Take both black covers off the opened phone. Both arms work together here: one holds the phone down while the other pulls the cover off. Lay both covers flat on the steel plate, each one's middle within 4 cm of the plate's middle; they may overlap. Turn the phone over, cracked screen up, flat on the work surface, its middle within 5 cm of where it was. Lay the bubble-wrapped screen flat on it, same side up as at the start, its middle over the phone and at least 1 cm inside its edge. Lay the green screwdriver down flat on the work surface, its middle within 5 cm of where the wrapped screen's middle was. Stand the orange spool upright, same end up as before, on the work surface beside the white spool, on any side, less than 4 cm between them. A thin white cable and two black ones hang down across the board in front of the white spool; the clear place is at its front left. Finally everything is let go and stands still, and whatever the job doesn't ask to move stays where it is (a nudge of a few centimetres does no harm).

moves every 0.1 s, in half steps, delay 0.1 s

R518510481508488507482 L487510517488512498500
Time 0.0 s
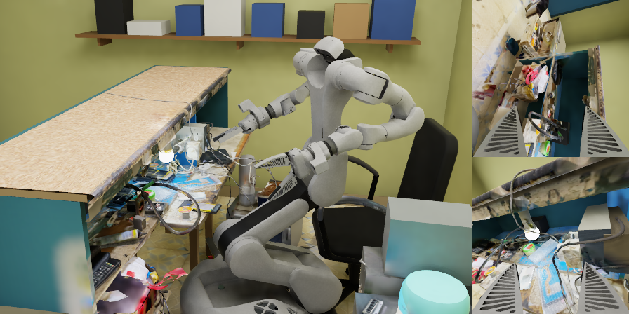C520 R480662742414538465474527593119e616608827 L524661620414538467465407487119e673622691

R533520463517474513482 L476518536478522496500
R541530458521470512472 L470524546474528495495e525508422
R542530456521470512483e500490504 L468522546474528495495e525510411
R533530452517474511476e498508499 L468522546472528494495
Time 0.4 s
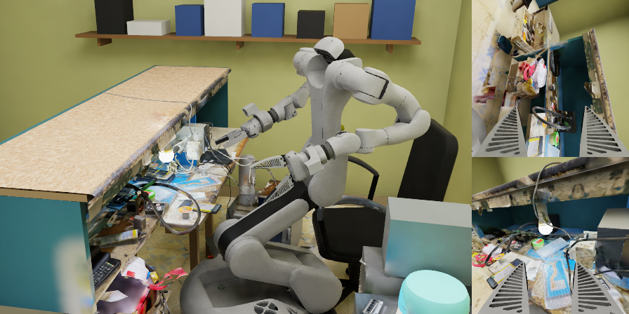C520 R486665734418535455457513589084e615606829 L520665626411536474461408506116e675624683

R520534458514480507486 L468522546472528494500
R502532454511484506482 L467522548472528494500
R490532452509486505490 L467520548474528495500
R473530452507492503486 L467520548474528495494
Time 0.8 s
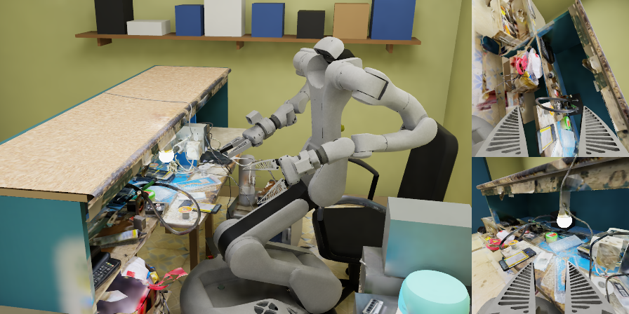C520 R490671726423535448445504584059e612609829 L515669633409536482460413528112e676627672

R463530452506498500492e455584479 L467522548472528496494
R457528450504500500488e454590468 L467522548472530496495
R452528450502502501493 L470522546474530495500
R455528449500502500488 L468520546474528495500
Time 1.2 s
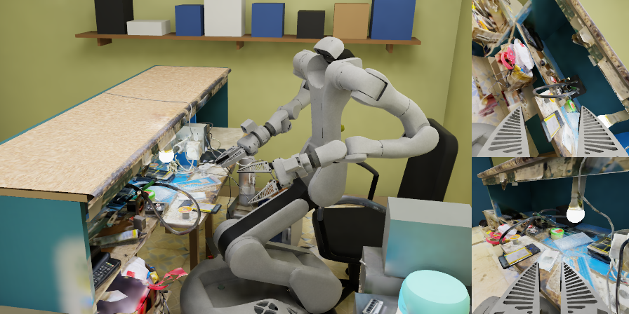C520 R484680715425539447443501582038e602626825 L508675643408538495465423554105e672632659

R458528448500502500492 L468520546472528494500
R465528446503502499487 L469522544472528494494
R469528446503502499492 L470524540472528496494
R472528443503502499488 L470524536472528496495
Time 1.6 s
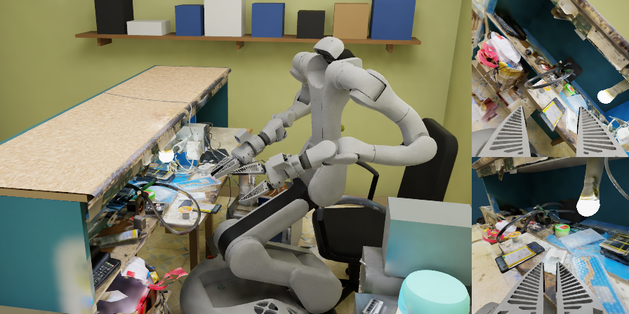C520 R480687705425541448443501582022e595639817 L503679651409541504474435571101e667637649

R477532442503502499492 L468522535472528496500
R479532441503502499487 L467522530469526497500
R479532441503504499492 L467522526469526497500
R484514464 L467522520471526498496
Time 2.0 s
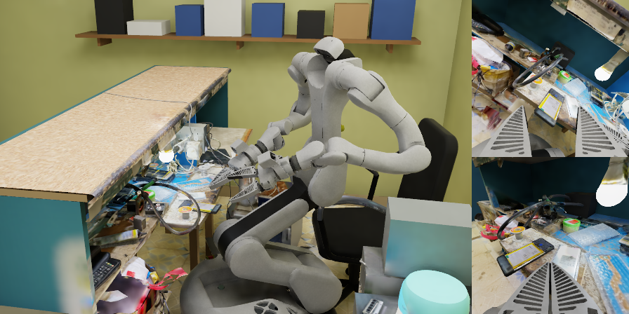C520 R477696692426544450444501583000e590650805 L497684658412546513489453588096e656641635

R487498489 L467522515468526499496
L467522513470526501495
L467520509470526501500
L478512502480514501500
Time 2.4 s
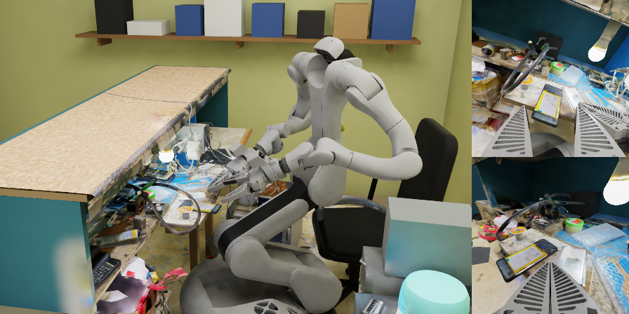C520 R475696689425544450445501584000e588653800 L490689662416550519506472596090e645642623

L478510500482512502500
L479516505482516502500
L478512500482516502500
L486506497489508500500
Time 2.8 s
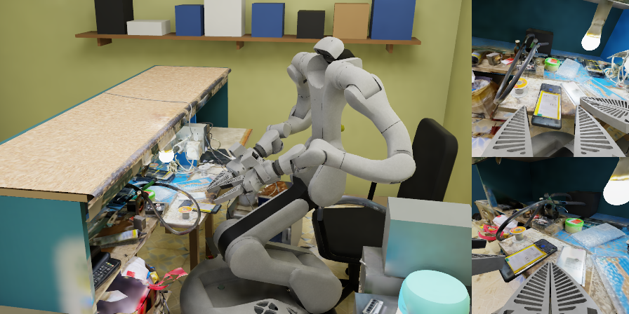C520 R475696689425544451445500584000e588653800 L487692663417552521515483597090e637641617

L490504498489508500500
L489510500489508500500
L489508500489508500500
L489506500491508501500
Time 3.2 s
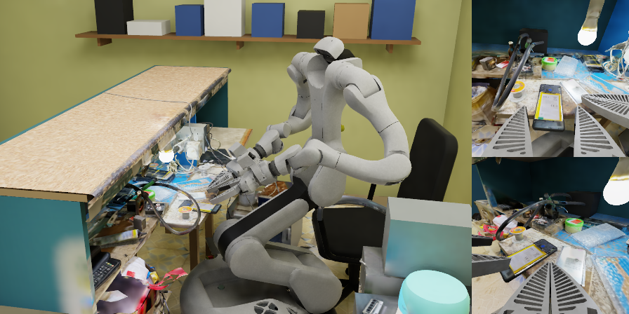C520 R475696689425544451445500584000e588653800 L484693663418553523521491597090e633640613

L490506498491508501500
L490508498492506499500
L490504498492506499500
L494504498494504500500
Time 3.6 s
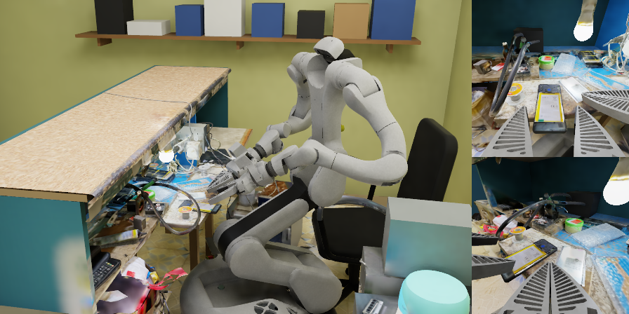C520 R475696689425544451445500584000e588653800 L482694664420554524526497596090e628639610

L497502497
hold
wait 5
L476508508498500493495
L449514515497498486495
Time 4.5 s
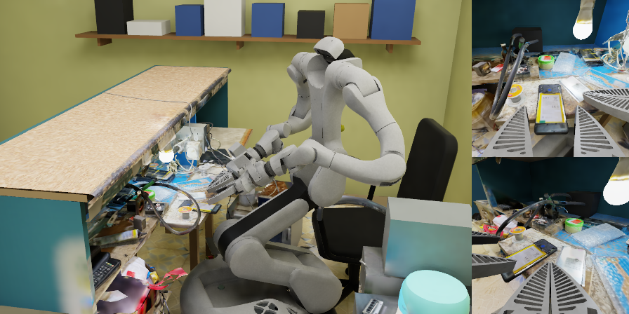C520 R475696689425544451445500584000e588653800 L481696664421556524528499596088e624640610

L426502515495498485500
L420498515494498487500
L420496515496498488500
L423498518497498486500
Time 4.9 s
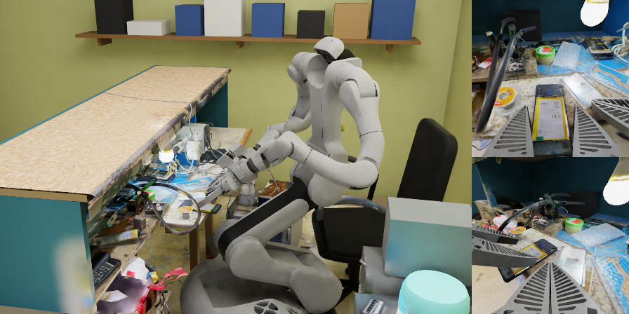C520 R475696689425544451445500584000e588654799 L470700667428566521527499596085e604646614

R496504475500498500500 L424500521497498486495e377488520
R490506452 L427500524496498488495e383474516
R481502442 L438506505496498494500
R479500441497498501500 L457512507
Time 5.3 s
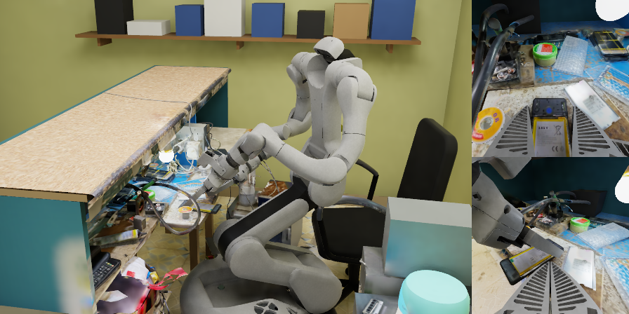C520 R474698683426545450444500583000e586656795 L458703671435574518526499597080e583645618

R479500441 L477508504
R481502442 L490498503e487482484
R500500500 L500500500
R500500500 L500500500500500500500
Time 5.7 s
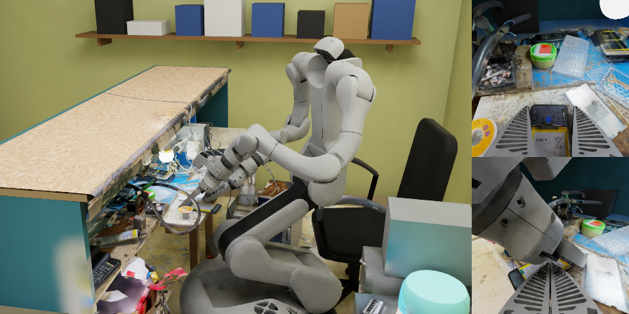C520 R472699673426544449443501582000e582660786 L454705672436575518526499597080e578642618

R501504492 L500506511
R497500490 L498502506
L499500504
hold
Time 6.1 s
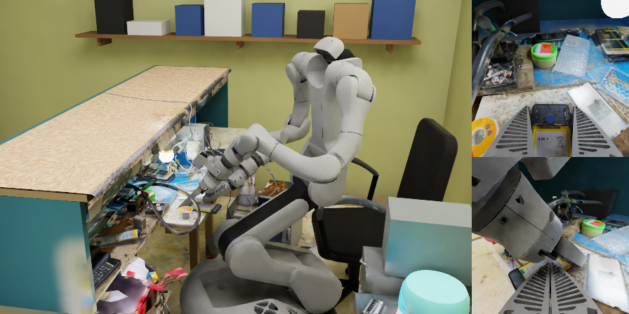C520 R472700672426544449443501582000e582660786 L455705672436575518526499596080e578643618

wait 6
R487500484 L497498501
R476500474 L496496500
R479500475 L496496499
R496508488 Le495480479
R508518496 Le493476474
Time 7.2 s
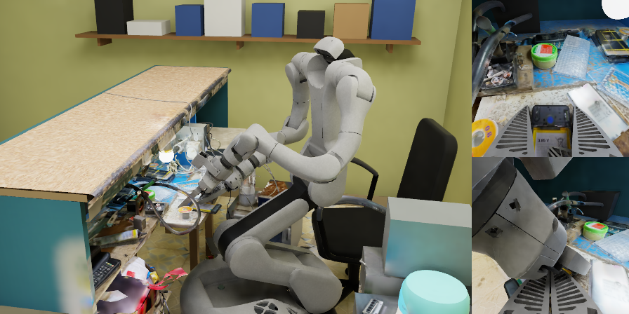C520 R468700670426543449444501583000e580661782 L454705673436575518527499596080e578642618

R507514498 L496496492499500502479
R506510500 L496496492499500502479
R508508501 L499498497500500500489
R508508501 L499498497500500500489
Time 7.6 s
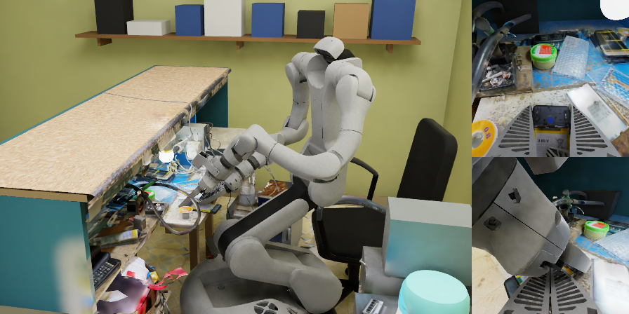C520 R468700669425543449444501583000e580661782 L454705673436575519527499596070e577640615

R508508501 L500498500500500500489
R508508501 L500492500
R506508500 L500486500
R506508500 L500488500
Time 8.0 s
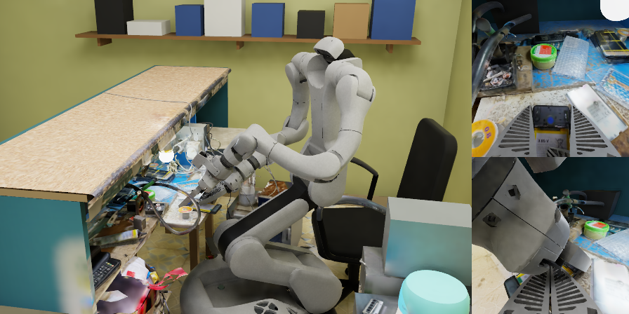C520 R468700669425543449444501583000e580661782 L454705673436575519527499596070e577639615

R506508500 L500490500e494480483
R506506500 L501488503e492474476
R506506500 L496484488
R506508500 L498484493
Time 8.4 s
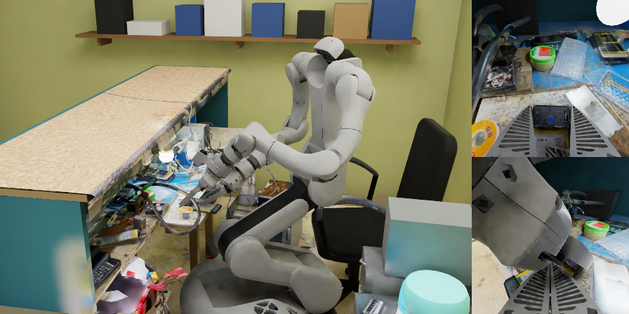C520 R468700669425543449444501583000e580661782 L455702673436575519527499596070e576637612

R504508500 L502488501
R504506500 L502490501e494476481
R506506500 L502492501e494476481
R506506500 L493490489
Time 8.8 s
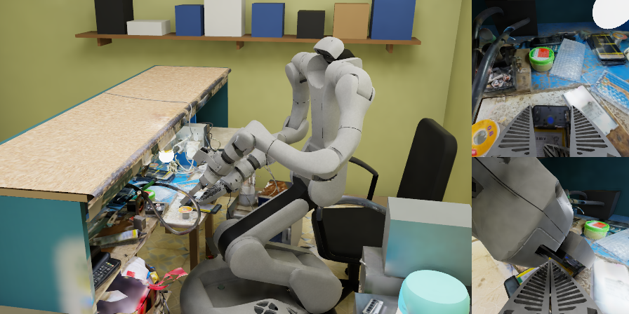C520 R468701669425543449444501583000e580661782 L455701673437575519527498596070e575635611

R504506500 L497494497
R504508500
R504508500
R504506500
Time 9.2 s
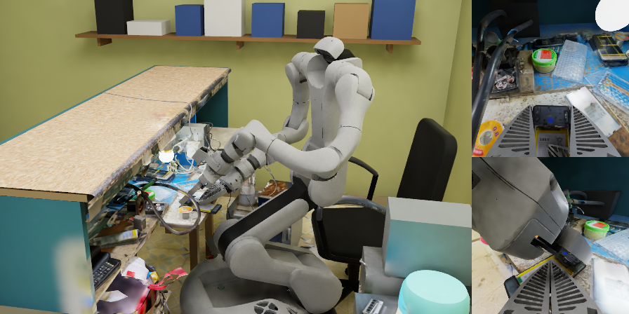C520 R468701669425543449444501583000e580661782 L455700672436575519527499596070e575633610

R504506500
R504506500
R504506500
R506492500
R508478501
R524476515 L498494529
R541482528 L494486555500504500490e468490511
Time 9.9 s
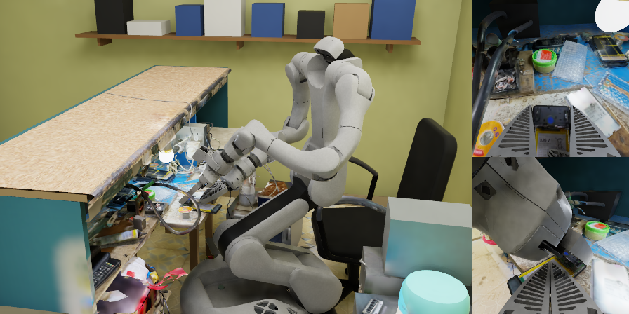C520 R470698669426544449443500582000e581661783 L455699672436575518527499596070e574633610

R548492537501498498500 L495492575500510500490e459484512
R543490540502496501500 L485494558499508502490
R519492546502488501500 L487500563499508502490
R498496544500480500500 L489502562499506502490
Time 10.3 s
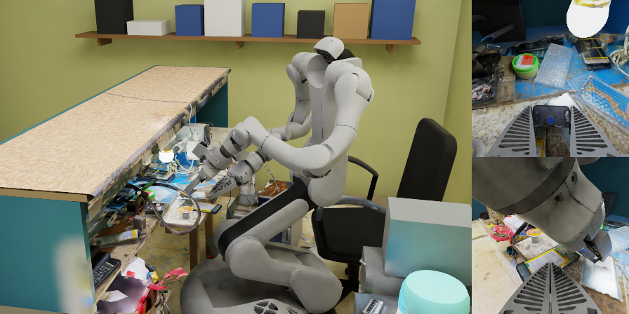C520 R478696676428544447441500581000e585657792 L454699686437575522532499595070e568632613

R496498528500486500500 L493500540
R507500528500482500500 L495514519500502500490e485486499
R507496533498476499500 L496526511e488484493
R507500528500480500500 L492518499
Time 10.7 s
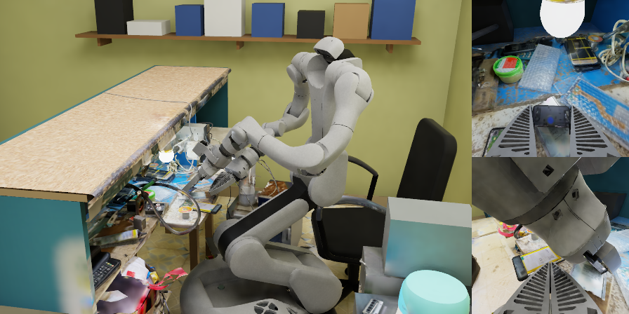C520 R477696683435544438431500572000e582652805 L453701694438575524535499594070e564632617

R516502519500486500500 L494510498
R518500513500488500500 L498508499
R517500511500490500500 L500506500
R514498509500492500500 L500506500
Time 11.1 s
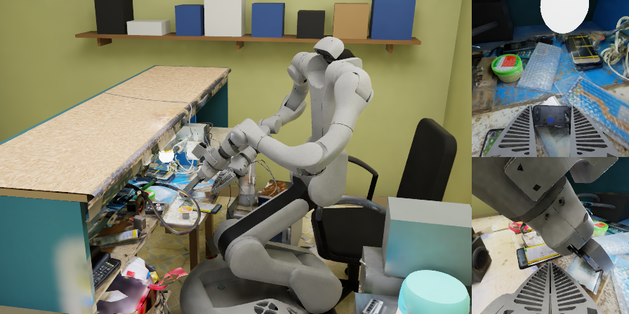C520 R480696687442544432424500565000e579646814 L453703694438574524535499594070e563631616

R510498508498494499500 L500506500
R509498505498494499500 L500506500
R508498507498494499500 L501506498
R508498507500494500500 L501506498e498492493
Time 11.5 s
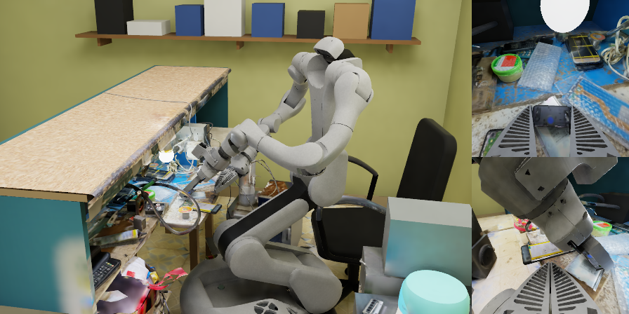C520 R482696688446544428420500560000e579643818 L452703694437574524535499594070e563631616

R508500507 L500506500e498492493
R503498503 L497500497500500500514
R500496500 L499500497500500500508
R498494499
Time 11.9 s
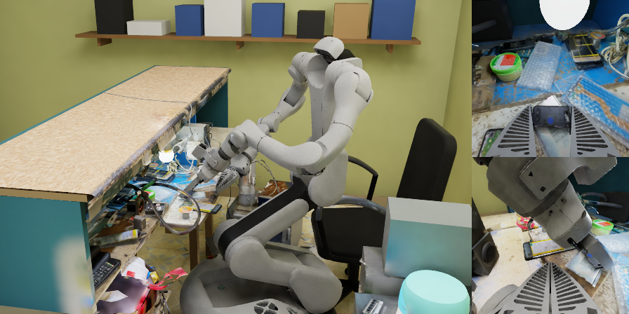C520 R484697690448545427419500558000e578641819 L453704694438575524535499594075e562630616

R498494499
R499494497
R499496497
R499496497
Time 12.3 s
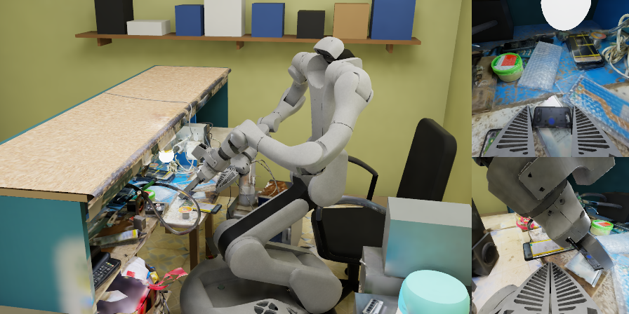C520 R484697690447544427419500559000e578641820 L452704694437574523535500594078e563630616

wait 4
L512482496
L522464491
L526470469502498507500
L531486452502498511500
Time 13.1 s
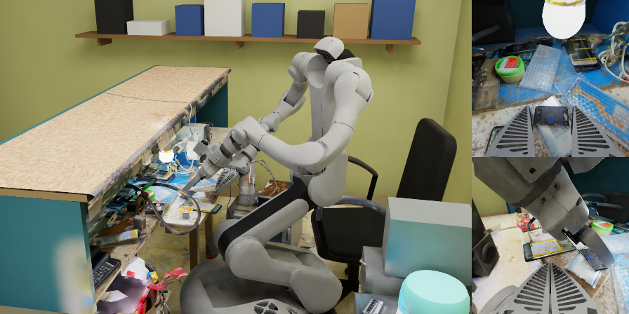C520 R484696689447544427419500559000e578641819 L455699693437574524535499594078e565630613

L537496441504496512500
L538496439503494514500
L543500441504494512504
L548502445505494510500
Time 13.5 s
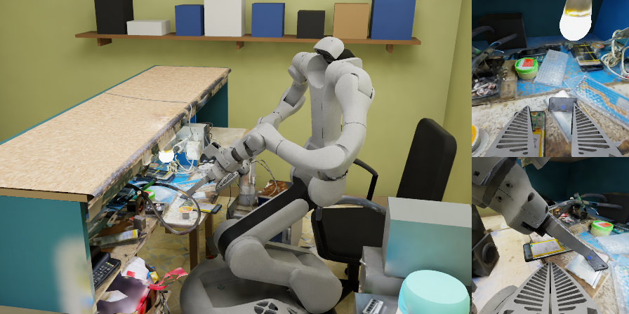C520 R484696689447544427419500559000e578641819 L461696682429566524532499595078e580629604

L554502448503496510500
L558504453501496509500
L554504458502496507500
L549504467502498505500
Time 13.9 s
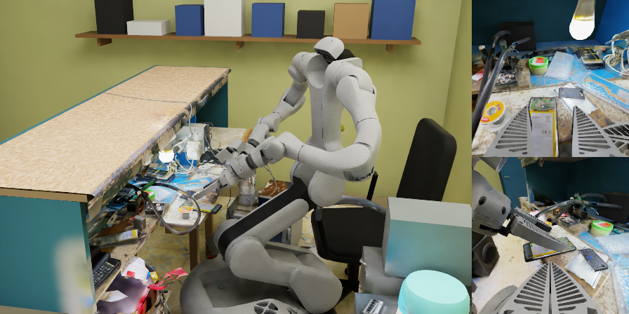C520 R484696689447544427419500559000e578641819 L468695674424561524529499596081e595625597

L540504472500498504500
L525504484
L519502488501500503505
L516496487500500504505
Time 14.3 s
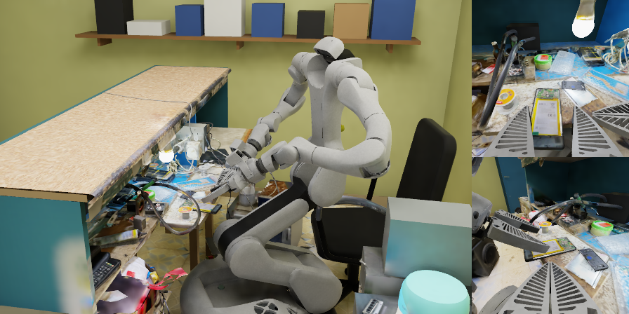C520 R484696689447544427419500559000e578641819 L476695668422558523528498596082e605620594

L518500487e527492497
L516500491499500502500e523496500
L518506496
L514502497502500501500
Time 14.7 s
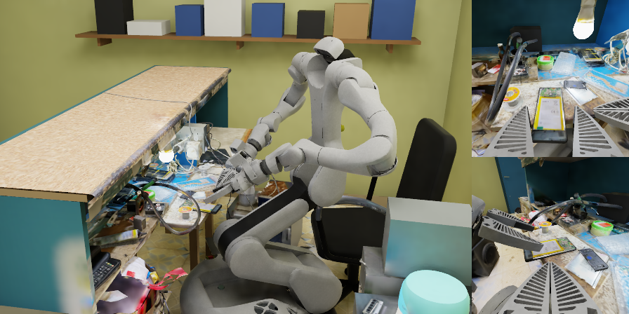C520 R484696689447544427419500559000e578641819 L479695665421556523527499596084e609618593

L508498495
L509498493499500502500
L511498493499500504500
L507498498
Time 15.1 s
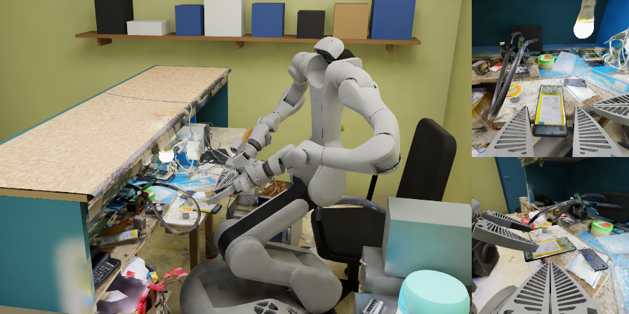C520 R484696689447544427419500559000e578641819 L480695664420555523527498596084e611616592

L504500501
hold
hold
hold
hold
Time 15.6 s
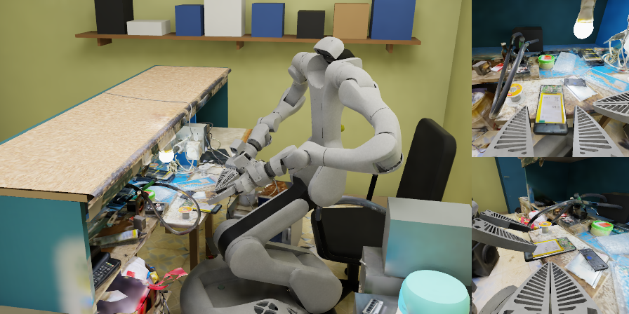C520 R484696689447544427419500559000e578642819 L481695664420555523527499596084e612615592

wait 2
R480504480 L510524495501502498500
R459506461 L520548493500506496500
R444506451500504500500 L509556493500504496500
R441504448 L493544497
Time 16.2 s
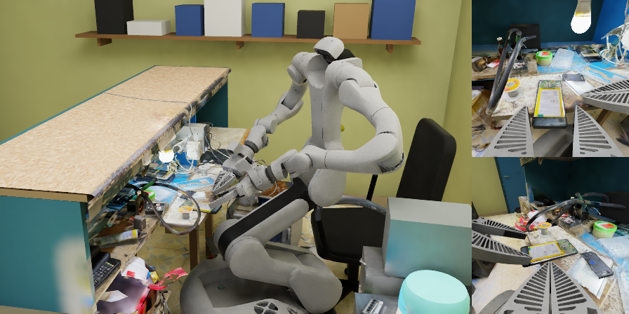C520 R479697684448545427419500559000e575646814 L483700664421556525530499595084e612615592

R441502448 L490522503
R441502452499504502500 L494506500
R462500471 L496500499
R469502474 Le507508505
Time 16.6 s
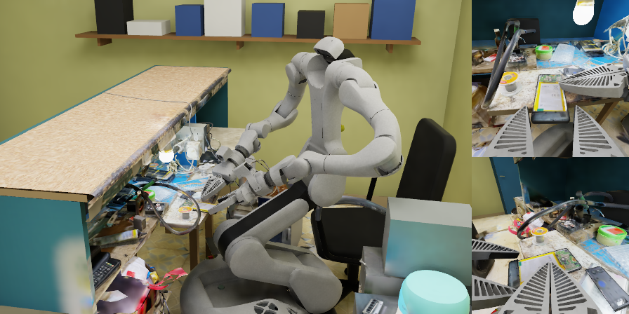C520 R469698675446544428420501561000e567654803 L482704664421556526530498595084e612618594

R472510472 Le507510505
R476508478 L506510502
R490512492 L503506499
R501520503
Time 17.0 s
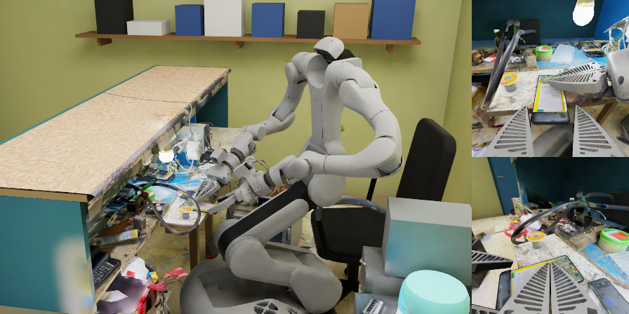C520 R464700670445544429421501561000e564656798 L482704664421556526530498595084e612619594

R503514503 L499500497498500499474
R506510502 L499500497498500499474
R506510502 L498498499500500500489
R506510502 L500498500500500500489
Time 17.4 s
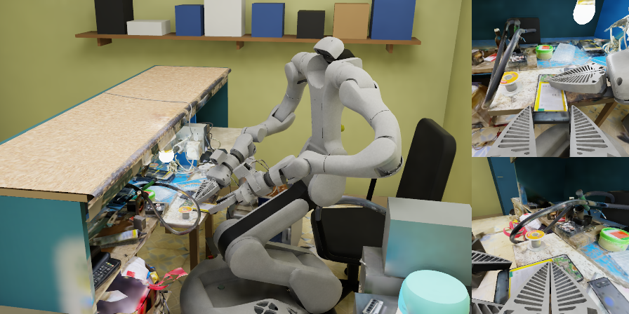C520 R464700670445543429421500561000e564656798 L482705663421556525530499595071e612619594

R506508502 L500498500500500500489
R506508502 L500492500
R504508501 L500484500
R504508501 L499488502
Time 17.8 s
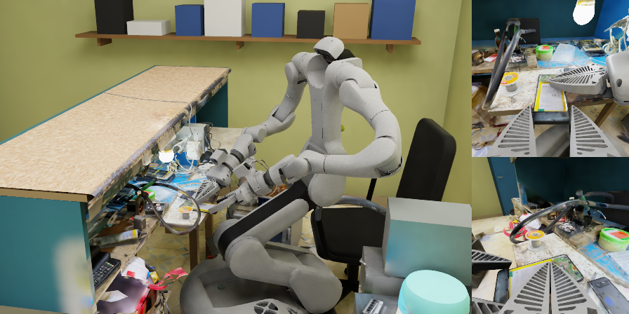C520 R464701670445543429421500561000e564656798 L482704664421556526530499595071e612619594

R504508501 L503492499
R504508501 L503490499
R506508502 L501488496
R504508501 L503490497
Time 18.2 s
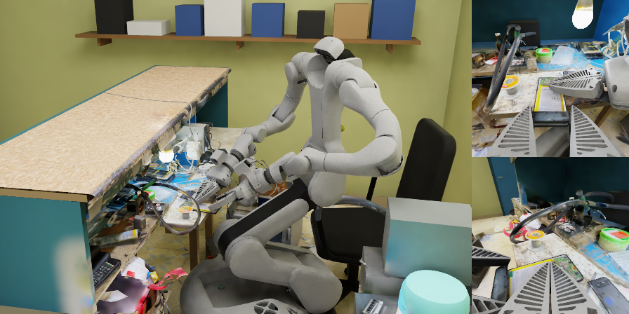C520 R464701670445543429421500561000e564656798 L482701664421556526530498595071e613618593

R504508501 L503490497e510500502
R504508501 L503492499e512502502
R504508501 L510502508
R504508501 L506502507
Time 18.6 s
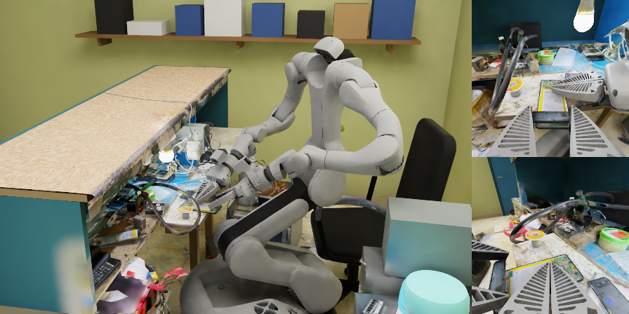C520 R464701670445543429421500561000e564656798 L482699663421556525529499596071e614617593

R504508501 L503502503
R504508501
R504508501
R504508501
R504508501
R504508501
R507494505
R509478505
R521478525
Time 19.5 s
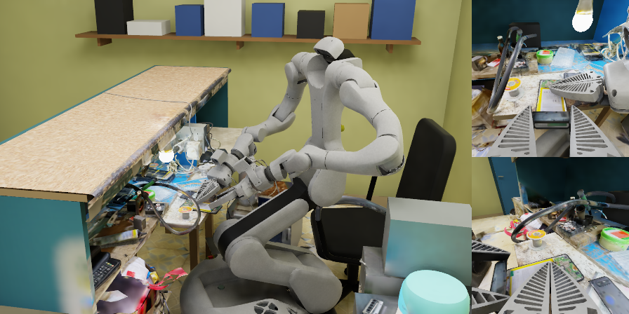C520 R465700671446544429421500561000e565656799 L482699663421556525530499595071e614617593

R531482544
R542492554
R542492554
R540492553501504498500 L485492524500502500490
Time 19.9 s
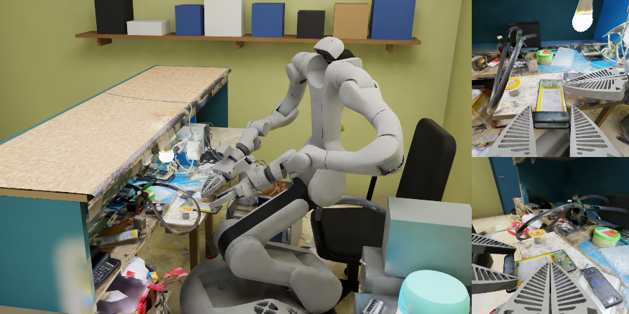C520 R471696679445544429421500561000e570652806 L482699663421556525530499595071e614618594

R537494555501506496500 L469484548
R526496533 L470478536e481540516
R523496536501506498500 L466484539500502504490e477544521
R519490552503510499500 L462496550499504502490
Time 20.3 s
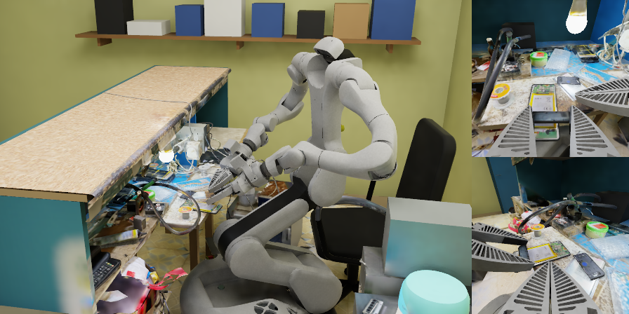C520 R476696687444546430422501563000e576647814 L480698670422557527531498595071e611623596

R526492561504510495500 L455498558
R528494562504510495500 L447490555499502504490
R530496563504512495500 L448492558499504504490
R531496561502512494500 L449492556
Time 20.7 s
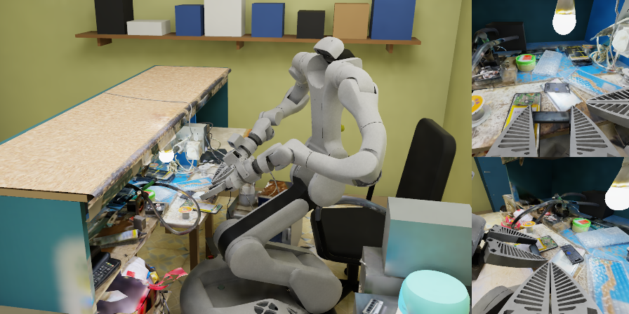C520 R480693700439548437428500569000e584639821 L472699683423557529534498594071e601634603

R528494555502510494500 L451492550500502504490
R525496548502510494500 L458492544
R519496539501508496500 L466494534499502502490
R513496533501506496500 L476500519
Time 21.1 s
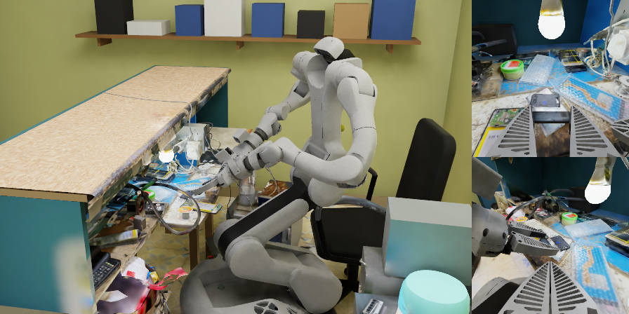C520 R484692711436551442433500574000e592632825 L465699694424556531537498593071e592640609

R511496528501506496500 L483506504
R511496523 L489510500
R508498518501504498500 L491506501
R506496513 L491502501
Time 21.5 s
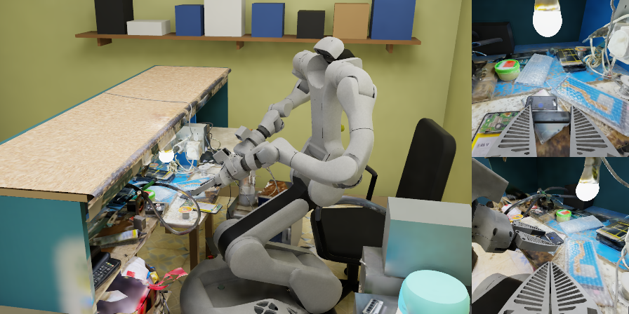C520 R486691717435553445436501577000e596628827 L463701696424557531537498593071e589641611

R502494511500504500500 L491502501
R502494511 L492502499
R501494509 L492500499
R498494506 L493502497
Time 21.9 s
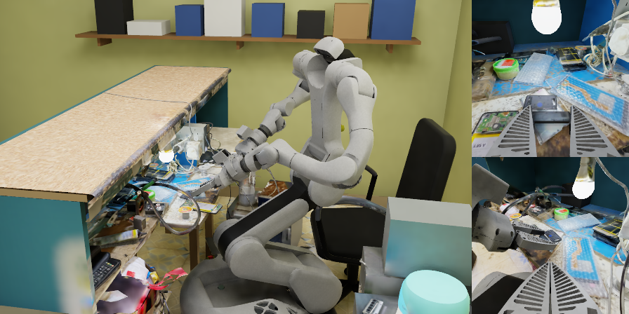C520 R487691719435554446437501578000e598626827 L463703696424557531537498593071e589642611

R497494501 L493504497
R496494500 L493502497499500502514
R496494499 L494500498499500502507
R496494499 L494496498
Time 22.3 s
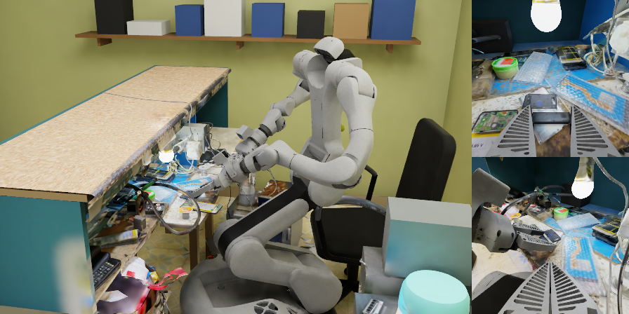C520 R488691719435554447437501578000e598625827 L463704697424556532537498593075e589642612

R497496501 L495496496
R497496501 L495496496
L495496496
L494498498
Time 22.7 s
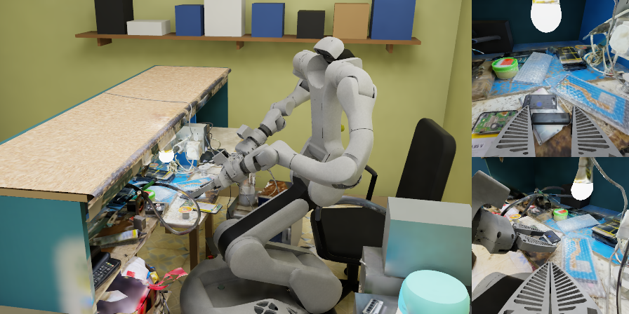C520 R487691719434553446437501578000e598625827 L462704697424556532537498593077e589642612

L496498499
hold
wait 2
L510482495
L521464491
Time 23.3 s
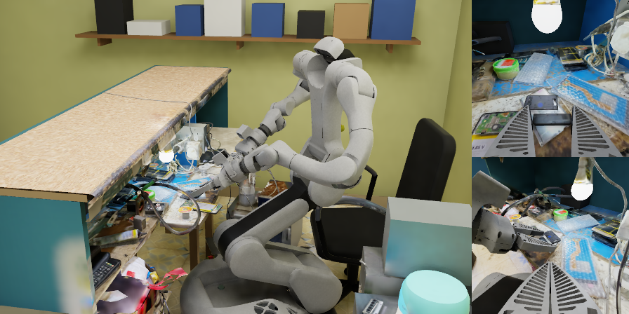C520 R487691719434553446437501578000e598625827 L462704696423556531537499593077e588642612

L537476480489504507500
L548494473477506515500
L553504467472506517492
L554504465471508519492
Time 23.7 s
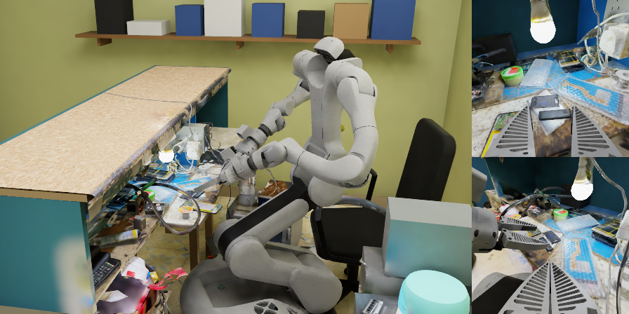C520 R487691719434553446437501578000e598625827 L468697692420552528539512591075e594638607

L554504465470508518493
L554504465470506518500
L551504466471506519495
L551506466471508519500
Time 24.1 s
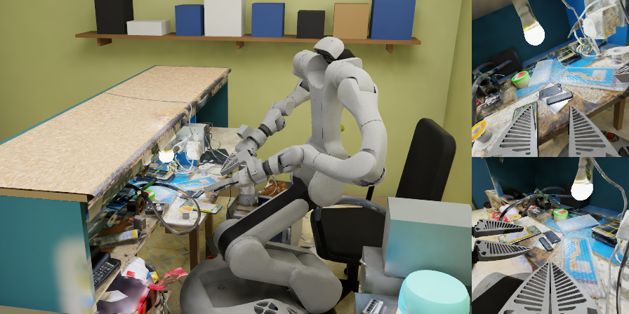C520 R487691719434553446437501578000e598625827 L478696685413545522540537584065e602634602

L547506466471508519494
L544508467471508519500
L538510467471506519494
L534514466471506519500
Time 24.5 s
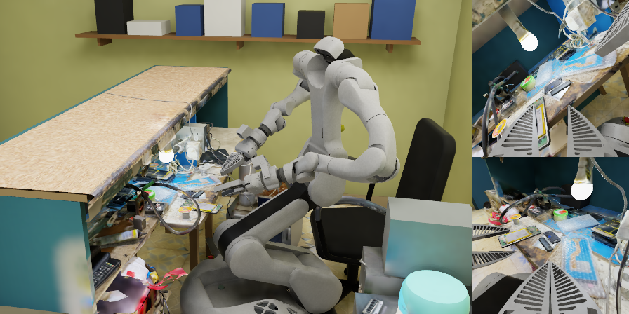C520 R487690719434553446437501578000e598625827 L486695679408535519537560571057e608630599

L529514468471506519494
L527516467470506518500
L523518468470508518495
L518518470471508519500
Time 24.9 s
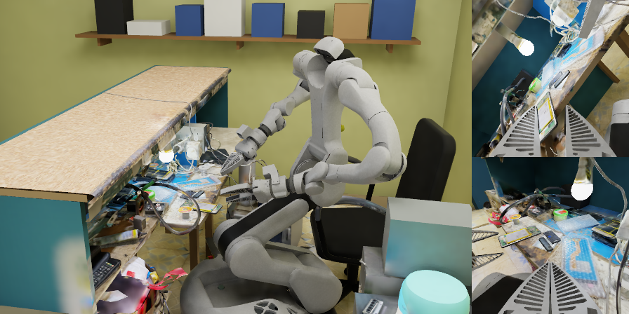C520 R487691719434553446437501578000e598625827 L490696674405526517531577556050e611629599

L511518470471506519494
L509520471471506519500
L505520474471506519494
L503520475471506519500
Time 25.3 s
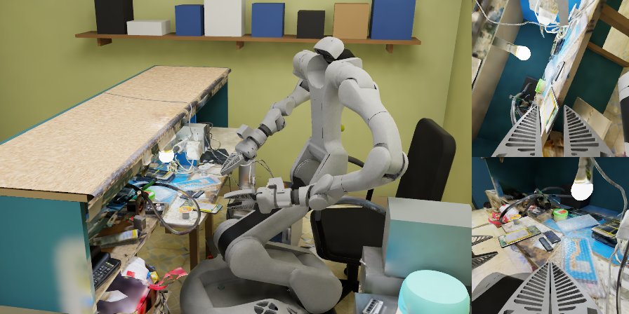C520 R487691719434553446437501578000e598625827 L493698668403514518520592534042e611630600

L500516478473506520494
L499514480477506517500e504516512
L499512485482504513500e507512509
L507514494492502505500
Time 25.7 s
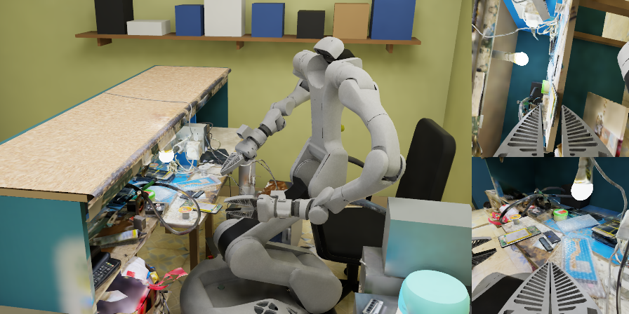C520 R487691719434553446437501578000e598625827 L492699664402505521509598517035e611633601

L506508496492502504500
L503506493491502507500
L502506490488502508500
L500506489488502508500
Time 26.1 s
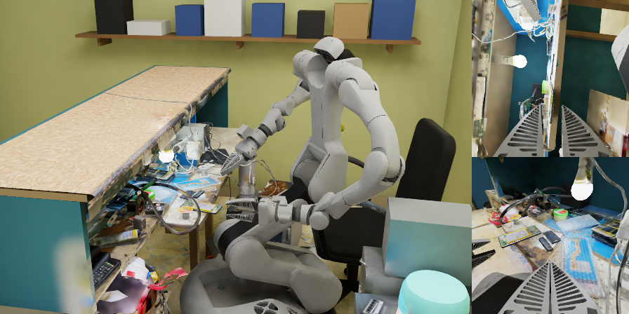C520 R487691719434553446437501578000e598625827 L493701663403502523504599509035e611635603

L498506489488502508500
L499504491492502505500e510508508
L500500496e513504505
L507510503
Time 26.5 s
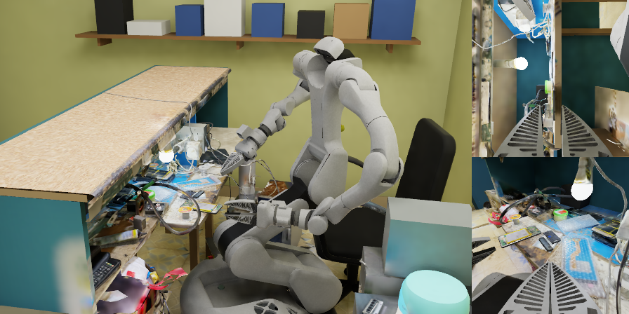C520 R487691719434553446437501578000e598625827 L492701661403498524498600502035e611636604

L506508502
L504506501
hold
hold
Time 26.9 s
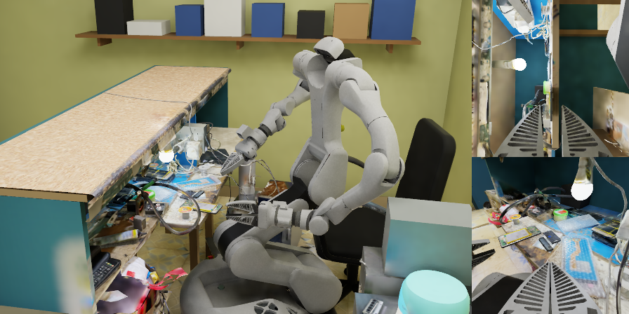C520 R487691719434553446437501578000e598625827 L493702662403499525499600503035e611636604

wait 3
L482500504
L462500509
L453496512
L451494511
L451494511
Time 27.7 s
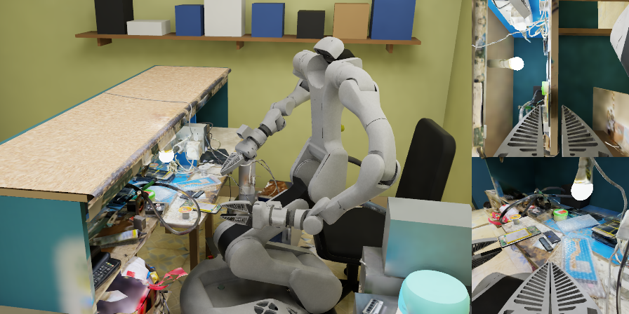C520 R487691719434553446437501578000e598625827 L487703663403499524500600503035e609638606

L451494511
L469494508499500502464
L487492501499500502464
L496496499500500500485
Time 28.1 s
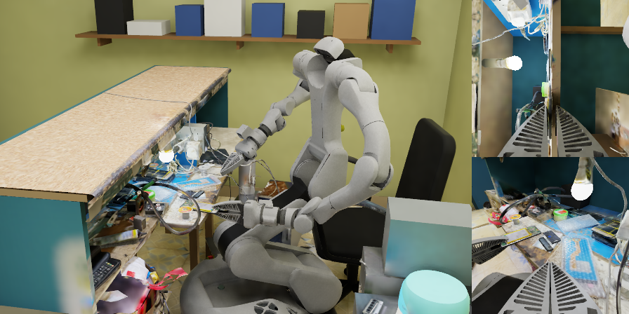C520 R487691719434553446437501578000e598625827 L480702665403498525499600503011e605640607

L498502499501500498493
L498502499501500498493
L499502497500500500493e507502503
L501488498e512496496
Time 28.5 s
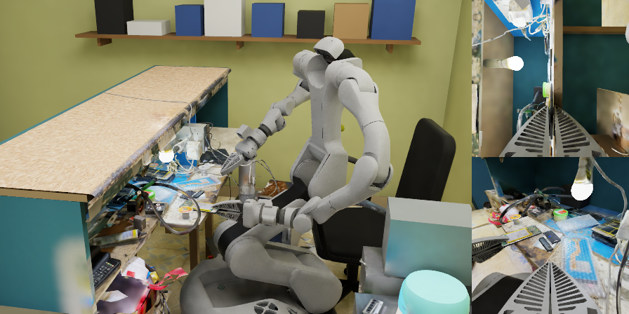C520 R487691719434553446437501578000e598625827 L479701665403498525499600503007e605640607

L506478502
L503444510515500495493
L499414515530500494493
L502438511520500497493
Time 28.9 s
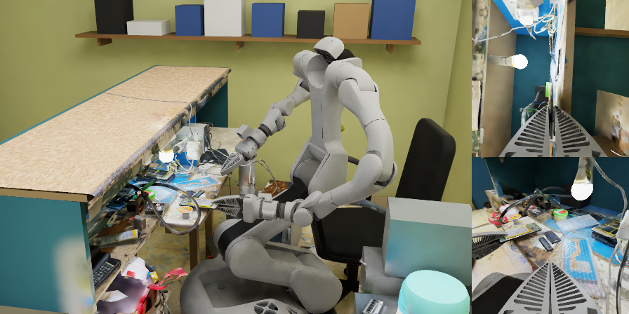C520 R487691719434553446437501578000e598625827 L479695666403500524502599510007e607637605

L504478506506500500493
L501496498
L497494497
L497492497
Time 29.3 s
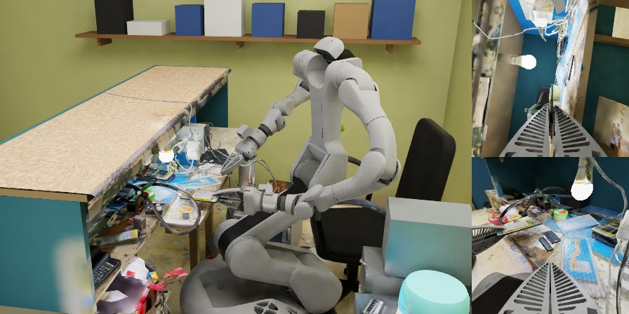C520 R487691719434553446437501578000e598625827 L480691667403500524504599516007e609635603

L497492497
L498494499
L500496500
hold
hold
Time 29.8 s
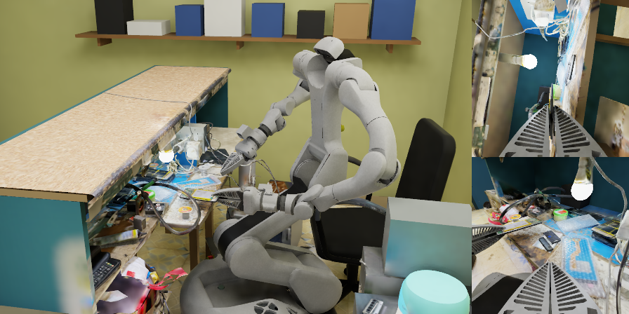C520 R487691719434553446437501578000e598625827 L480690667403499524503599516007e609635603

hold
L500500500545500489493
L500500500589502478493
L502496507605504475493
L502494505608502474493
R481502499503508497517 L502492507608502474493
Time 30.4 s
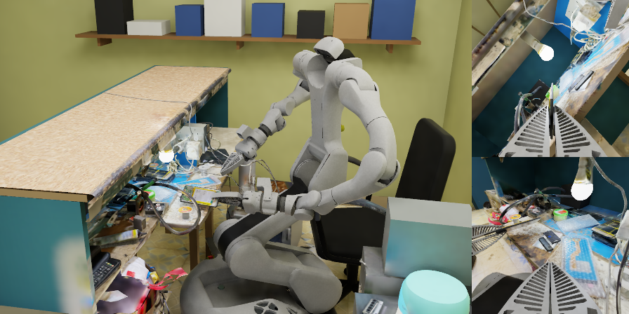C520 R487691719434553446437501578000e598626827 L479692665403500523517569570007e609635603

R464504499505514491517 L501492509607502476493
R452496493503514493531 L504494508607502476493e511528523
R448494491504514495520 L505494510603502477493e515526523
R467492492503510497511 L507492511563502487493
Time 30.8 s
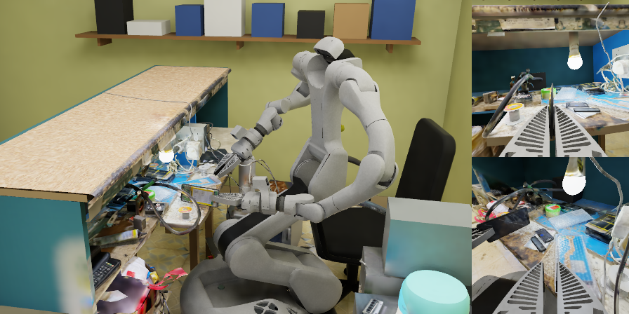C520 R481693720433559455445501583027e593635822 L479694666403501523523495597007e609638606

R465490491501510498520 L506494513555502489493
R479496494499506497518 L502494505548502490493
R468496494501508496510 L503488510557502489493
R477502498501508496500 L502490505549500489493
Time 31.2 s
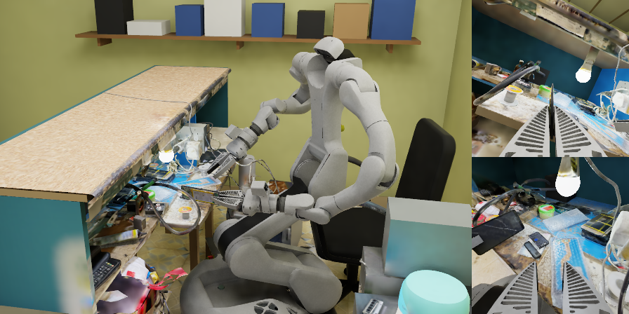C520 R476692720432562460450502587049e588643815 L480695667403502523520454586007e610640607

R466496494501510496519 L505488510558502488493
R480500497501506496518 L504494506548502490493
R468494494501508496510 L504494512561502486493
R480502497501506496500e488538440 L502496507549502489493
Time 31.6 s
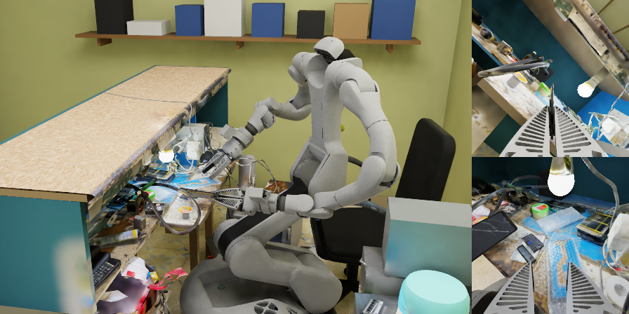C520 R472692719432564464455502589065e583649809 L480695668403502523515427566007e611640607

R467496492501508496519e482546416 L505488510564504488493e522496498
R462502494503514493519 L503494503594502478493e527492497
R454496491503516493528 L511516521572496484493
R461494490502512494519 L512530526534490494493
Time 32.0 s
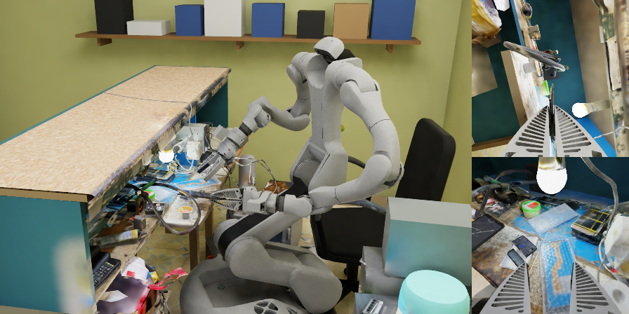C520 R465694720433569473463501593087e578658792 L479694669403502523502401515007e614639607

R468494488501508496510 L504534517520488497493
R479496492499506497500 L502520507511492500493
R490496492 L500516504506494500493
R494498500 L501516503
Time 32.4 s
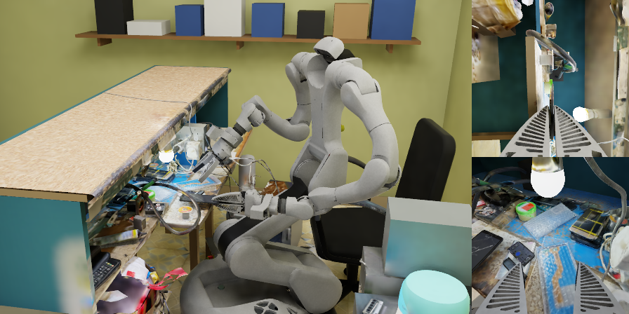C520 R461693718434571476467501595100e575663773 L480700672402501518499400501007e615645613

R495500502 L501516503
R497500503 L502512501502498501493
Re502500484 L501508503504498500493
Re502500484 L501508503
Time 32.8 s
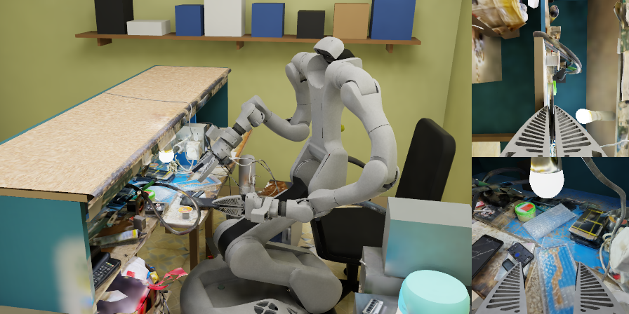C520 R460693719433571477468501595100e575663773 L480703672401502516498400499007e615647615

R501498496 L501508503
L501506503
L501504503
L499502502501498503523
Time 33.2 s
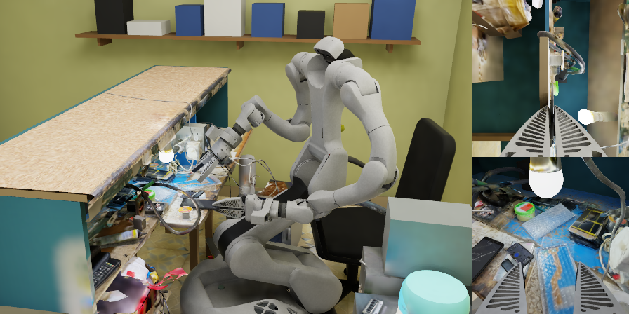C520 R460693719433571477468501595100e576663771 L481705672401502515498400498007e615648616

L499498502501498503523
L499498502502500501518
hold
hold
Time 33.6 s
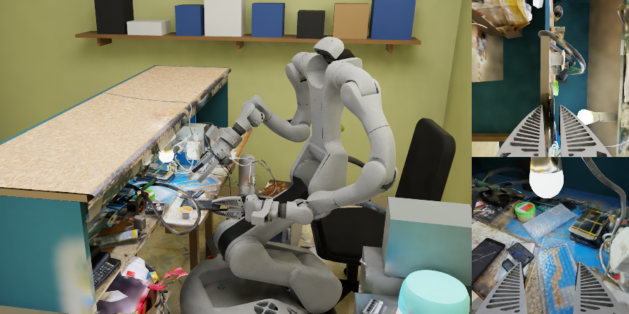C520 R460693718433571477468501595100e576663771 L480706673401501515498400498028e614649617

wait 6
R485518507 L518500498
R471534515499500502500 L534500496
R470542517 L543502493
R481546512 L544504491
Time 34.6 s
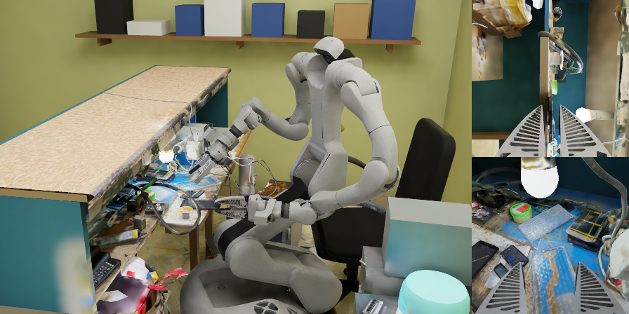C520 R456696720432570476468501595100e574662776 L484705672401501515499400497028e616647616

R492534504 L542504490
R502522501 L542504490
R505512498500500500468 L526502493
R505510498500500500468 L510502495
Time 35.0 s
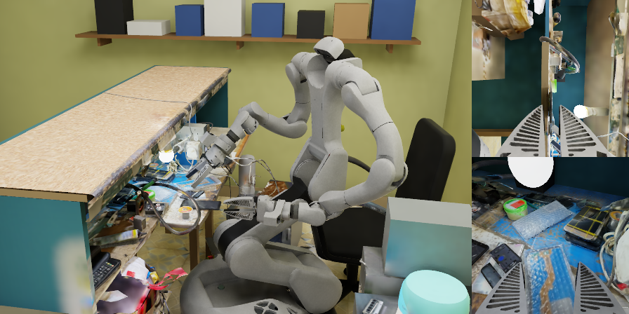C520 R453701721432569477468501595092e574662781 L492705671401501515499400497028e621645615

R507508498500500500484 L501500496
R506508500 L501500496
R507508498 L501500496
R507508498
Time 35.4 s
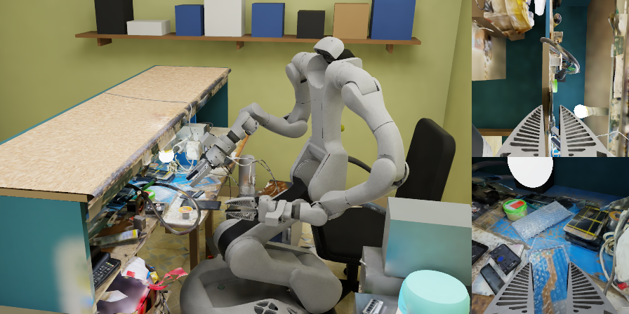C520 R453701721431569477469501595066e575662781 L493706671401501515498400497028e621645615

R507506498
R505502498501506498500
R505498498501514498500
R505488491501510498500
R506480485
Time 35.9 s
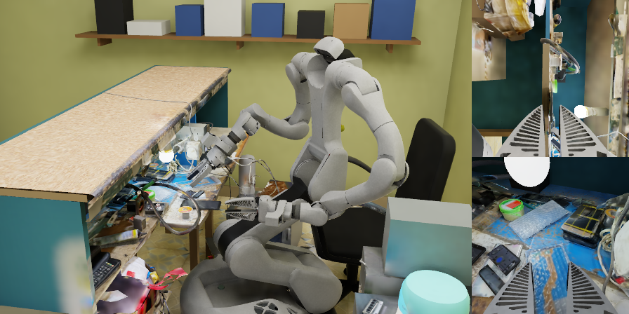C520 R454701722431569481474500596066e576662778 L493706671401501515498400497028e621645615

R503484486
R502484484e509502465
R505486481e511500459
R503484480
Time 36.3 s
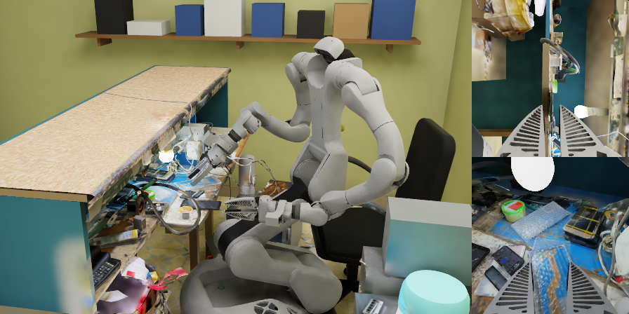C520 R455699720431570482475499597066e576663772 L493705671401501515498400497028e621645615

R501486485
R500488487
R500490487
R500488487e509498471
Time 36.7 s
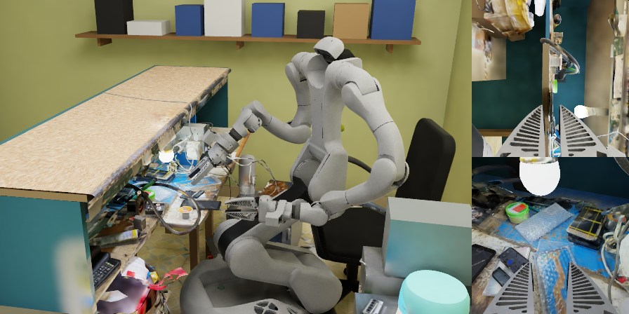C520 R456697718431570482475500597066e577663767 L493705671401501515498400497028e621645615

R502488488e512498468
R503490486
R501494492
R500496496
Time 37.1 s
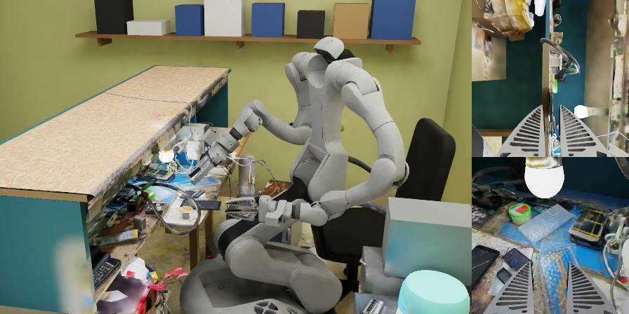C520 R456696716431570482475500597066e578662762 L493705671401501515498400497028e621645615

R499496497
R499496497
R498496499
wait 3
R496502505500500500513
R495504513500498500513
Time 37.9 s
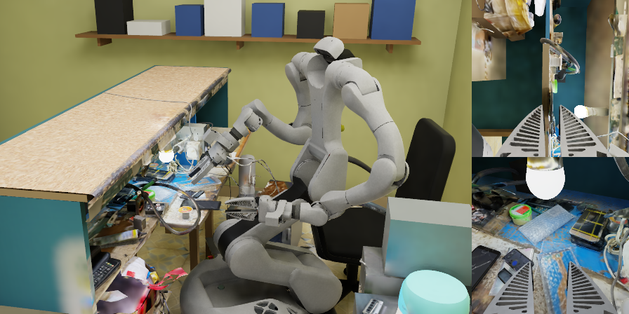C520 R456695716431570482474500597069e578662762 L493705671401501515498400497028e621645615

R494506521500498500519
R496508522500498500514
R497512520498498499518
R497514520498498499512
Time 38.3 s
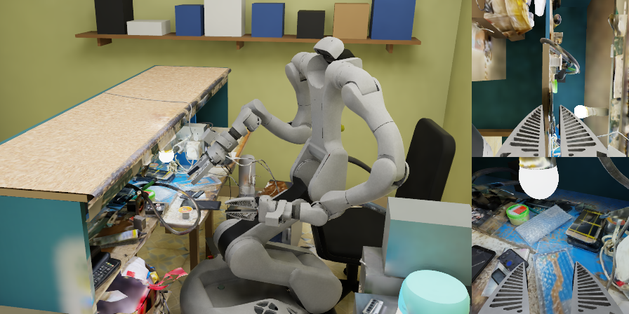C520 R455696719431569480473500596091e577663766 L493705671401501515498400497028e621645615

R500520517500498500508
R502524511
R502524511e507498515
R503520510
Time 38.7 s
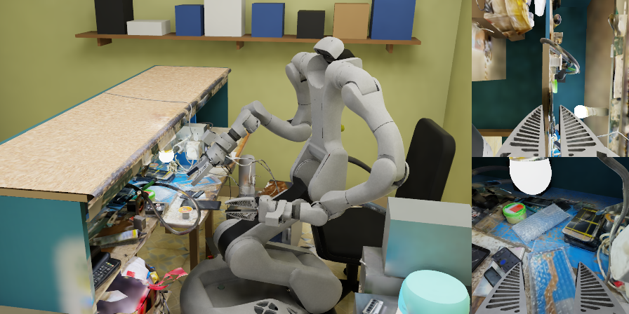C520 R454699721430569479472501596101e578662772 L493705671401501515498400497028e621645615

R504516506
R503516503
R503516503
R504512501501500498472
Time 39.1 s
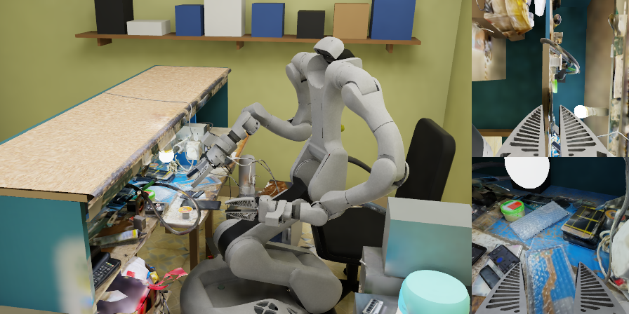C520 R454701722430569479472501596101e578662774 L493705671401501515498400497028e621645615

R504508501501500498472
R502506501501500498487
R504506501
R504506501
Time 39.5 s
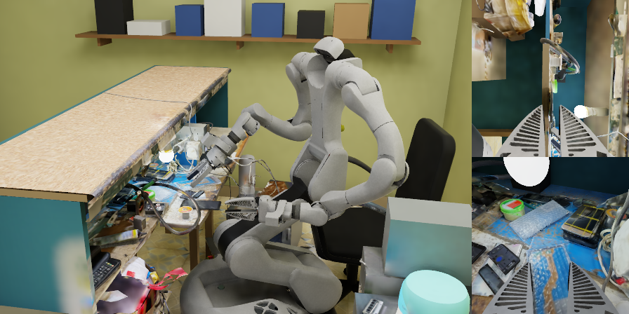C520 R454701722431569479472501596071e579662774 L493705671401501515498400497028e621645615

R502504501
R502504501
R503504499501508498500e506500485
R503504499500518500500
R502502494498520499500
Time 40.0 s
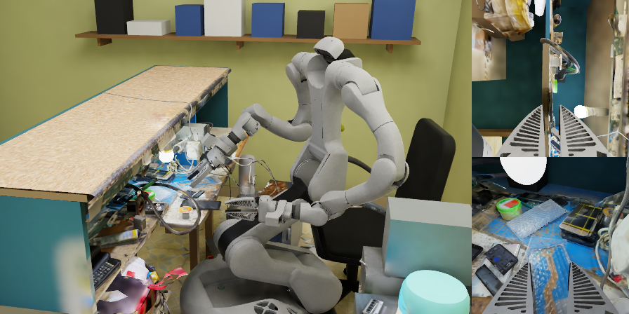C520 R454702723430569483476500597071e579662771 L493705671401501515498400497028e621645615

R503502493498520499500
R503502493498520499500e526490424
R503502493498522499500e528486419
R508504490499512497529
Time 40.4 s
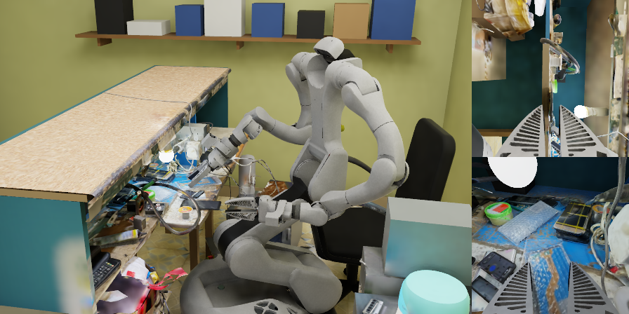C520 R454702723428569494491500600072e583661761 L493705671401501515498400497028e621645615

R505504491499502497529
R500504500500500500516
hold
hold
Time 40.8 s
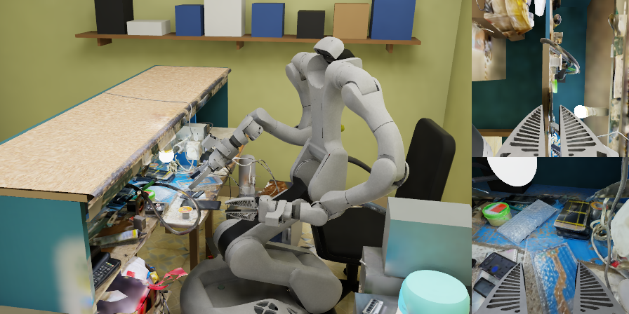C520 R454702721428569496494500600099e585660756 L493705671401501515498400497028e621645615

hold
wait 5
R506500500501500498495
R513500499501500498495
R517500496500500500490
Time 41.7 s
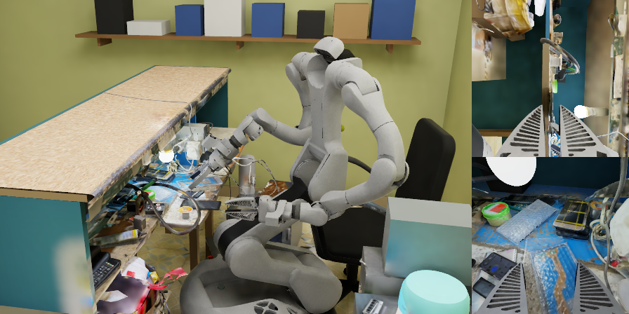C520 R455702722428569496495500600096e586660756 L493705671401501515498400497028e621645615

R517500494498500499494e529488481
R517500496498500499490e529488474
R521502491498500499494
R514492492
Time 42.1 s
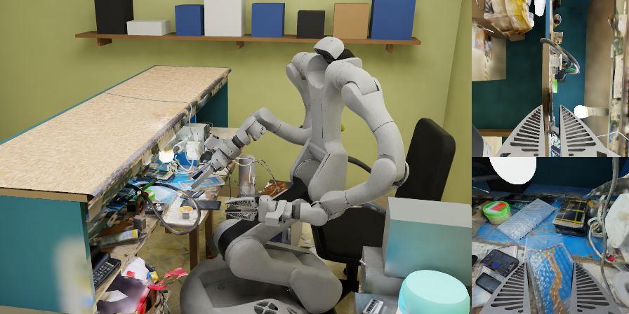C520 R457702722428569497495500600082e589659753 L493705671401501515498400497028e621645615

R507482494
R506484500499486497507e497502503
R506486502498478499507e493508531
R505490510499478502505
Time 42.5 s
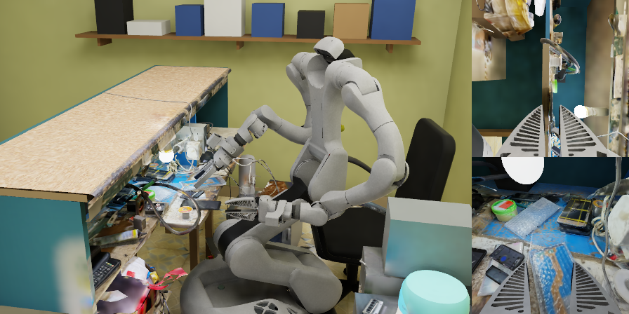C520 R460701720429570493491501600083e591658753 L493705671401501515498400497028e621645615

R505494508499478502509
R507492511502480501508
R507492509502480501505
R504492506500484500500
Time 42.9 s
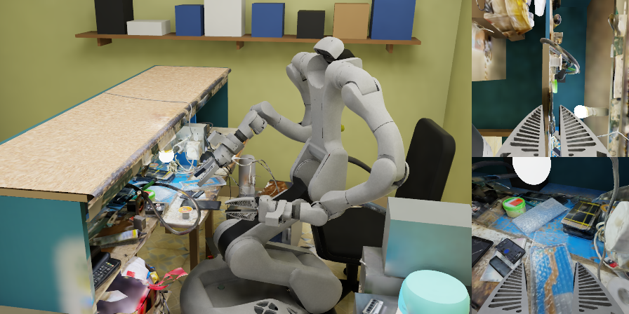C520 R461699722431570481474501597092e588661764 L493705671401501515498400497028e621645615

R502494505500492500500
R500494500e493502523
R498496499e496500518
R493496506
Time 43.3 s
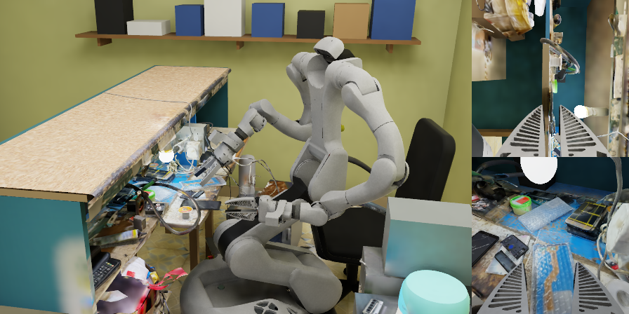C520 R462699722433570477469501595093e586661769 L493705671401501515498400497028e621645615

R495494502
R497496501
hold
hold
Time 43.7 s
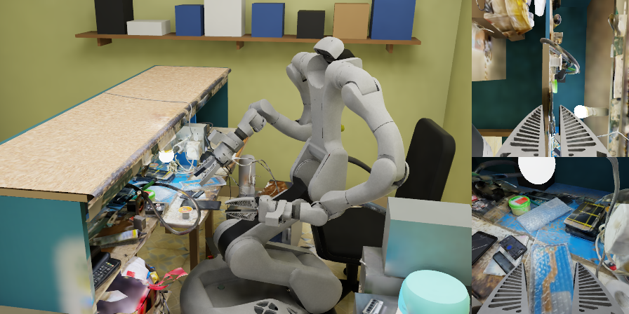C520 R462699723432570477469501595093e586661770 L493705671401501515498400497028e621645615

hold
hold
hold
R497508501499498502505
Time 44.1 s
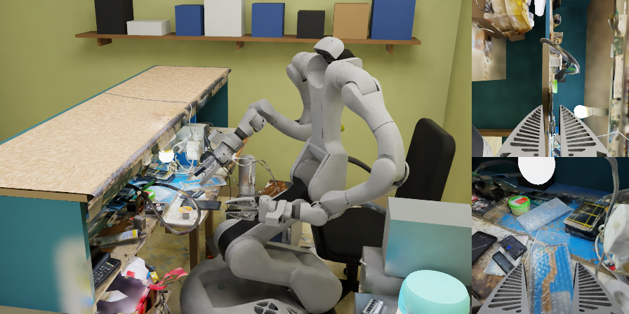C520 R462699723432570477469501595093e586661771 L493705671401501515498400497028e621645615

R498518506500496500505
R504526508
R503522503e497496535
R504516500e497496535
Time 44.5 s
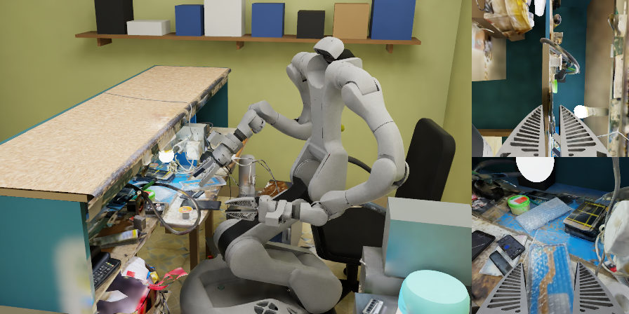C520 R461701723432569476468501595096e586661775 L493705671401501515498400497028e621645615

R504512501
R507510498500498500470
R508508496500500500470
R507508498501500498486
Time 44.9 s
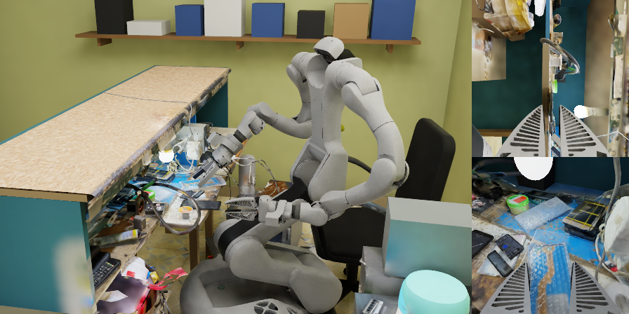C520 R460701724432569476468501595073e585661779 L493705671401501515498400497028e621645615

R506508500
R506510500
R506510500
R506502500
R507496498
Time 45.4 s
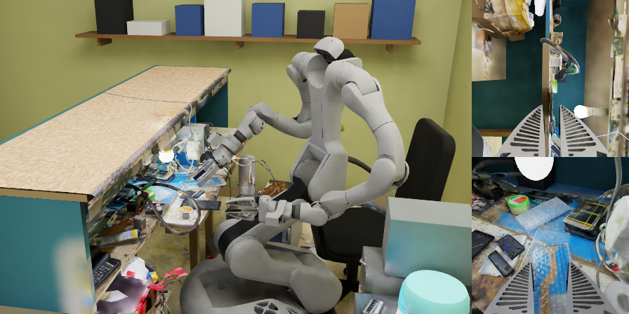C520 R461701723432569476468501595066e585661779 L493705671401501515498400497028e621645615

R507488492e488502498
R507480486e484504492
R506474479
R511474466
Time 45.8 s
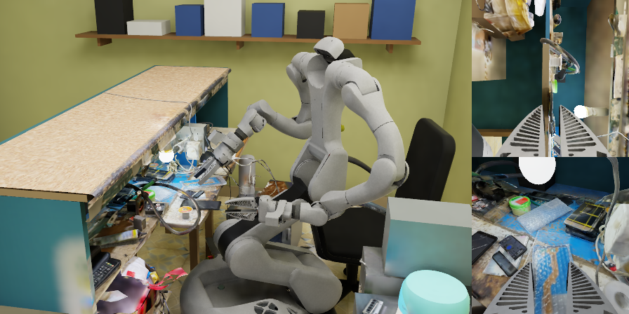C520 R462699722432570477468501595066e583661777 L493705671401501515498400497028e621645615

R509484471
R504494484
R505500493
R504502495
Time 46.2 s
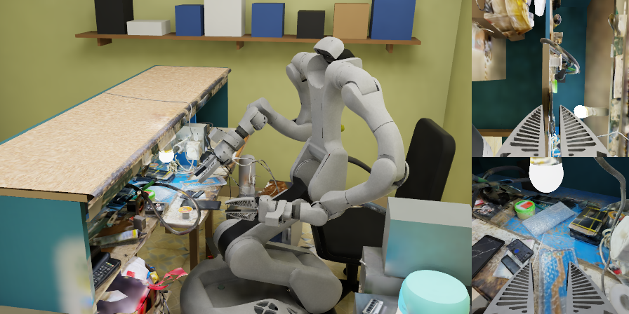C520 R462696719432569477468501595066e583662772 L493705671401501515498400497028e621645615

R504502495
R504502495
R504502495
R503502497
hold
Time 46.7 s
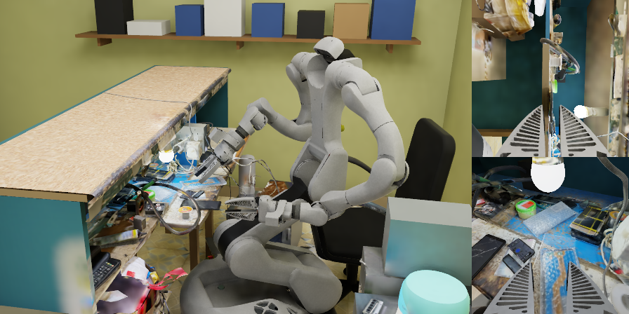C520 R463696718432570476468501595066e583662772 L493705671401501515498400497028e621645615

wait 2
R499502504500500500511
R497504507500500500511
R496506511500500500507
R497506514
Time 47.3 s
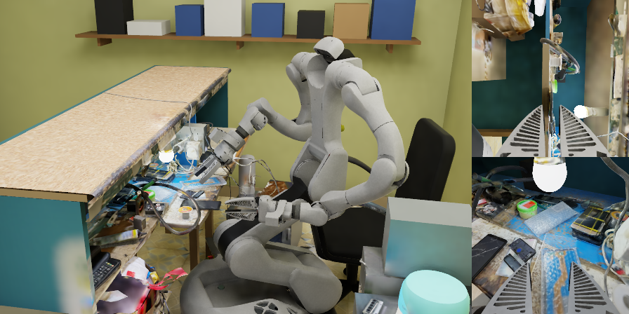C520 R463696718432569476467501594075e583662773 L493705671401501515498400497028e621645615

R497508514502502501512
R494508515500502500512
R494508517500502500507
R496506516
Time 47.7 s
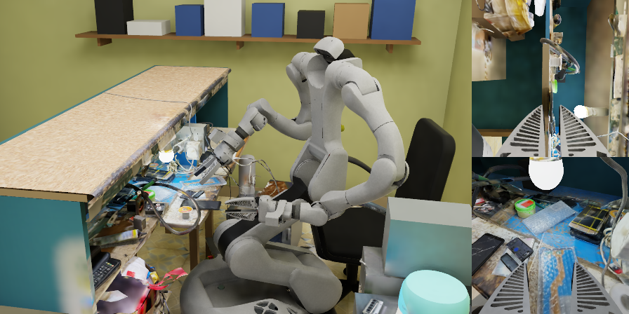C520 R462697720432569475467501594085e583662775 L493705671401501515498400497028e621645615

R497508514502502501509
R494508517502502501509
R494508517501502498506
R494506515
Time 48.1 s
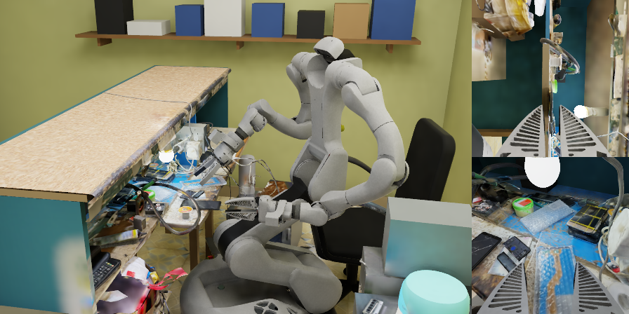C520 R462698722432569476468501595093e583661777 L493705671401501515498400497028e621645615

R497508507e495498524
R496510505e497496531
R494508511
R500510506
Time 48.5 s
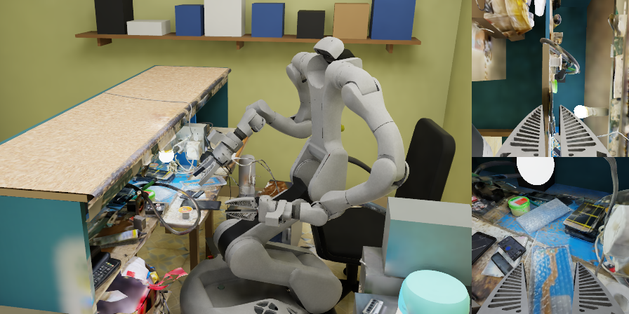C520 R461699723432570477468501595094e582661780 L493705671401501515498400497028e621645615

R501512503
R501512503
R500510504
R500508504
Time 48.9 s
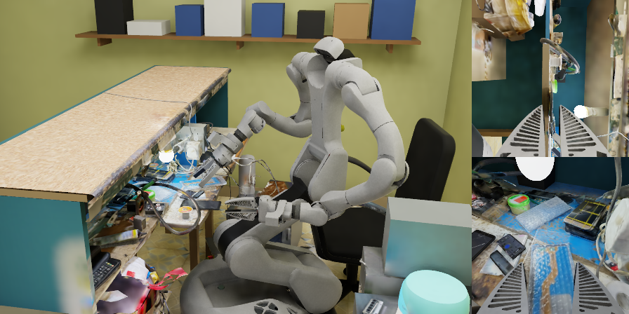C520 R461701723432570476468501595094e582661782 L493705671401501515498400497028e621645615

R499508504
R499508504
R499508504
R500508504
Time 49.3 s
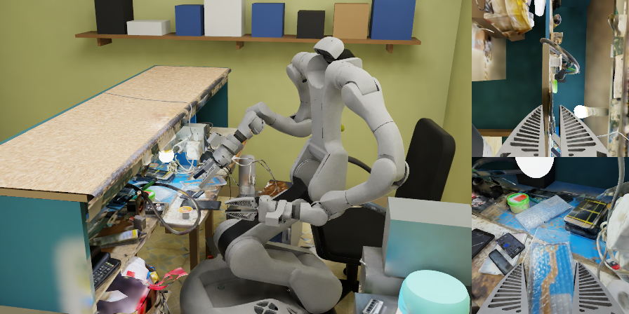C520 R461702723432570476468501595094e583661782 L493705671401501515498400497028e621645615

R500508504
R499510504
R499510504
R499508504
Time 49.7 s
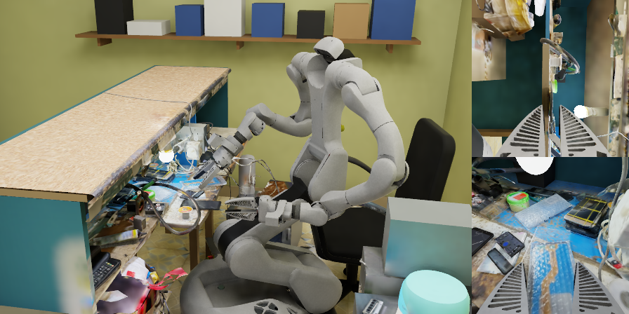C520 R461703723432570476468501595094e583660783 L493705671401501515498400497028e621645615

R500500500
hold
R499506502
R499506502
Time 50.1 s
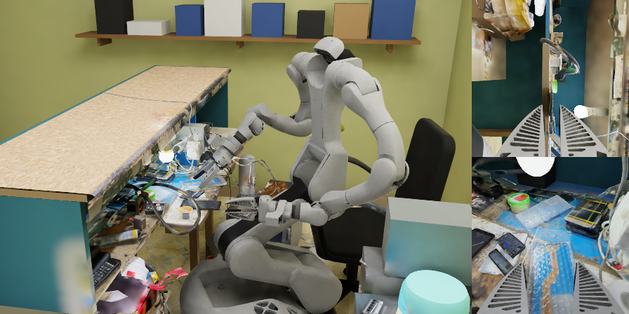C520 R461703723432569476468501595094e583660783 L493705671401501515498400497028e621645615

hold
hold
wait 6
R500500500500500500492
R500500500500500500492
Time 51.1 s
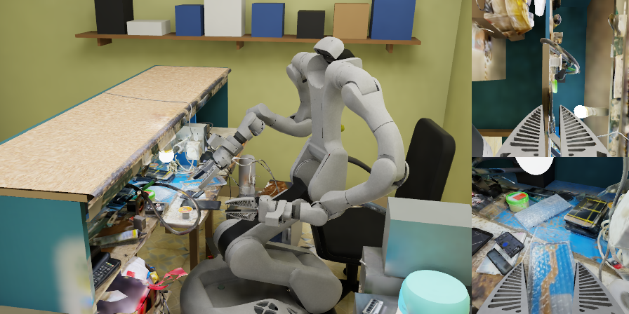C520 R461703723432570477468501595093e583660783 L493705671401501515498400497028e621645615

R499500502500500500487
R500500500500500500492
R502502501
R501502503
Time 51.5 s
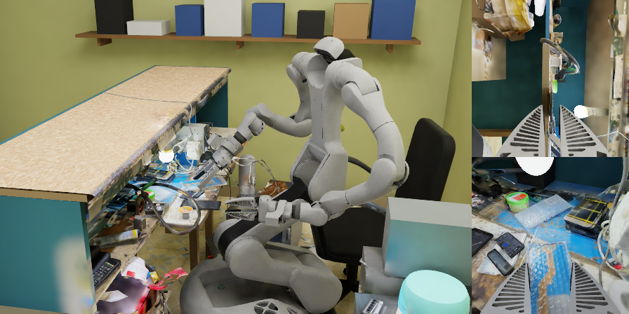C520 R461703723432570477468501595080e583660783 L493705671401501515498400497028e621645615

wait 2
R500500500500500500492
R500500500500500500492
R501502503500500500493
R501502503
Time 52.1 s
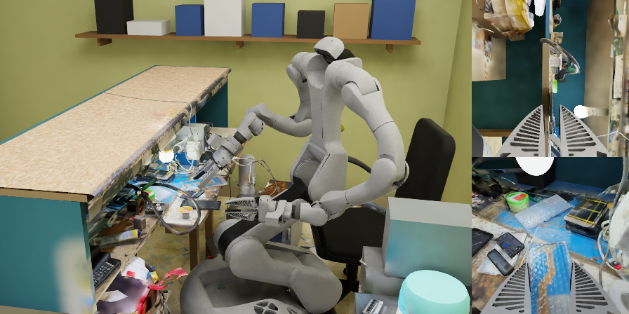C520 R461703723432570477468501595079e583660783 L493705671401501515498400497028e621645615

R500500500
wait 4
R501498503
R501496503
R501488498
R501482496
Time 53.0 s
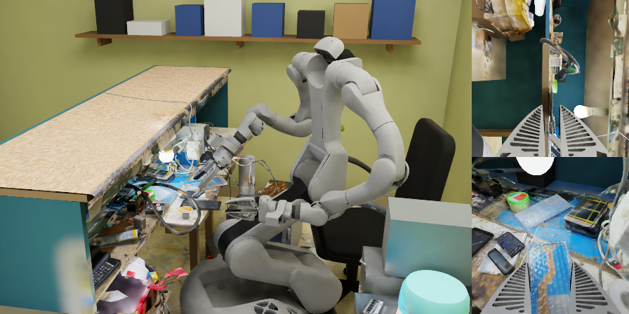C520 R461703723433570477468501595079e583660782 L493705671401501515498400497028e621645615

R498474493
R497468490
R501468481
R501470475e494504470
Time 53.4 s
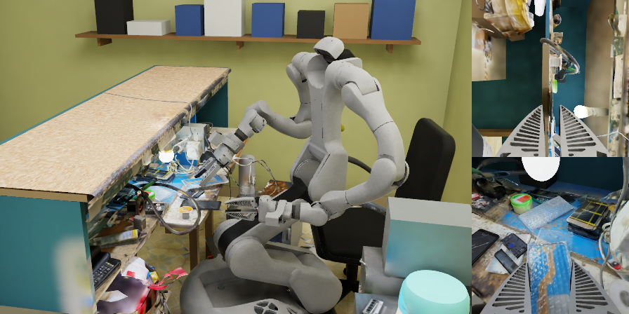C520 R462700721433570477468501595079e582661778 L493705671401501515498400497028e621645615

R501480479e497502486
R496488492
R497494497
R499494497
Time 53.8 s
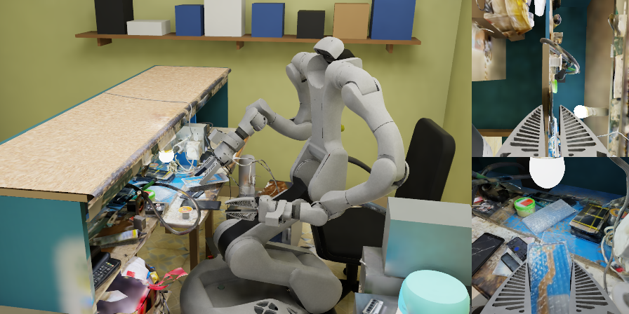C520 R463697719433570477468501595079e581662775 L493705671401501515498400497028e621645615

R498494499
R496494499
R498494499
R498496499
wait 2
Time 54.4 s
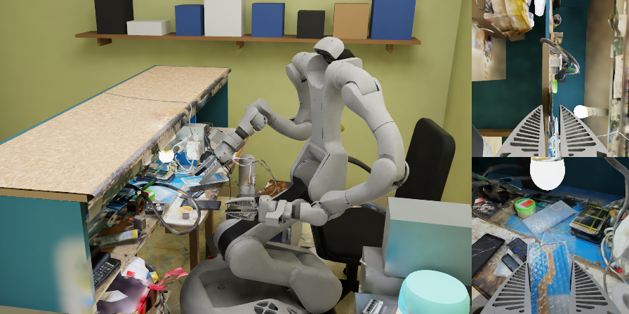C520 R463697719432570477468501595079e581662774 L493705671401501515498400497028e621645614

hold
R500500470 L497498490484498498500
R503500441500498500490 L494494481467496496500
R497498435499498502490 L496492475461496496507
R496498437499498502490 L495492474461496496507
R496498437500498500504e496498437 L493492472461494496507
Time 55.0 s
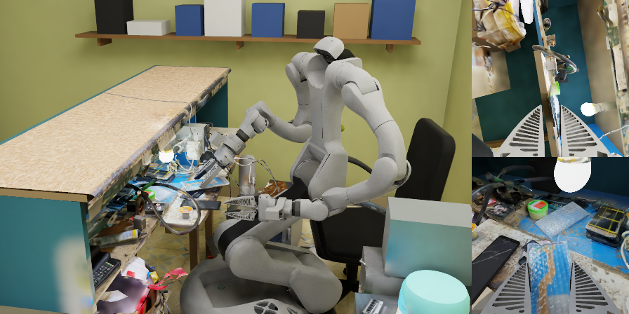C520 R464696706433570475466502594079e579662768 L492705667401507512496402519032e622643613

R497498435e499496429 L492490471461494496505
R502498426498496499490 L493490472461494496506
R500500432 L492490471463494497500e501498498
R496498437502498501504e499488440 L491490473463494497505
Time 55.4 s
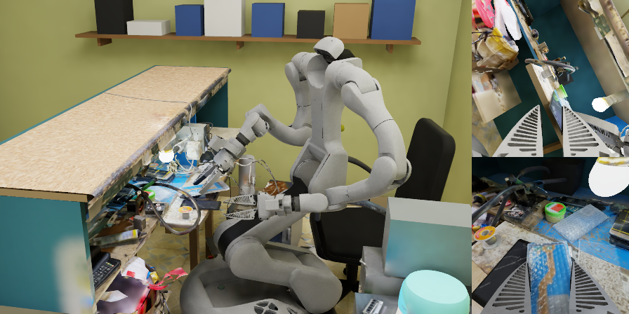C520 R464696694434570473464502593079e579662759 L492704662401512507492410544039e621642611

R497498433e504486433 L496496475463494497500
R505500425499496497490 L496496477463496495506
R501500458e492494476 L496498482478496496505e498496495
R495498492500502500504e493500497 L498500495494500500500e500500500
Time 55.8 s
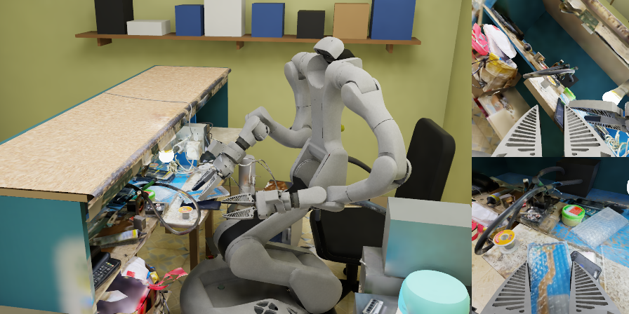C520 R464696679434570471462502592079e578660748 L490702656401515499488427567045e620642611

R496500475502500501500 L496498492484498498500
R500502472502498501490 L498502493484498498500
R499514480 L497500486478498496500
R497528486500500500504 L494496481465496496500
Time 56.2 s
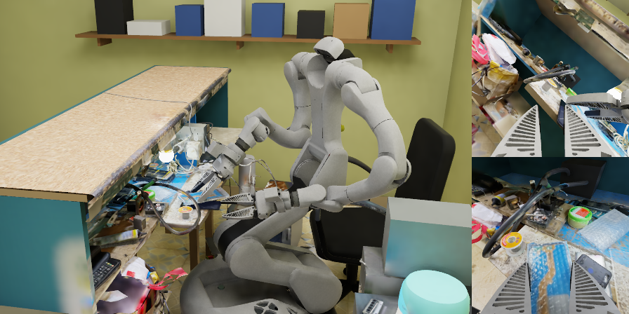C520 R464696674434570471462502592079e576659746 L490702654401516496486434574046e620641610

R498526493 L494494476461496496507
R497516503502502501490e517496494 L494496476463496495507
R499510504502502501514e517494489 L495494474462494494507
R509510499501500498514 L494494476461496496500
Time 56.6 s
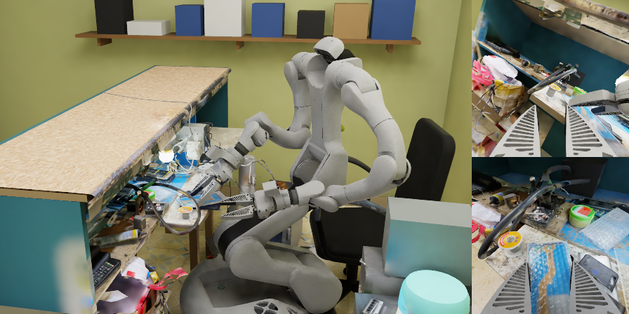C520 R463699673434569471462502593080e576659746 L490700649402517489482457589053e620640609

R503508503503500499511 L495498485477498498500
R503506503 L495498485480498497500
R502506505 L495494485475496497500
R500506504 L495494485475496497500
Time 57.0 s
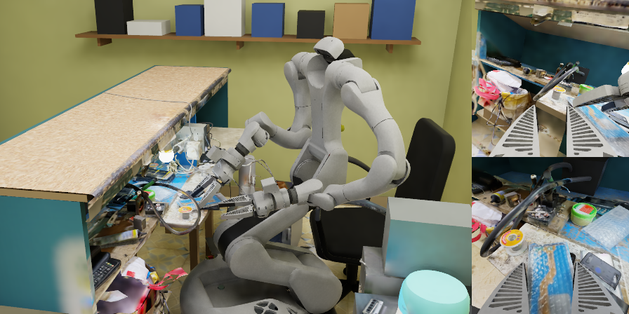C520 R464700672434570471462502592090e577659745 L489699645403516483480475595055e619640608

R501504503 L496498492486498497500
L495496492488498498507e514504507
L495494490485498501507e518506509
L504506500484500496500
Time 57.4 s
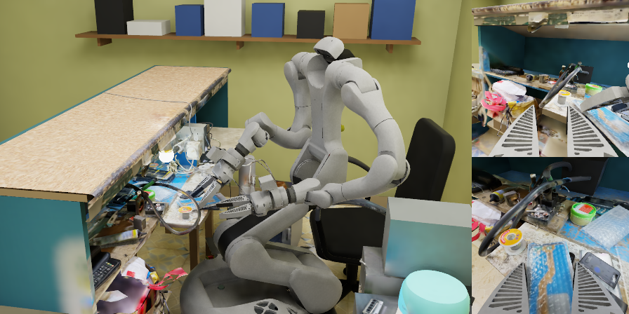C520 R464700673434570472462501593091e577659745 L488697642403514479478487597059e620640608

L503506493482498496500
L497498490485498499500
L498498495494498500500e515506510
L497498497e515506510
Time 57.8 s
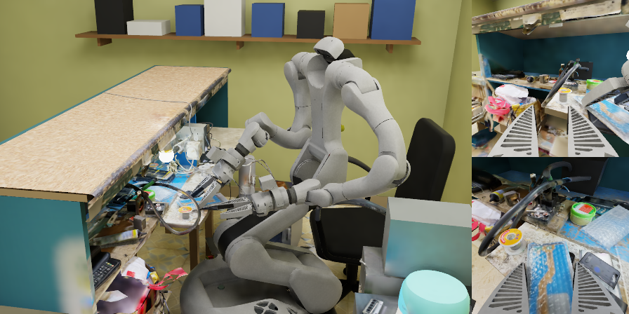C520 R464700673434570472462501593091e577659745 L488697640404514477477497597061e621640609

L506510507
L502506505
L500502504
hold
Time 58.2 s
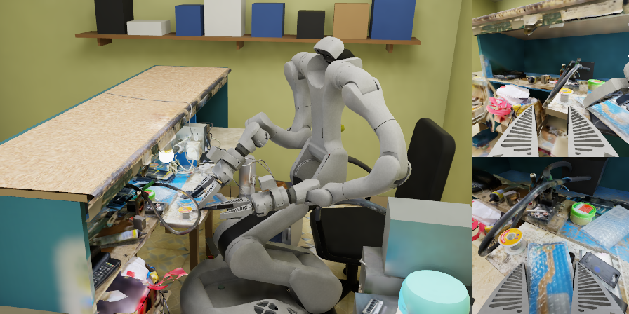C520 R464700673434570472462501593091e577659746 L488697640404514477476497597061e622641610

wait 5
R509482505499484502500
R520462510499470502500
R522466538496476505492
R523478553493484508492 Le520504510
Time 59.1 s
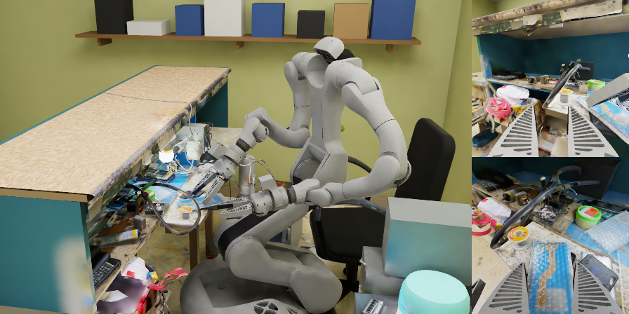C520 R467696674437569463451502587089e576661752 L488697640404514477476498597061e623641611

R527490564494488511487 Le523506513
R530492567493490512492 L507510505
R532492568492490510488 L485502511
R533494570492490510492 L464498521500498500500
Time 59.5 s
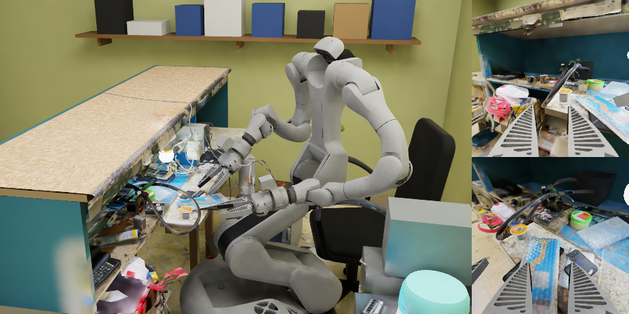C520 R472693686436562454443502582071e581661776 L488698641404514477476497597061e624643613

R537494565492490510488e544446651 L456496526500496500500e496540545
R540496564492490510492e547430642 L454496526500494500500e497542552
R529498537496492505500 L477504517
R529500532499494504492 L480504514
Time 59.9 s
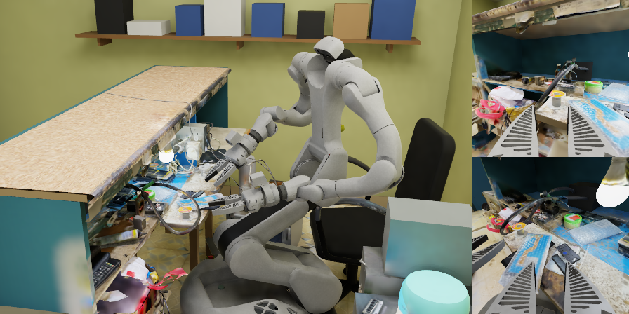C520 R477691697435555447439503579056e588653802 L481697646404514475474498597061e622648619

R521490536495494507492 L474500514
R527494536494494504500 L471500515501498498500e500524539
R520500520 L482498504e511520534
R515500516497496503492 L492506505
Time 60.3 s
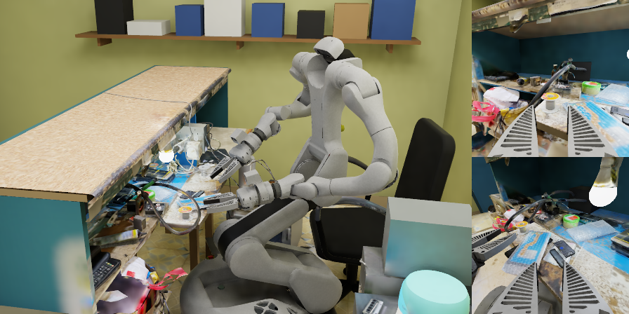C520 R482691704436551443435503576047e595642814 L475697650404515474474498596061e620652623

R510494519498496506492 L491506507500498500500
R513498518 L489502502
R510496514497498501500 L488502498500496500500
R507492511 L491502496e510512525
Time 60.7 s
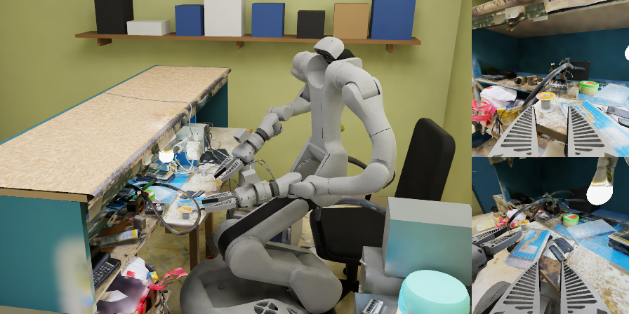C520 R485690708436549441434503575039e599637818 L474698652405515474473497596061e620654627

R507496511499498504500 L493502497e514510526
R505496508 L496508499
R505496508 L497508497
R503494510497498501500 L496504494
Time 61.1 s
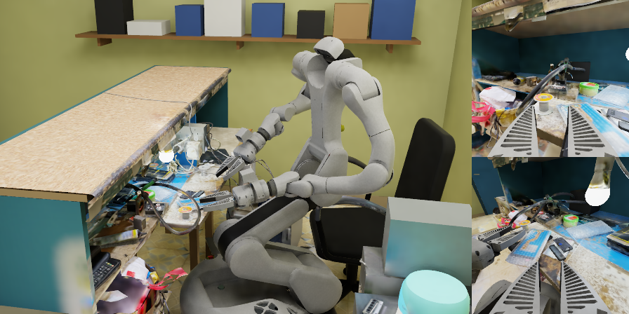C520 R486690710436548440433503574039e601633820 L472697653405515473472497596061e620655630

R500494506 L496504494
R501498503 L498502493
R498496499 L498502493e512504513
R496494499 L500504494e512504513
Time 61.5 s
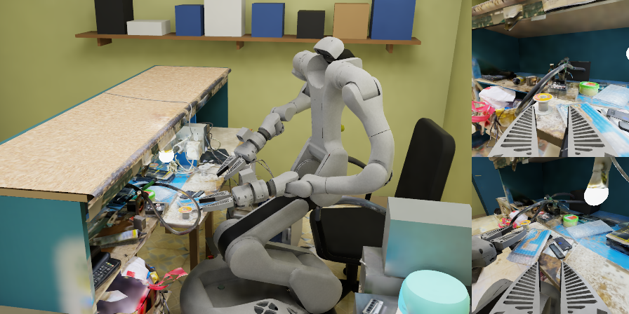C520 R487690711436548439433503574039e602632821 L471697654405515473472497596061e619656631

R496494499 L503506493
R496494499 L503508493
R496494499 L502504494
R498496499 L501502496
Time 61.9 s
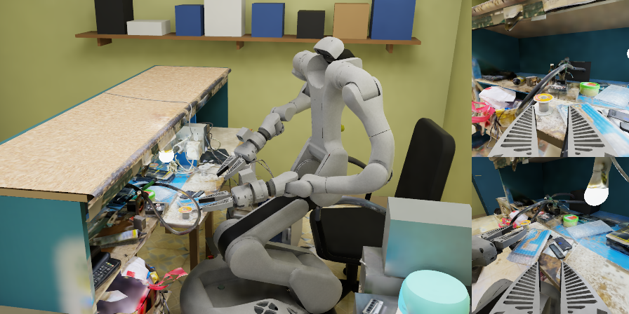C520 R487690711436547439432503574039e602632821 L471698653405515473472497596061e620656632

hold
hold
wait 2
R517496523496496505493 L479502494501492498500
R534492545493492508493 L459502491501484498500
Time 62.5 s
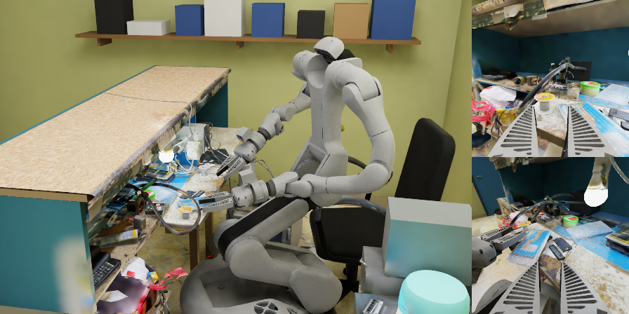C520 R487690711436547439432503574039e602632821 L471698653405515473472497596061e621656632

R555504557493492506489 L453498482500482500500
R559506559493492506493 L456498479499484502500
R557504558494494504489 L465498478499488502500e476514542
R555502559494494504492 L470496478500490500500e485512539
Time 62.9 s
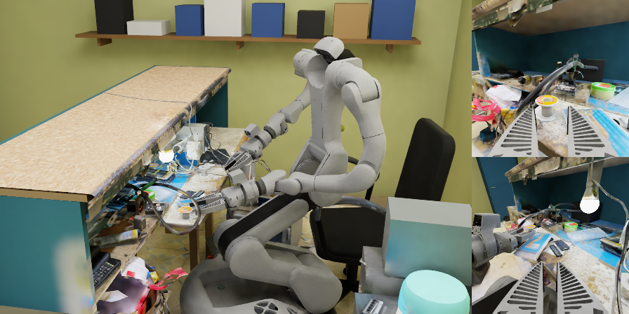C520 R494686720437538433428502569024e611618825 L464699650409516462462498592061e612660639

R555502559493492506490 L477504487503494499500
R553502558493492508494 L479504492502496501500
R551498558495494509489e543478478 L478500485
R548496559495494509493e540486472 L477496483499496502500
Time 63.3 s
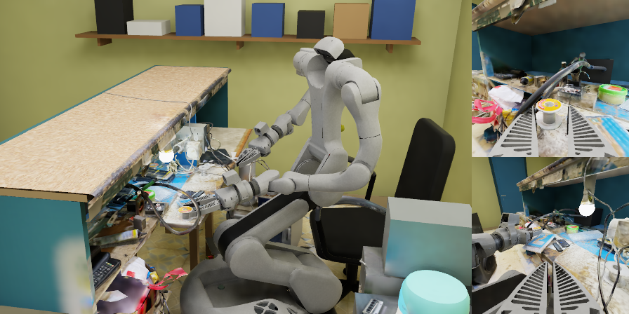C520 R505685732440530426423501564004e618608825 L459700646411516458457498590061e609661645

R528500538 L485496488500496500480e494504517
R506504517 L493494495502498501480e503504516
L500502504502500501489
L500502504500500500490
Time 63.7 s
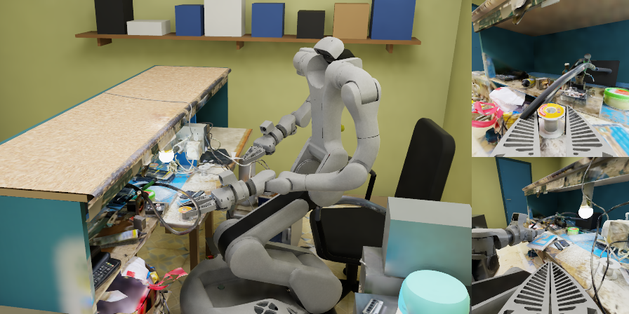C520 R510684737440527424421500562000e623607822 L457699644412516456455498589052e607662646

L499500502500500500490
L504494501
L507488503
L522488510500504500490
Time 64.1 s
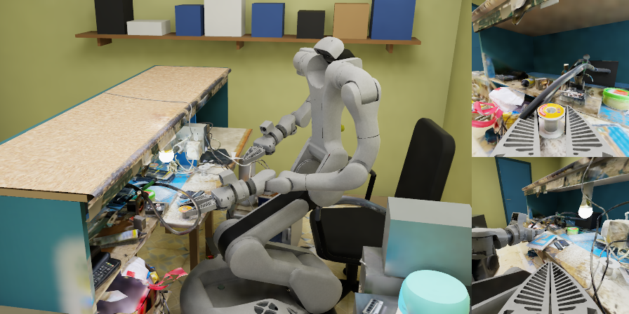C520 R510685738440527424421500562000e623607822 L457698644411516456455498590052e608662647

Re519510477 L534490517500508500490
Re523514472 L544490525500512500490e559494492
L547488528500514500490e562492489
L539486532501516498490
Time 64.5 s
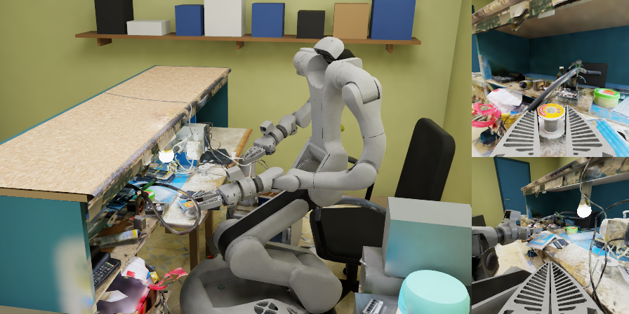C520 R510685738440527425422500563000e625608819 L463695649409516462461497592052e616661645

R501500496 L526486533498518499490
Re522514470 L518488526500516500490
Re523516466 L511494523500512500490
R497500503 L503496520500510500490
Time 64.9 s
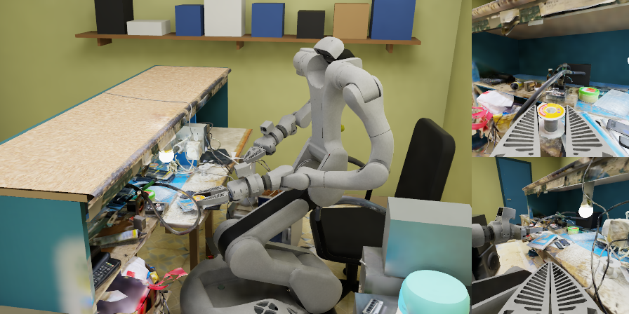C520 R510685738440527424421500562000e626609818 L468692655405516473472498596052e624659640

L499498519500510500490
L501498515500508500490
Re518514470 L501498513
Re521516467 L500500513500504500490
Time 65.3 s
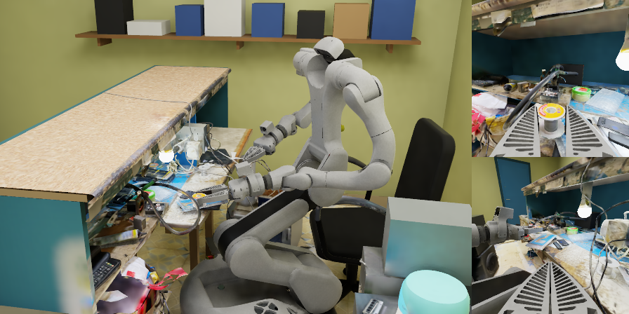C520 R510685738440527424422500562000e628610816 L468692658404516478477498597052e625658638

L500498511500506500490
L500496511500506500490
L499498508
Re513510477 L500500504
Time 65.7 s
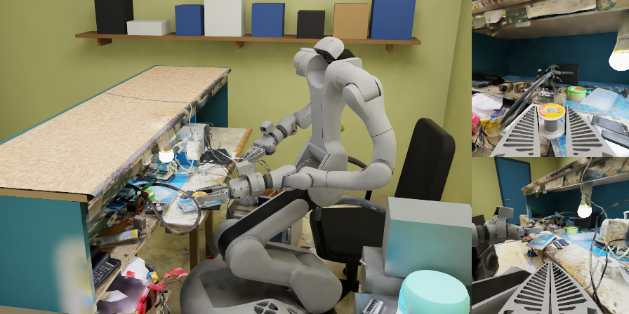C520 R510685738440527425422500562000e630612812 L468691661403516481481498598052e625657637

Re512510479
hold
hold
hold
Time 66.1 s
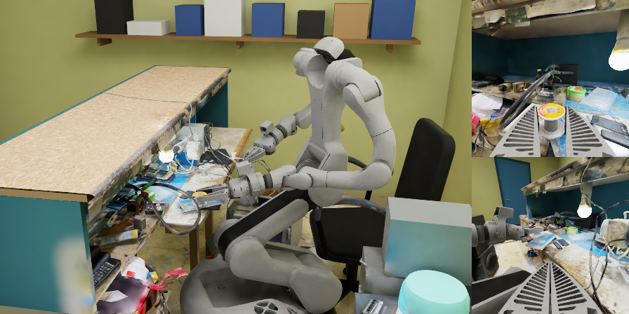C520 R510685738440527425422500562000e631613810 L468692661403516481481498598052e625657637

hold
hold
hold
hold
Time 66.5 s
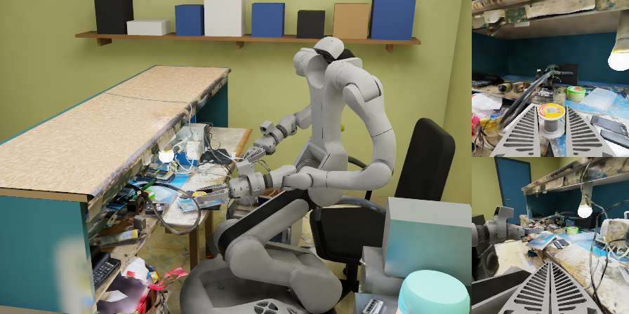C520 R510685738440527425422500562000e631613810 L468691661403516482481498598052e625657637

hold
L498496529500512500490
L493492559500520500490
L491488569500524500490
L492486567500524500490
L492486567497522501490
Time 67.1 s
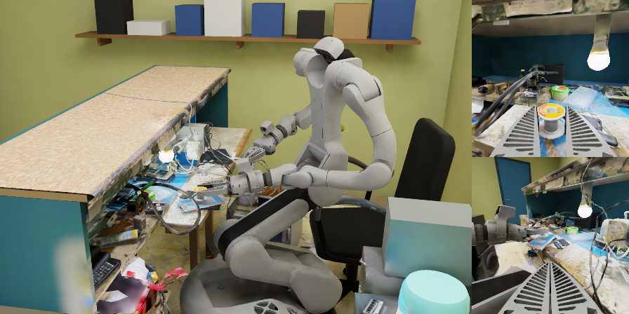C520 R510685738440527425422500562000e631613810 L467691673401516495495497600052e624657635

L491486569499522502490
L492486567499522502490
L492488566499522502490
L496492567500524500490
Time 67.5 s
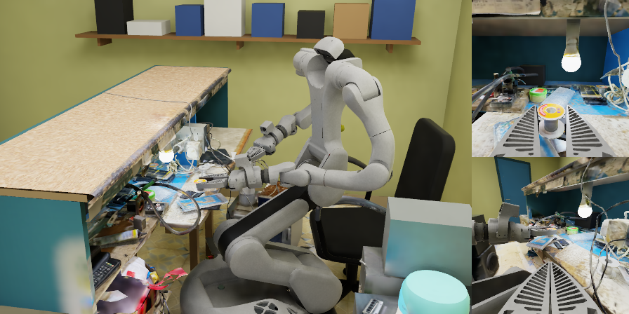C520 R510685738440527425422500562000e631613810 L465689688402516511511497599052e621656632

L499494566498524499490
L501498565497524501490
L503498565499524502490
L504504563499522502490
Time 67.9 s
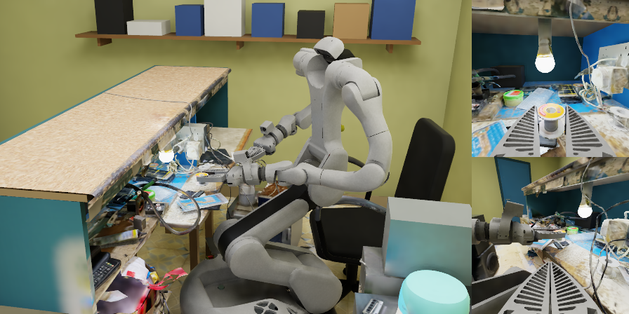C520 R510685738440527425422500562000e631613810 L466688703406516528528498596052e617656630

L506504564499522502490
L510506564499522502490
L510506564499522502490
L512508564499524502490
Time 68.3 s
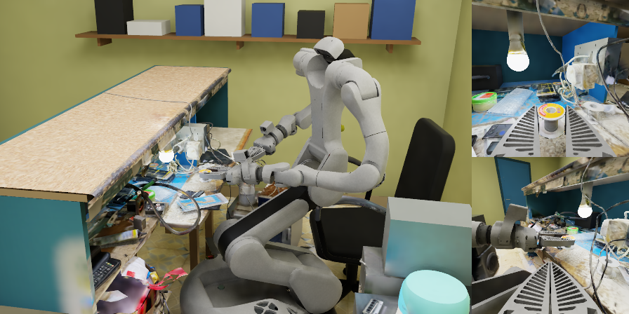C520 R510685738440527425422500562000e631613810 L469690718411516544544498590052e612656629

L509506561501522503490
L502502535502512501490e486504508
L502502529500510500490
L506506534499512502490
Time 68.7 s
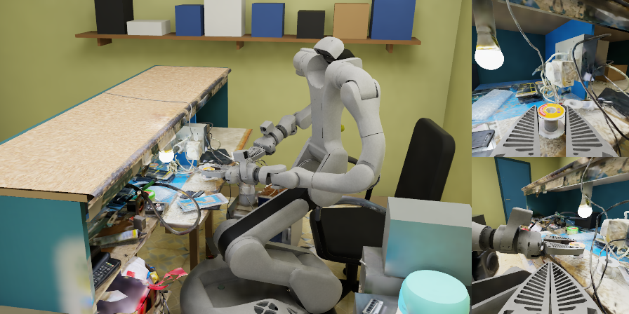C520 R510685738440527425422500562000e631613810 L471692729418516555555497583052e608656629

L506508534499512502490
L500502523499508502490
L498506512
L498512506
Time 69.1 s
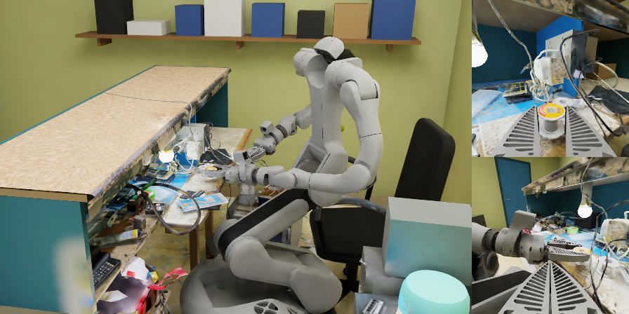C520 R510685738440527425422500562000e631613810 L472694734422516560561497579052e605656630

L499512504499502502490
L499508504
L497506503
L499508504
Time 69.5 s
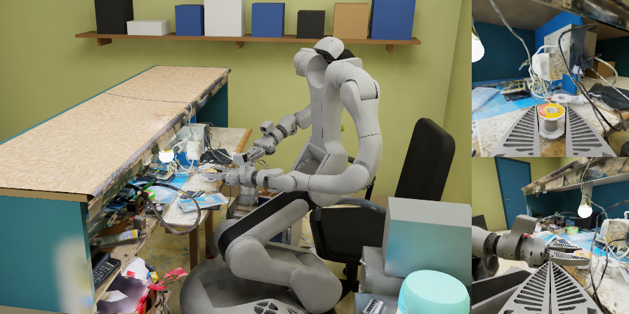C520 R510685738440527425422500562000e631613810 L473697735422516561561497579052e604657631

L497504503499502502490
L497504501
L497504501
L497502501500500500515
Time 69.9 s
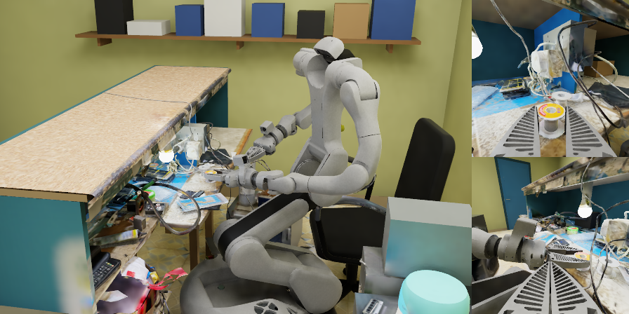C520 R510685738440527425422500562000e631613810 L473699735423516561562498579052e604657631

L497500501500500500515
L497500501499500502511
hold
hold
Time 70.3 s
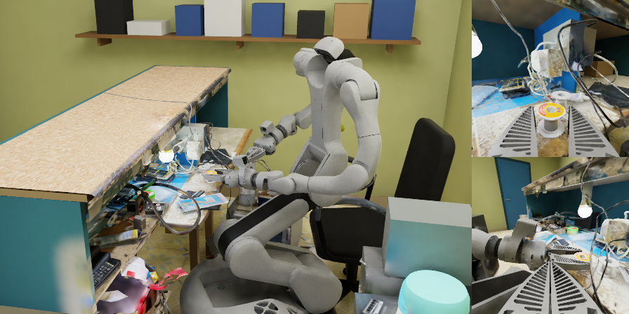C520 R510685738440527425422500562000e631613810 L473699736423516561562498579064e604657631

hold
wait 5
L522490482
L543480465
L537470441500492496500
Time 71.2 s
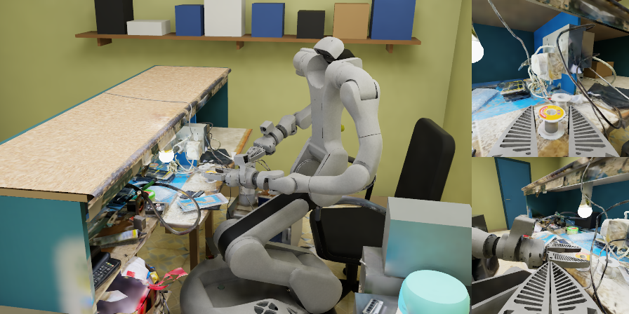C520 R510685738440527425422500562000e631613810 L474696734423515561562499578064e606656630

L520466429499484491500
L504456420499478491495
L497452416498476489495
L495452417498474489493
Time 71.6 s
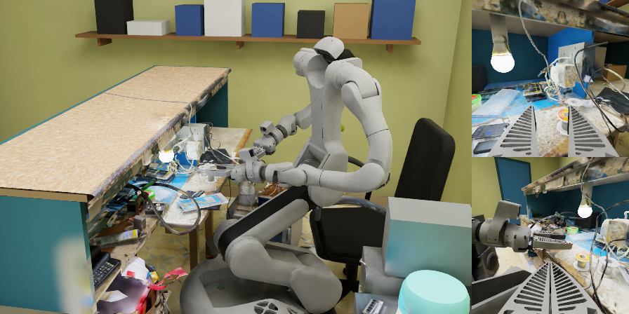C520 R510685738440527425422500562000e631613810 L476687718416518551551497586061e616652623

L496452419498474489500
L493462429499478491495
L488468440499480491500
L491480456498484493500
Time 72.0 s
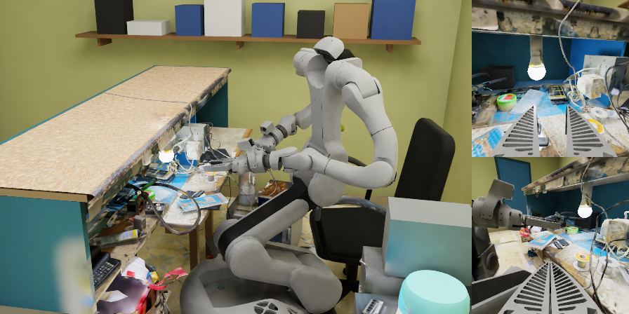C520 R510685738440527425422500562000e631613810 L473677701410524535535496594054e621650620

L485478456498486493500
L477478447498482493500
L481480461500486496500e495514519
L475484463501488496494
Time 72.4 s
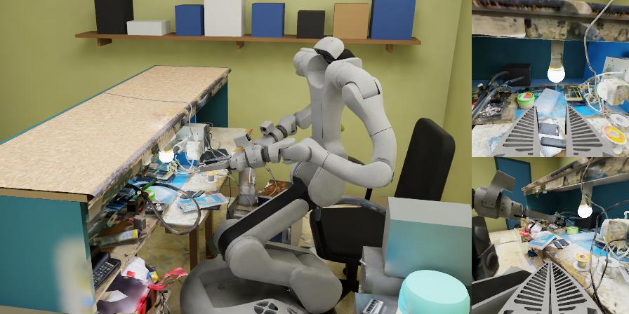C520 R510685738440527425422500562000e631613810 L470673690407529524524496597053e620651622

L466486453500484494494
L475490469500488496500
L470490472499488497500
L456496458500484496500
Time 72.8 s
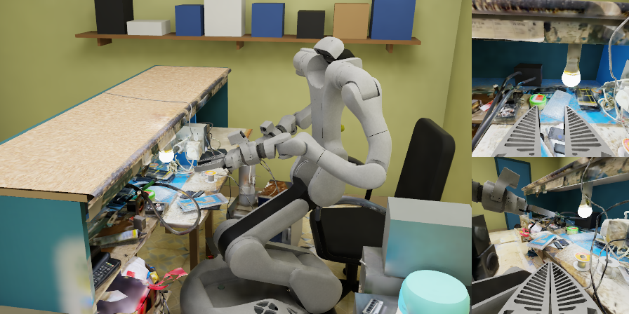C520 R510685738440527425422500562000e631613810 L464671682406532515514496599047e616654626

L447498452500482494500
L445498452500482494500
L445496452500484494493
L445496452500484496493
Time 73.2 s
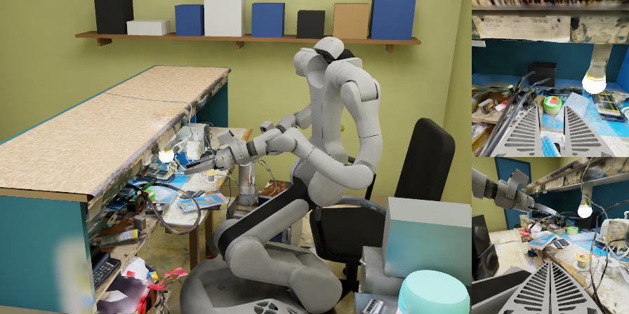C520 R510685738440527425422500562000e631613810 L456671674406535504503496600047e608657631

L450496456498484495495
L458498463500486496500
L464496470499488497500
L481500482499494497500
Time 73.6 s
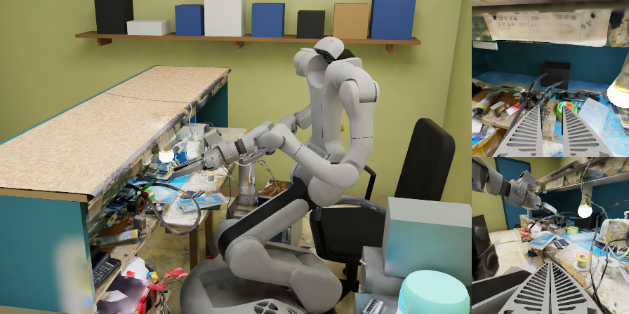C520 R510685738440527425422500562000e631613810 L445670664408538493491497600039e597658636

L484500485499496497500
L485502484499494497500
L485500484501494498500
L486500486
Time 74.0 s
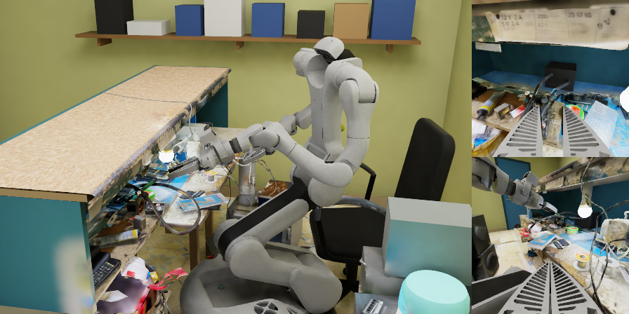C520 R510685738440527425422500562000e631613810 L442670661409539490488498599039e593658637

L490502488499496497500
L493502491
L493502491501496498500
L493502491
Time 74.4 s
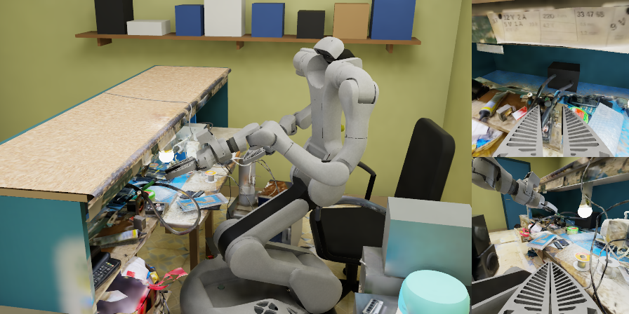C520 R510685738440527425422500562000e631613810 L440670659409540487485498599039e590657638

L493502491
L495502492498498499500
L498502495
hold
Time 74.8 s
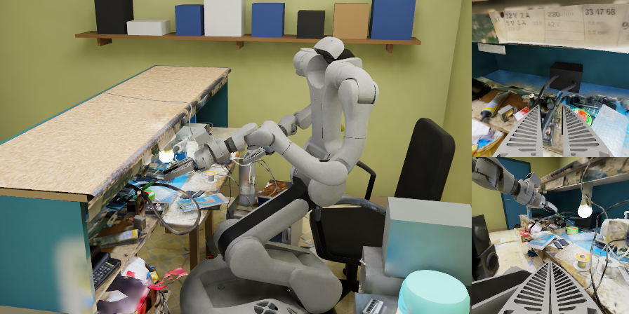C520 R510685738440527425422500562000e631613810 L438670657410540486484498599039e588657639

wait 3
L474514495
L448526491
L443522493
L449516494
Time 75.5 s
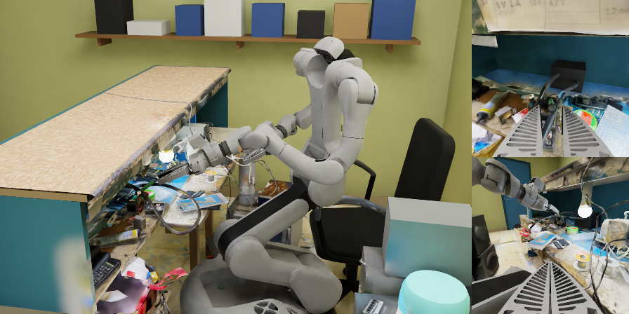C520 R510685738440527425422500562000e631613810 L432674656410541485483499599039e585656638

L471506498500500500461
L491500501500500500461
L499498504502500501482
L499500502500500500485
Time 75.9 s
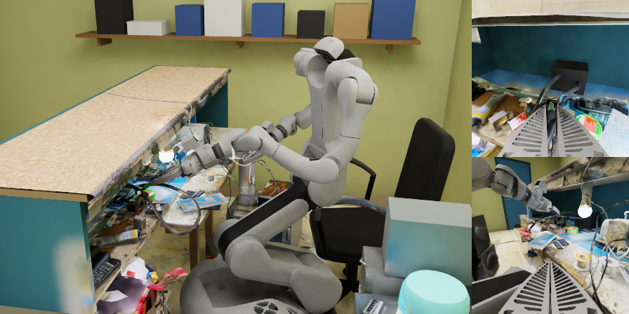C520 R510685738440527425422500562000e631613810 L427676655410541485483498599016e581654638

L499500502500500500485
L500500500500500500485
L510492502
L522484504
L538476508
L548472509
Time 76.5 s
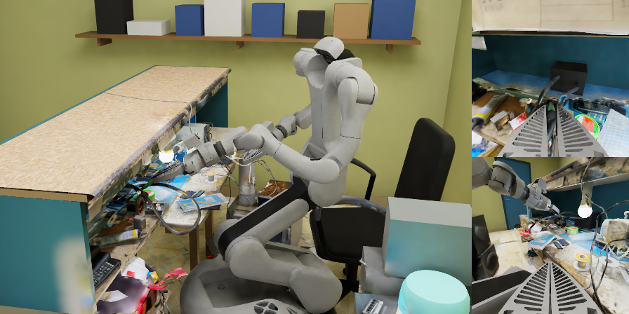C520 R510685738440527425422500562000e631613810 L430673656410541485483499598016e582655639

L553470511
L555470512
L555468512499506515490
L557464513498510527490
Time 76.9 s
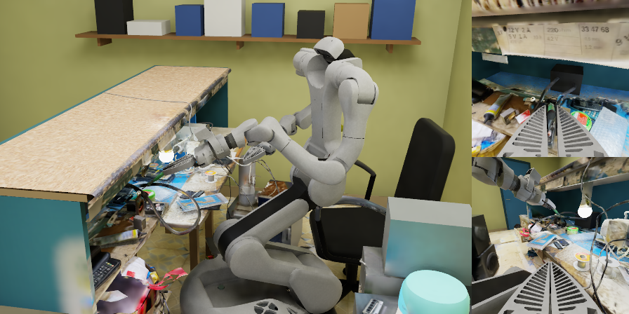C520 R510685738440527425422500562000e631613810 L439667657410540485483499598016e587657640

L540488507496506516490
L518506503
L504504501
hold
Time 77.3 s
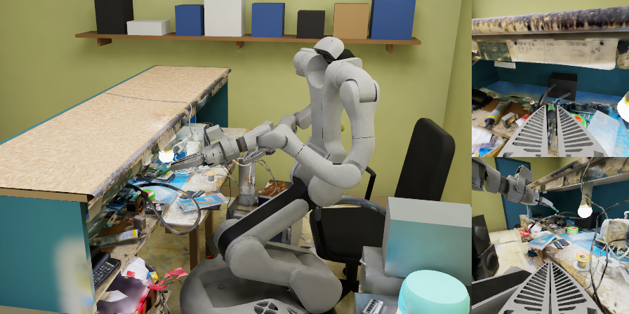C520 R510685738440527425422500562000e631613810 L445662659405530488487498599016e599658634

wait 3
L507506528501508503490
L513512556502516505490
L518520566502520505490
L519522563500520504490
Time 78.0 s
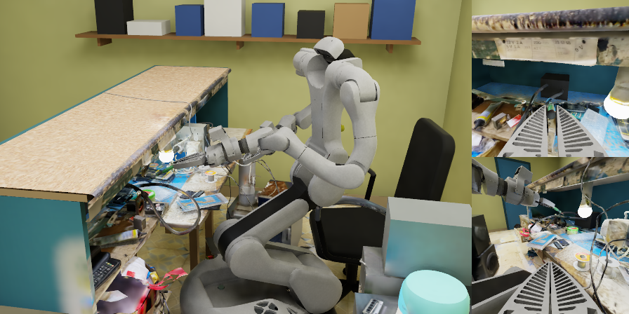C520 R510685738440527425422500562000e631613810 L447663667404527495494497600016e602657633

L518524560500518504490
L518524560500518504490
L520526561500518504490
L523528558500518504490
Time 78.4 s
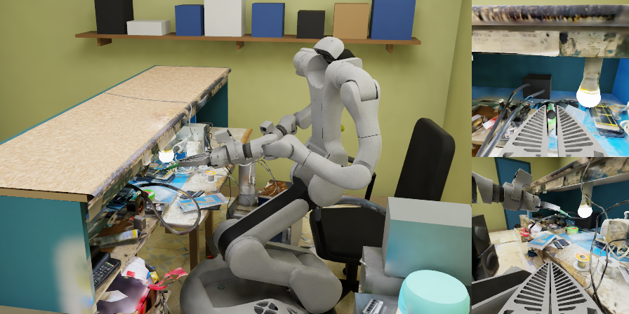C520 R510685738440527425422500562000e631613810 L450666679403523507507496600016e606656630

L524532556500518504490
L525534552500518504490
L528536551500516504490
L530536550500516504490
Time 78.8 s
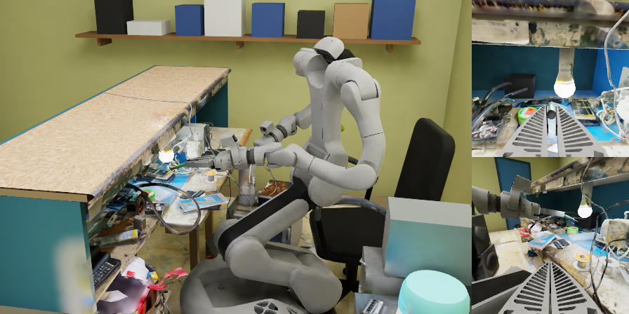C520 R510685738440527425422500562000e631613810 L455671692404519522521496598016e610655627

L533540549500516504490
L534542547500514504490
L536542548501514503490
L536540546501516503490
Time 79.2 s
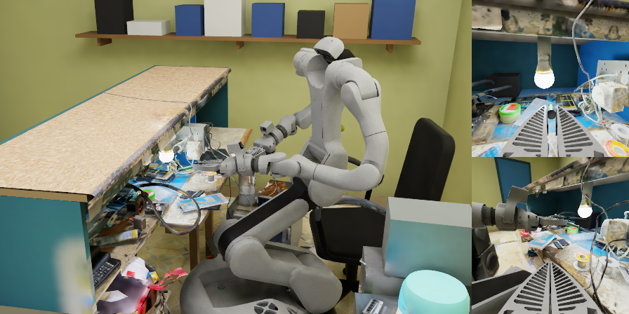C520 R510685738440527425422500562000e631613810 L461678703407515533532496595016e612654626

L534540545500516504490
L534542545500514504490
L534542545500514504490
L534540545501516503490
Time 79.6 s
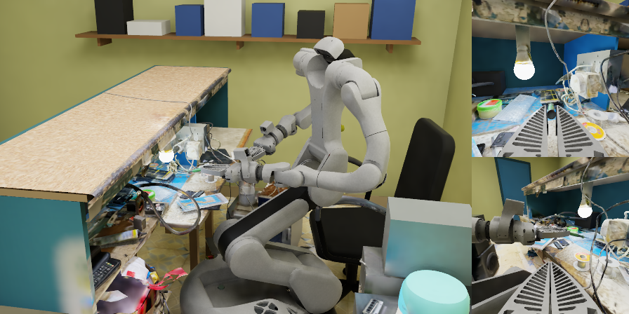C520 R510685738440527425422500562000e631613810 L468685714410511543543497590016e613654626

L519524524500508500490
L502530505
L498542499
L498540499
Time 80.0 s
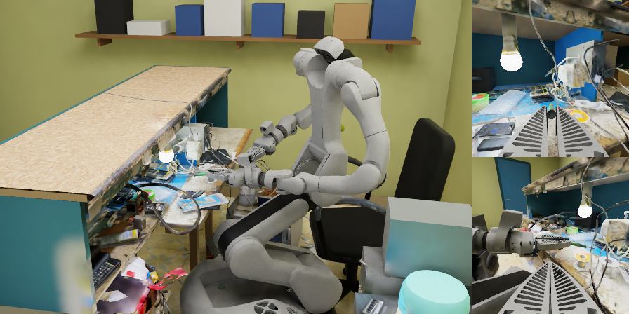C520 R510685738440527425422500562000e631613810 L472692718413511548548497588016e613655628

L497530501
L497526501
L496524499
L498522499
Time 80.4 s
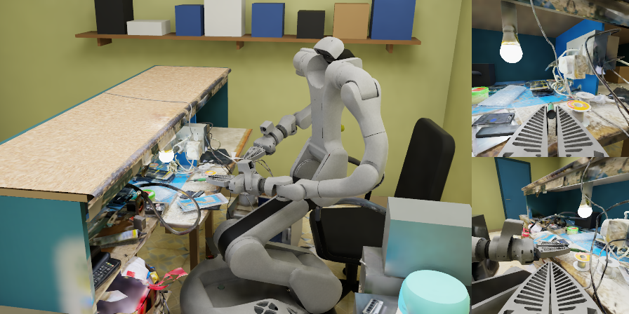C520 R510685738440527425422500562000e631613810 L472697718413510547547497588016e612656630

L498520499
L497518501
L497516501
L500512500
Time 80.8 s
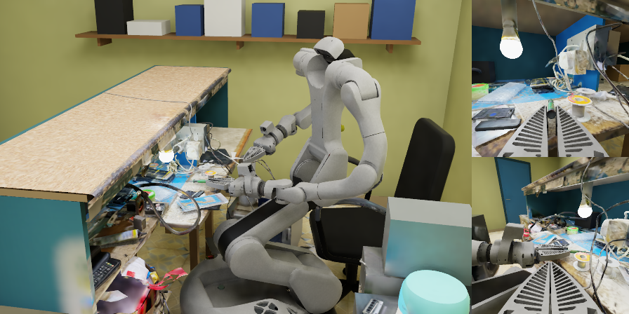C520 R510685738440527425422500562000e631613810 L472701718413510547547497588016e611657631

L500514500
L500516500
L497512501
L497508501498500499515
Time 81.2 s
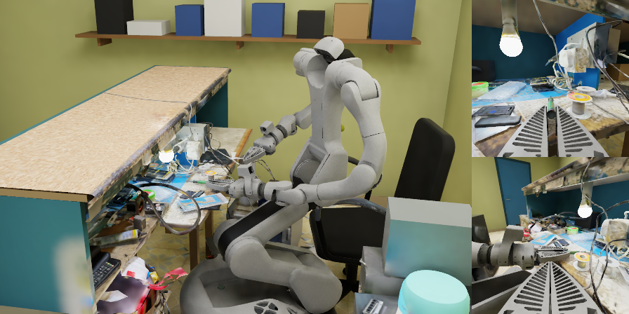C520 R510685738440527425422500562000e631613810 L472702718412510547547497588016e610657631

L500508500498500499515
L500506500500500500513
L498504499
hold
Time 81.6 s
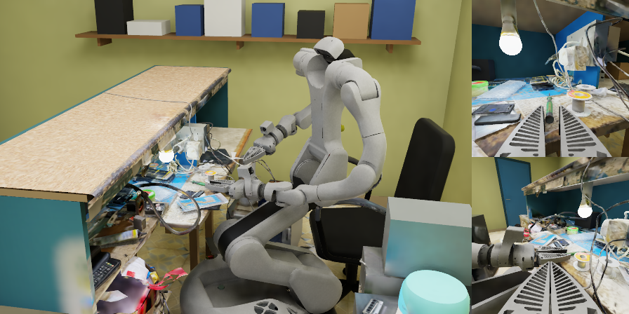C520 R510685738440527425422500562000e631613810 L472703718413510547547498588028e610657631

hold
hold
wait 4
L505480498
L510458495
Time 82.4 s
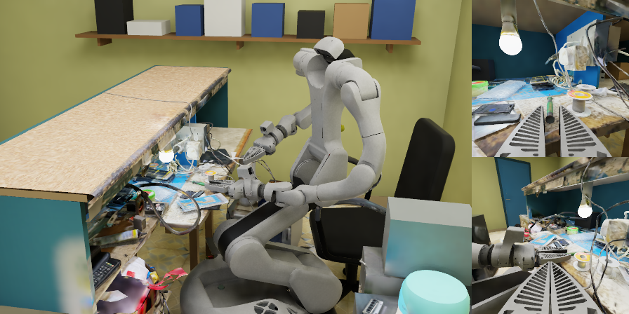C520 R510685738440527425422500562000e631613810 L472702719413510548548498588028e610657631

L531450480496500492520
L549450467493500489520
L563450464492500486532
L568452466491500484523
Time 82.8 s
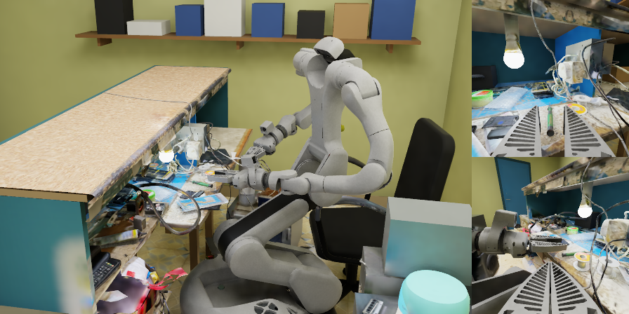C520 R510685738440527425422500562000e631613810 L477691714413514548548498588052e617652624

L548476482493500489512
L523500496
L505508498
L501504496
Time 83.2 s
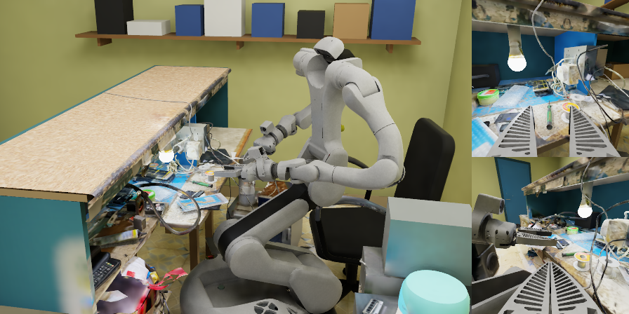C520 R510685738440527425422500562000e631613810 L485686711414521547548498588068e624646617

L501504496
L501504498
hold
hold
hold
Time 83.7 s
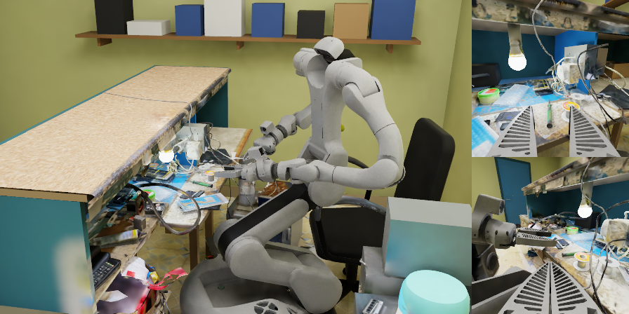C520 R510685738440527425422500562000e631613810 L485686711414521547548498588068e624646617

hold
hold
hold
hold
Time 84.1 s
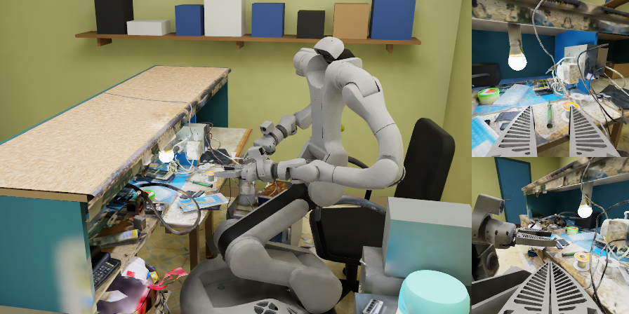C520 R510685738440527425422500562000e631613810 L485686711414521547547498588068e624646617

hold
hold
hold
hold
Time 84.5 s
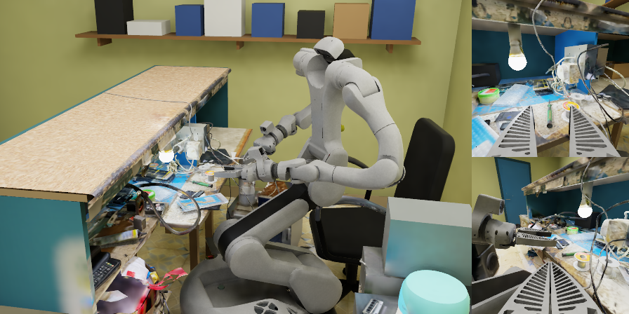C520 R510685738440527425422500562000e631613810 L485686711414521547547498588068e624646617

hold
hold
hold
hold
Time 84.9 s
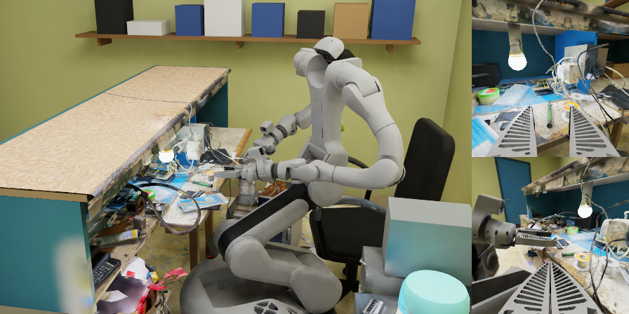C520 R510685738440527425422500562000e631613810 L485686711414521547547498588068e624646617

done
